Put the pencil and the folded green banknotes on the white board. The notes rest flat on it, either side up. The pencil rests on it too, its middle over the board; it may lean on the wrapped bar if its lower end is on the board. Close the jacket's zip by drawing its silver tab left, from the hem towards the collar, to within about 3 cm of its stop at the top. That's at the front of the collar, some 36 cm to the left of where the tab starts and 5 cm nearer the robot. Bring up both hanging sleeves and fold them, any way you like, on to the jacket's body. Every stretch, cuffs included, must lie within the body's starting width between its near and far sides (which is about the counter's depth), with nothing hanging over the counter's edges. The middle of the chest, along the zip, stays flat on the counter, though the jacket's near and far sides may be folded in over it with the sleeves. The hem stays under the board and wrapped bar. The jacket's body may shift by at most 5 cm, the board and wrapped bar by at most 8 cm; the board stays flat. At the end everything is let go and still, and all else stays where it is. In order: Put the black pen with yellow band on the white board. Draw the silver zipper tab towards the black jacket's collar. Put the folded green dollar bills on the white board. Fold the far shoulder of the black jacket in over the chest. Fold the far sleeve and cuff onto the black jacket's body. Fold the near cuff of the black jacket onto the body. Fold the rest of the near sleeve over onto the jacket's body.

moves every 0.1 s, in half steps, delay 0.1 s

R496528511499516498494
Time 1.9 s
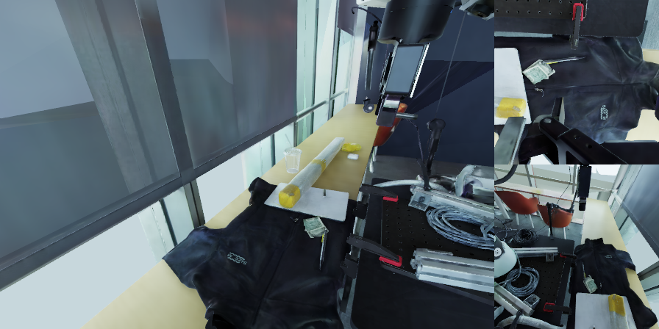C523 R554522335490599503451498413088e673427303

R491554522497532499494
R491554522499530498495
R490568530499536498495
R487574531497542499495
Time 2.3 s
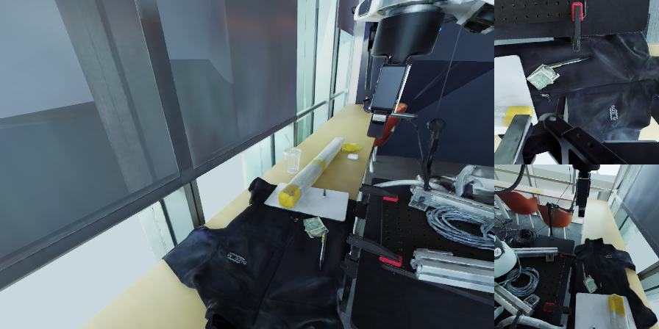C523 R554527337491600503441497419082e670426303

R489558526497534499495
R489566526496538497494
R486572530496544497494
R487556522497536499495
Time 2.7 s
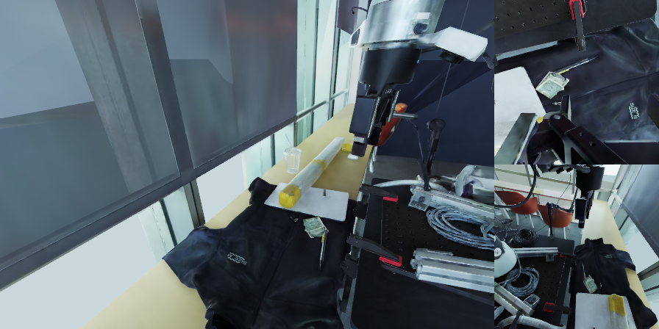C523 R552537341493600504427497432074e661423305

R486566525497538499494
R485572528497544499494
R489558523497534499495
R489566526496538497495
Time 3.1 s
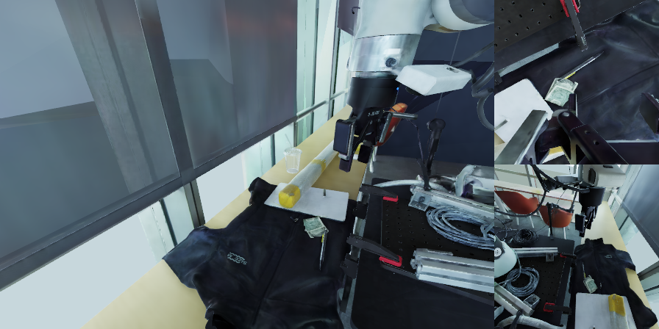C523 R551546345494600503415497447065e652422308

R487572531496542497495
R489558526499534498495
R486566530499536498494
R483572533498542496494
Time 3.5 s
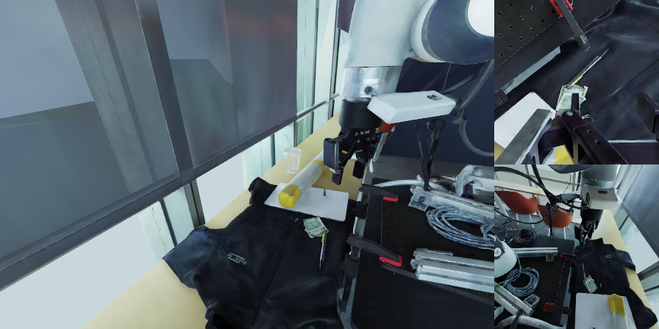C523 R550556348495600503407496464059e642421313

R484556526499534498494
R480564528498536496494
R478572531496542497494
R479558524497532499495
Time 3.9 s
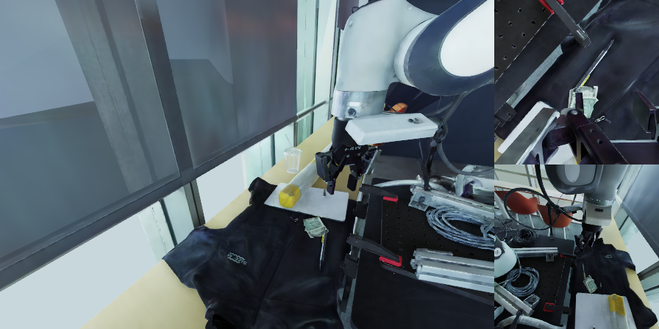C523 R549565353497600503402497482050e633422321

R478568527496536497494
R479574529496542497494
R480558523497534499500
R483568524496538500494
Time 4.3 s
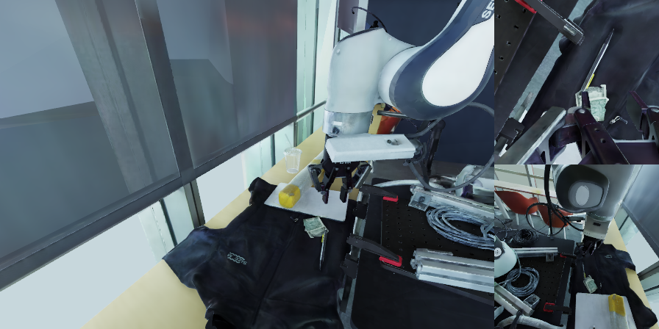C523 R548574356498600503400498501041e624425331

R484576526495544498494
R488590524496540497491
R488602517496534497500
R489602510497528499500
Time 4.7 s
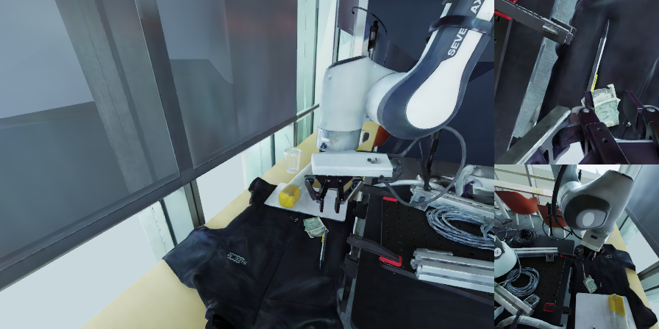C523 R547585359499600501402499521033e616429340

R489582505499520498500
R493570504499516498495
R493558504502514499495
R495550503502512499495
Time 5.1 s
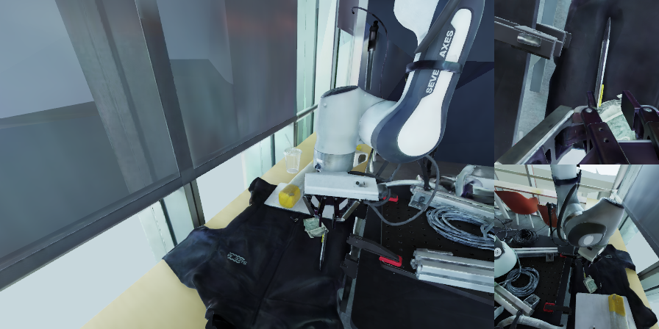C523 R547597360500600499405500531029e606436347

R495544503502510499500
R496538502502508499500
R496532504502506499500
R498528505502506499500
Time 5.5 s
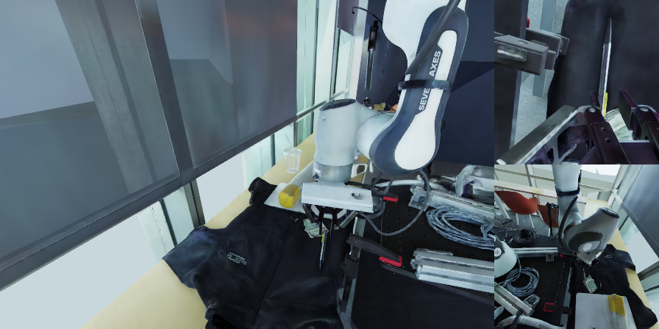C523 R547603359500600499407501536026e601441349

R498524505
R498524505503506501500
R497522504
R499518503
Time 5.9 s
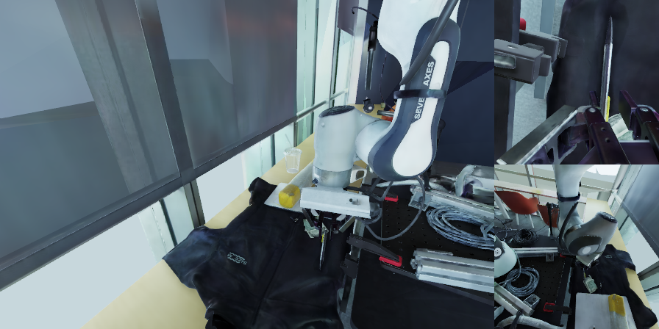C523 R547606359500600499408501538026e599443349

R497512504
R497506504
R498504505
R498502505
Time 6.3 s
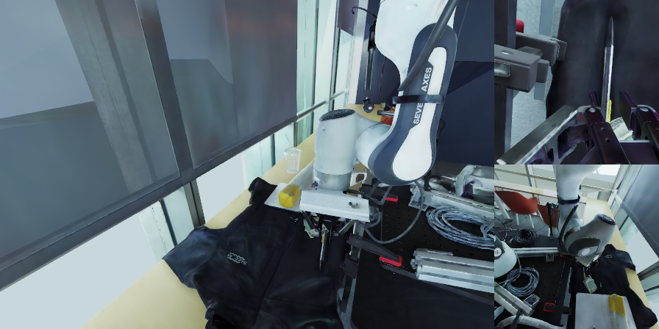C523 R547608359500600499408501539026e597444349

R500502504
R499502503
hold
hold
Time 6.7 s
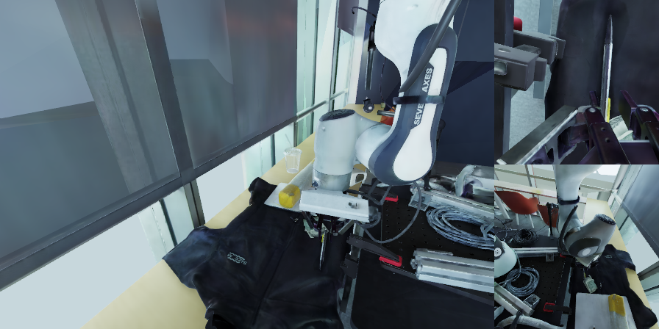C523 R547608360500600500408500539026e597444349

hold
hold
hold
R498516496500502500500
R496526496
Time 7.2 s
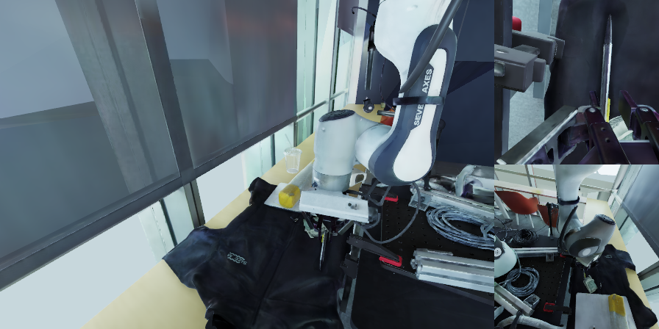C523 R546608360500600500408500539026e596445349

R494536492500504500500
R494536492
R495532494
R496526497
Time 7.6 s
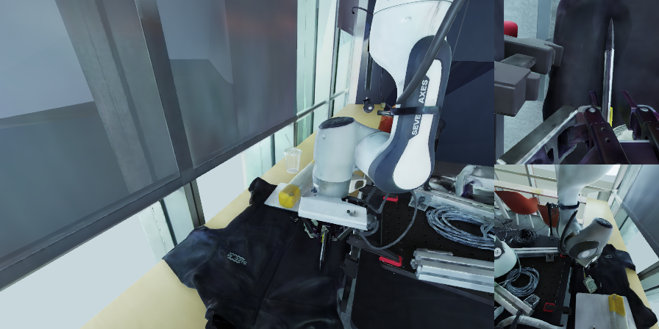C523 R546612359500600500409500541026e593447349

R496522500
R498520501
R498520501
R498516501
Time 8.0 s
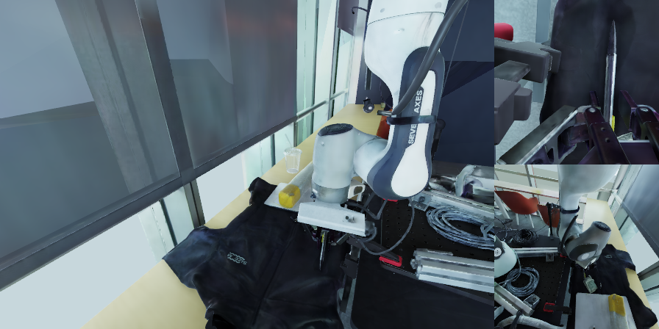C523 R546616359500600500409500541026e590450349

R497512499
R497506499
hold
hold
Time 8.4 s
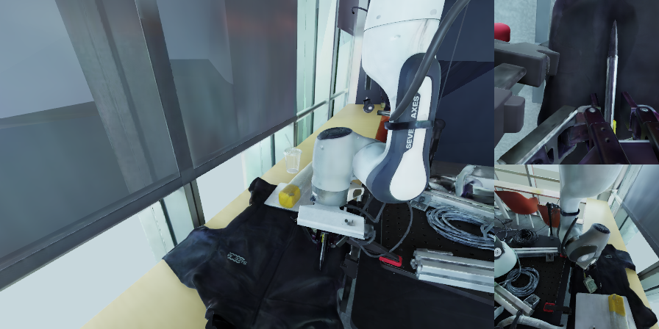C523 R545618359500600500409500541026e589452349

hold
hold
R502500499499502498473
R502500499499502498473
R502500499499502498476
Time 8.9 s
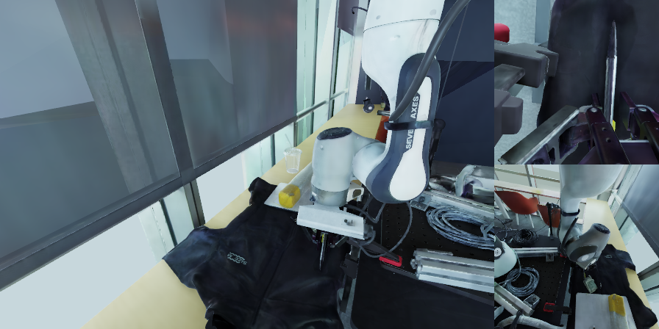C523 R545618359500600500409500541019e589452349

R502500499499502498486
R502500499499500498491
R502500499499500498491
R502500499499500498491
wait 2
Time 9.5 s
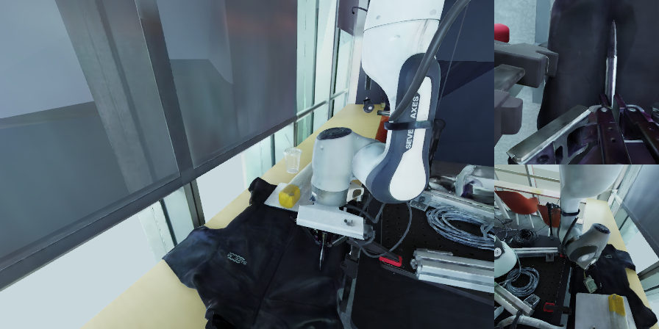C523 R545618359500600500409500541008e589452349

hold
hold
hold
hold
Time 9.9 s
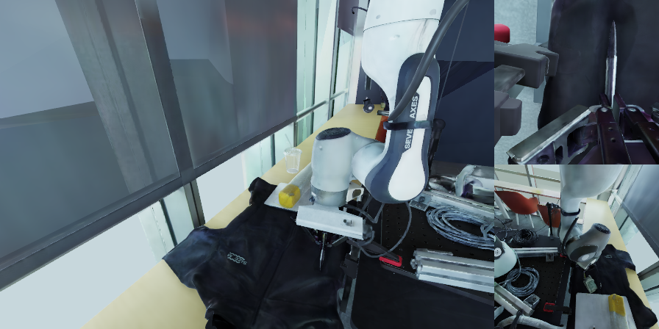C523 R545618359501600500409501542008e589452349

hold
hold
hold
hold
hold
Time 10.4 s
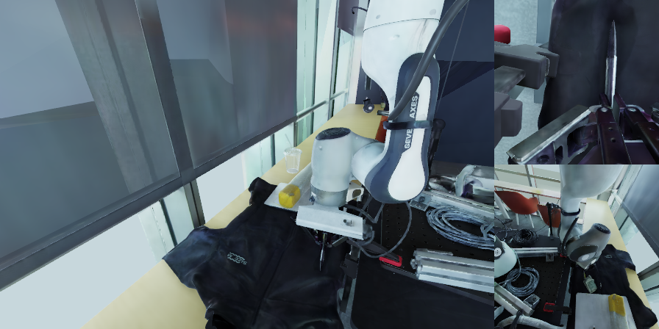C523 R545618359501600500409501542008e589452349

hold
hold
hold
R498458505
R497418513
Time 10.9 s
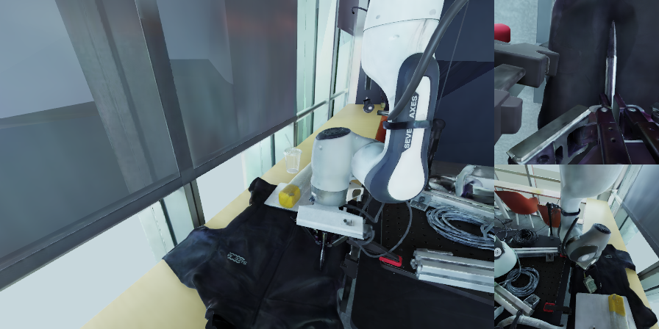C523 R545618359501600500409501541008e590451350

R510406538500502500491
R528408560499504498491
R538432553
R548460559498504496491
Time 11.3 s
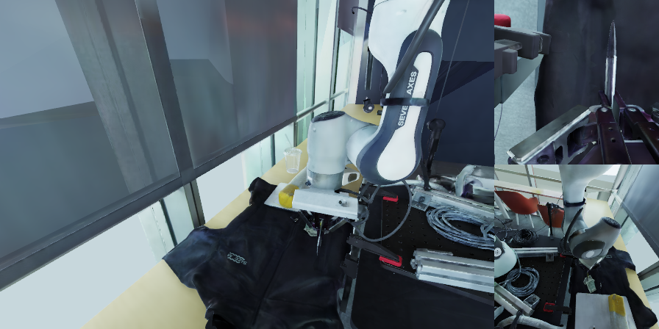C523 R545608364501600499409502542008e597445352

R552480559497504495491
R552490563497504495491
R551494570497504495491
R550494576497504495491
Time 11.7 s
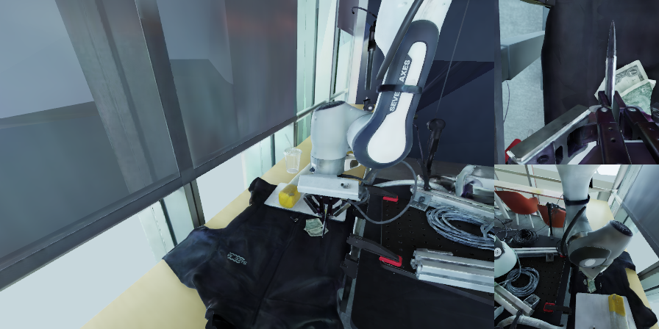C523 R553605375504600497410505544008e603443356

R543492577497504495491
R540494578497504495491
R540496578497504495491
R539498577497504495491
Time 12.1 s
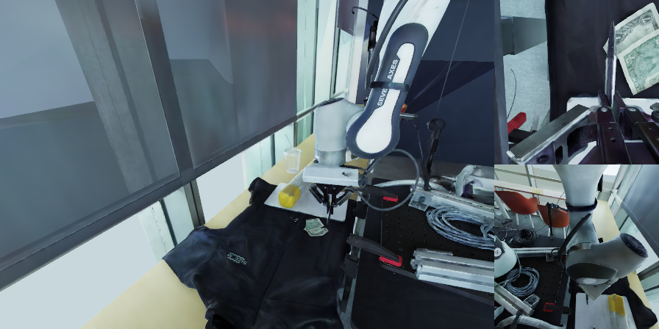C523 R561605387507600495412508546008e608443361

R538500579497504495491
R539504581497506495491
R539506581497506495491
R540518574497504495491
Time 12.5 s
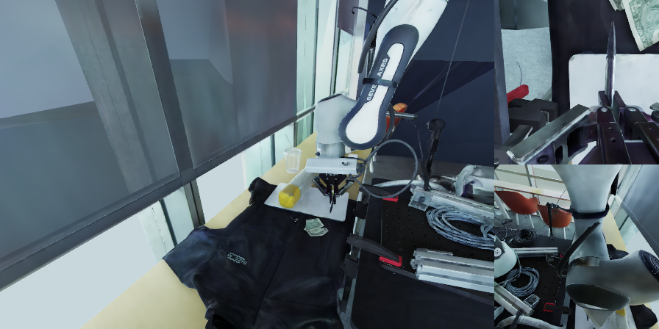C523 R567604398510599493413512548008e612443365

R538526561
R533528548
R526534529
R518534518
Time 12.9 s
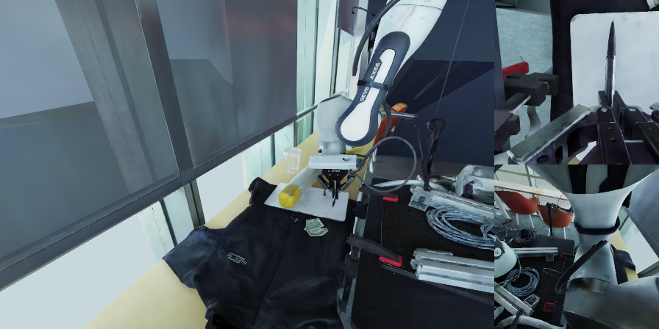C523 R573606406511599491414514549008e614445369

R513532512
R510530511
R509526513
R505526515
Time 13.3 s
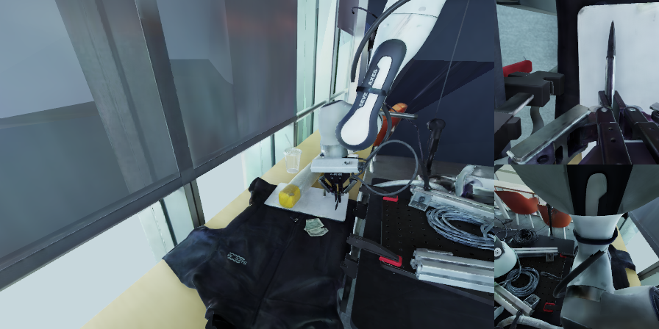C523 R576610406512599490414516549008e613448371

R502526517
R499526516
R499522516
R498516514505500502515
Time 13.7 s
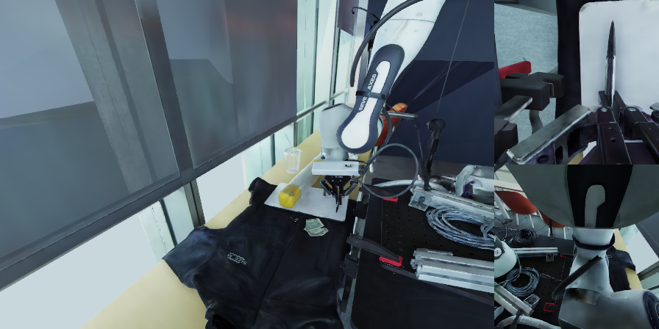C523 R576613406512599489415516549008e612449373

R498512514506500499515
R498508514507500501515
R498506514507500501507
R498506514506500499500
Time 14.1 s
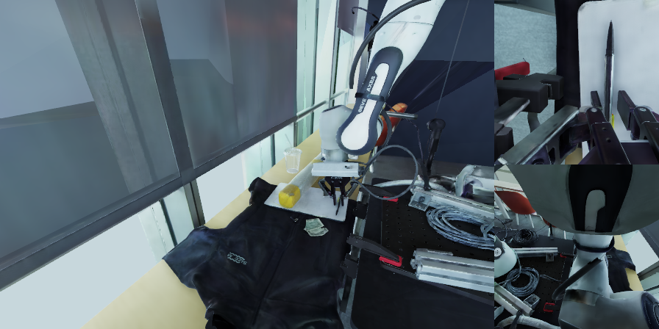C523 R576613407512599489415515550023e612450373

R499506512
R499506507
R497504504
hold
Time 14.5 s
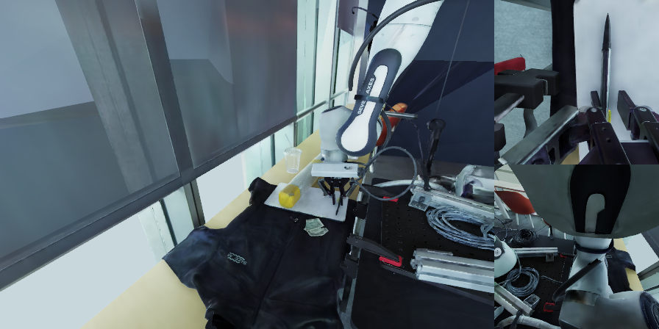C523 R576614408512599491414515549024e611451373

hold
hold
hold
hold
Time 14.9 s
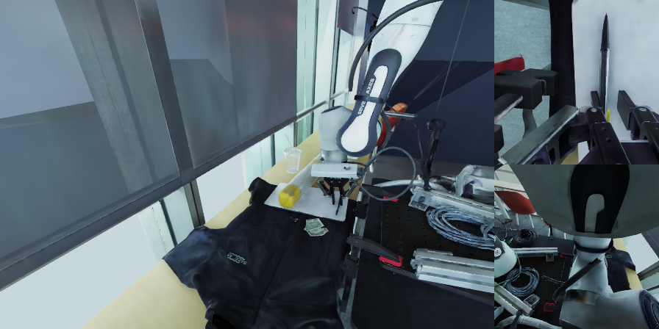C523 R576614408512599492414515550024e610451373

hold
hold
R489466496
R478430493
R456426475502500504500
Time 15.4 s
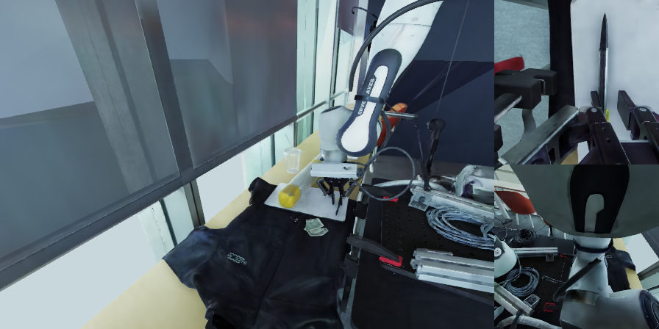C523 R576614409512599492415514550024e610450372

R439428455503500505500
R446444447
R444460434500502504500
R442472431500504504500
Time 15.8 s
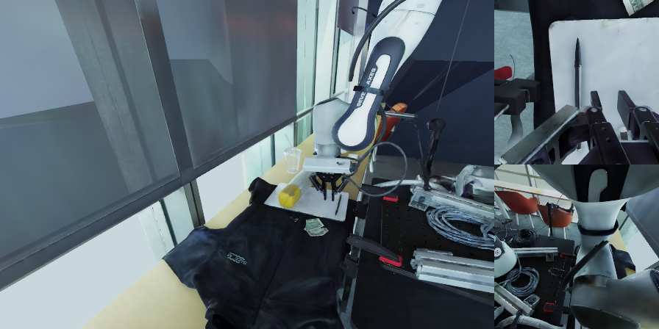C523 R566607406509600496414510549024e610447368

R441478433501504506500
R434480432502504508500
R432480432503504510500
R434480437503504510500
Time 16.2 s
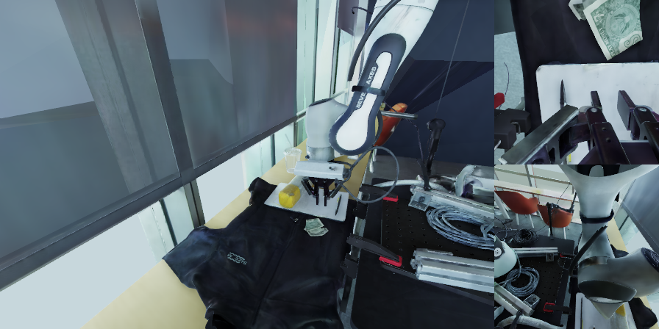C523 R556606398506600498413507550024e605446364

R431486443502506508506
R431490452502506508506
R436494463502504508500
R443500484500504504500
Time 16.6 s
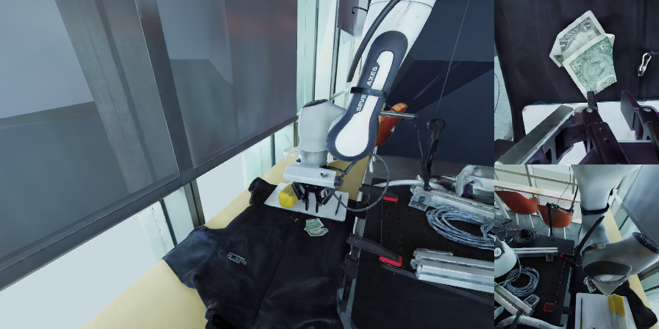C523 R545605390502600500414502550030e601447360

R453506501
R460510514
R469510514
R474508511
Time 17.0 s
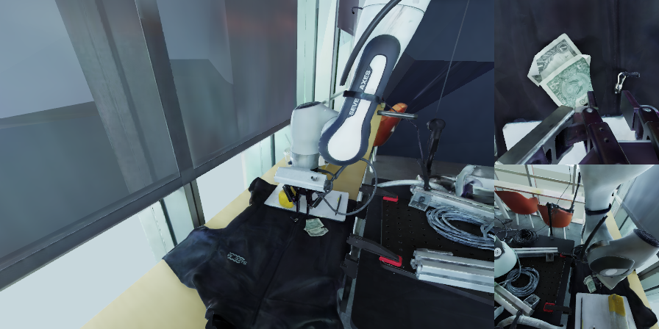C523 R538606389499600501414499551030e598449359

R480506505
R481502503
R483500502
R482500500
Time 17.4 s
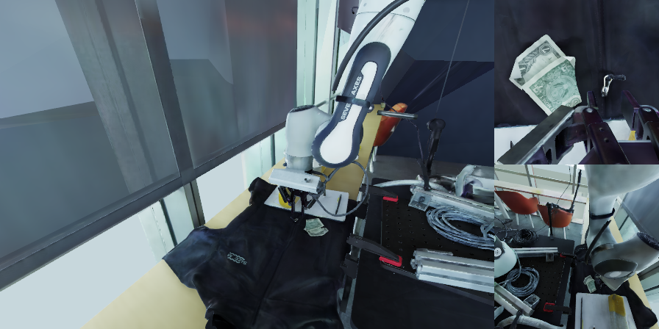C523 R534608391499600501414498551030e596452360

R488498499
R494496496
R498494496
R502494495
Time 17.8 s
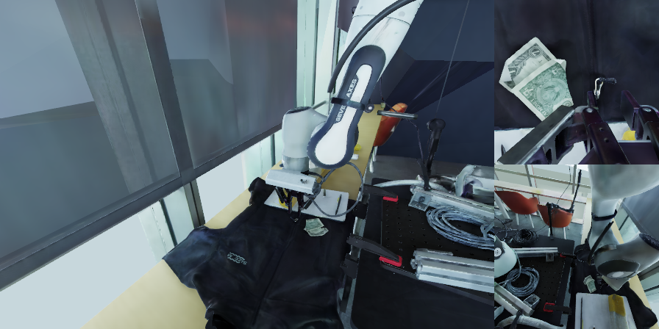C523 R532609392499600501414498551030e595453360

R504492494
R502492495
R503492496
R502492499
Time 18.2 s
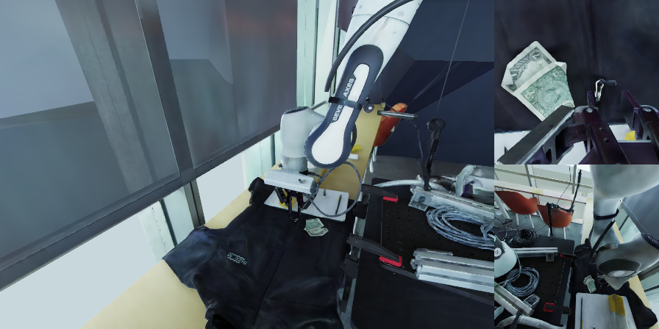C523 R532609391500600500415500553030e595453360

R504494500
R504494500
R504494500
R504494498
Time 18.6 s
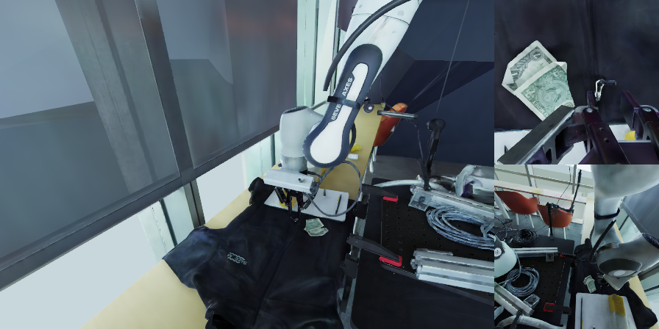C523 R532609391501600500415501552030e595453360

R504496498
R503498496
R503500496
R503500496
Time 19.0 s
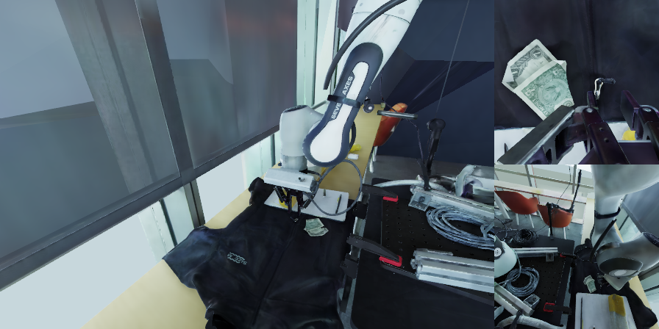C523 R532608392501600500415501552030e595453360

hold
hold
hold
hold
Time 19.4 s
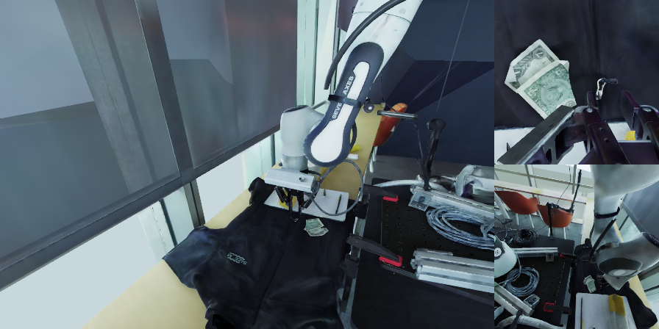C523 R532608391501600500414501552030e595453360

hold
R499514498
R501526497
R501534497
R497540499
R495540503
R491540505
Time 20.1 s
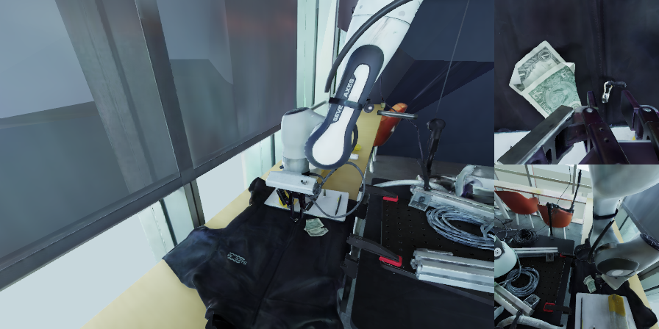C523 R534610390502600499414502552030e594453360

R489538505
R486538507
R484538508
R485534510
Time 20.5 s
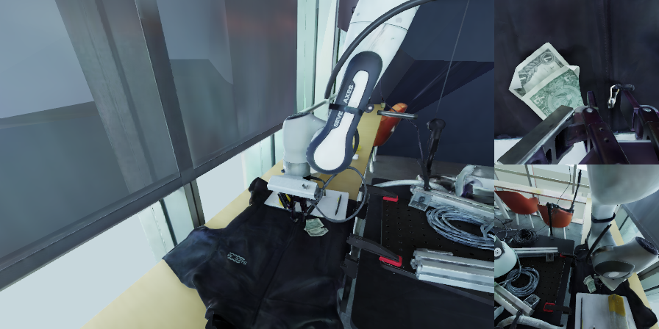C523 R534613389502600499414502551030e593455360

R483528511
R483524511
R482520509
R484518508
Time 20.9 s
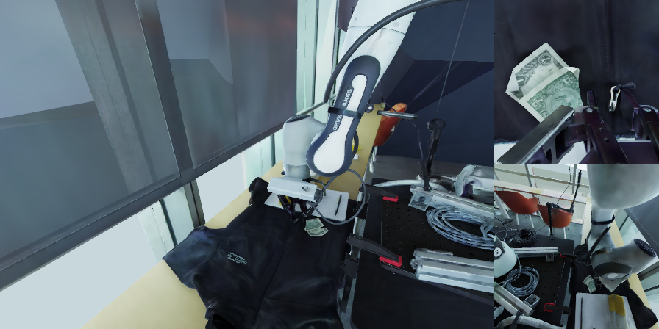C523 R534615390502600499414502552030e592457361

R484518508
R488518506
R491514505
R495508503
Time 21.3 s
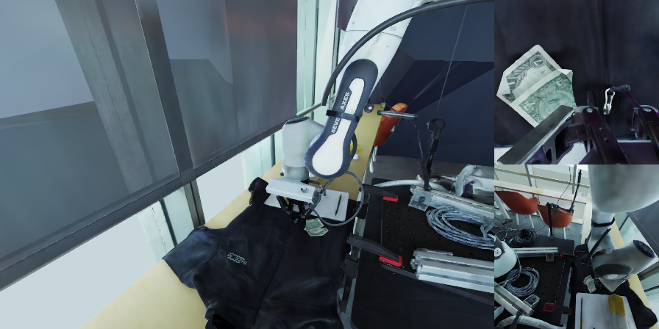C523 R533616390501600499414501552030e591458361

hold
hold
R502496499
R502496499
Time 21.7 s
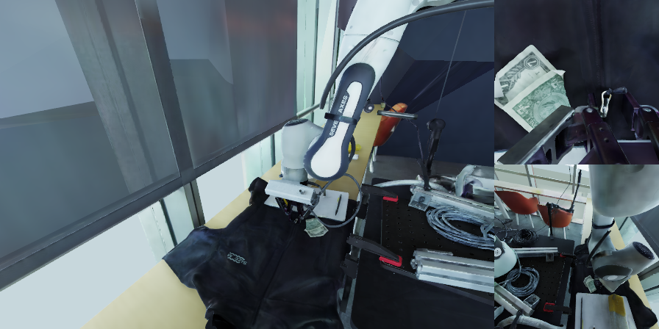C523 R532617391500600500414501552030e591459361

R504496498
R504496498
R504496498
R504496498
R504496498
R504496498
R504496498
R504496498
R504496498
R504496498
R502496499
R502498499
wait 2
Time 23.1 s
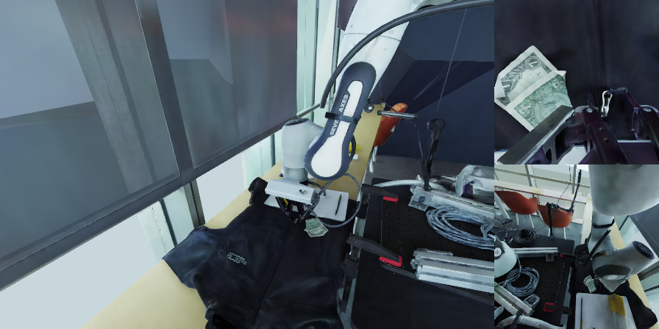C523 R532617390500600500415501552030e591459361

R501500502500500500469
R501500502500500500469
R501500502500500500472
R501500502500500500483
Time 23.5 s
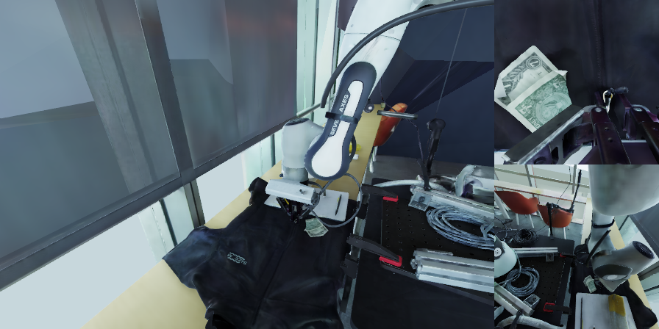C523 R533617390501600500415501552014e591459361

R498500501500498500488
R498500501500496500489
R498500501500496500489
hold
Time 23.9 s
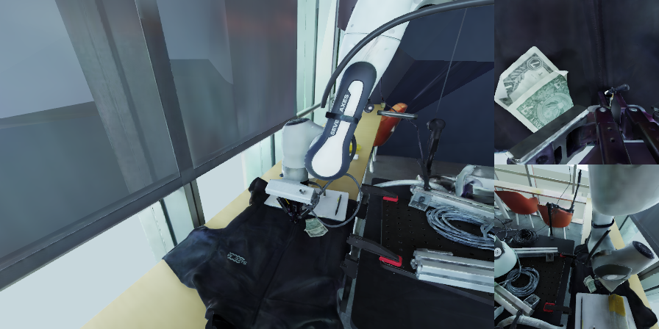C523 R533617390501600499415501553010e591459361

hold
hold
hold
hold
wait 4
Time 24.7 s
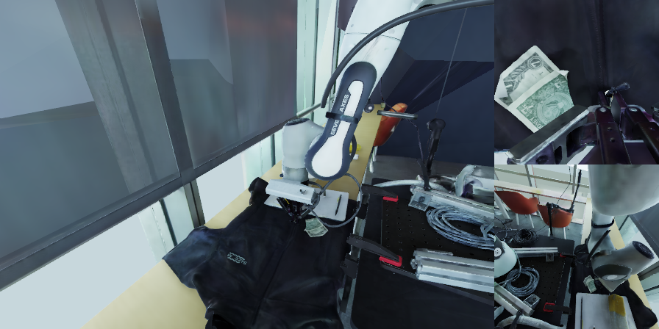C523 R533617390501600500415501552010e591459361

hold
R491496487
R484490472
R474488448
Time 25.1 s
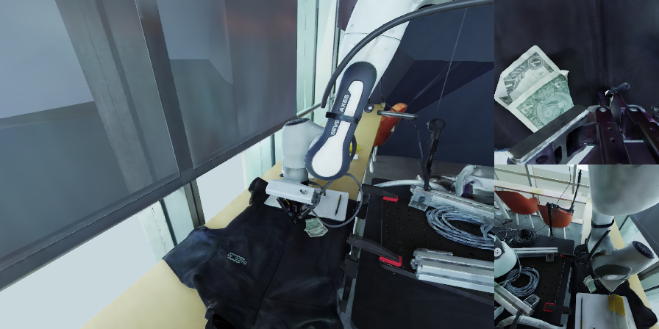C523 R533617390501600500414501552010e591459361

R465484430
R457484414
R453484407
R464486424501506502490
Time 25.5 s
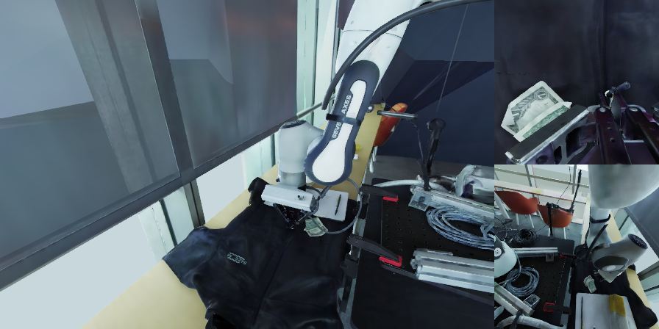C523 R528617381501600500413501549011e588458357

R464486424501508502490
R463488427500508500490
R468488438500510500490
R466490432500510500490
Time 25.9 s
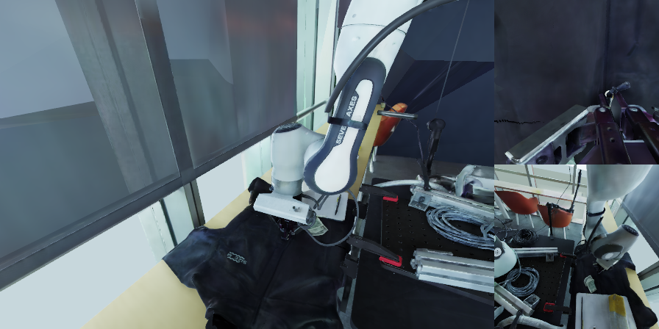C523 R522616370500600500412500548011e585458351

R463492427500510500490
R467492436500510500490
R465494430499510498490
R462494425499510498490
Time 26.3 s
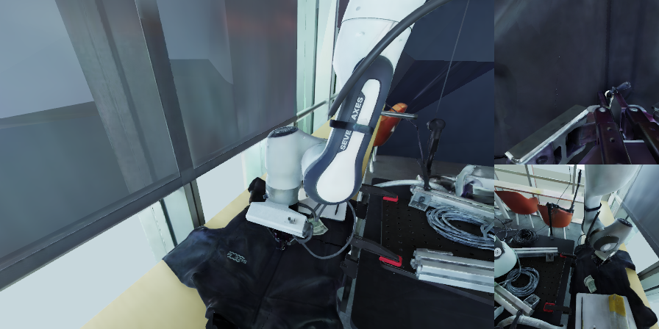C523 R517615359500600500412500548011e583458345

R467496436499510498490
R465498430499512498490
R460500426499512498490
R466502437499512498490
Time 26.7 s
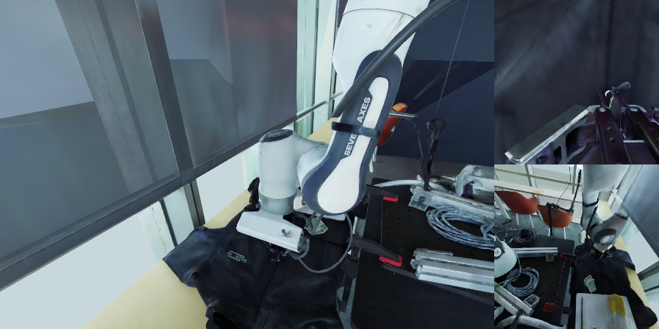C523 R512614349500600500412500547011e581458339

R463504431499512498490
R458508427499512498490
R464510438497512499490
R460510430497512499490
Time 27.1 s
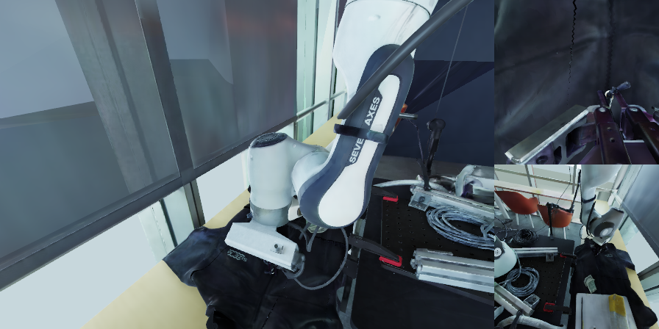C523 R507612339500600501412499547011e579458334

R458510425497512499490
R462510434499512498490
R457510428499512498490
R458510430499512498490
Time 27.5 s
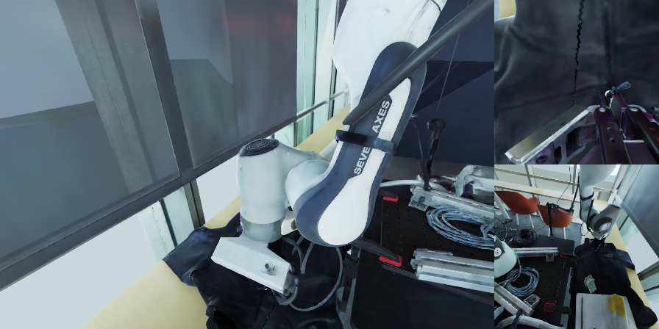C523 R501612329500600501412499547011e577460328

R460512435497512499490
R464512442497512499490
R468512451497512499490
R472512458499512498490
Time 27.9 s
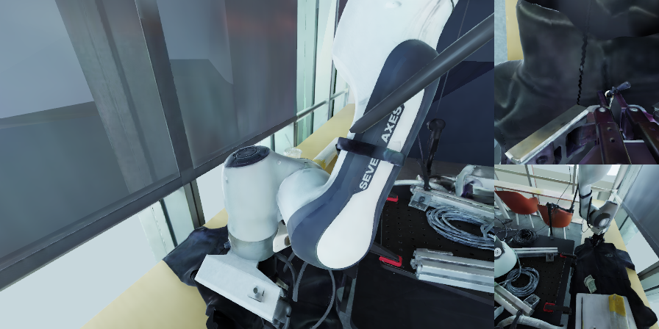C523 R497612319500600501412499547011e576462324

R477512467499512498490
R479512472497512499490
R481512476497512499490
R483512480497512499490
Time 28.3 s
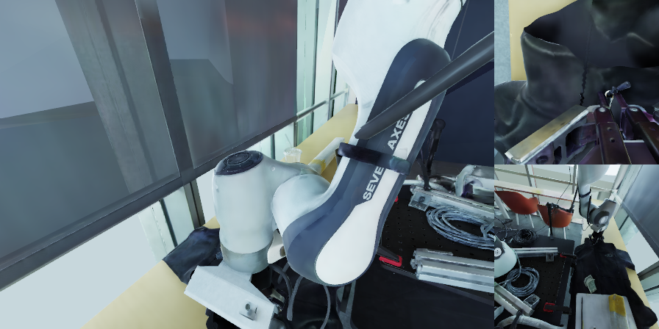C523 R494612315500600501412499547011e575463321

R483512480497512499490
R482512478497512499490
R483512480497512499490
R485512483497512499490
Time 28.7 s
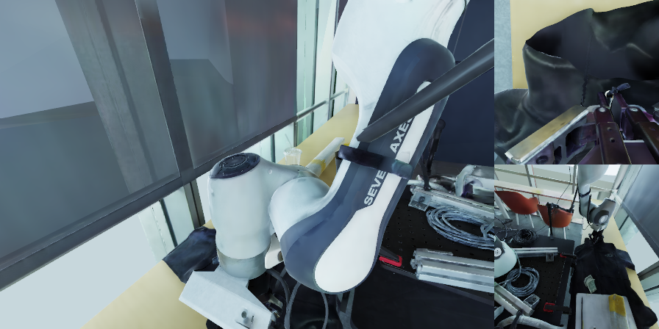C523 R493612312500600501412499547011e575464320

R487512488497512499490
R489512492497512499490
R491512496497512499490
R491512496497512499490
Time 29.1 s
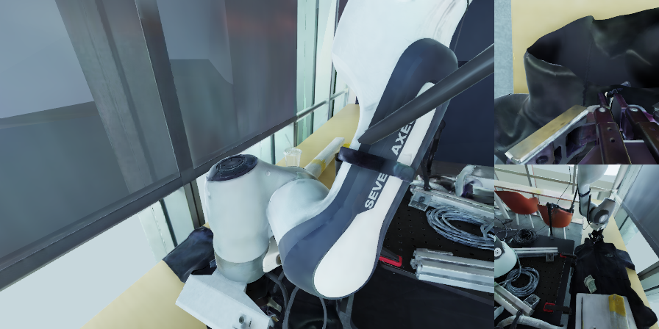C523 R492612311500600501412500547011e574464319

R492512497499512498490
R495510498499510498490
R496506497500506500490
hold
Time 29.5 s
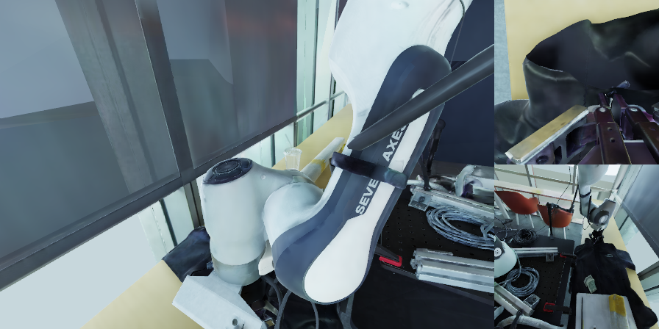C523 R491613311500600500414500551011e574466319

hold
hold
hold
hold
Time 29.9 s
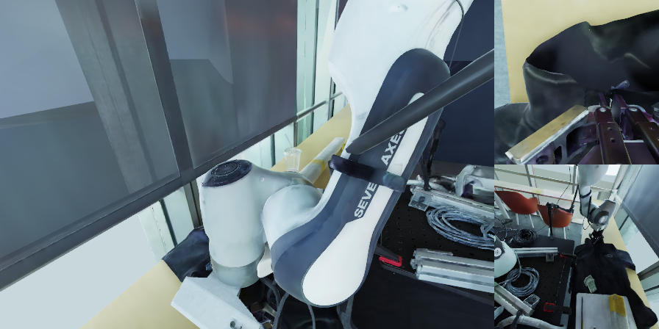C523 R491614311500600500414500552010e573466319

hold
hold
hold
hold
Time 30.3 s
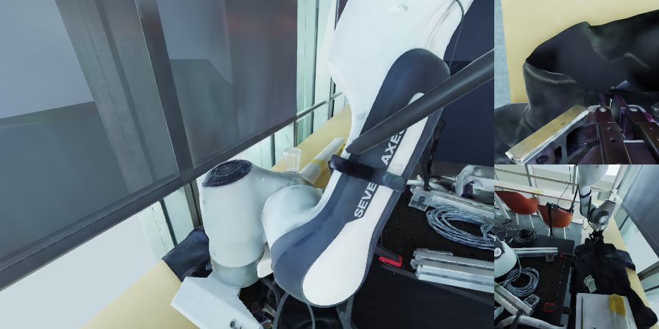C523 R491614311500600500415500552010e573466319

hold
hold
hold
hold
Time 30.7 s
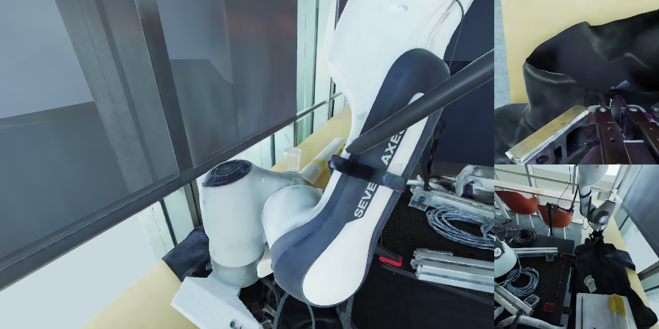C523 R491614311500600500415500552010e573466319

hold
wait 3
R503498501500500500519
R503498501500500500519
R503498501500500500519
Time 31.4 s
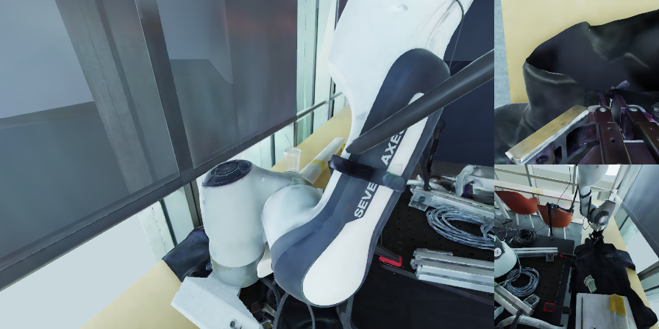C523 R491613311500600500415500552015e573466319

R505500502499500498510
R507504501
R506506499
R504504500
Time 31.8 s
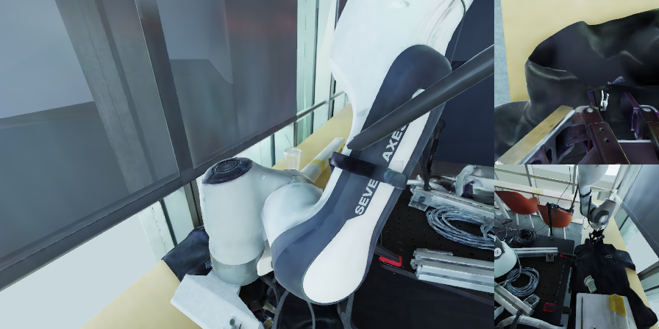C523 R491613311500600500414500552029e574466319

hold
hold
hold
hold
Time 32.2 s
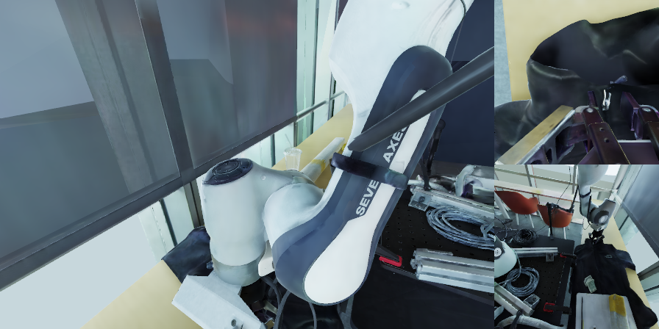C523 R491613311500600500414500552029e574466319

R504462504
R507422510
R526416534500494500506
R547424552499486498506
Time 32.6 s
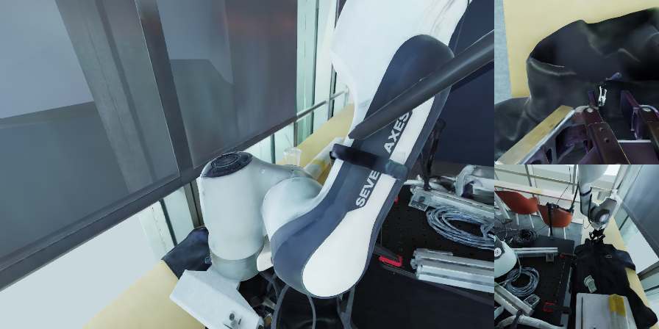C523 R491609312499600500414500551029e575463319

R555448555499486498506
R563474562498484496508
R564488564499482498507
R561494563498480501506
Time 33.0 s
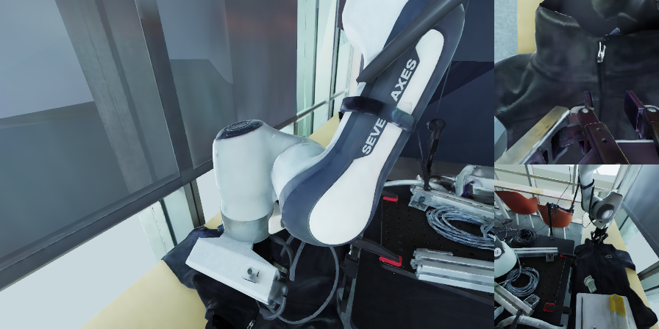C523 R497602321501600500411501545039e580455323

R560496566499478503507
R559494567499478503507
R558490565499478503505
R556490566499476503507
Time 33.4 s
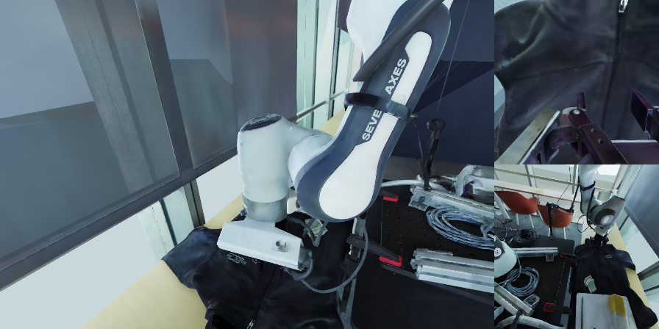C523 R506603333502600500407502536050e583451329

R554488567499476503507
R554488567500476504506
R552490568500476504507
R554490567500476504507
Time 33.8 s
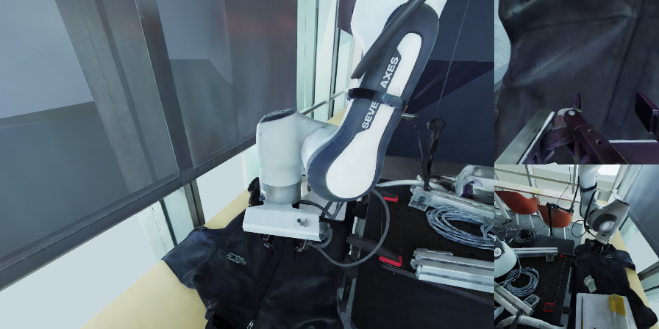C523 R515602344502600499403502526057e587448334

R551490566500476504505
R550490567502476504507
R551490569502474504507
R550490567502474504507
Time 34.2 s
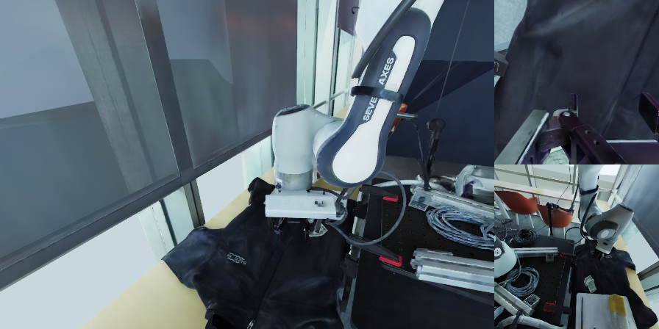C523 R524603356502600499401502515067e591446340

R548490568500476504506
R549490569500476504507
R546490569500476504506
R546492569500474504507
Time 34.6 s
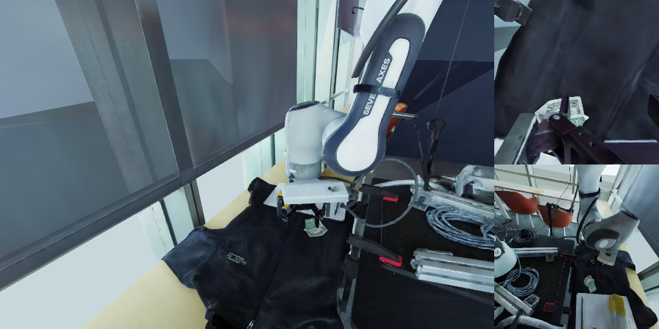C523 R533603367502600499400502504077e595445346

R545496567502474504507
R540498561502476504506
R522496538502482504500
R512506528502488504500
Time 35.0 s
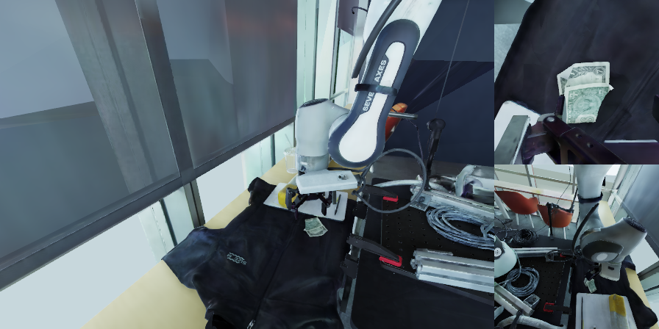C523 R541603378502600499400502493084e598444352

R505514520502492504500
R505522518502494504500
R504526521
R502528521
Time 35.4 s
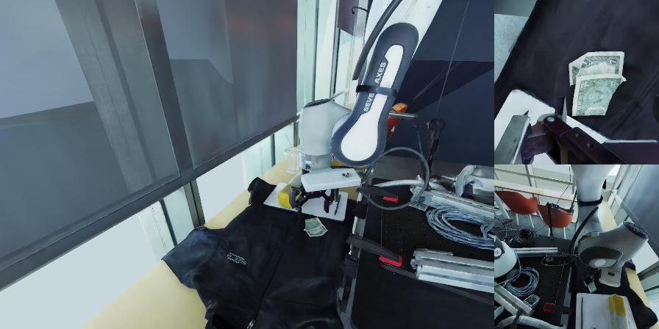C523 R544605381502600499400502490084e599445354

R500526522
R497524521
R496522522
R494522523
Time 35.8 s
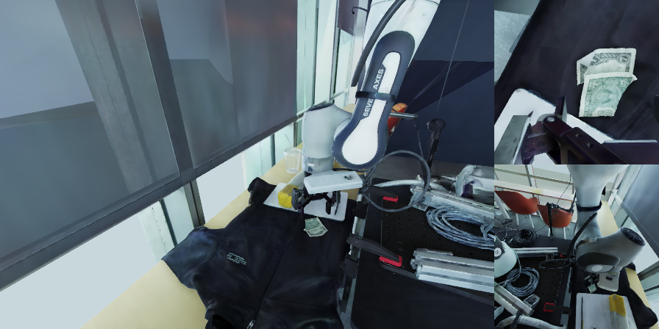C523 R546607382502600499401502490084e599446356

R491520522
R490516521
R487514518
R485510514
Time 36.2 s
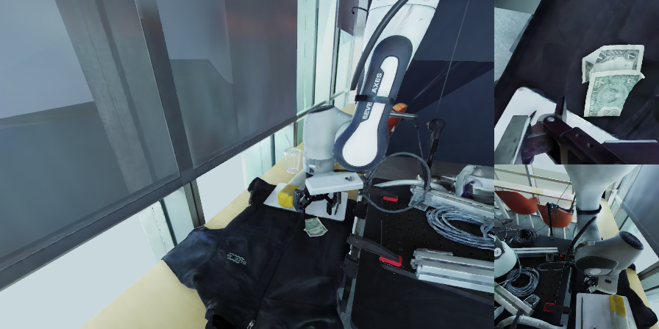C523 R548609384502600499401502490084e599447357

R485510514
R485508514
R485508514
R486508512
R490508507
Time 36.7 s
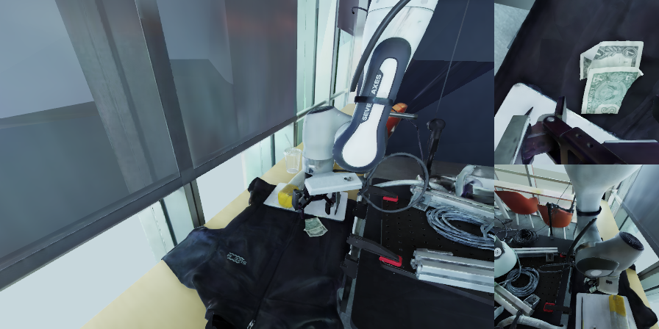C523 R547609385501600500401501488084e598448357

R495506503
hold
hold
hold
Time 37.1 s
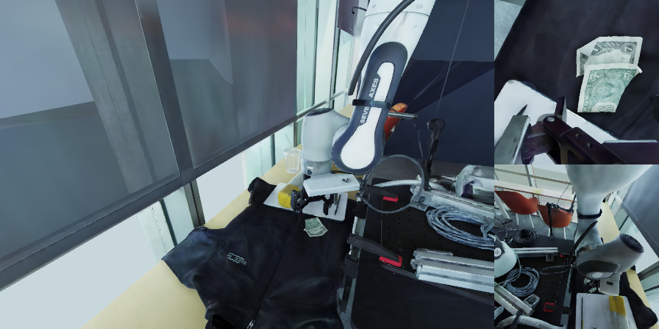C523 R546611386501600500401501488084e598449358

R499496498
R501496497
R501496497
R501496497
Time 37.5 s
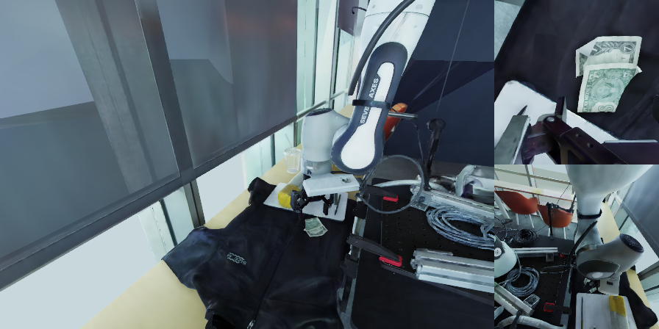C523 R545610386500600500401500489084e598449358

R501496497
R501496497
R501496497
R501496497
R501496497
R501496497
R501496497
R501496497
hold
R503498496
R503500496
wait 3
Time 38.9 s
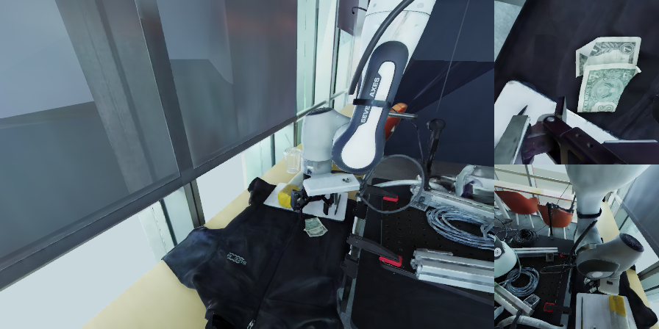C523 R546610385501600500401501489084e598449358

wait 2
R498516501
R496530500
R496536500
R494544501500502500500
R490546507
R488546511
R489544514
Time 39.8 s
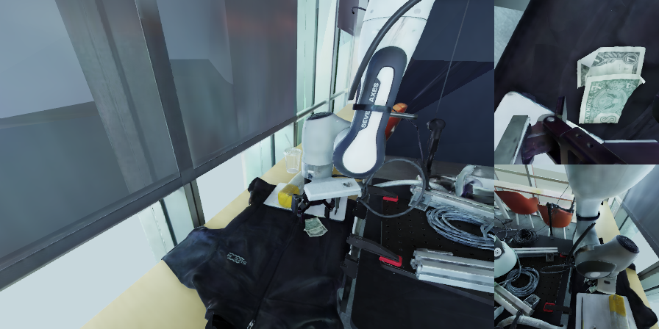C523 R546613384501600499401501489084e596451359

R489542514
R489540514
R489540514
R489534514
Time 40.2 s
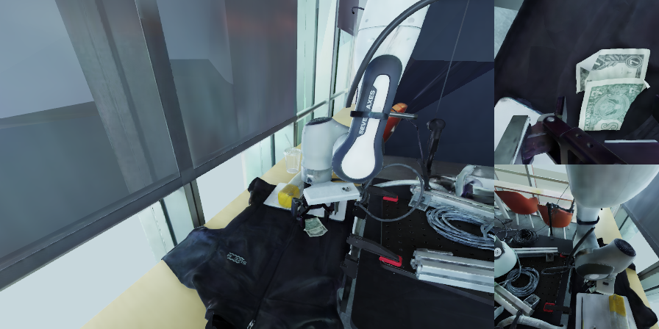C523 R546617384501600499401501489084e594453360

R491530513
R491524513
R491522513
R491520513
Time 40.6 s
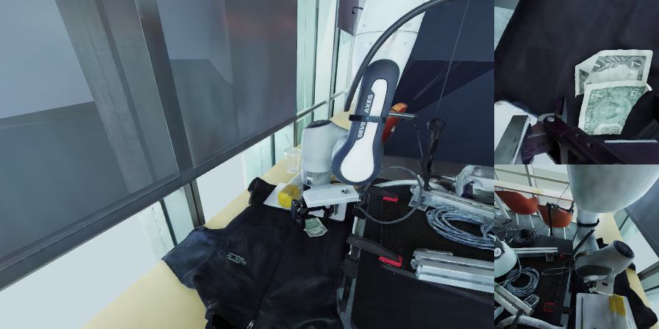C523 R546618384501600499401501489084e593455360

R493520513
R494518510
R495514507
R497508504
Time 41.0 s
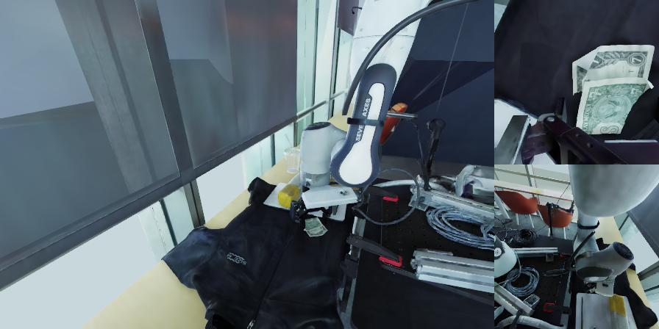C523 R545620385501600500401501489084e592456360

hold
hold
hold
hold
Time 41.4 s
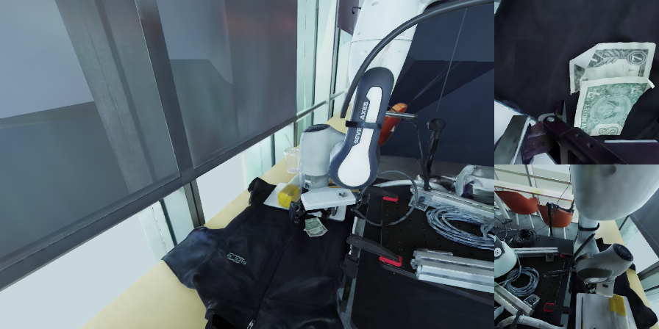C523 R545621385501600500401501489084e591458361

hold
hold
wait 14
R500500500498500501460
R500500500498500501460
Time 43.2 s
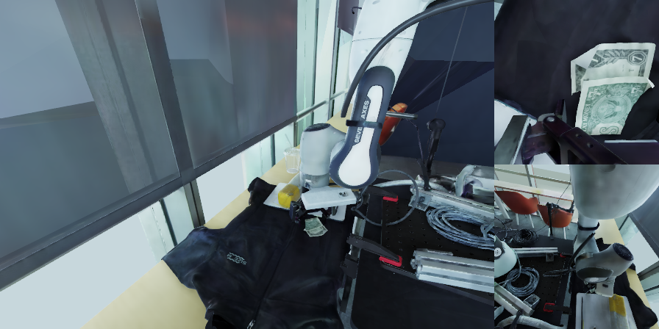C523 R545621385501600500401501490083e592457361

R498500501500500500460
R498500501500500500460
R498500501500500500460
R498500501500500500460
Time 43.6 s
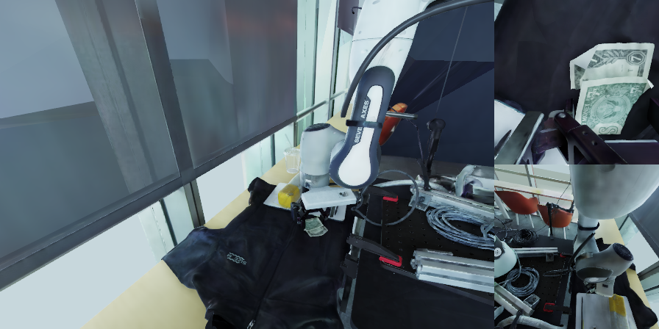C523 R545621385501600500401501490070e592457360

R498500501500500500460
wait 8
R494490488
R488478477
R491440478
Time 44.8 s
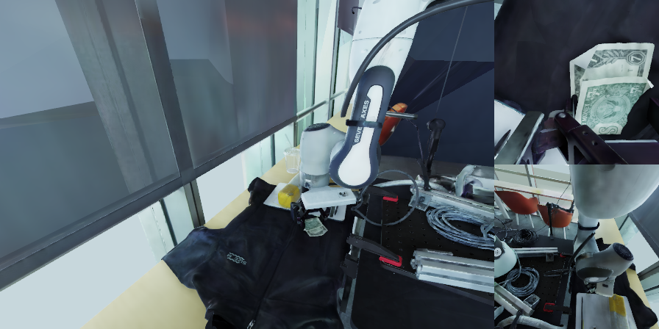C523 R544620385500600500401500490070e592456360

R499406480
R520408503499514498490
R537422524498528496490
R553454547498540496490
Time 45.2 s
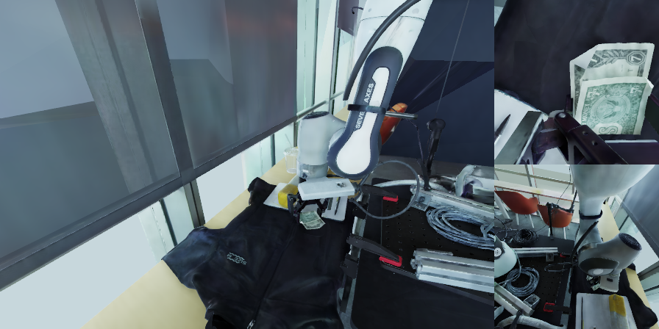C523 R542610385499600501400499493070e595450357

R560482561496548497490
R562500569496552497490
R562508574498554496490
R559510576498554496490
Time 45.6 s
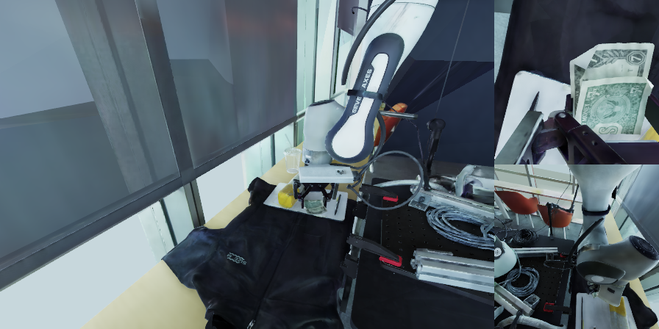C523 R549606394499600500401499516070e601446358

R553510574498554496490
R545514571498554496490
R538518566498550496490
R525520550499540498490
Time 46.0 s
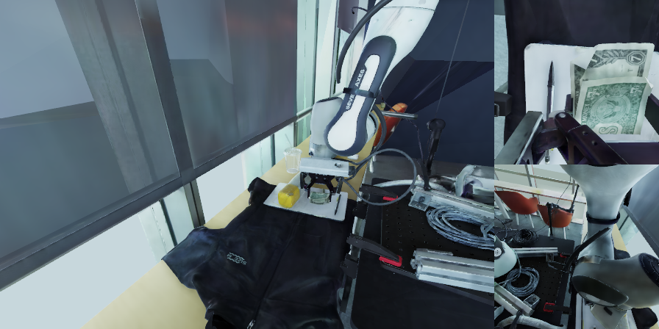C523 R557606405499600501410499543069e603447361

R516532537499524498490
R511540526496514497490
R507544523498508496490
R505542522
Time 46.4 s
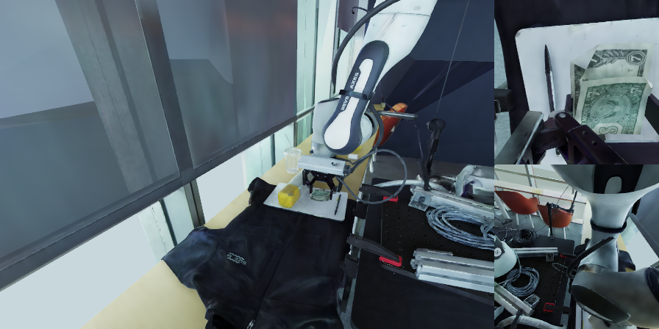C523 R560608410500600500415499553069e603448364

R504538521
R502530517
R501530515
R503530514
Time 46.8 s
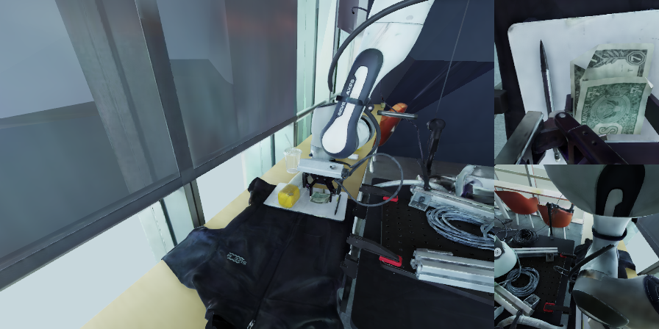C523 R561611412500600500416500554069e602451366

R502532513
R502532513
R502528513
R500522513
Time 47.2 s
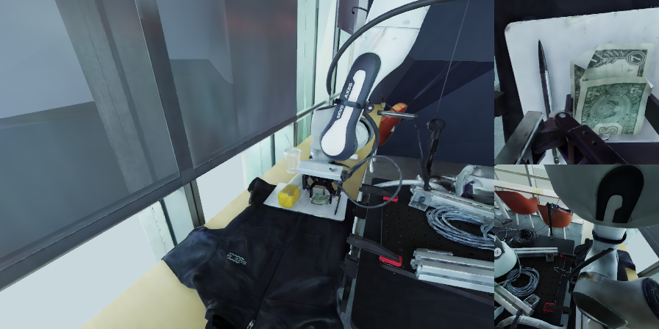C523 R561613412501600499416501554069e601453367

R500518513
R499516512
R501516511
R501516511
R503514510
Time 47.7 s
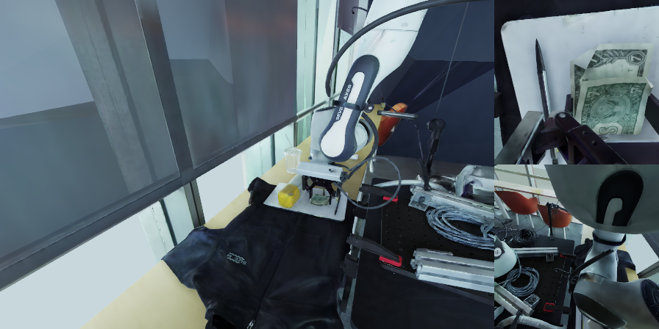C523 R561614412501600499416501555069e601454367

R501512506
R500506504
hold
hold
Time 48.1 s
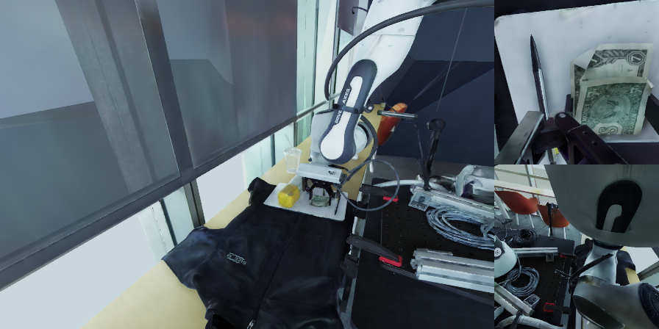C523 R561616413501600500417501555069e600455368

hold
hold
R501496497
R501496497
R501496497
R501496497
R501496497
R501496497
R501496497
R501496497
R501496497
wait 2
R501498497
R503500496
R503500496
hold
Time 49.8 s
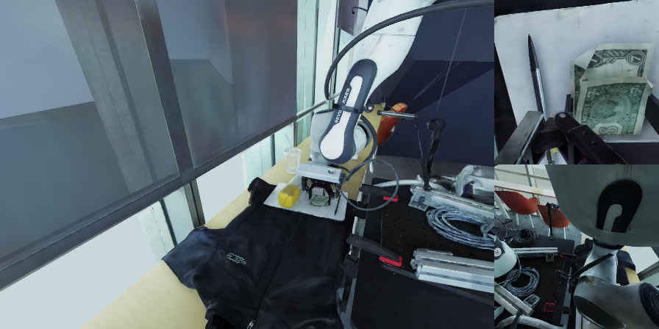C523 R561616414501600500417500555069e600455368

hold
hold
hold
R500500500500500500514
R500500500500500500509
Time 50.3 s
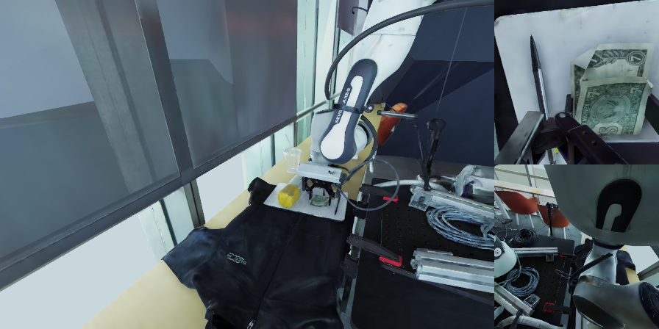C523 R561616413501600500417501555069e600455368

R500500500500500500509
hold
hold
hold
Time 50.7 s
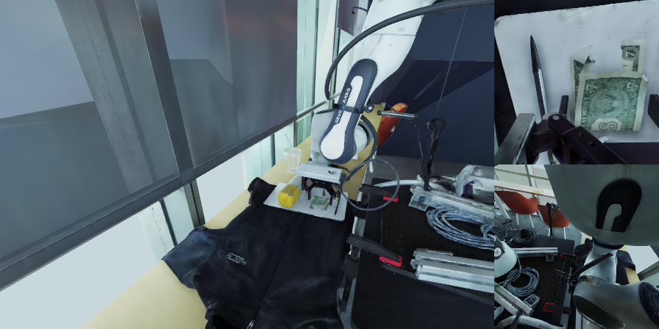C523 R561616413501600500417501555078e600455368

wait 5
R498454501
R497410499
R478392478498486501500
R459390456498472501500
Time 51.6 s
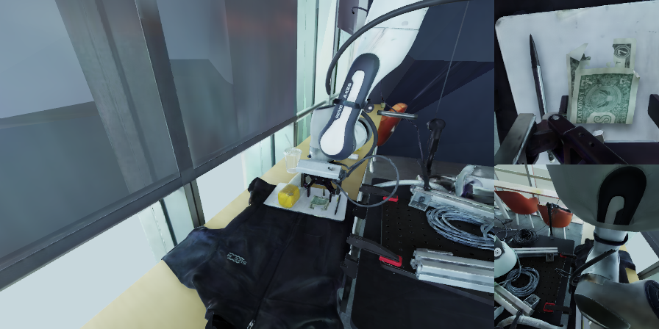C523 R560611414500600500416500555078e602452366

R448414437497464499500
R441438429497458499500
R447458435497460499500
R445468440499460498505
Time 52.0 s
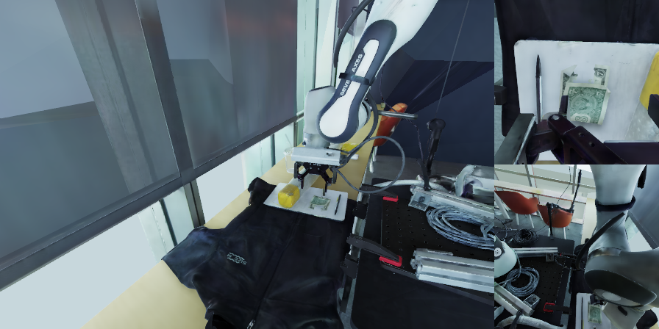C523 R551597406500600500409500541078e605443358

R443472446499458498505
R444474452497460499500
R434476457500460500500
R425478466504458503500
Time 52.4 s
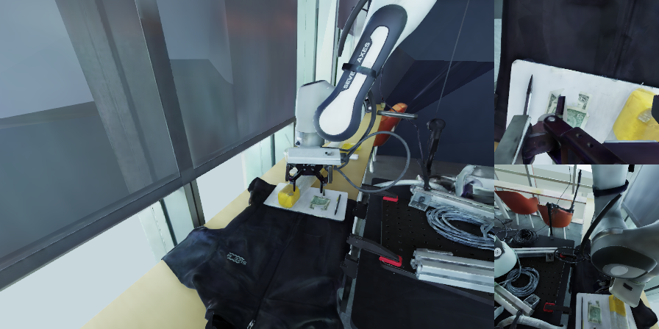C523 R543593396500600501403500524083e604440353

R429482475505462502500
R420490480508462503500
R414494485511460504500
R417500491509464504500
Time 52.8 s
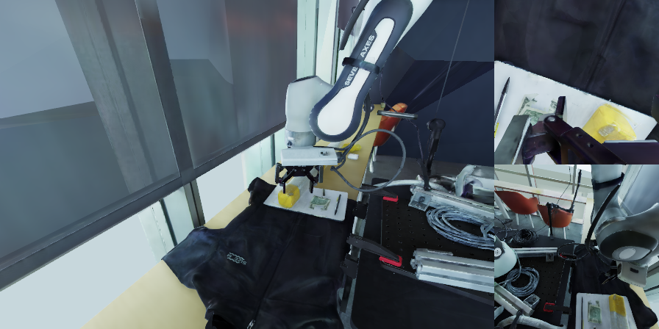C523 R532589391498600505400498506083e603440350

R410508494512464505500
R403514500512462505500
R405520503512464505500
R399522504513462507500
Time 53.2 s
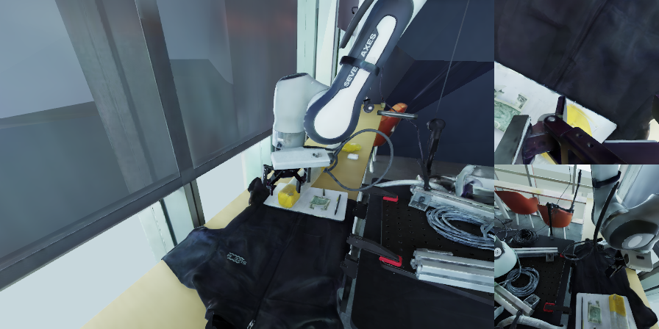C523 R521587387495599509401496489083e599441347

R395522506513460509500
R403522507513464509500
R399522504515462508500
R394522502515460508500
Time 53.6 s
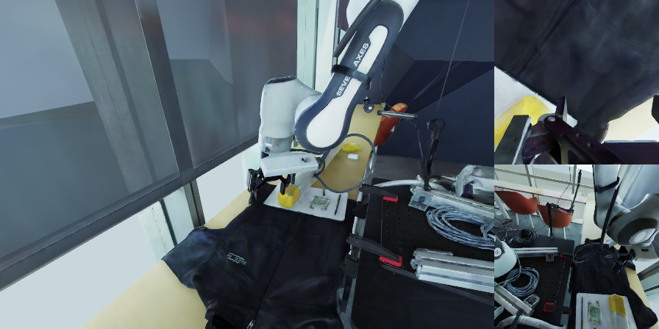C523 R509587386489598514404494472083e594445346

R401522503514462506500
R395522502514462506500
R392522503515460508500
R399522504513464509500
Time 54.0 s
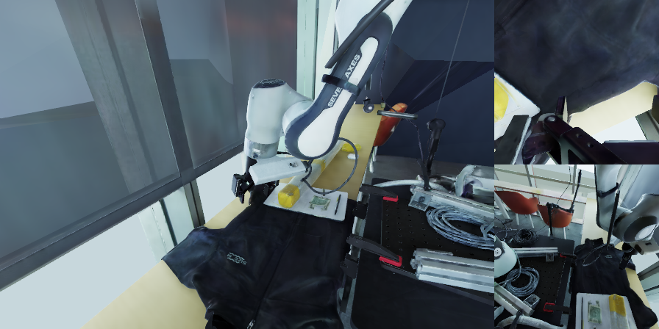C523 R496587383484597519411494455083e589449345

R396522503513462509500
R393524501515460508500
R398522502515462508500
R395530502515460508505
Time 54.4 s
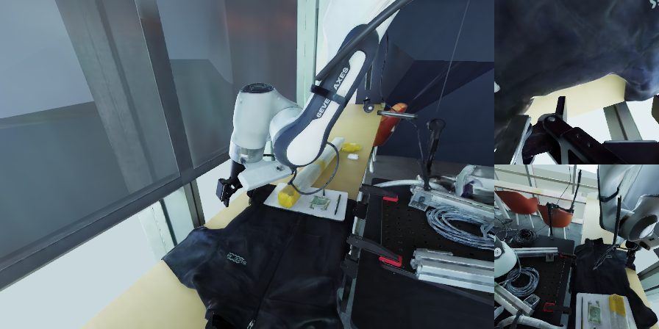C523 R483587382477595521420494440083e585455344

R392536503515458508505
R404538506515464508500
R407556511513472507500
R409570515513476507500
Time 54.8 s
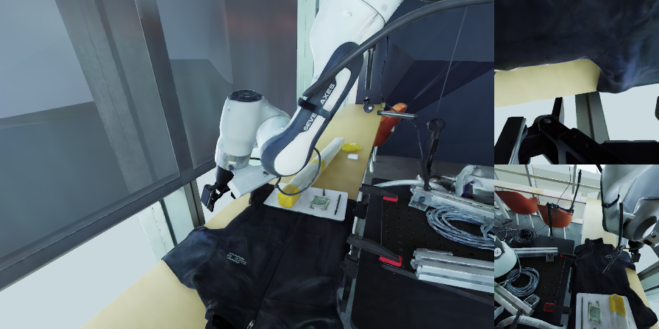C523 R471588380470593523431496427089e580462344

R411578518513480507500
R428566517510484506500
R437566516507486505500
R444560517507488505500
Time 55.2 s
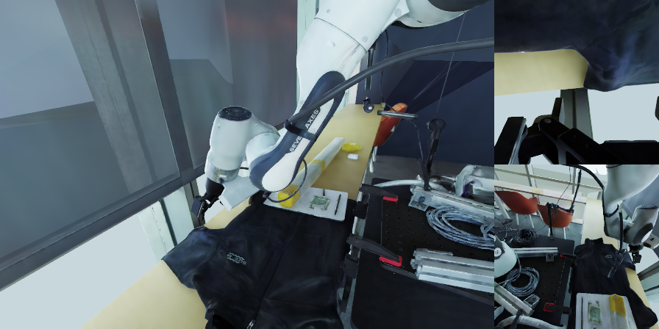C523 R462595381467591525436498423089e575471344

R449556519507490505500
R455554518507490505500
R461550515506490504500
R464544514506490504500
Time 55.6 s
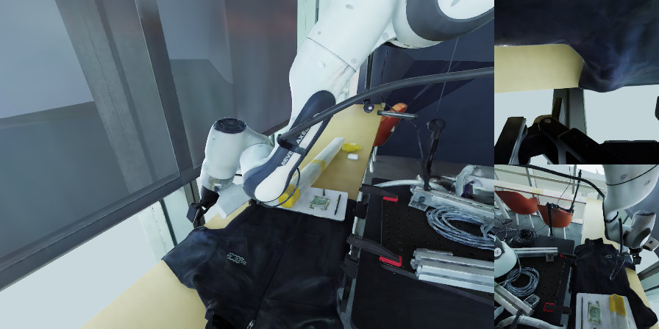C523 R457600382465590526438499421089e572479345

R468540512506490504500
R471538510506492504500
R474538511506492504500
R474538511505492502500
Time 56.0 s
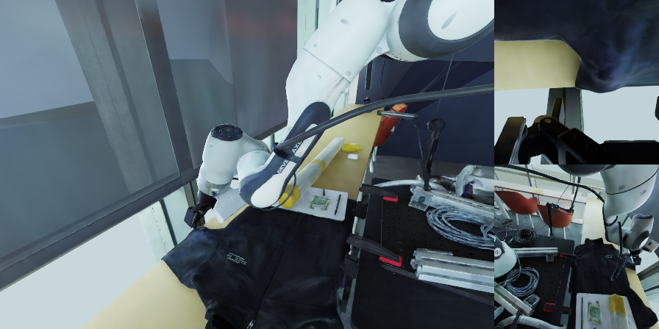C523 R455603383464589527440499420089e571484345

R478534509504492503500
R482530509504494503500
R487526509503494501500
R490524507503494501500
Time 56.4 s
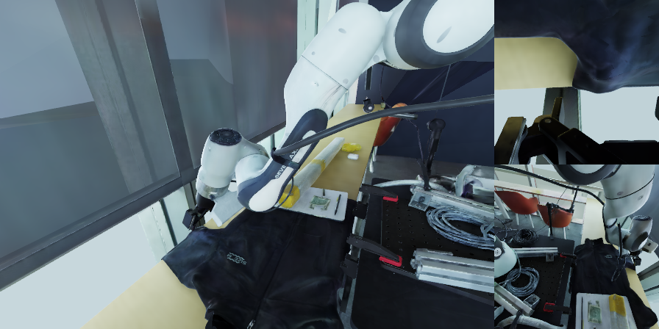C523 R453605383463589527440500420089e570487345

R492522506503494501500
R492522506503494501500
R494520505
R493514504
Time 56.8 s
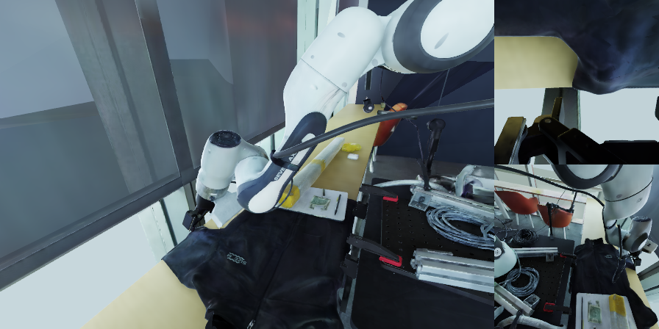C523 R452606384463589527441500419089e570488345

R495508503
hold
hold
R502496499
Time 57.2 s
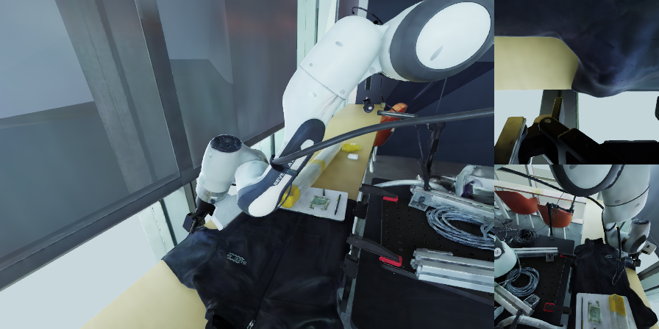C523 R451608384462588527443501418089e570491345

R502496499
R504498498
R504498498
R504498498
R504498498
R504498498
R504498498
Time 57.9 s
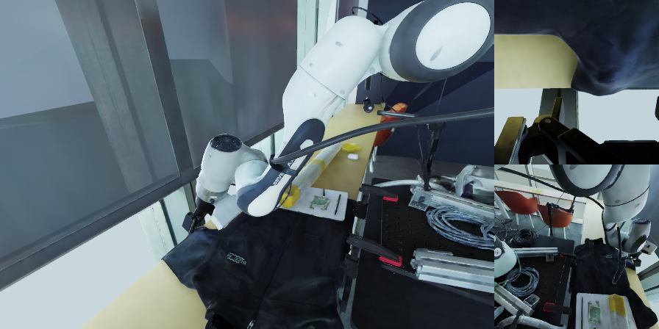C523 R451608385462588527442500418089e570491345

R504498498
R504498498
R504498498
R504498498
R504498498
R504498498
R504498498
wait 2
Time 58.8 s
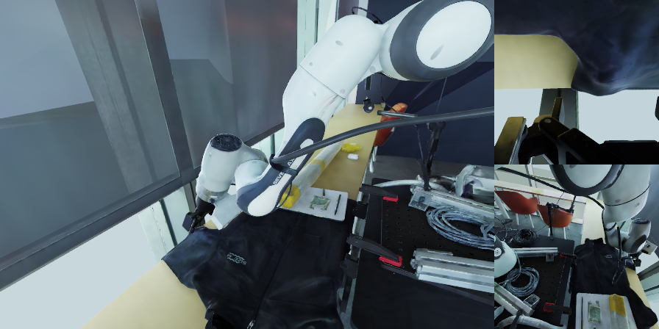C523 R451608384462588527442500418089e570490345

hold
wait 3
R492522506
R485538510
R484544513
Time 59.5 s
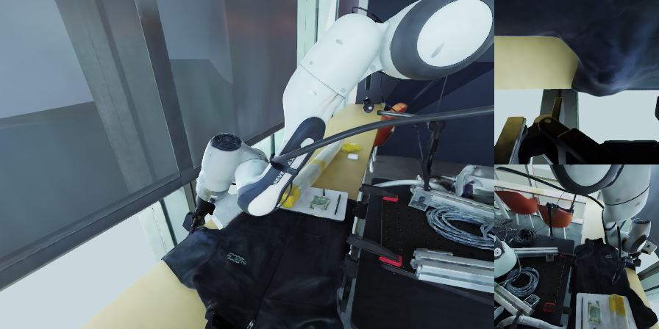C523 R452608384462589527442500418089e570491345

R477550516
R473550518
R472546521
R472542521
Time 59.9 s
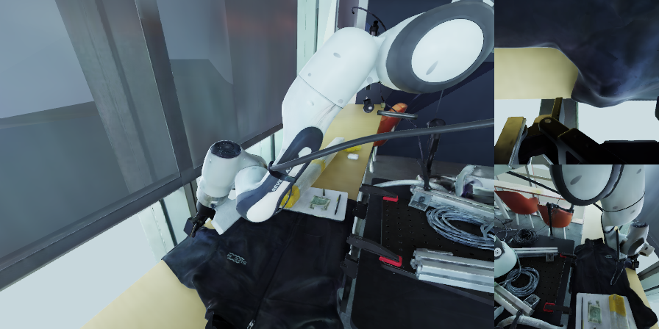C523 R451613385462589527443501418089e569495345

R476534519
R478530518
R478530518
R480530517
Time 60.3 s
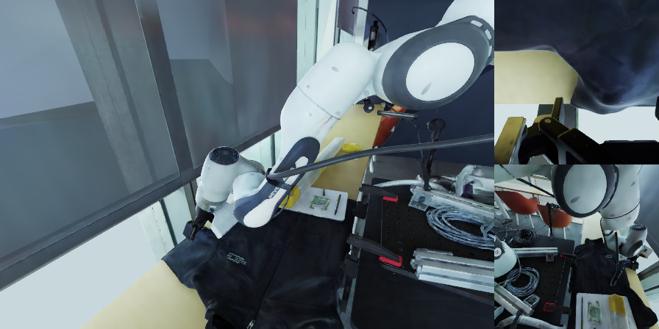C523 R449617386462588527443501418089e569501345

R479530515
R482526514
R486522512
R488516513
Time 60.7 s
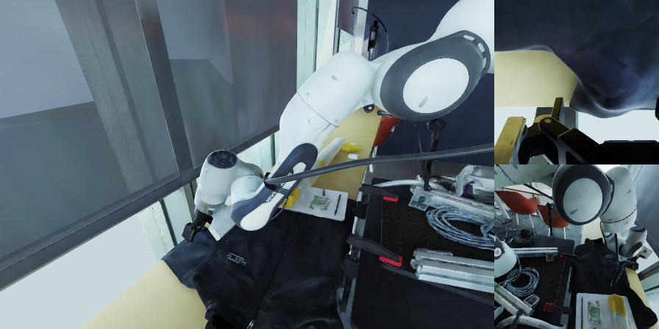C523 R448619387462588528443501418089e569505345

R490514512
R492512511
R492512511
R491508509
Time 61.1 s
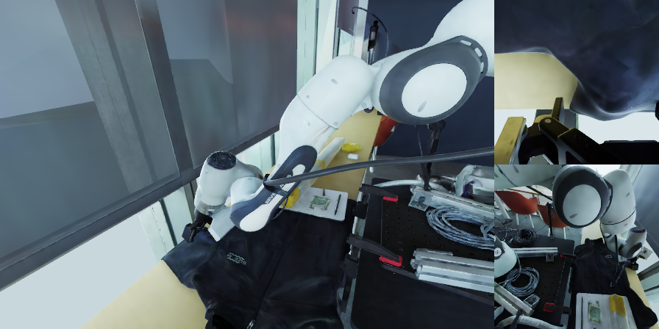C523 R448620387463589527443501418089e569507346

R488500508
R488494506
R490492503
R495494498
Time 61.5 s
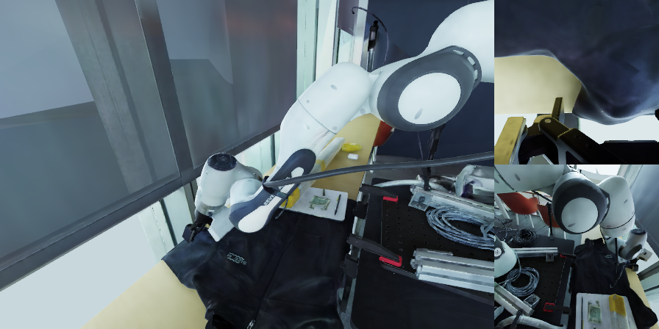C523 R447621388462589527442500418089e570510347

R499496498
hold
hold
hold
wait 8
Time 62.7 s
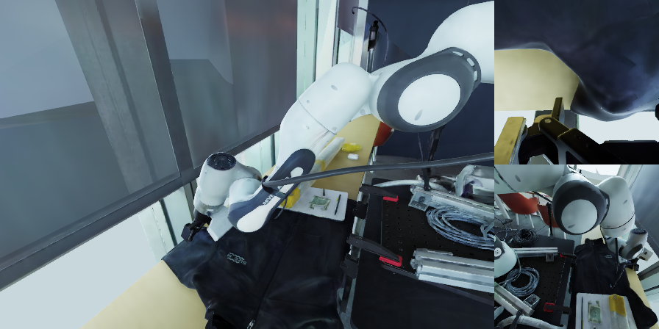C523 R446621388462588527442500418089e570510347

R502498499500500500460
R500498500500500500460
R500496500500500500460
R500496500500500500460
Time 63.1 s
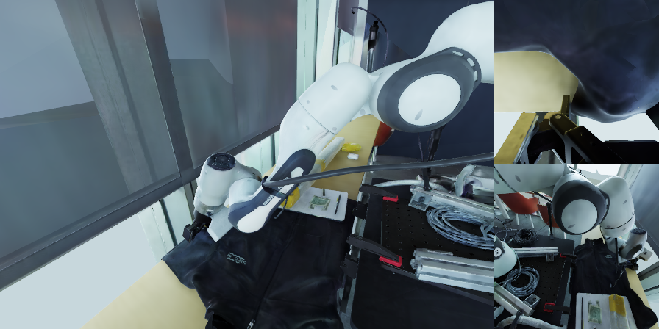C523 R446621388462588527442500418072e570510347

R501500502500500500460
R501500502500500500460
R501500502500500500460
R501502502500500500460
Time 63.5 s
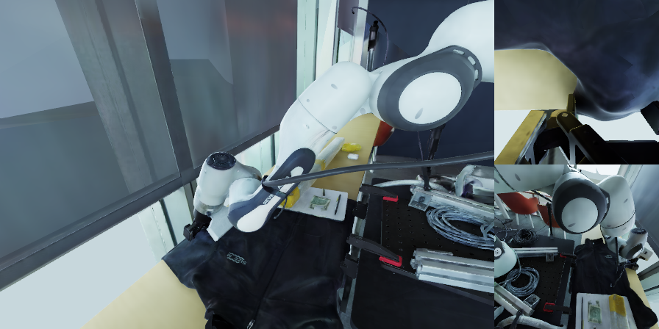C523 R447621388462589527443500418066e570510346

hold
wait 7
R503476501
R502452499
R505428497
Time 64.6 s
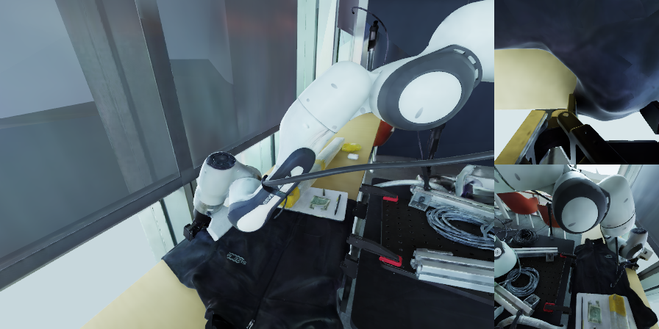C523 R446620388462589527443500418065e570508346

R511410495
R519400488
R523396484
R534398478
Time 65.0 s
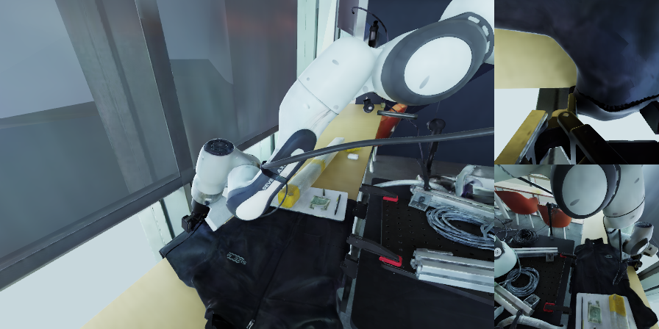C523 R447610387463589527443500418065e570498346

R538402474
R546406468
R553410464
R560418458
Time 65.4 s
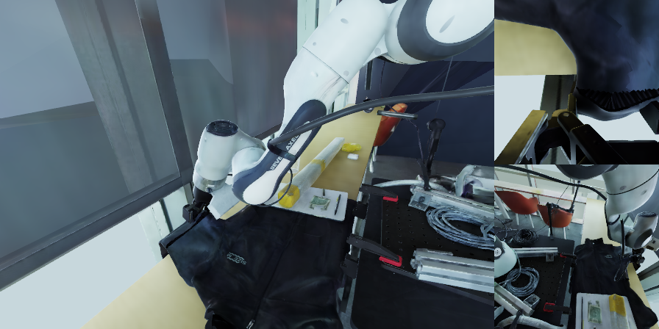C523 R452599384463589526443501418065e571483344

R565424456
R569432451
R575440449
R578452447
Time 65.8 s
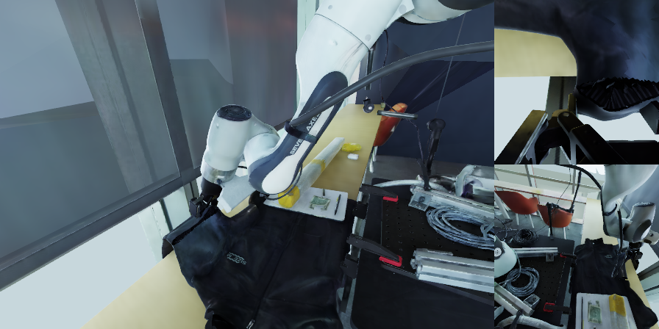C523 R461591378463589527443501418065e575469340

R579462444
R579474444
R577482445
R576494446
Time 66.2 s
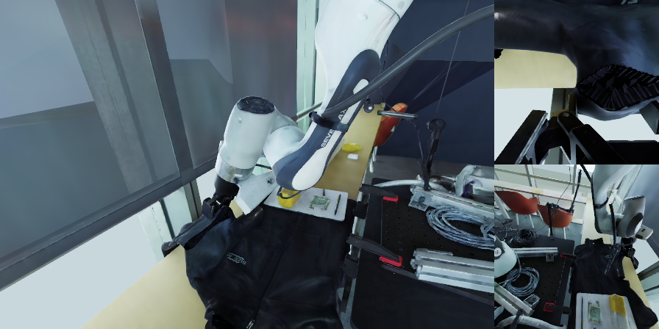C523 R472587370463589527443501418065e579459333

R576504446
R572518448
R568526452
R545516468
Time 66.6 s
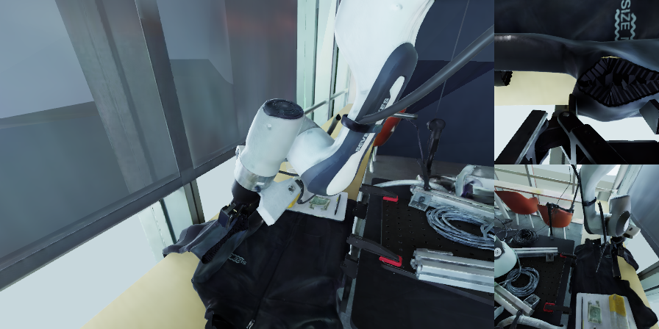C523 R483590362463589527443501418065e581455324

R534520474
R526524480
R522526482
R512522487
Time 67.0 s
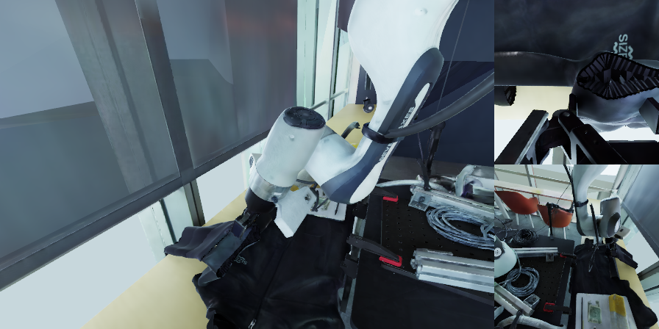C523 R490593358463589527443501418064e581455318

R507522492
R502518495
R499518498
R497516499
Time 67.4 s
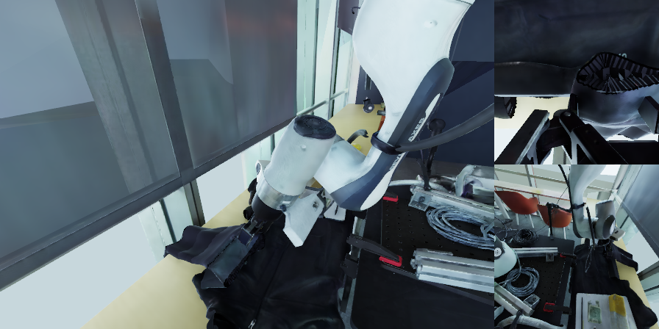C523 R493597355463589526443501418062e580456314

R497516499
R497516499
R497518499
R494514501
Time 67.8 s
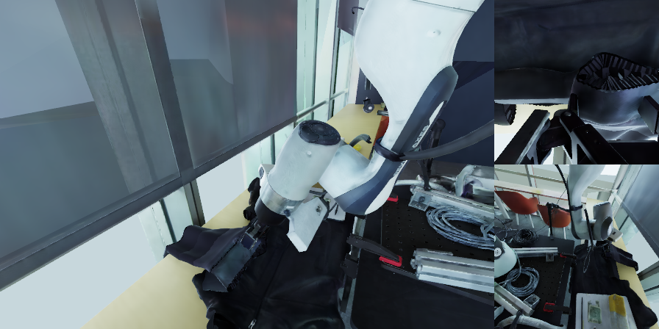C523 R495599354463589526443501418062e579458312

R492510502
R489504505
R488502506
R488500506
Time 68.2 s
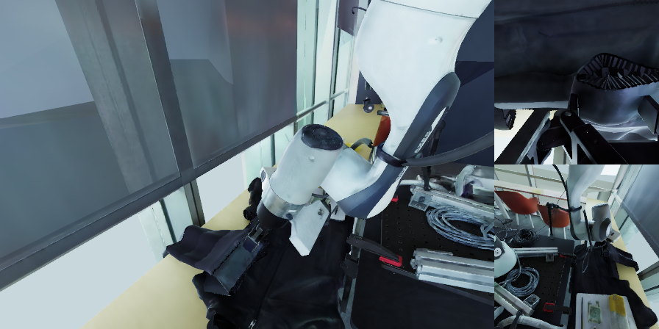C523 R496600353463589526443501418062e578459311

R488500506
R486500507
R486500507
R488500506
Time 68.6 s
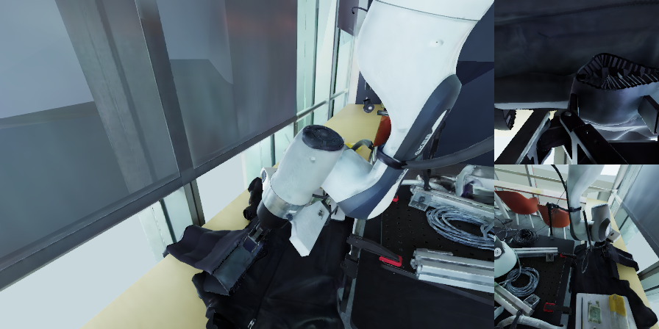C523 R496601354463589527443501418062e578459310

R488500504
R490500503
R490498503
R490498503
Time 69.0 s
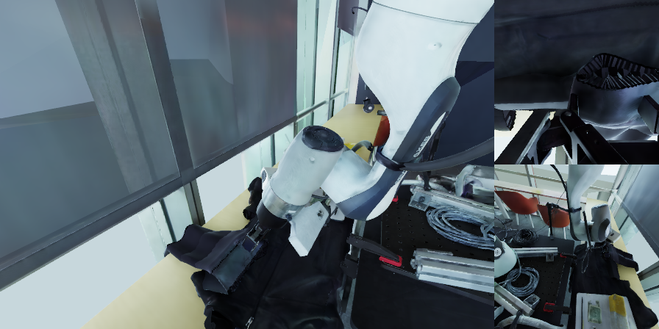C523 R495601354462589527442500418062e578460310

R492498502
R492498502
R494498501
R494498501
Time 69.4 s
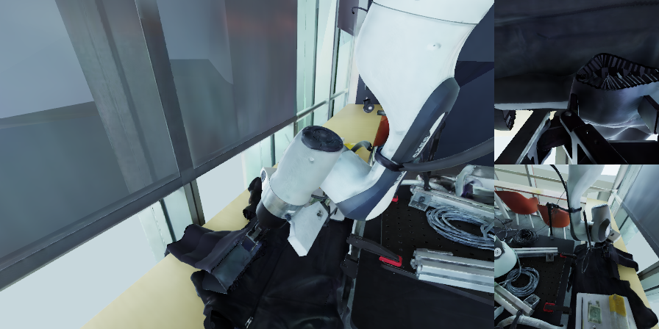C523 R495601354462589527442500419062e578460310

R494500501
R494500501
R494500501
R494500501
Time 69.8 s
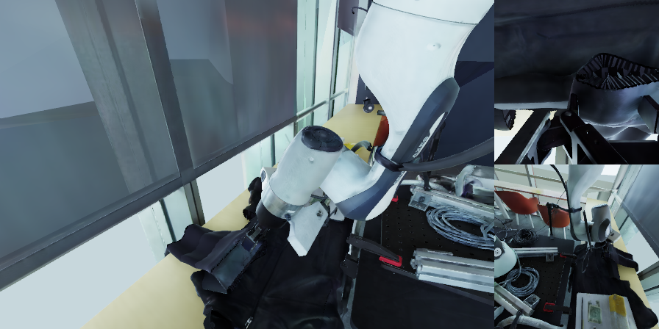C523 R495601354462589527442500419062e578460310

R494500501
R494500501
R494500501
R496500500
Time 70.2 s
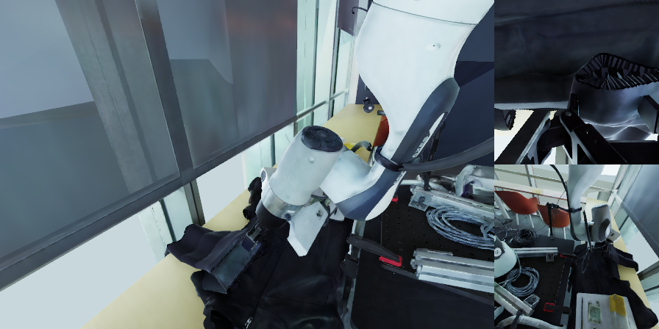C523 R495601354462589527442500419062e578460310

R496500500
R496500500
R496500500
R496500500
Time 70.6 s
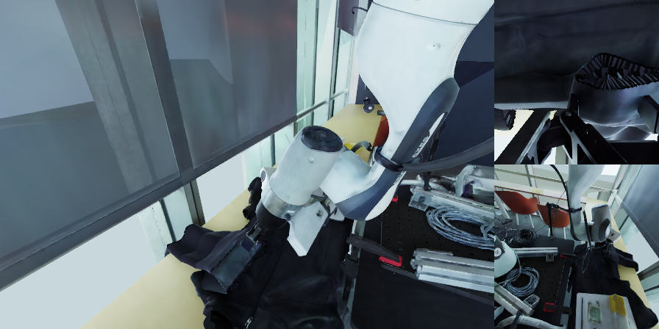C523 R495601354462589527442500419062e578460310

R496500500
R496500500
R496500500
R496500500
R496500500500498500514
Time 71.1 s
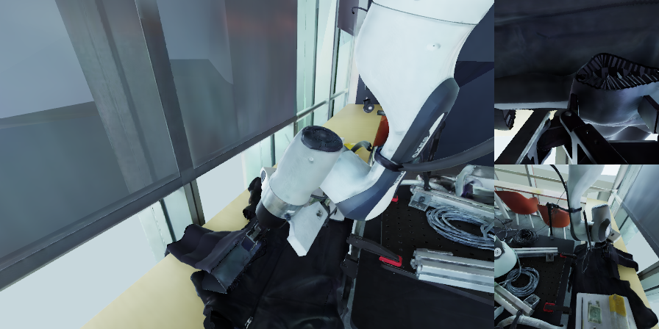C523 R495601354462589527442500419062e578460310

R496500500500498500514
R496500500500498500514
R497500499500498500509
R504502494
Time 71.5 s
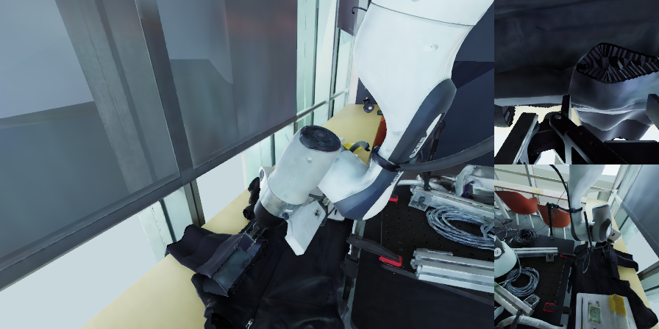C523 R493600355461588528442500419076e577461310

R506502490
R506502490
R506502490
R506502490
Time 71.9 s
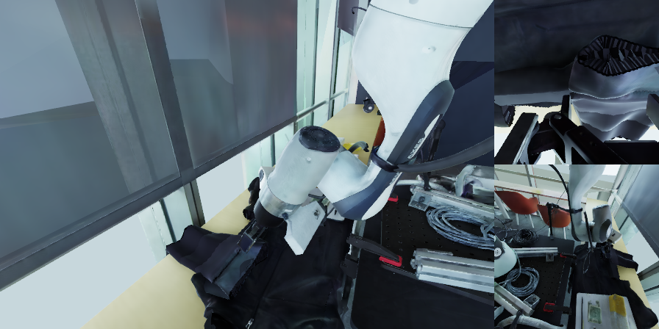C523 R493600355461588527442500419076e577461310

R507500492
R506500495
R520464487
R534428478
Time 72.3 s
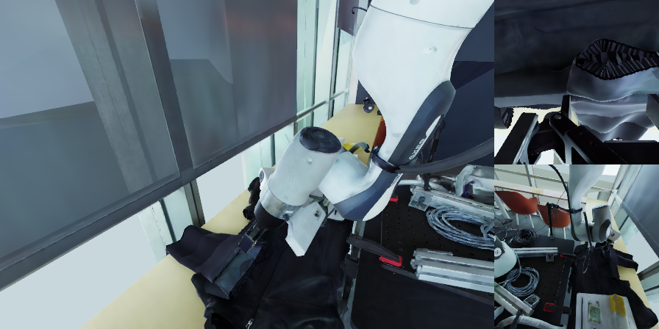C523 R494601354461588527443500418076e578460310

R509424495498500496500
R480432517497502495500
R462452535498502492500
R441468552497502490500
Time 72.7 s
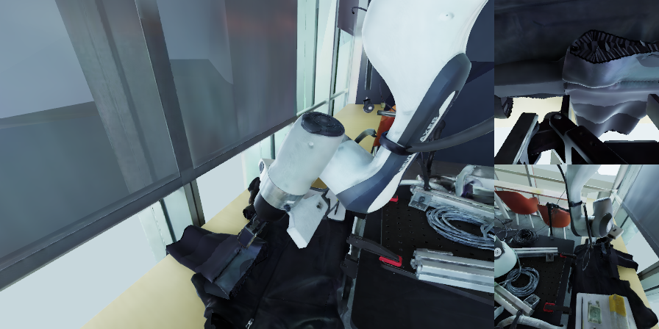C523 R493594353462589526443499418076e581455313

R428480561497502490500
R417486562498502492500
R434490547499502494500
R433498545499502494500
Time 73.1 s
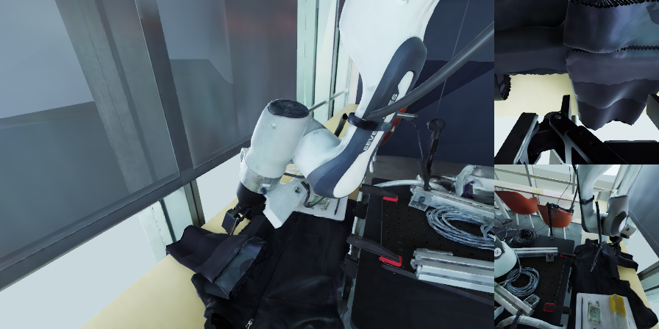C523 R484590361465591524443499418076e582454327

R428508543496502493500
R417514549495502491500
R431516542496502493500
R427520546496504493500
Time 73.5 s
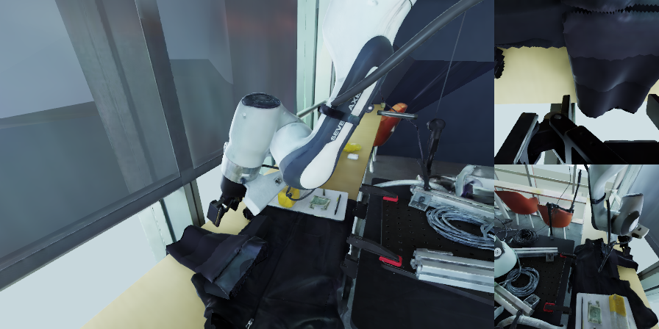C523 R474588367467592522444500417076e580457335

R425524547495504491500
R415524550495504489500
R414538551493504490500
R414554551493504490500
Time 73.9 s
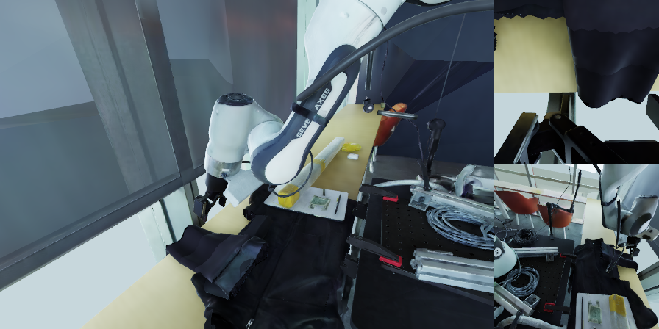C523 R465589373470593521444501417076e577464341

R421566547494504492500
R440558533495504494500
R452560524496504496500
R462558517496502496500
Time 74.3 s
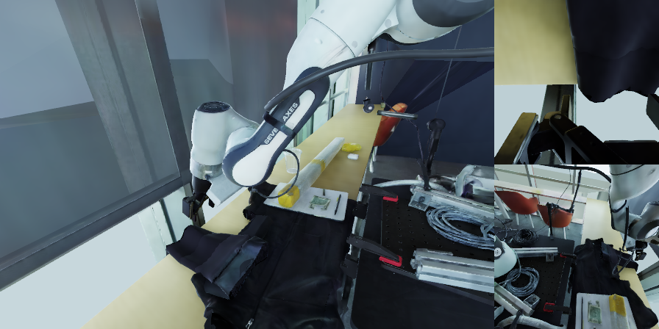C523 R456594379473594519443501418076e573477345

R468554516496502496500
R471548514496504496500
R478542514496504496500
R480536510496504496500
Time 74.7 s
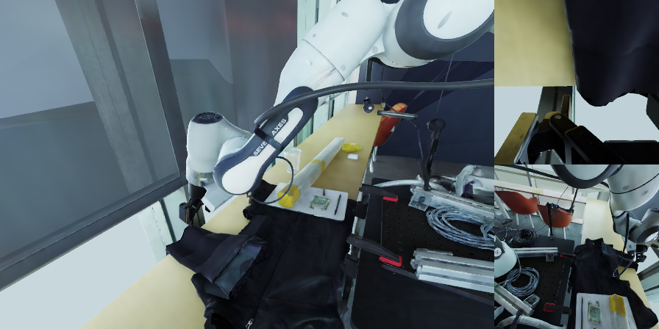C523 R452600382474595519443500418076e571486347

R484532508496502496500
R486532507496502496500
R488530506496504496500
R489532505496504496500
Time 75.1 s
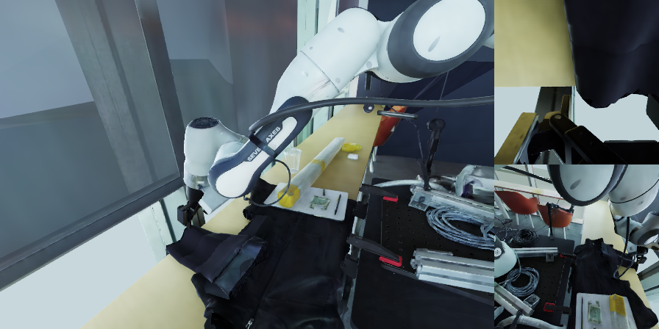C523 R450603383474595518444500417076e570492347

R493526504497504495500
R494522501
R497516499
R498514496
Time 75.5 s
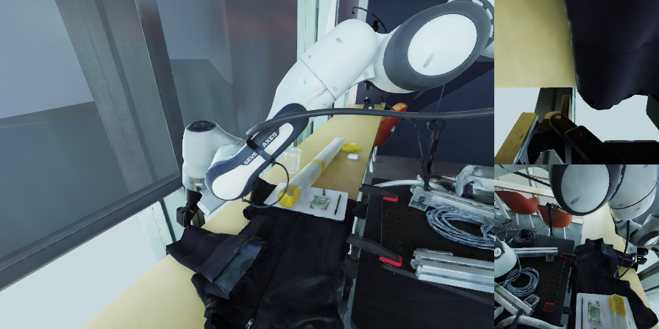C523 R448605384475595518443500418076e570496347

R502514495
R502514495
R502512495
R500508496
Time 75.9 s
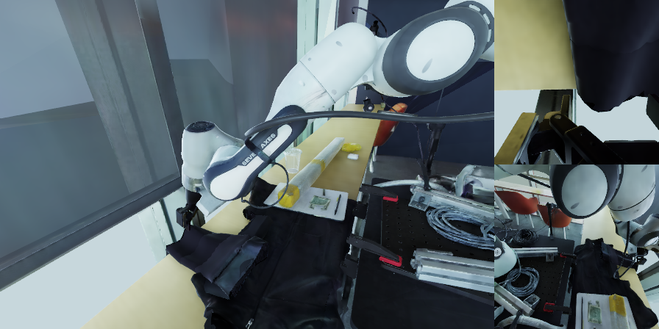C523 R448606384476596517442500418076e570498347

R499504498
hold
hold
hold
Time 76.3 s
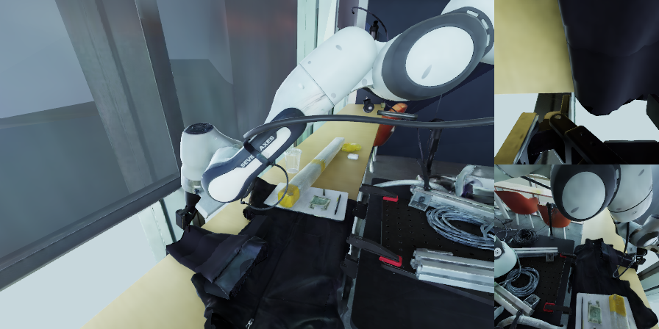C523 R448607383477596517442500418076e570499347

hold
hold
hold
hold
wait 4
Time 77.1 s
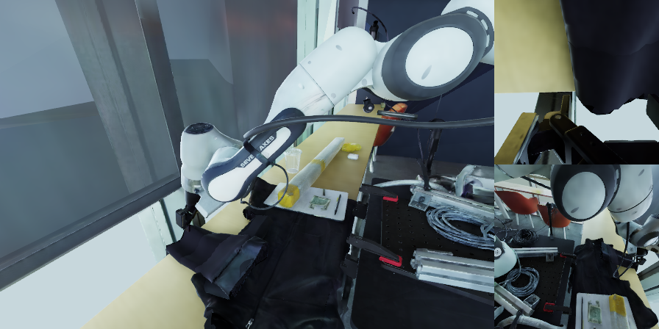C523 R448607384477596517442500419076e570500347

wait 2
R504518498
R504534498
R504546500
R500548500
R493536504
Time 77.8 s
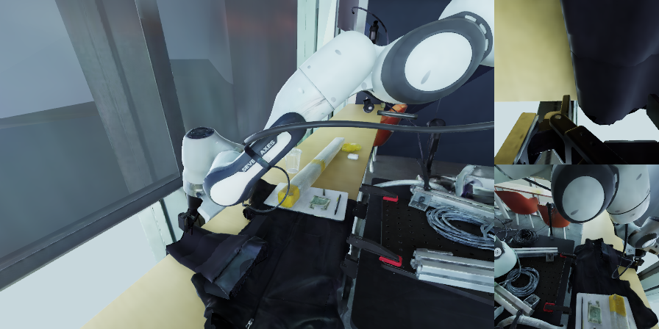C523 R450611383478596517442501419076e569501347

R488528504
R487522505
R486522503
R486520503
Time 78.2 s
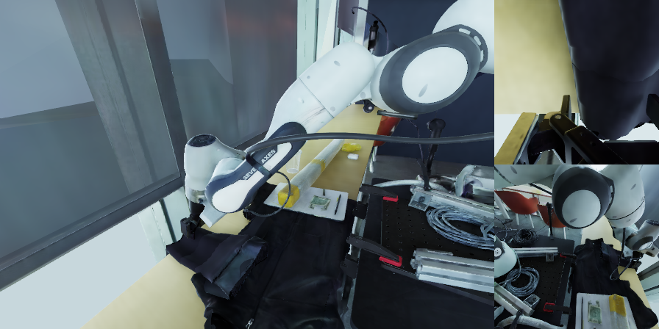C523 R451615383479596517442502419076e569505346

R486522503
R487522505
R488520504
R488516504
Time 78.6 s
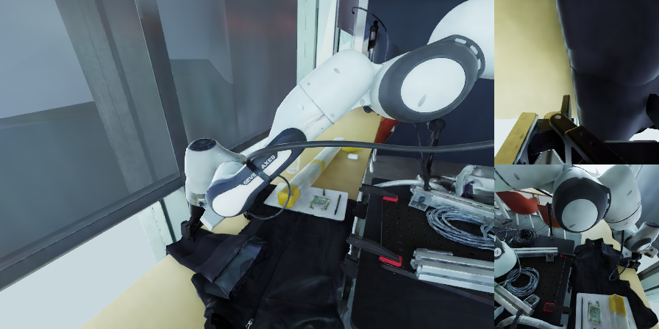C523 R450618383479596517442501418076e569508346

R488510504
R490506503
R491504505
R493504504
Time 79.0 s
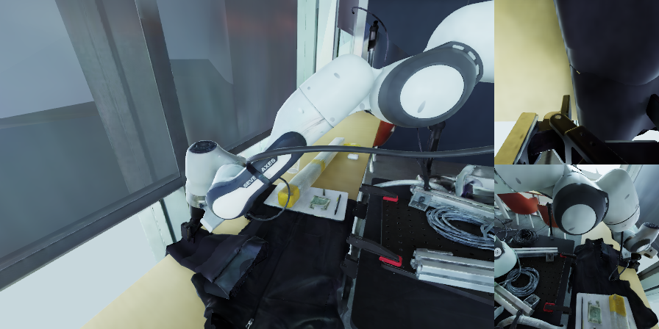C523 R450619383478596517442501418076e570510346

R493504504
R495506503
R496504500
R496504500
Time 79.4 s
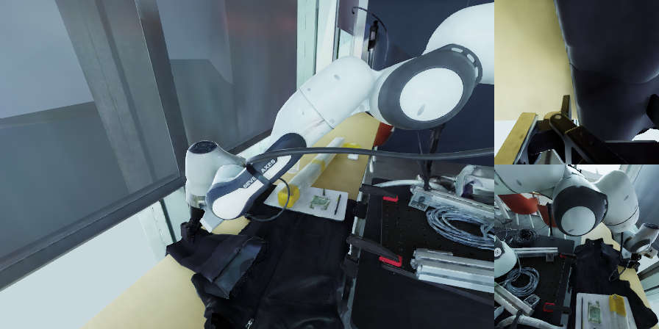C523 R449619384478596517442501419076e570511346

hold
hold
hold
hold
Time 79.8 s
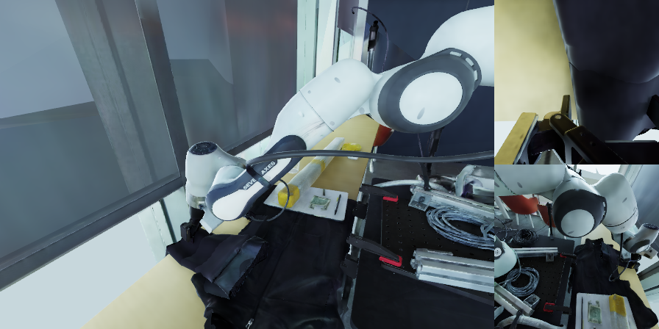C523 R449620384477596517442501419076e570512346

hold
R499498498498500501460
R499498498498500501460
R502500499498500501460
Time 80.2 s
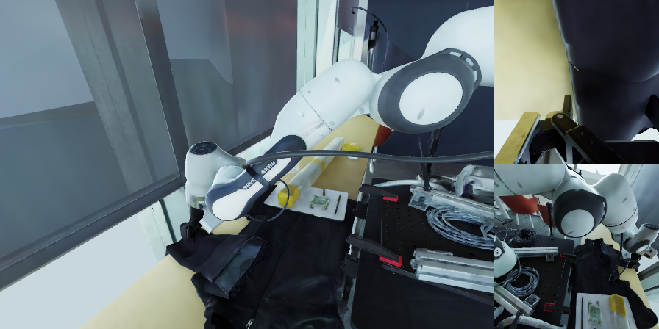C523 R449619384477596517442501419068e570512346

R503500501500500500460
R504500500500500500460
R502500495498498501460
R502500490497498499465
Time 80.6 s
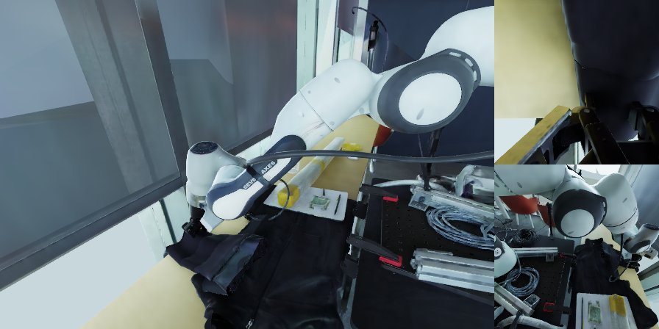C523 R449619385477596518442501419033e570512346

R502500490497498499469
R501500488497500499469
R501500488497500499469
R501500488
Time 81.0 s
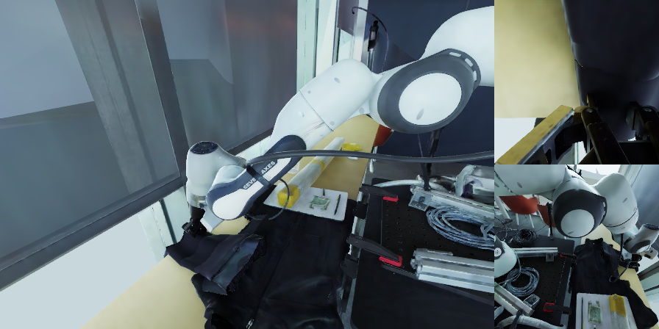C523 R449619385477596518442501418031e570512346

R502500490
R502500490
R502500490
R502500490
R502500490
R502500490
R502500490
R502500490
R502500490
R500500491
R500500491
R504476491
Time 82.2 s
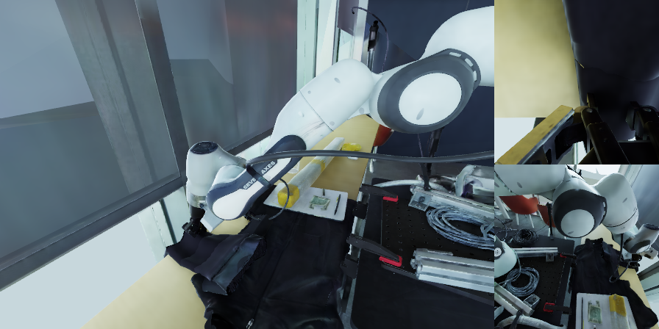C523 R449619385477596518443501418030e570511346

R509452491
R512426489
R518406491
R529390486
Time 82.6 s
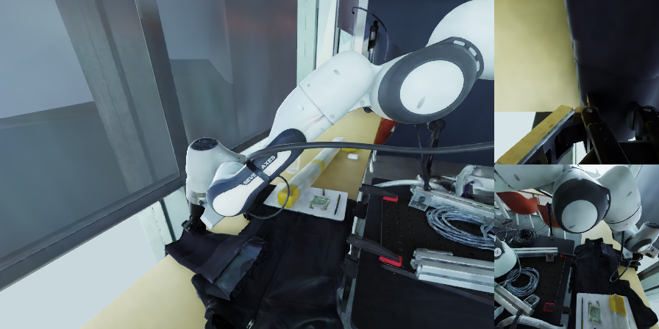C523 R449615385476595517443501418030e570506347

R541382479
R552380474
R561378469
R570380465
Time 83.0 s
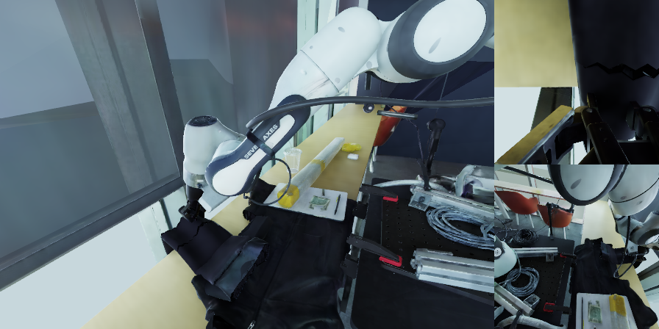C523 R451601383476595517444500417030e571489347

R575384462
R579388457
R583392456
R588406453500506500490
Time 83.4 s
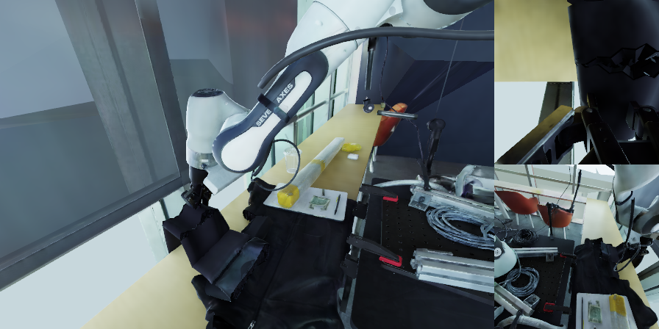C523 R458586378476596516444500417030e576471345

R592420451501506502490
R580440459501506502490
R574452465503506501490
R562458473503508501490
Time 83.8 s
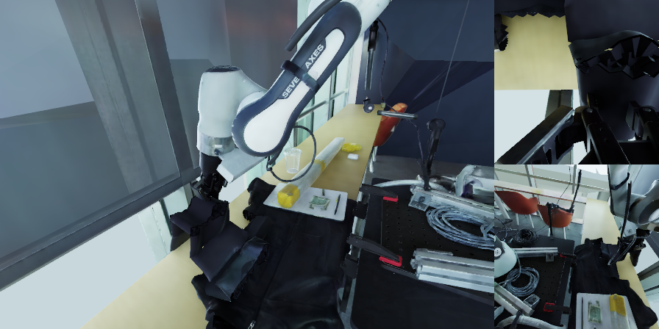C523 R468577370477596515445499417030e583456342

R554462477503508501490
R544464485504508503490
R536468491504508503490
R529472494505508502490
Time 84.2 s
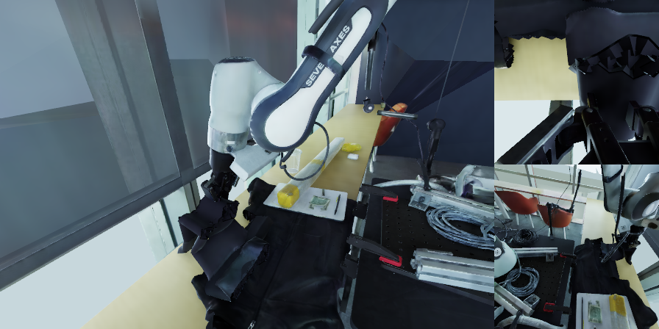C523 R476575365477596514445499417030e587450340

R524474499505508502490
R521476501505508502490
R517476503506508504490
R517476503506508504490
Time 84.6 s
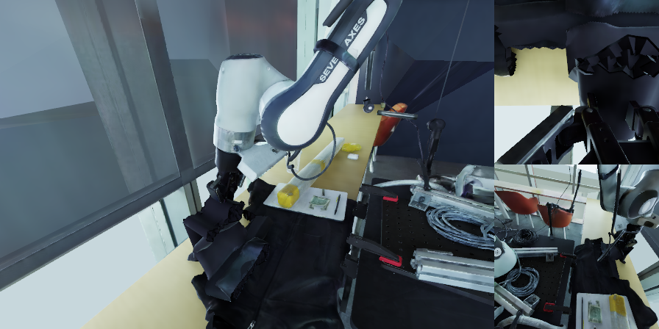C523 R479574363477596514445499416030e589447338

R514476506506508504490
R509476509504508503490
R504476512504508503490
R501478515504508503490
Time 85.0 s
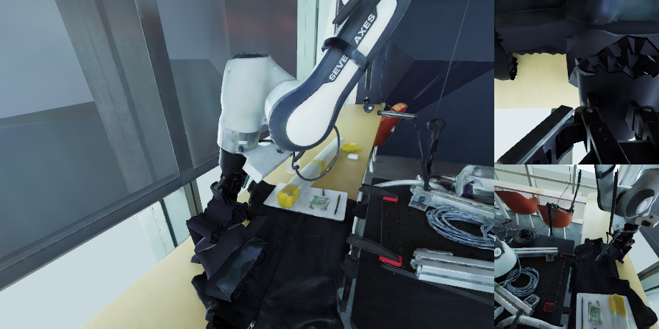C523 R481574361477596514445499416030e590446338

R499478516504508503490
R499480516504508503490
R499482516504508503490
R502488513504508503490
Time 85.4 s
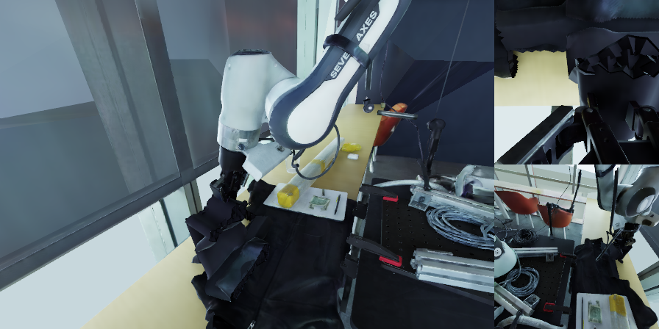C523 R481572362476596515445499417030e591445337

R504494512503506501490
R505500509
R505504509
R505504509
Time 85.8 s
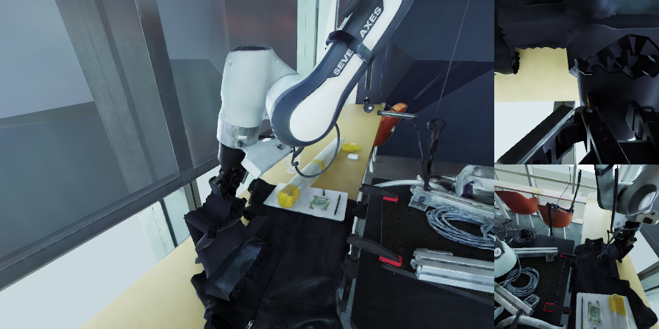C523 R481571362476596516443499418030e592444337

R505504509
R504502507
R504502507
R503502505
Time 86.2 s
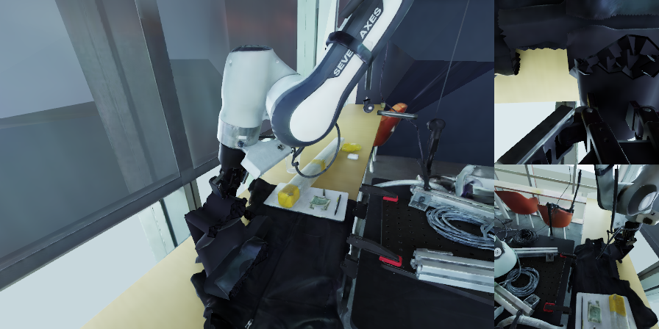C523 R481571363476596516442499418030e592444337

R503502505
R502502504
R502502504
R502502504
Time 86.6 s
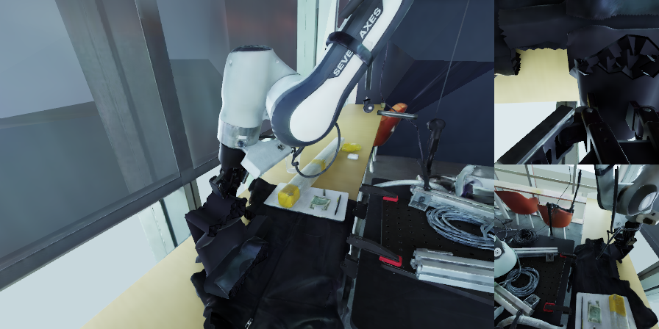C523 R481571363476596517442499419030e592444337

R502502504
hold
hold
hold
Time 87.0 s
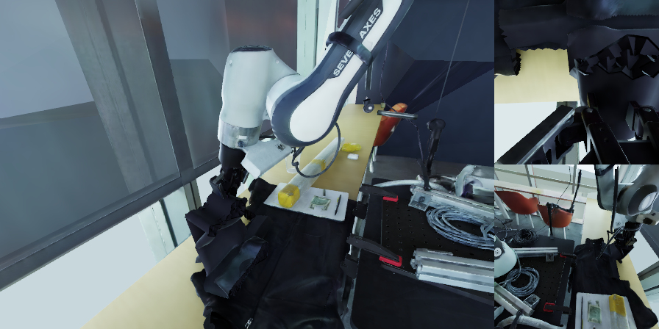C523 R481571363476596517442499419030e592444337

hold
hold
hold
hold
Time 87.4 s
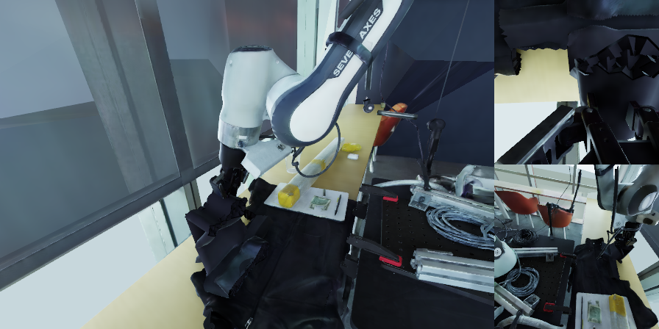C523 R481571363476596517442500419030e591444337

R497520499
R496540500
R489554501
R480562505
R464558514500500500490
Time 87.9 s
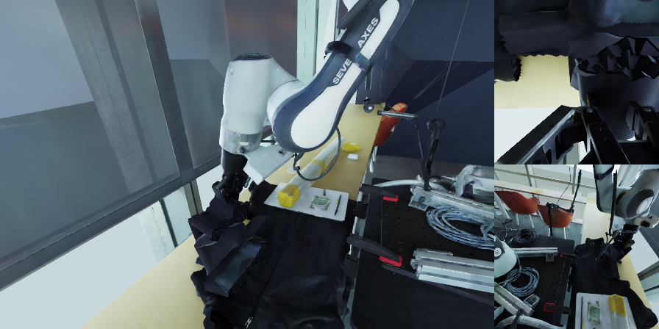C523 R482575363478596516442500418030e590446337

R454554519499500498490
R446550525496500497490
R442550527
R452556520494500492490
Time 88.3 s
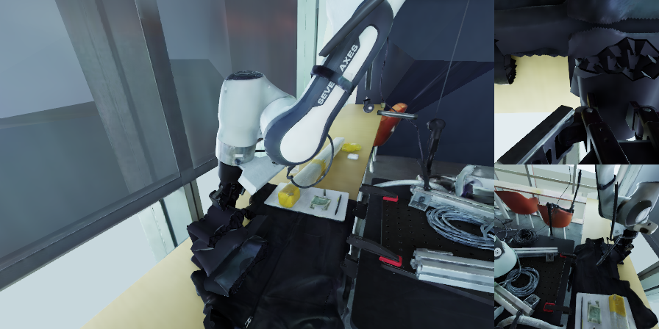C523 R478582366478596516442501418030e585452339

R467570510489500488490
R487582496484500481490
R505594484479500477490
R515590477480502479490
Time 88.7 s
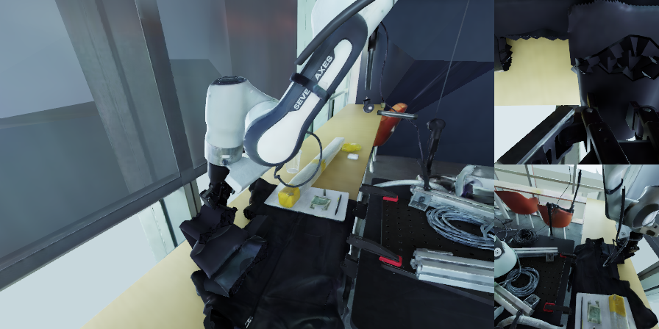C523 R472584370480597516443502418030e582458342

R528594468481502480490
R538596460481502480490
R546600454481502480490
R544594455484502481490
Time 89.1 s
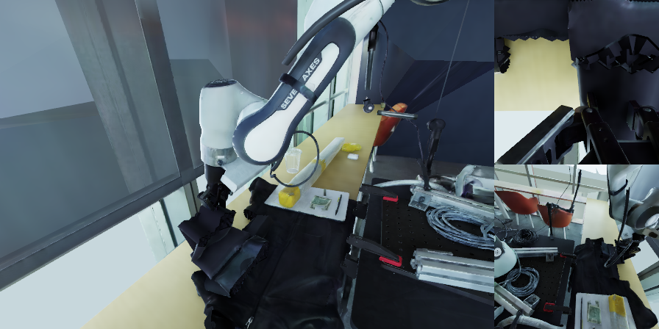C523 R472586370484598513443502418030e580461344

R541584457485504483490
R534568460485504488490
R520544469487504493490
R511524477489502496490
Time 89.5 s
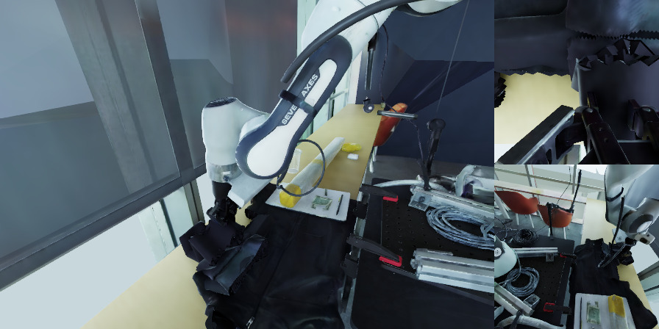C523 R478596366493599509443503418030e579464344

R509520478489502496490
R511520477489502496490
R511520477489502496490
R511520477489502496490
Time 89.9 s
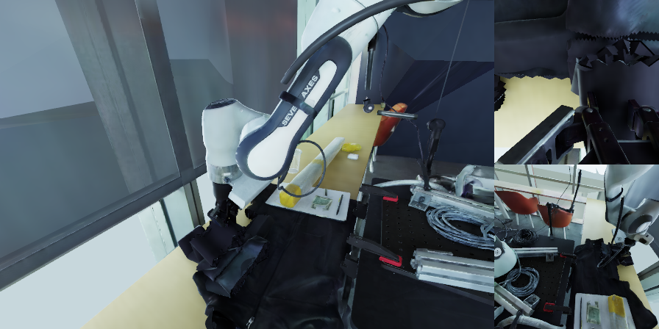C523 R479596366493599509443503418030e579464344

R511520477489502496490
R511520477489502496490
R511520477489502496490
R511520477489504496490
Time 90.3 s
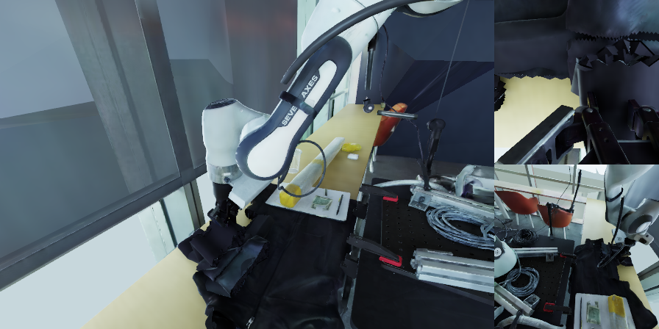C523 R479596366493599509443503418030e579464344

R511520477489504496490
R511520477489502496490
R510520475489502496490
R510520475489502496490
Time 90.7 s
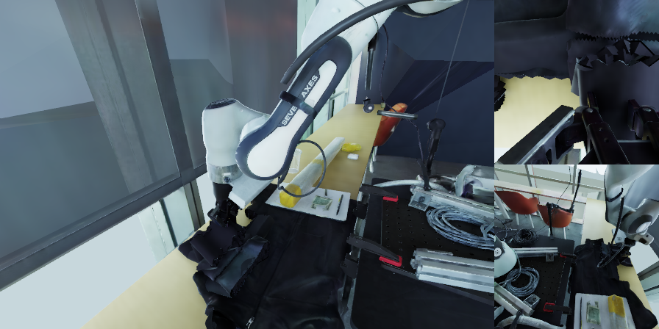C523 R479596366493599509443503418030e579464344

R511520477489502496490
R511520477489502496490
R510520475489502496490
R511520477489504496490
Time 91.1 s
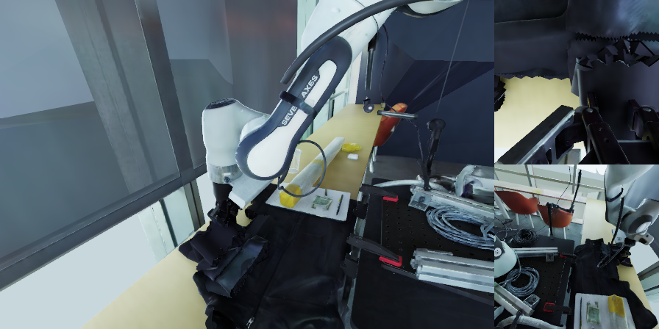C523 R479596366493599509443503418030e579464344

R511520477489504496490
R510520475489502496490
R510520475489502496490
R510520475489502496490
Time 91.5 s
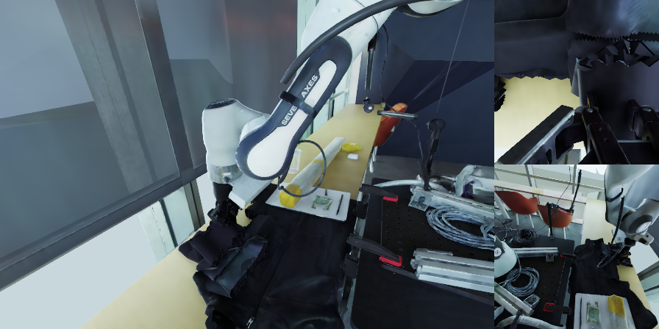C523 R479597366493599509443503418030e579464344

R510520475489502496490
R510520475489502496490
R510520475489504496490
R510520475489504496490
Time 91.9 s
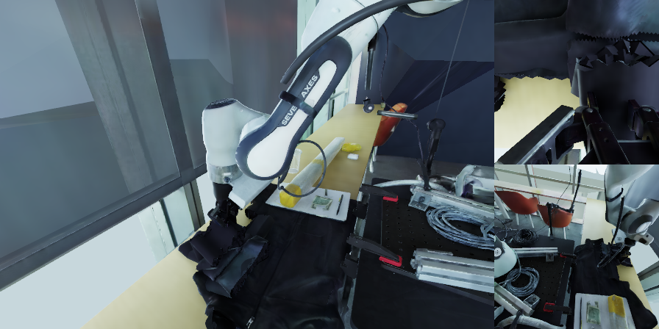C523 R479597366493599509443503418030e579464344

R510520475489502496490
R511492477486504494490
R511464477483504488490
R511438478481504485490
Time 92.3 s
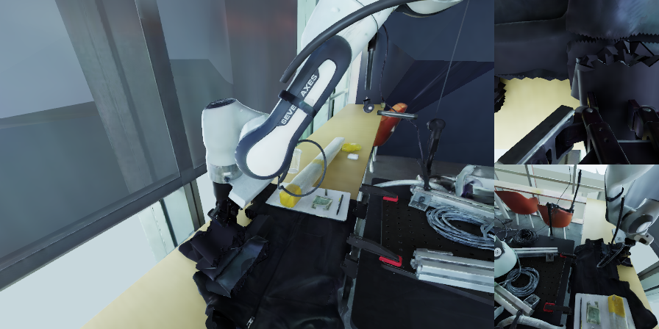C523 R480596366495600507443503418030e579464345

R506416481481502485490
R503410480482502487490
R503414479483502488490
R503422479483502488490
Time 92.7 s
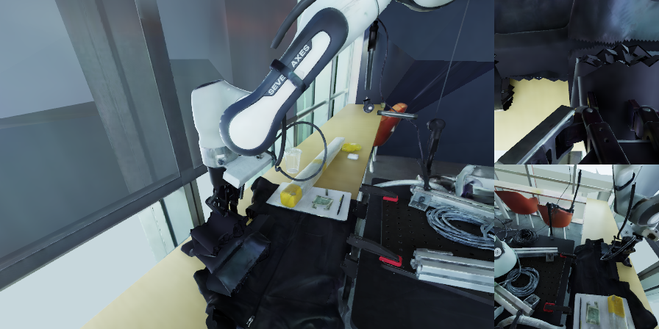C523 R481586366503600502443503418030e581461346

R503428479483502488490
R499450480485502492490
R497468481489502496490
R495486482491502500490
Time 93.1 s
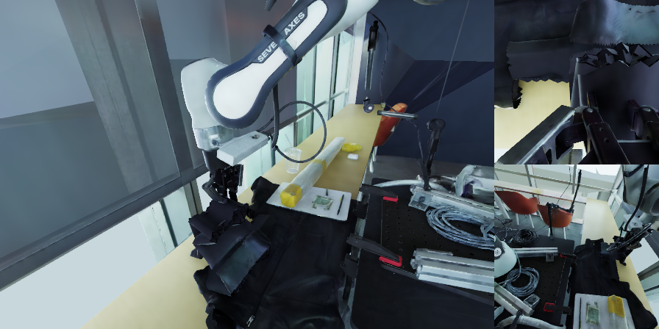C523 R482577365509600498443503418030e582459346

R495494482491502500490
R495494482491502500490
R495494482491502500490
R492494484492502502490
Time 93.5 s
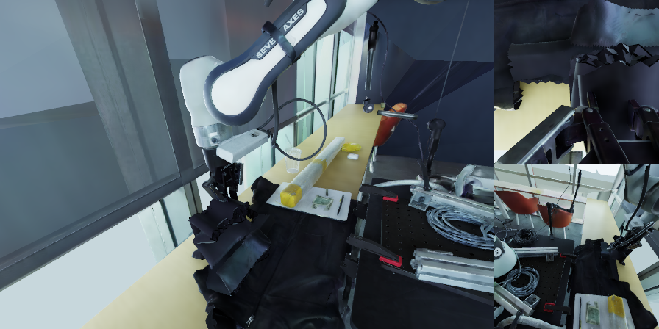C523 R483576365510599497443503418030e583458346

R490494485495502503490
R487496484
R487498484
R489498483
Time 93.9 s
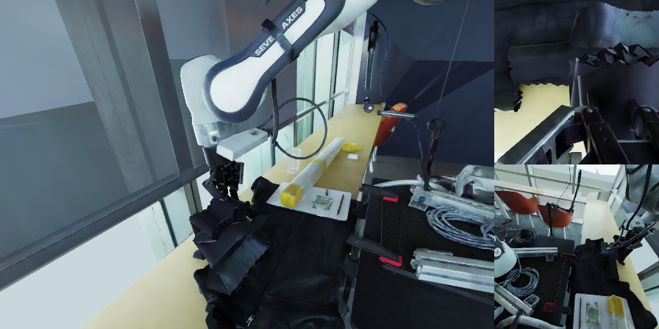C523 R483576365510599495443502418030e583458346

R490498485
R492500488
R492500488
R492500488
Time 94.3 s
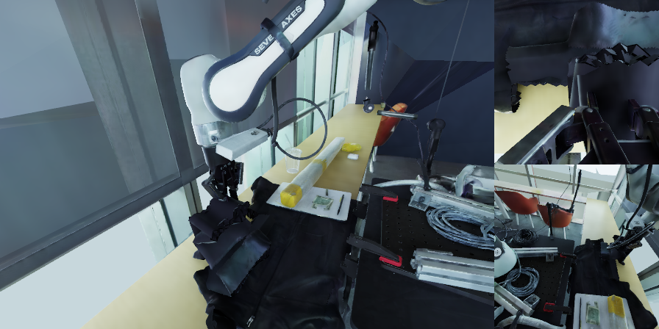C523 R483575364510599494443501418030e583459346

R492500488
R492500488
R493500490
R493500490
R491500491
R486510498
R480520505
R474528511
R471536517
R467538519
R463536521
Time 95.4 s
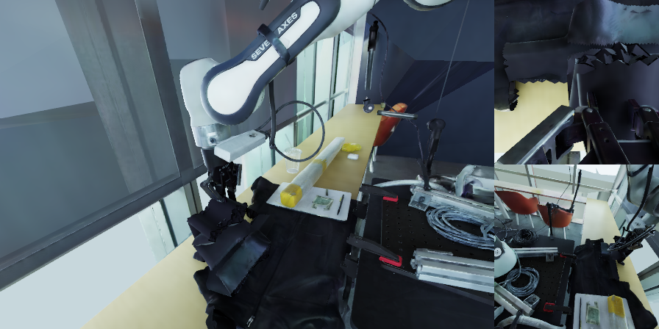C523 R481577366509599494442500418030e582461347

R463534521
R462532522
R462534522
R462534522
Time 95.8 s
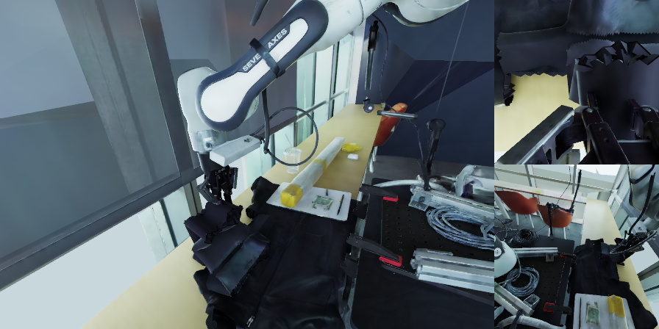C523 R477581368509599493442499419030e579467349

R461536520
R463536519
R464536518
R467536515
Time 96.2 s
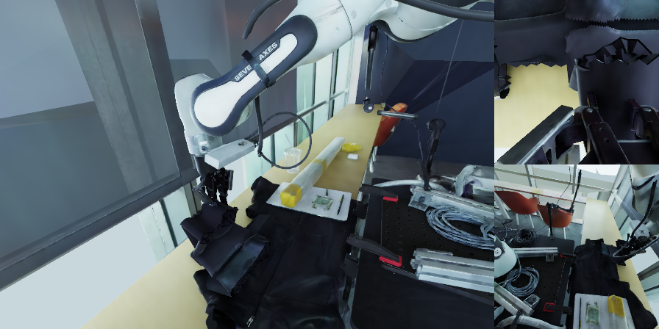C523 R473584371509599492442498419030e576473350

R471532513
R477528507
R479526506506498499490
R480526505506498499490
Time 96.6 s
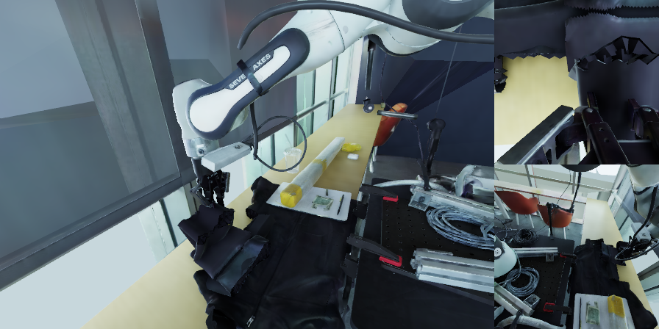C523 R471586373508599491442498419030e575479350

R479526506506498499490
R479526506506498499490
R482522505506498499490
R485520501506498499490
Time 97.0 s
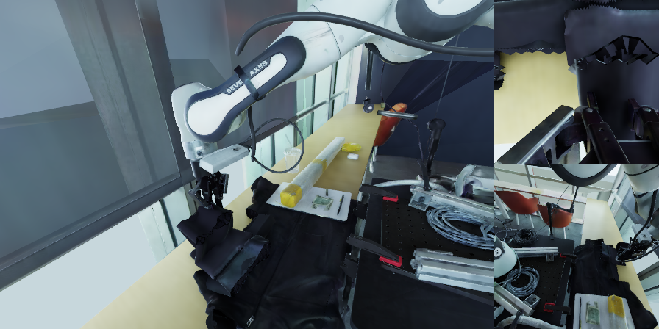C523 R469588374508599491441497419030e574482351

R488516499506498499490
R490514498506498499490
R490512498508498498490
R492512497508498498490
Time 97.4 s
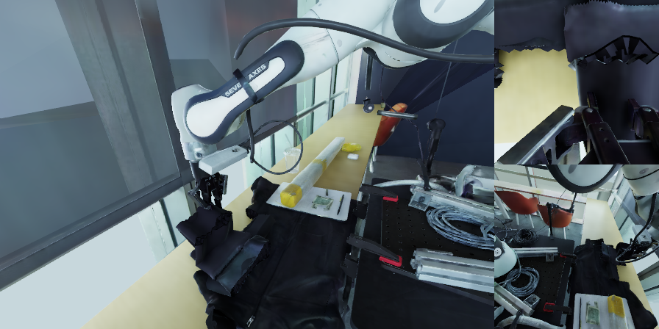C523 R468589375508599491441497419030e573484351

R491512496508498498490
R493512495506498499490
R494512496506498499490
R494512496506498499490
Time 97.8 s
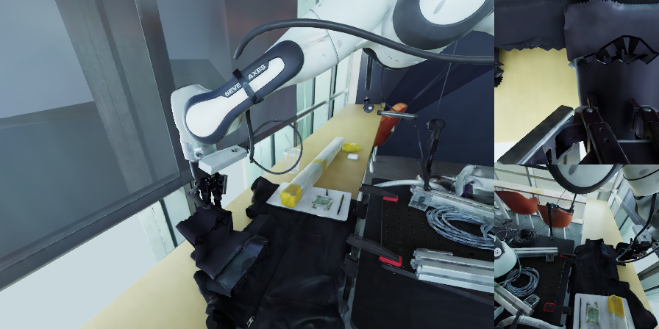C523 R468589375508599491441497419030e573484351

R494512496506498499490
R494512496506498499490
R494512496506498499490
R494510496506498499490
R495508498506498499490
R495508498506498499490
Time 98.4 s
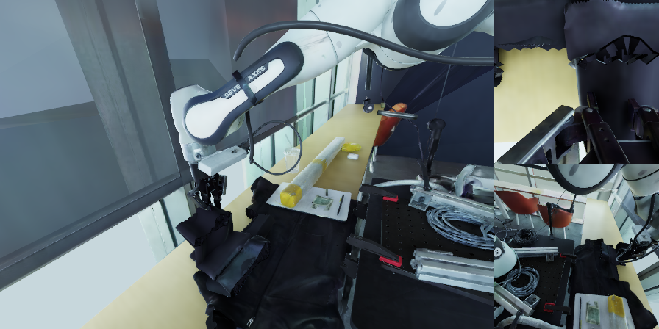C523 R468589374508599491442498419030e573484350

R495508498505498497490
R495508498
R495508498
R496508500
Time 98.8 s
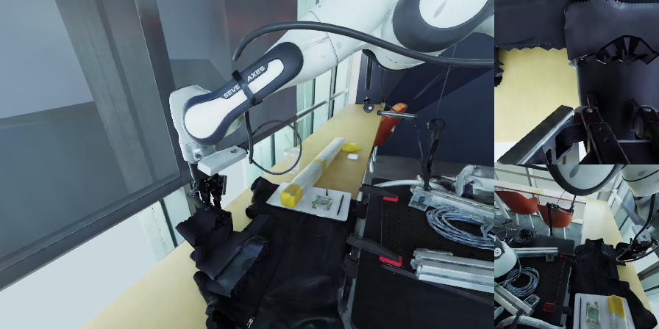C523 R468589374509599492442498419030e573485350

R497508499
R497508499
R497508499
R497508499
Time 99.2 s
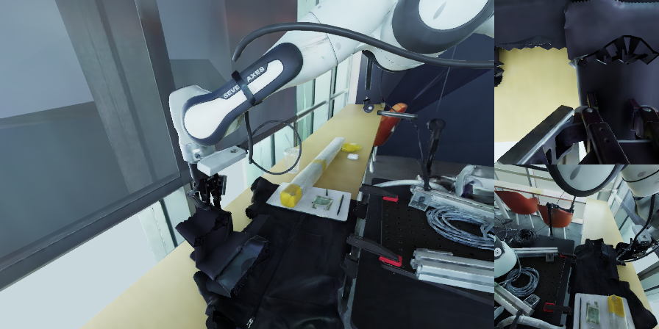C523 R468589374509599492442498419030e573485350

R496508497
R497508499
R497508499
R496508497
R509498491511498508490
R512496489512498510490
R530484480518498518490
R550472470522500522490
R569462463527500527490
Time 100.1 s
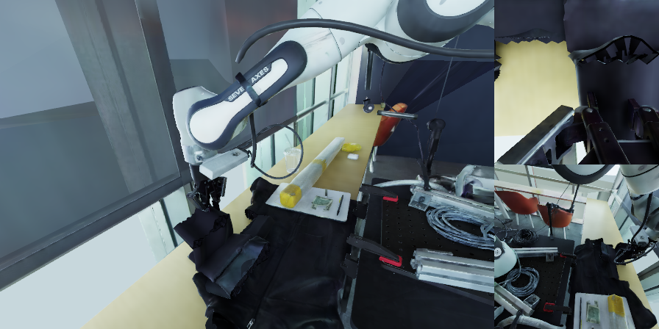C523 R466590374502600495442497418030e574479349

R584462457531502529490
R595464454531502531490
R599472452528502528490
R600478454525502528490
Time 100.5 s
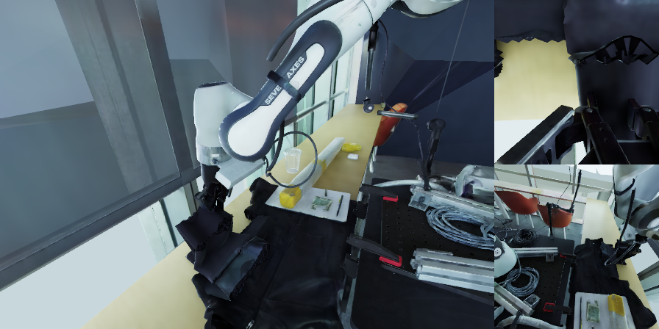C523 R471587370485599508443498418030e580463345

R590486461519502520490
R579492466513502513490
R562492480511500508490
R546498490506500504490
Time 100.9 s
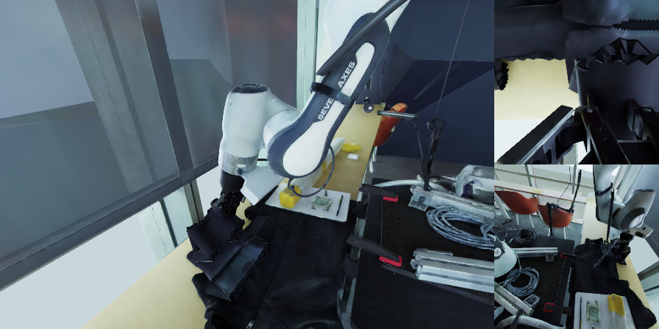C523 R480587364475596516442499418030e583454338

R537504497
R530508502
R525510505504500498490
R523514506
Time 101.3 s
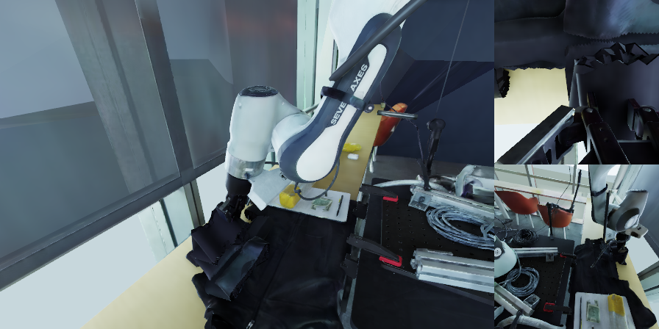C523 R482588362475595516442499418030e584452336

R520518508503500496490
R520524508
R521522510
R519520511
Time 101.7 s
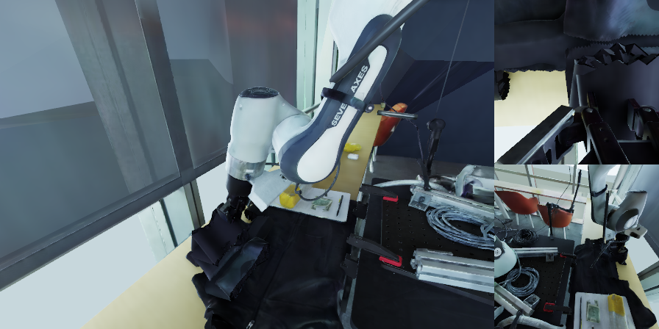C523 R483589361475596516442499418030e584453336

R517514512
R515510512
R513508513
R513508513
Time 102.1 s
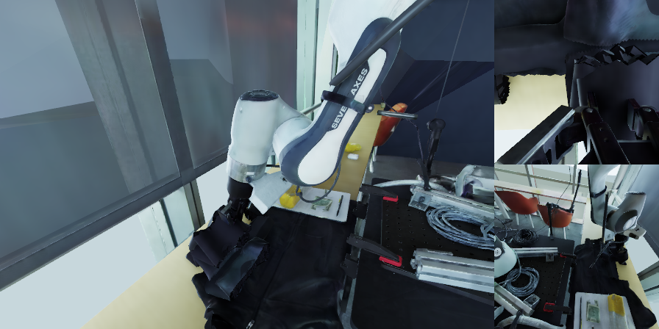C523 R483590361476596516442499418030e583453336

R513508513
R512506514
R512504514
R511502512
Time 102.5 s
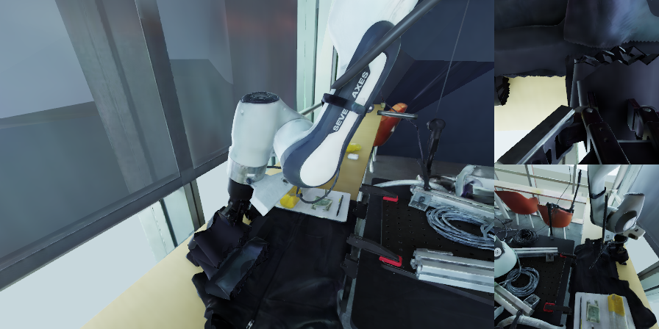C523 R483591361476596516442499419030e583453336

R512500510
R512500510
R512500510
R509500509
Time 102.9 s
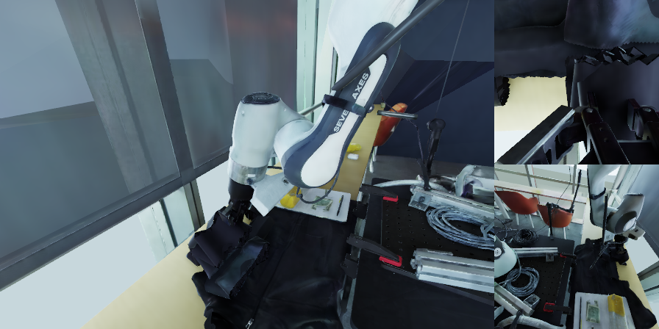C523 R484591362476596517442499419030e583454336

R509500509
R509500509
R509500509
R509500509
R509500509
R508500507
R508500507
R508500507
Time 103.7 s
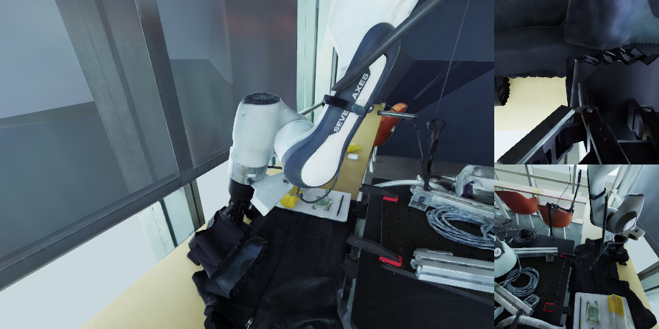C523 R484591362476596517442499419030e583454336

R508500507
R508500507
R508498507
R508498507
R500506509494498488490
R493514513486498478490
R485520514479498468490
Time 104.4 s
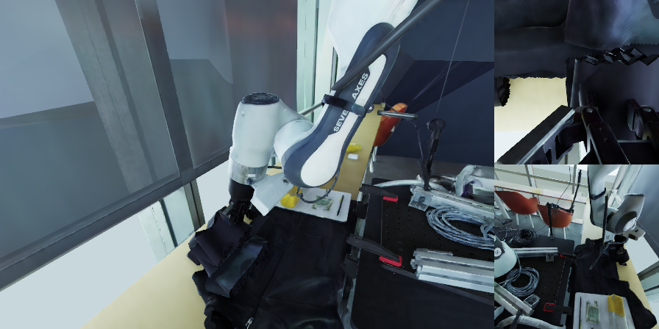C523 R484591362478596516442500419030e583454337

R477524516477498467490
R478522514478496475490
R478524509478496475490
R482524505477496473490
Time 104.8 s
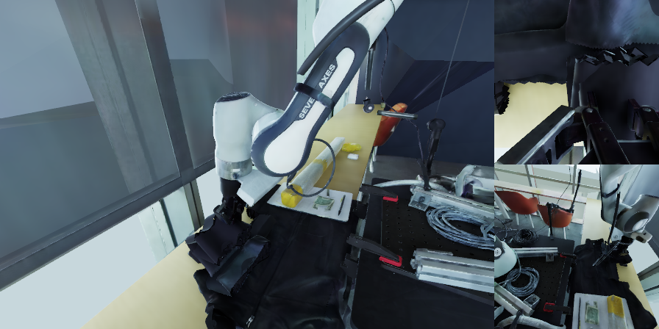C523 R483594365491599509441502419030e581459343

R483520502475496472490
R482518500475496472490
R482518500473496473490
R482518500474496475490
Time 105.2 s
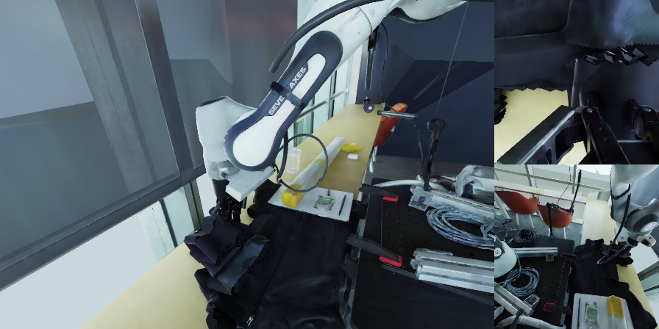C523 R482596366504600501441503420030e578467347

R483514497477496480490
R485510497482496487490
R487504493486496494490
R492502488487496497490
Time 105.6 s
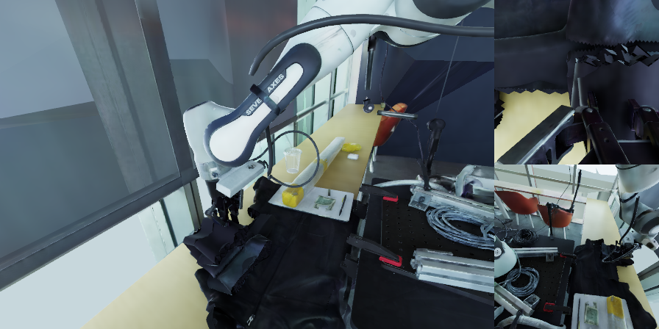C523 R481598368513599495441504419030e575475349

R497500486487496497490
R499498485487496497490
R497498486490496498490
R495498487491496500490
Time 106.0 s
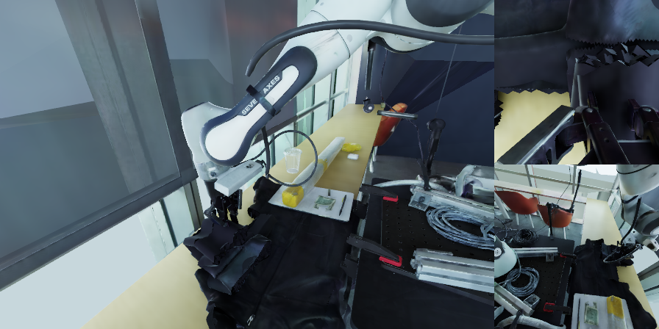C523 R480599368515599493441503419030e575477349

R494500488
R494500488
R494500488
R494500488
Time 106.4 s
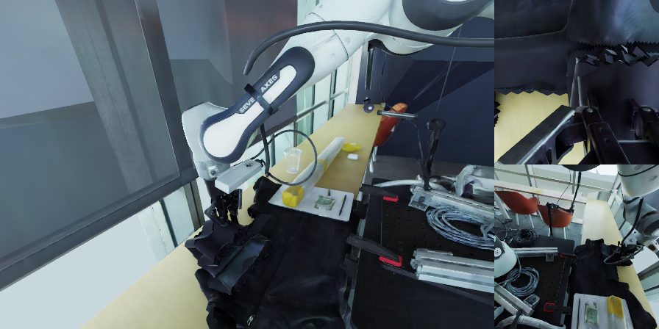C523 R481599368516598490442501418030e575478350

R494500488
R494500488
R495500489
R495500489
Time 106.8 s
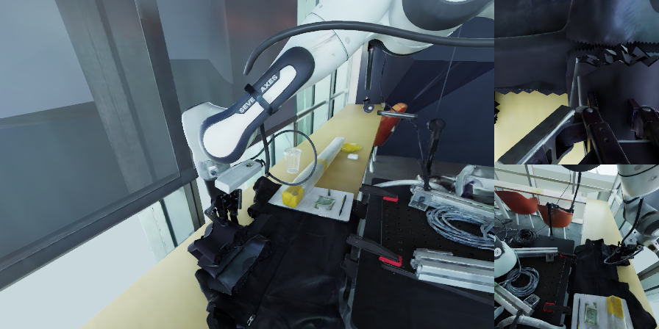C523 R480599367515598490443500418030e575478350

R495500489
R495500491
R495498491
R495498491
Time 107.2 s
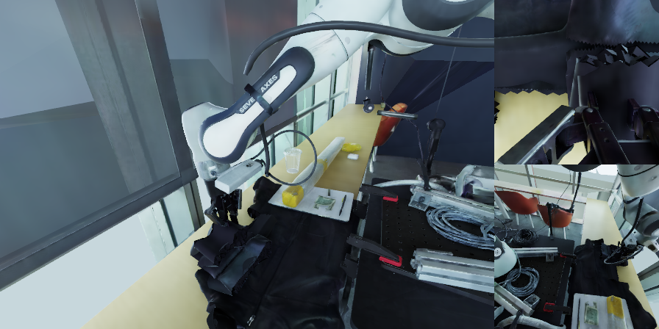C523 R480599367516598490443500418030e575478350

R495498491
R495498491
R495500491
R495498491
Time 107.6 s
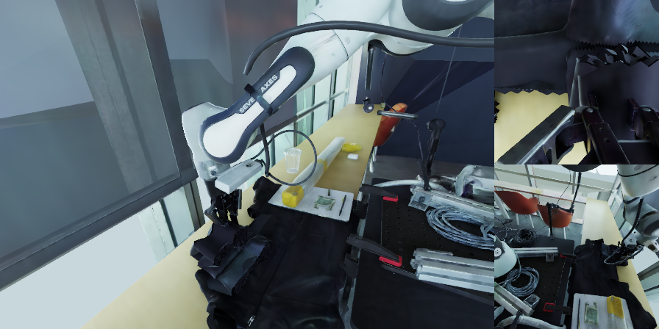C523 R480599367516598490443500418030e575478350

R495498491
R495498491
R495500491
R495498491
R495498491
R498500496501502502515
R502500499501502502515
R502500499501502502515
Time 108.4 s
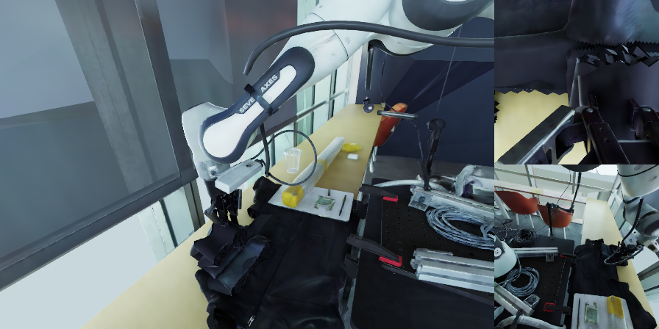C523 R480599367515598490443500418033e575478350

R502500504501502502508
R500458509
R498418510
R519412488504502503508
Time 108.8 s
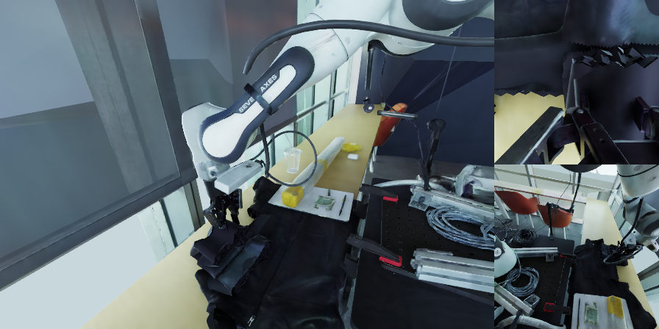C523 R480598366515598489443499418044e575477350

R540414464505502502508
R557434449504502500506
R572452439505502502507
R577462432506504504507
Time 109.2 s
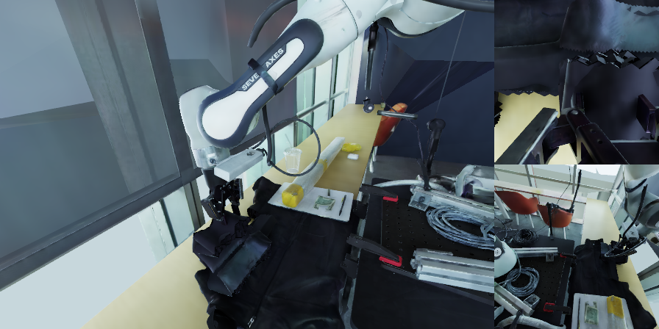C523 R482589362515598489444499417052e578469349

R582466427506506504507
R587466424506506504508
R590466425507504505508
R593466435511504504506
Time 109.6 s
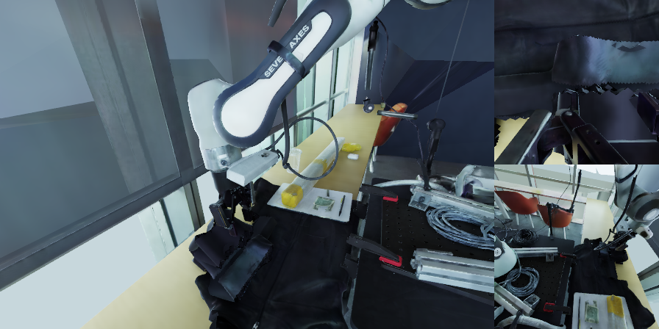C523 R490586350513598488444497417064e583458345

R596466447511506504507
R595466454511506504507
R593466457512506505507
R593466457512506505507
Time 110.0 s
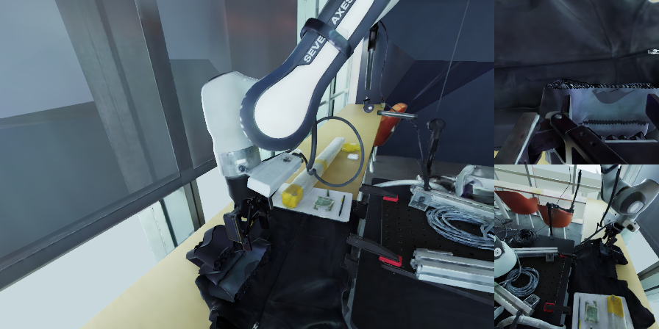C523 R500584337513598489444498417075e588449340

R591466454512506505508
R587466456510506506506
R587476456510506506506
R588488457510506506506
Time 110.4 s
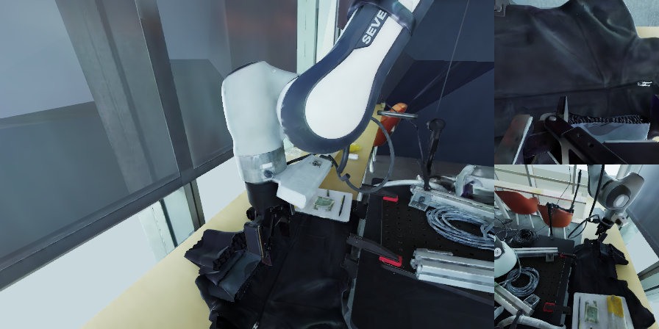C523 R510582326512599490444498417083e594442335

R579494469510506506505
R574512474508506507500
R571526477507506505500
R567534482507506505500
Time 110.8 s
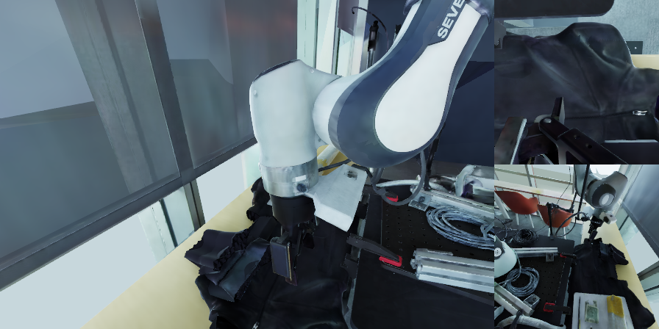C523 R520584318511599491444499417088e598438332

R562546484507504505500
R556554487507504505500
R548558493507504505500
R534546505509502504500
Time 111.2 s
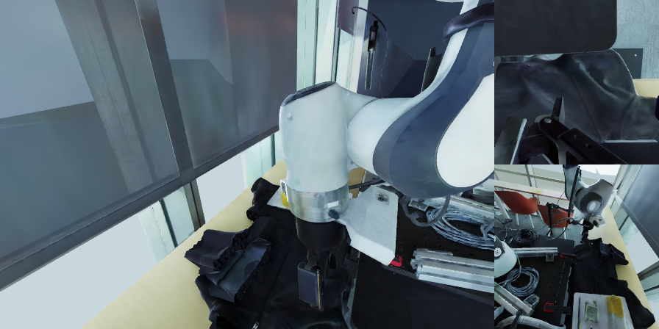C523 R529592311511599490443498418088e597438330

R521544514509502504500
R510540520509502504500
R506538521509502504500
R505536522507502505500
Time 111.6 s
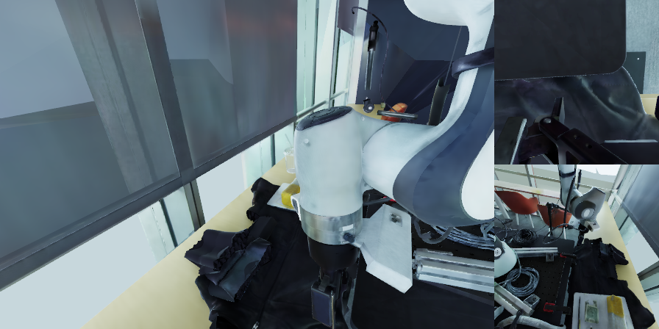C523 R533599309511599491443499418088e593441330

R502530521507502505500
R502524521507500505500
R499520521509500504500
R497516520509500504500
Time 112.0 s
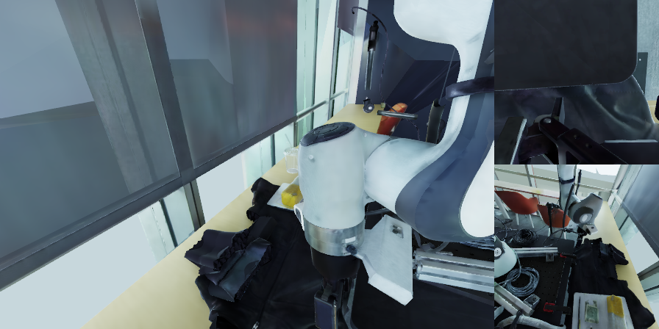C523 R534604309511599491443498418088e590444330

R497516520507502505500
R495516521507502505500
R496510522506502504500
R494506523506500504500
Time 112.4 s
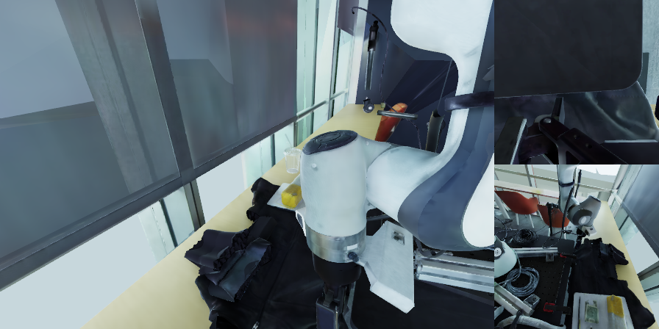C523 R535607309511599491442499418088e588446329

R493500522507500505500
R493498522507500505500
R494496523507500505500
R496496522509500504500
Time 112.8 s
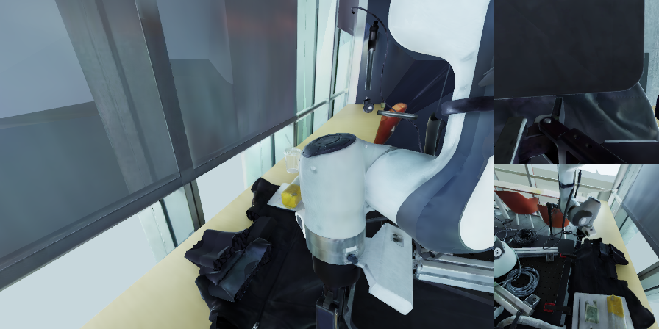C523 R535608309510599491442499418088e588447329

R497496520506500504500
R499496512
R500494504
R504494503
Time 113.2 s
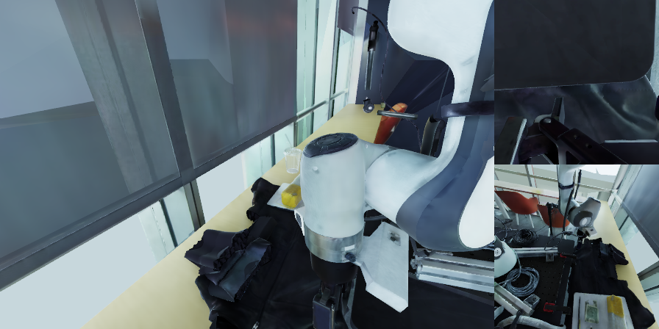C523 R534608311509599493442500418088e588447329

R503494501
R503494501
R504494500
R505496502
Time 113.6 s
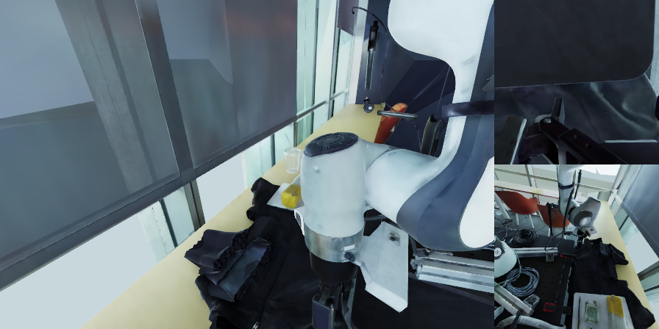C523 R533608311509599494442500418088e588446329

R505498502
hold
hold
hold
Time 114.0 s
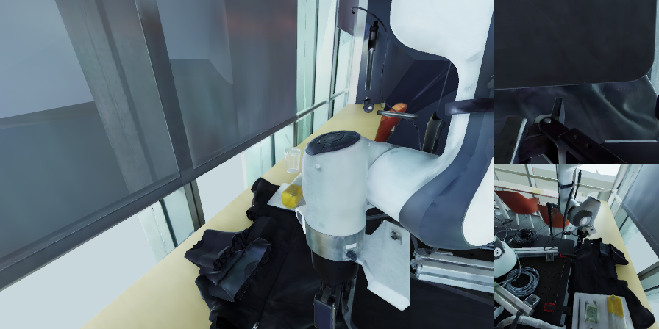C523 R534607312509599494442500418088e588446329

hold
R505518497
R511530495
R512536494
R510544493
R507544492
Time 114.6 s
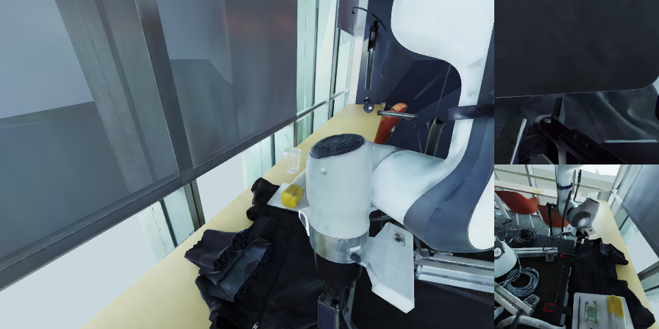C523 R536609312509599494442500418088e587447328

R503542492
R501540493
R497532495
R496530496
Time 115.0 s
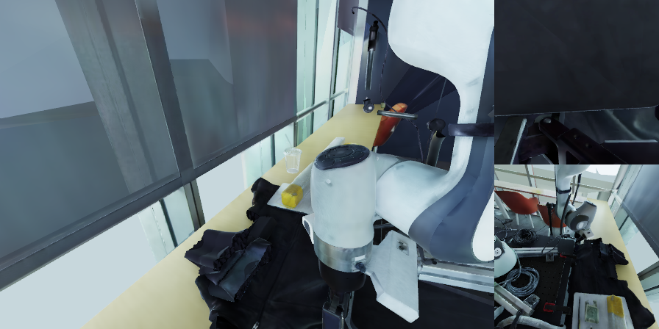C523 R538613311509599494443500418088e585449328

R493530495
R493536495
R495538494
R495538494
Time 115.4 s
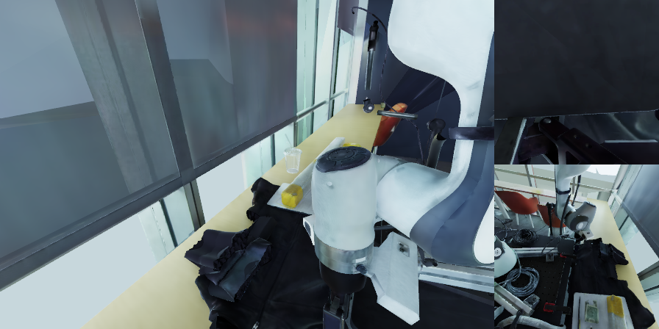C523 R538613311509599495442501418089e585449327

R495538494
R495538494
R495538494
R495538494
R495538494
R495538494
R495538494
R495538494497500499460
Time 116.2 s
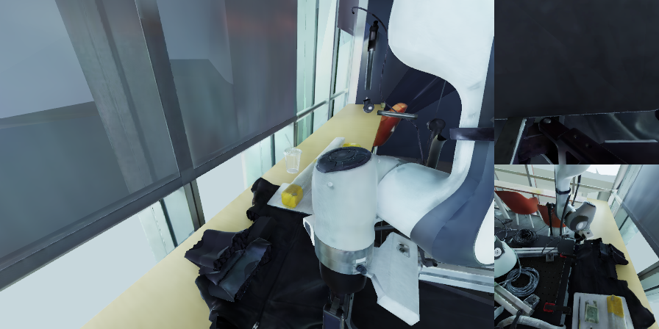C523 R538613311509599495442501418089e585449327

R495538494497500499460
R494536492497500499460e474532502
R495544487497498499460
R497538486497498499460
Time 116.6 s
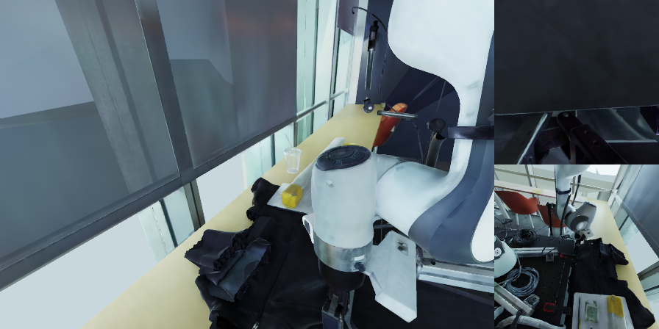C523 R537614312508600495442501419060e585449327

R498530487497498499460
R499524489499500498460
R501520493498500496460
R501518493498500496460
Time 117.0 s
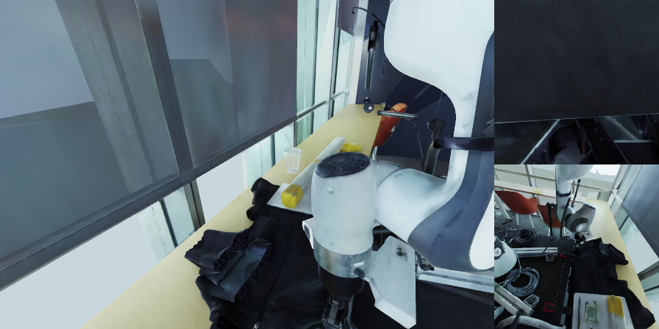C523 R537616311508600495442500418041e583451327

R501514493499500498460
R501508493
R501506493
R501506493
R501506493
R501506493
R501506493
R501506493
R501506493
R501506493
R501506493
R501506493
R501506493
R496482497
R494458501
R489434505
R486410507
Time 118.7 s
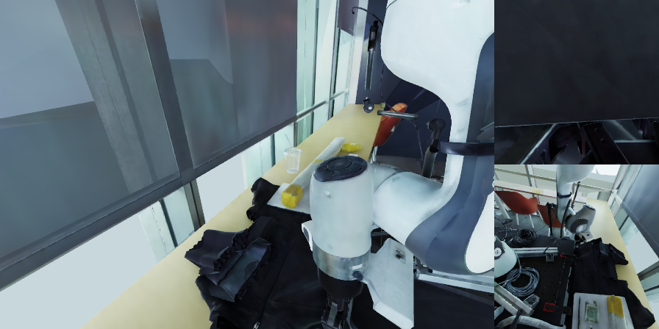C523 R537617311509599495442501418041e583452327

R480392513
R476382519
R469384527497498499490
R464388536495496498490
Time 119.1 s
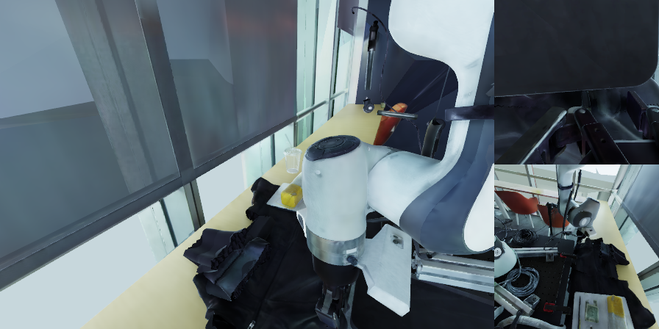C523 R534607311510599495441501419041e588446328

R456398542493496495490
R447408550491496491490
R439420556487496488490
R430430560483498484490
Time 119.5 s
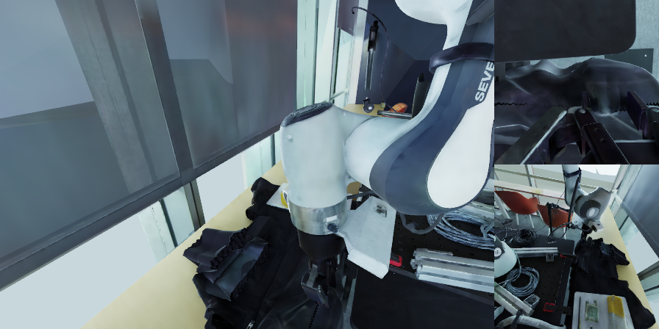C523 R530596315515599492441502419041e593442331

R424444563480498479490
R421458565477498476490
R421478565475498472490
R423494564471498470490
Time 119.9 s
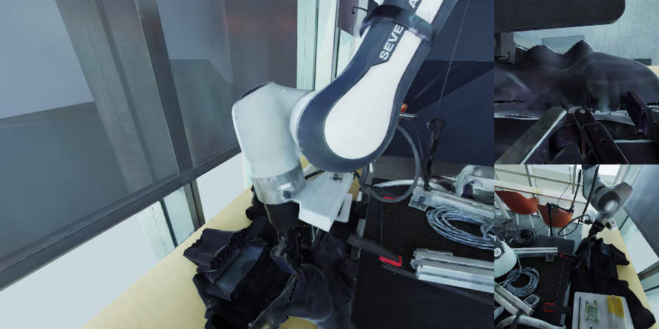C523 R520588322525596485442503419041e591444336

R423510561471500470490
R423520561471500470490
R425532560472500472490
R424538559476500474490
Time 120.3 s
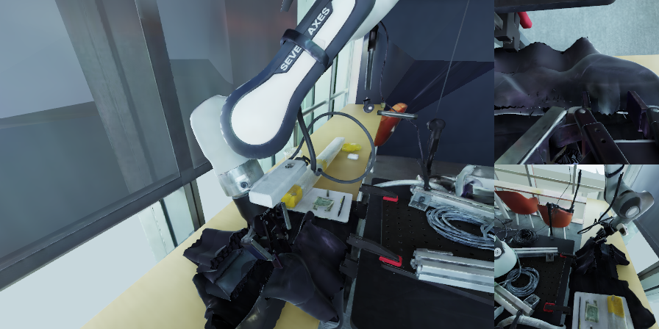C523 R511588329540588475442503418041e582458342

R444534544480500483490
R449542541485500488490
R457544535488500490490
R458546532488500490490
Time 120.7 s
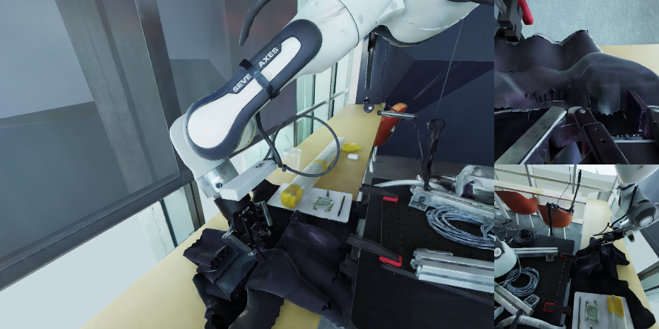C523 R503591334548582468442502419041e574475346

R467544528491498496490
R468544525495498498490
R473540523
R478536518
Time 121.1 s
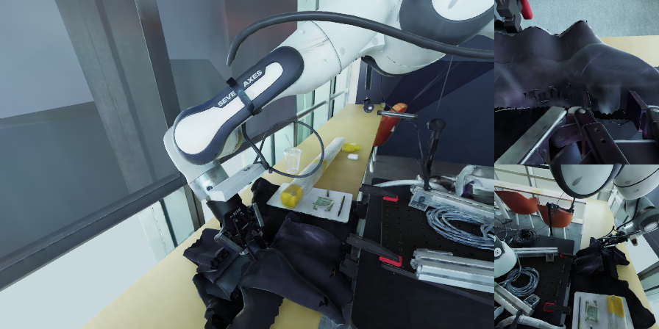C523 R499594337550579465442501419041e571487346

R480534517
R483530515
R483530515
R483528515
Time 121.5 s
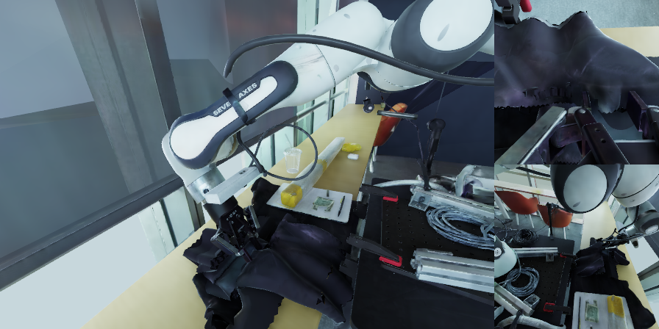C523 R496596339551578464441501419041e569494345

R484524513
R486524512
R486522512
R488522511500498504490
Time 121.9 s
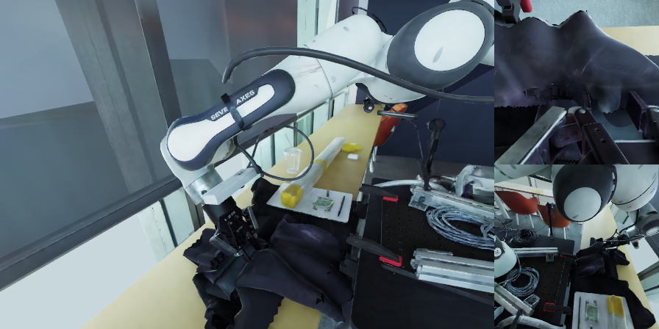C523 R496597340552577464441501419041e569499345

R488522511501498506490
R488522511501498506490
R488522511501498506490
R488522511501498506490
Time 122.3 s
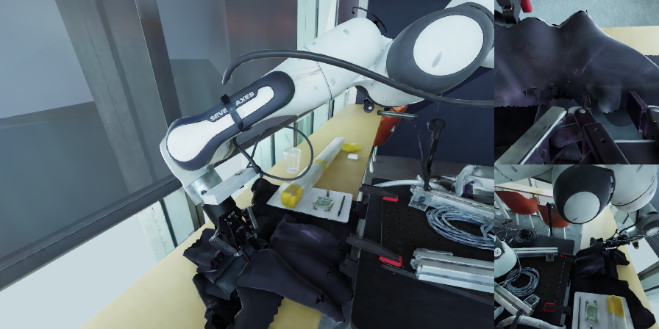C523 R496597340552577464441501419041e569501344

R488522511501498506490
R494512505501498506514
R498504501501498506513
R498504501501498506513
R498504501501498506508
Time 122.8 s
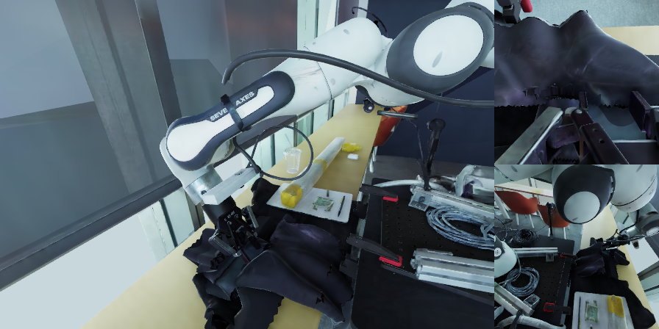C523 R496597340552577464441501419050e569500344

R499464507505498511500
R495426512512498519500
R520416508514498522500
R534420505512498519500
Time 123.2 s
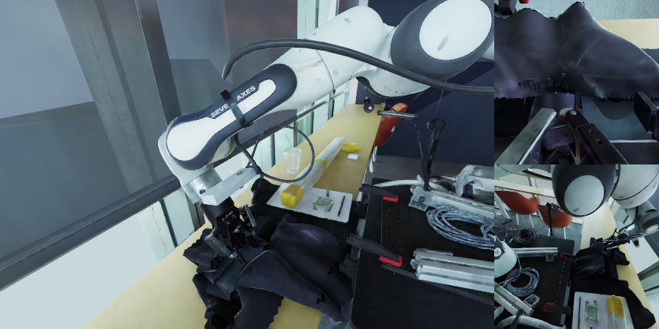C523 R493596339548581467442501418054e570494344

R565424496512500519500
R575438493510500515500
R600448490513502516508
R614454487514502518508
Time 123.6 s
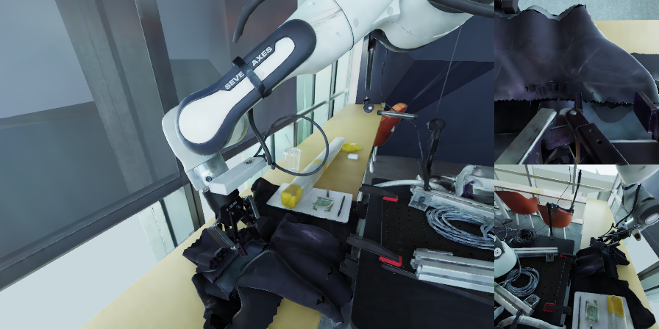C523 R496589338540587472443500418055e575473345

R620456484514502520507
R627460480515502521500
R629464480515502521500
R619468482515502521500
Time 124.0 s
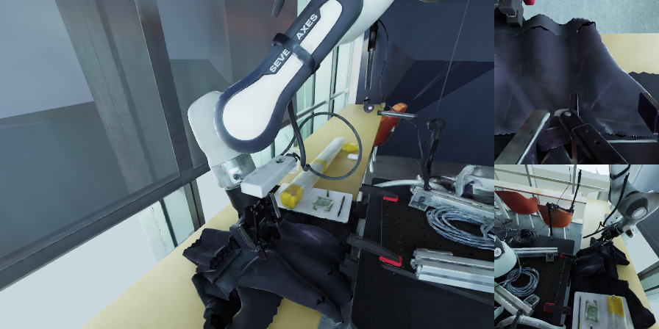C523 R508588334532592478443500418062e583456342

R617482483514502520500
R613494483514502522500
R603502486513502520500
R597516487514502520500
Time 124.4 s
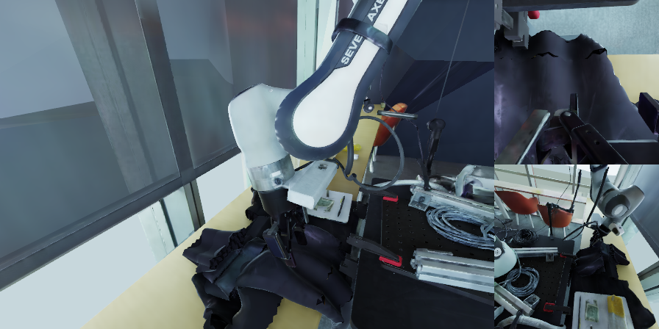C523 R522589329524596484443500418062e592444338

R586524488514502518500
R574526487513502516500
R551512494511502512500
R533510503507502510500
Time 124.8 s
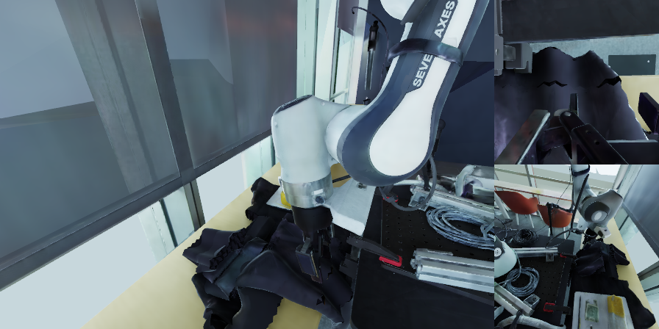C523 R533596325517598488443500418062e596441336

R517510512506502508500
R512512514505502506500
R509516513504500504500
R505516511
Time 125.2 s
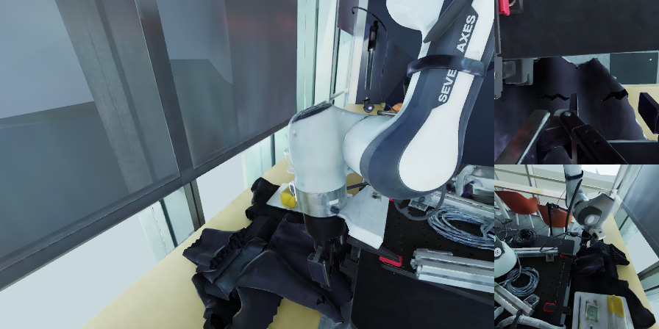C523 R537600324514598490443500418062e595441336

R503516510
R501514511
R501512511
R498510510
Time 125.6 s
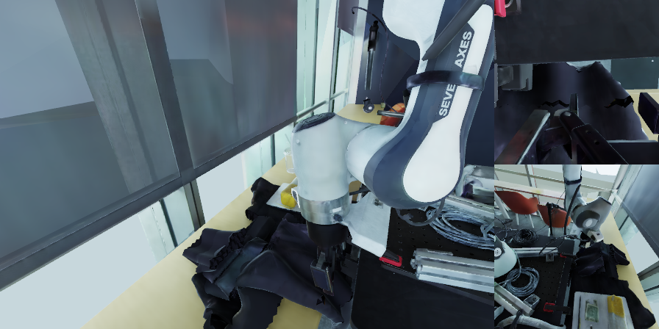C523 R538603324514598490443500418062e593443336

R498508510
R496502511
R495498512
R493494513
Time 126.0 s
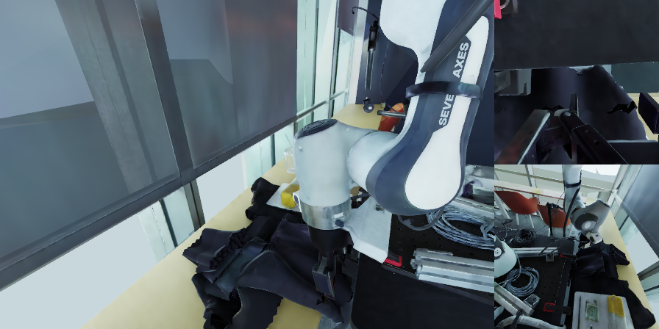C523 R539606324515598490443500418062e591444336

R493492513
R493490513
R493490513
R495490512
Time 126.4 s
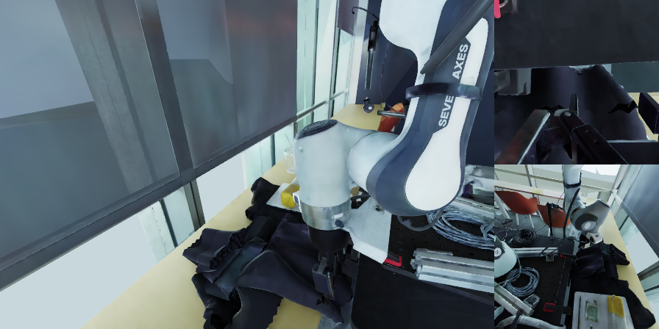C523 R538606324514599490443500418062e591444336

R497490508
R498490505
R499492503
R501494502
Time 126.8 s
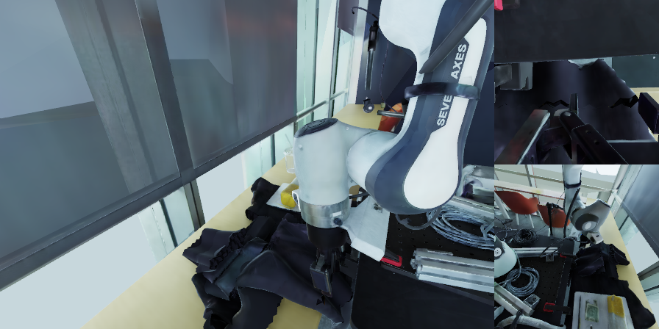C523 R537605325513599491443500418062e592444336

R504496500
R506498499
R506500499
R507500501
R504500500
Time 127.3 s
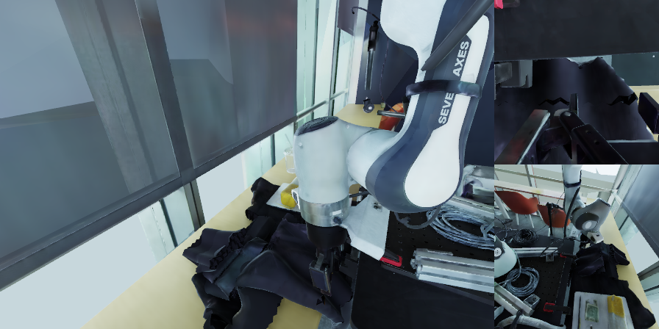C523 R537605325513599491443500418062e592444336

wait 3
R505518497
R510534493
R510540493
R506548490
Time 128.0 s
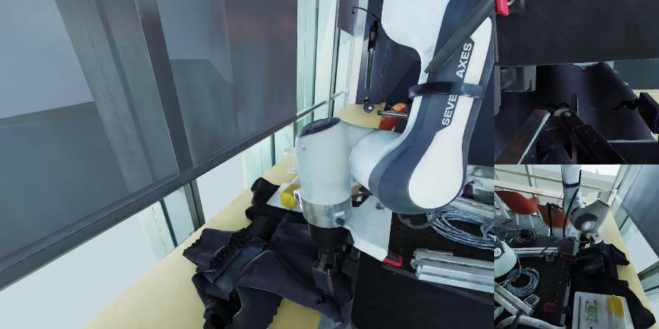C523 R539606325514599492443501418062e592444336

R502550490
R500550491
R496546493
R495538494
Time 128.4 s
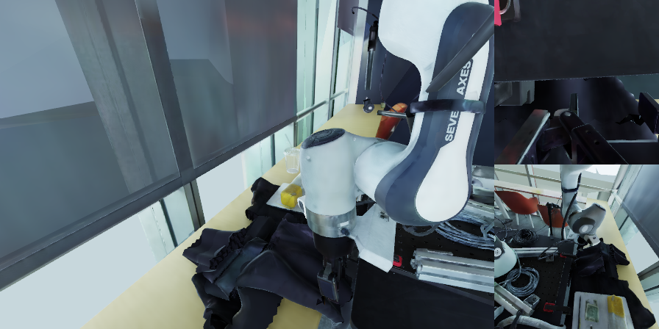C523 R541610324514599492443501418062e589446335

R491536496
R489534496
R488536495
R488536495
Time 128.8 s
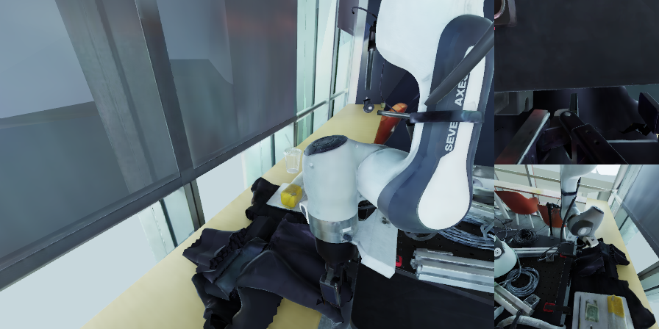C523 R542613324514599492443501418062e587448335

R487532496
R487526496
R486522498
R486520498
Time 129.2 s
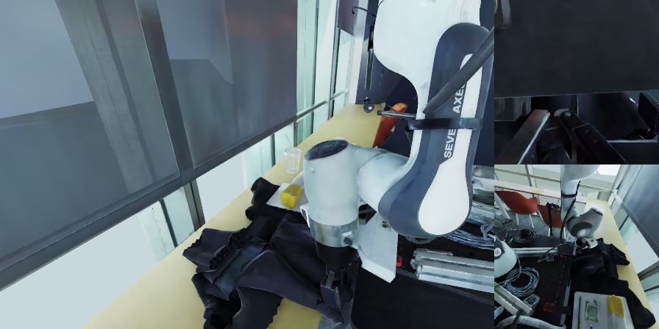C523 R542615324514599492443501418062e586450335

R486520498
R486520498
R487518497
R492514497
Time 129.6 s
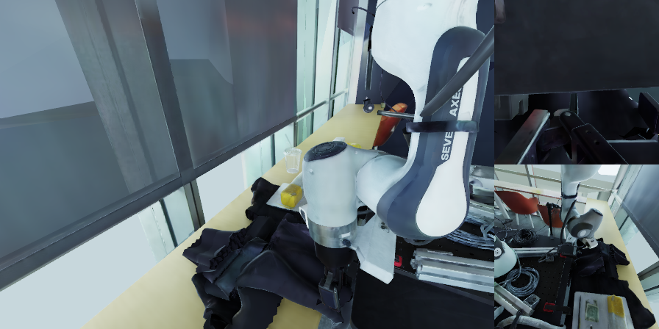C523 R541616324513599491443501418062e585451336

R495508498
hold
hold
hold
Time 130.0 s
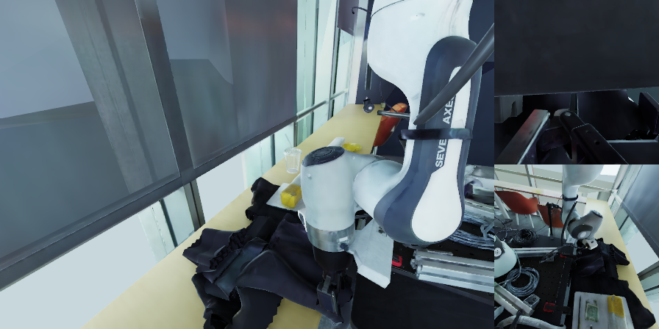C523 R541618323513599491443500418062e584452336

hold
hold
hold
hold
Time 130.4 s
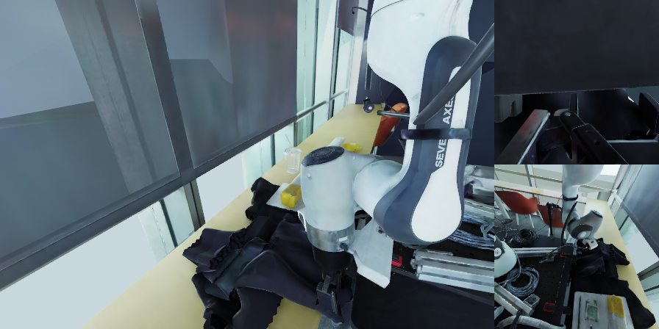C523 R541618323513599491443500418062e584452336

hold
hold
hold
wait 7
R503498501500500500460
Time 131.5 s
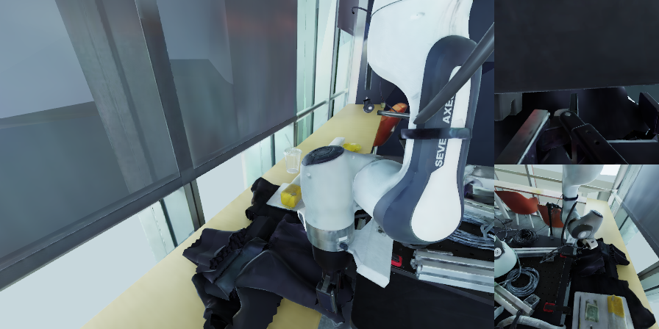C523 R540617323513599491443500418062e584452336

R503498501500500500460
R503500501500500500460
R502500499500500500460
R500502500500500500460
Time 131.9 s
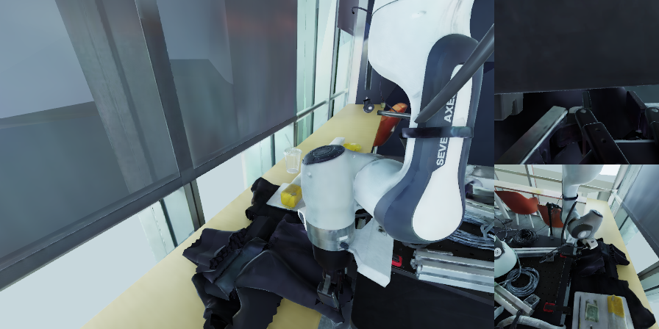C523 R541617324513599491443500418037e584452336

R499502498500500500465
R499502498500500500465
R499502498500500500465
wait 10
R498478496509500513490
R500454496518500527490
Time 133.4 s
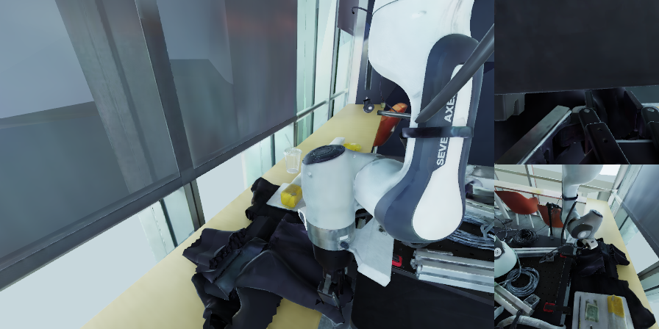C523 R541617324512599492443500418035e585451334

R498426496525500537490
R496400500529500544490
R491378505528500542490
R489364510526498538490
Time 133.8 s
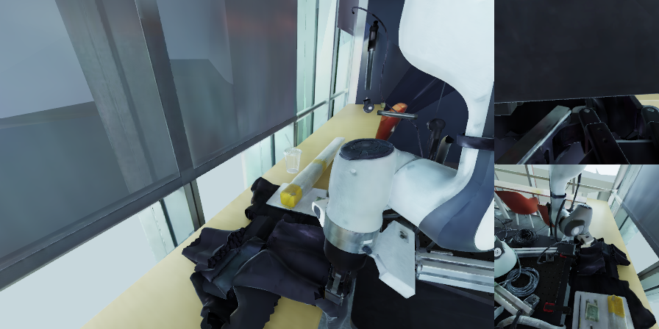C523 R539611324495600504442501419035e587447320

R485360514519498529490
R482364518509498518490
R475372522499500507490
R472376525494500496490
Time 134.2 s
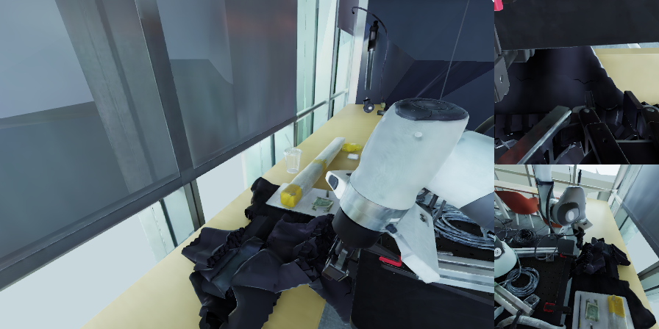C523 R535594327480597516442502419035e600437306

R465380533485498483490
R456382541478498475490
R446386548473498469490
R442394550470498464490
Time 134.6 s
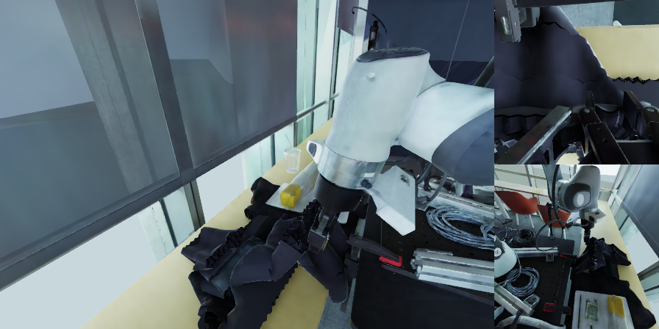C523 R528579331487598511442502419035e610430315

R445416546468498460490
R444438544467498456490
R456466533473498464490
R448488540474498466490
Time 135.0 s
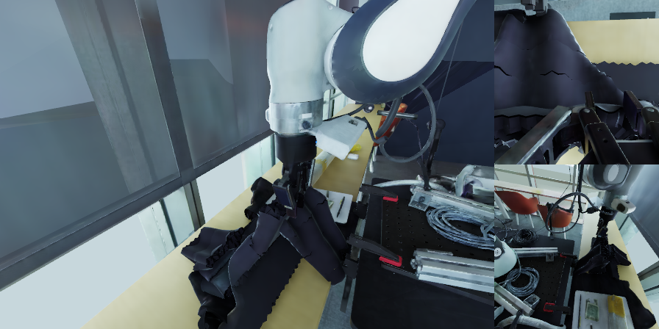C523 R519563338504600498442501419034e611429321

R443502542473498464490
R449508537476498470490
R437514543477498472490
R433520545477498472490
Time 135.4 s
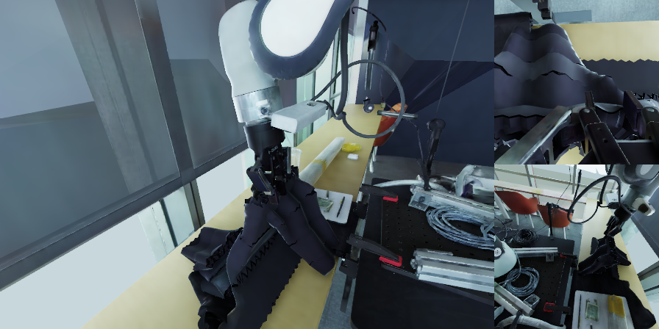C523 R511560344517598490441502419034e600436323

R439520540478498475490
R434532542481498480490
R432542543483498484490
R442540536485498488490
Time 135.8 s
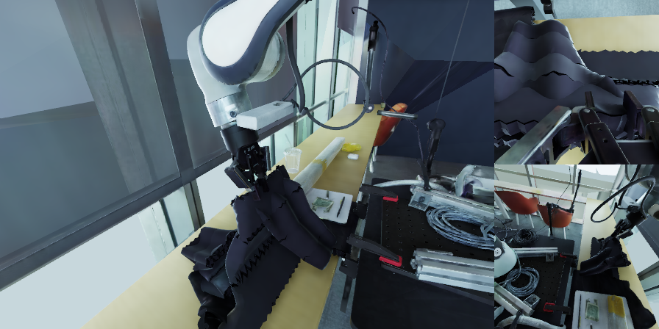C523 R502562351527595484441503419035e587447326

R442552536487498491490
R444564535486496494490
R452562524487496496490
R457572517487496497490
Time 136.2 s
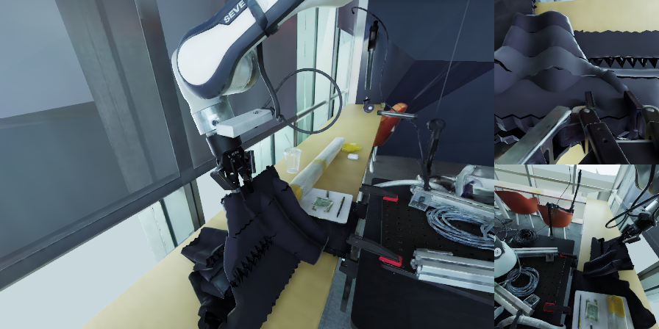C523 R493567358529594484441504420035e579458330

R466578508487496497490
R474576502485496497490
R480568497485496497490
R483554497486496498490
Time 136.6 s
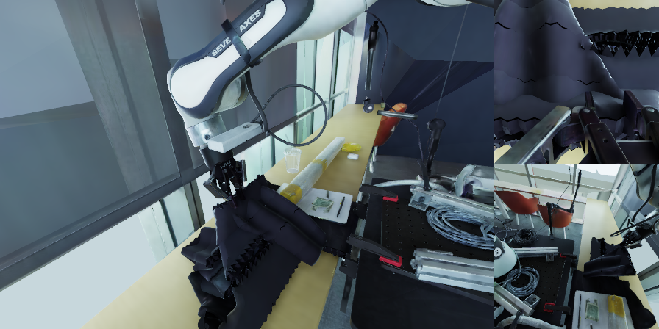C523 R488576363529595485441505420035e574468333

R485540497487496500490
R489532492487496500490
R494532488487496500490
R497532486487496500490
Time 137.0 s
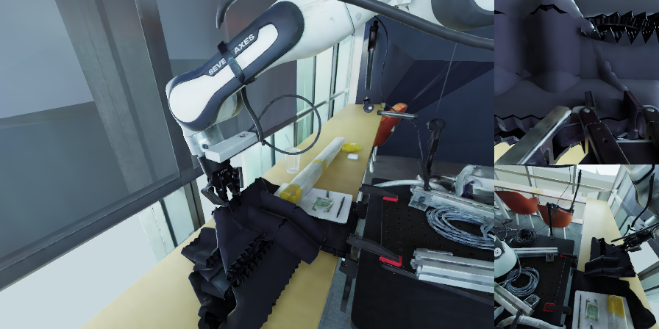C523 R485580365528595485441505420035e572474335

R497534486487496500490
R495538485487496500490
R493540486487496500490
R493540486487496502490
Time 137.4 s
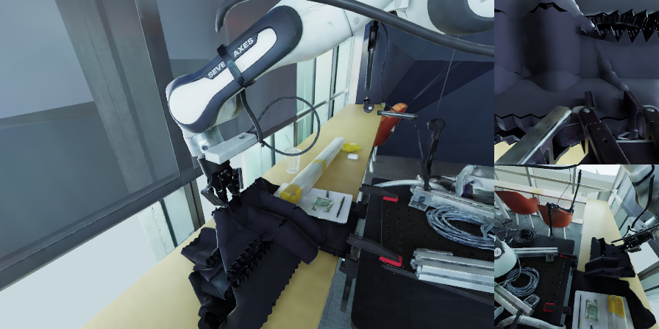C523 R485581365529595485441505420035e571475335

R493538486487496502490
R495538485487496502490
R495536485487496502490
R495536485487496502490
R495536485487496502490
R495536485487496502490
R495536485487496502490
R498516492487496502514
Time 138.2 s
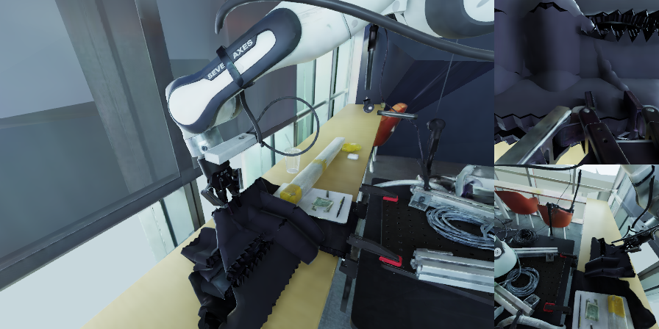C523 R485581365529595485441505420035e571476336

R501498497487496502514
R501498497487496502514
R504500498487496502509
R497462508487496500500
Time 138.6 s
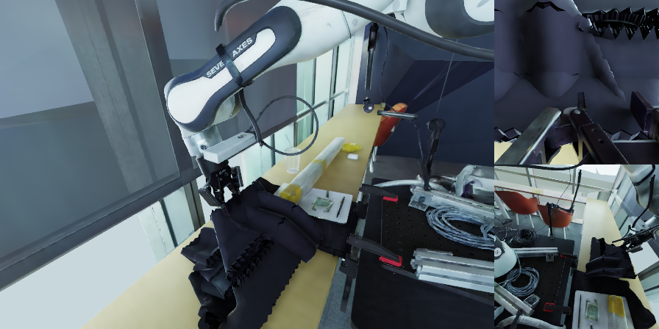C523 R484581365528595485441505419049e571476336

R488422517488498499500
R495384516495498507512
R503364514502498517512
R522356504507498523524
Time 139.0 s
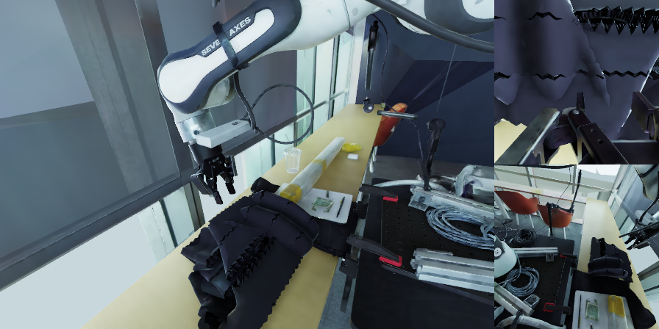C523 R479570366525596486442503419055e572473336

R539352493512498528515
R552400487509500518513
R560450485501500506500
R556494492
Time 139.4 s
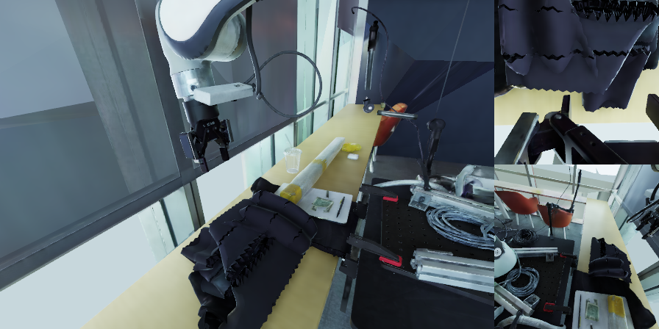C523 R477548366511599493443501418075e580457332

R545518504
R536522509
R529516508
R522508504
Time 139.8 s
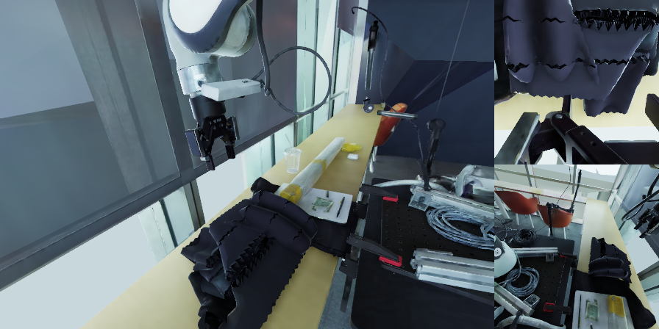C523 R481548365511599493442501418074e583452331

R515500503
R508496503
R503496501
hold
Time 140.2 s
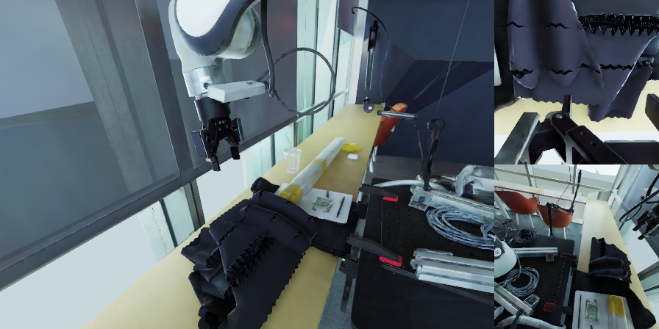C523 R484549366512599492442501419074e585450331

R496502497
R496502496
R496502496
R496502497
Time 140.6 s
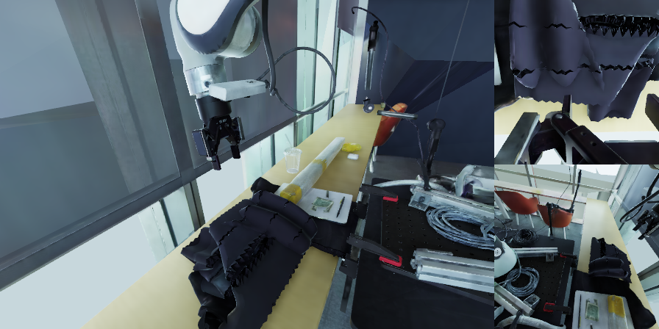C523 R484548366512599492443500418074e585450331

R496502500
hold
hold
hold
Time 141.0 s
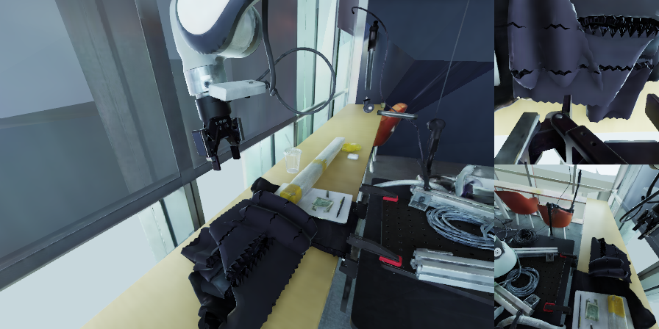C523 R484548366512599492443500418074e585450331

hold
R496502500
hold
hold
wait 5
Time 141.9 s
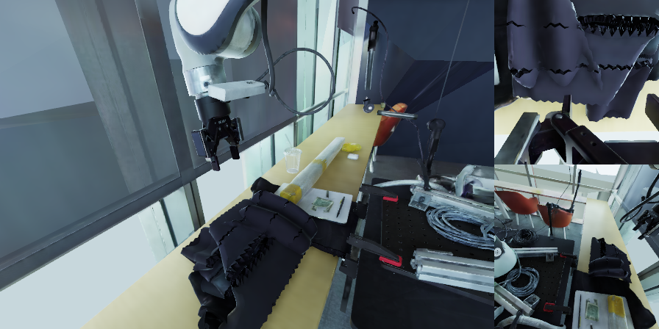C523 R483549366512599492443500418074e585450331

hold
hold
hold
hold
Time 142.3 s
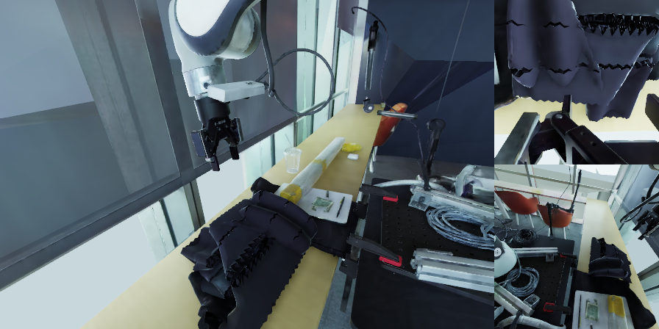C523 R483549366512599492443500418074e584451331

hold
hold
hold
hold
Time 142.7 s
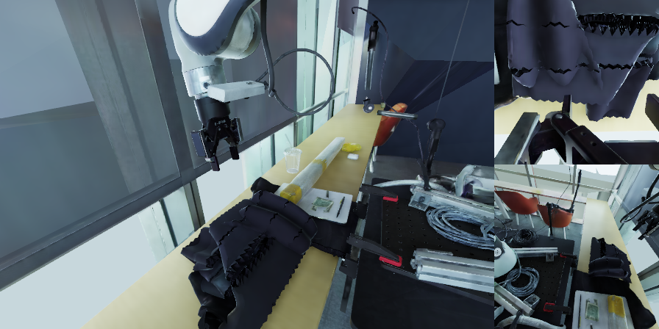C523 R483549366512599492443500418074e584451331

hold
hold
hold
hold
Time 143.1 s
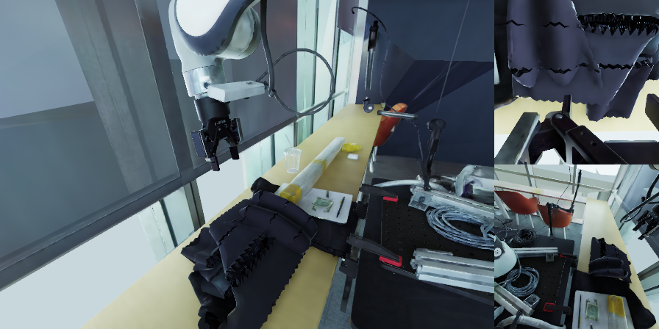C523 R483549366512599492443500418074e584451331

done
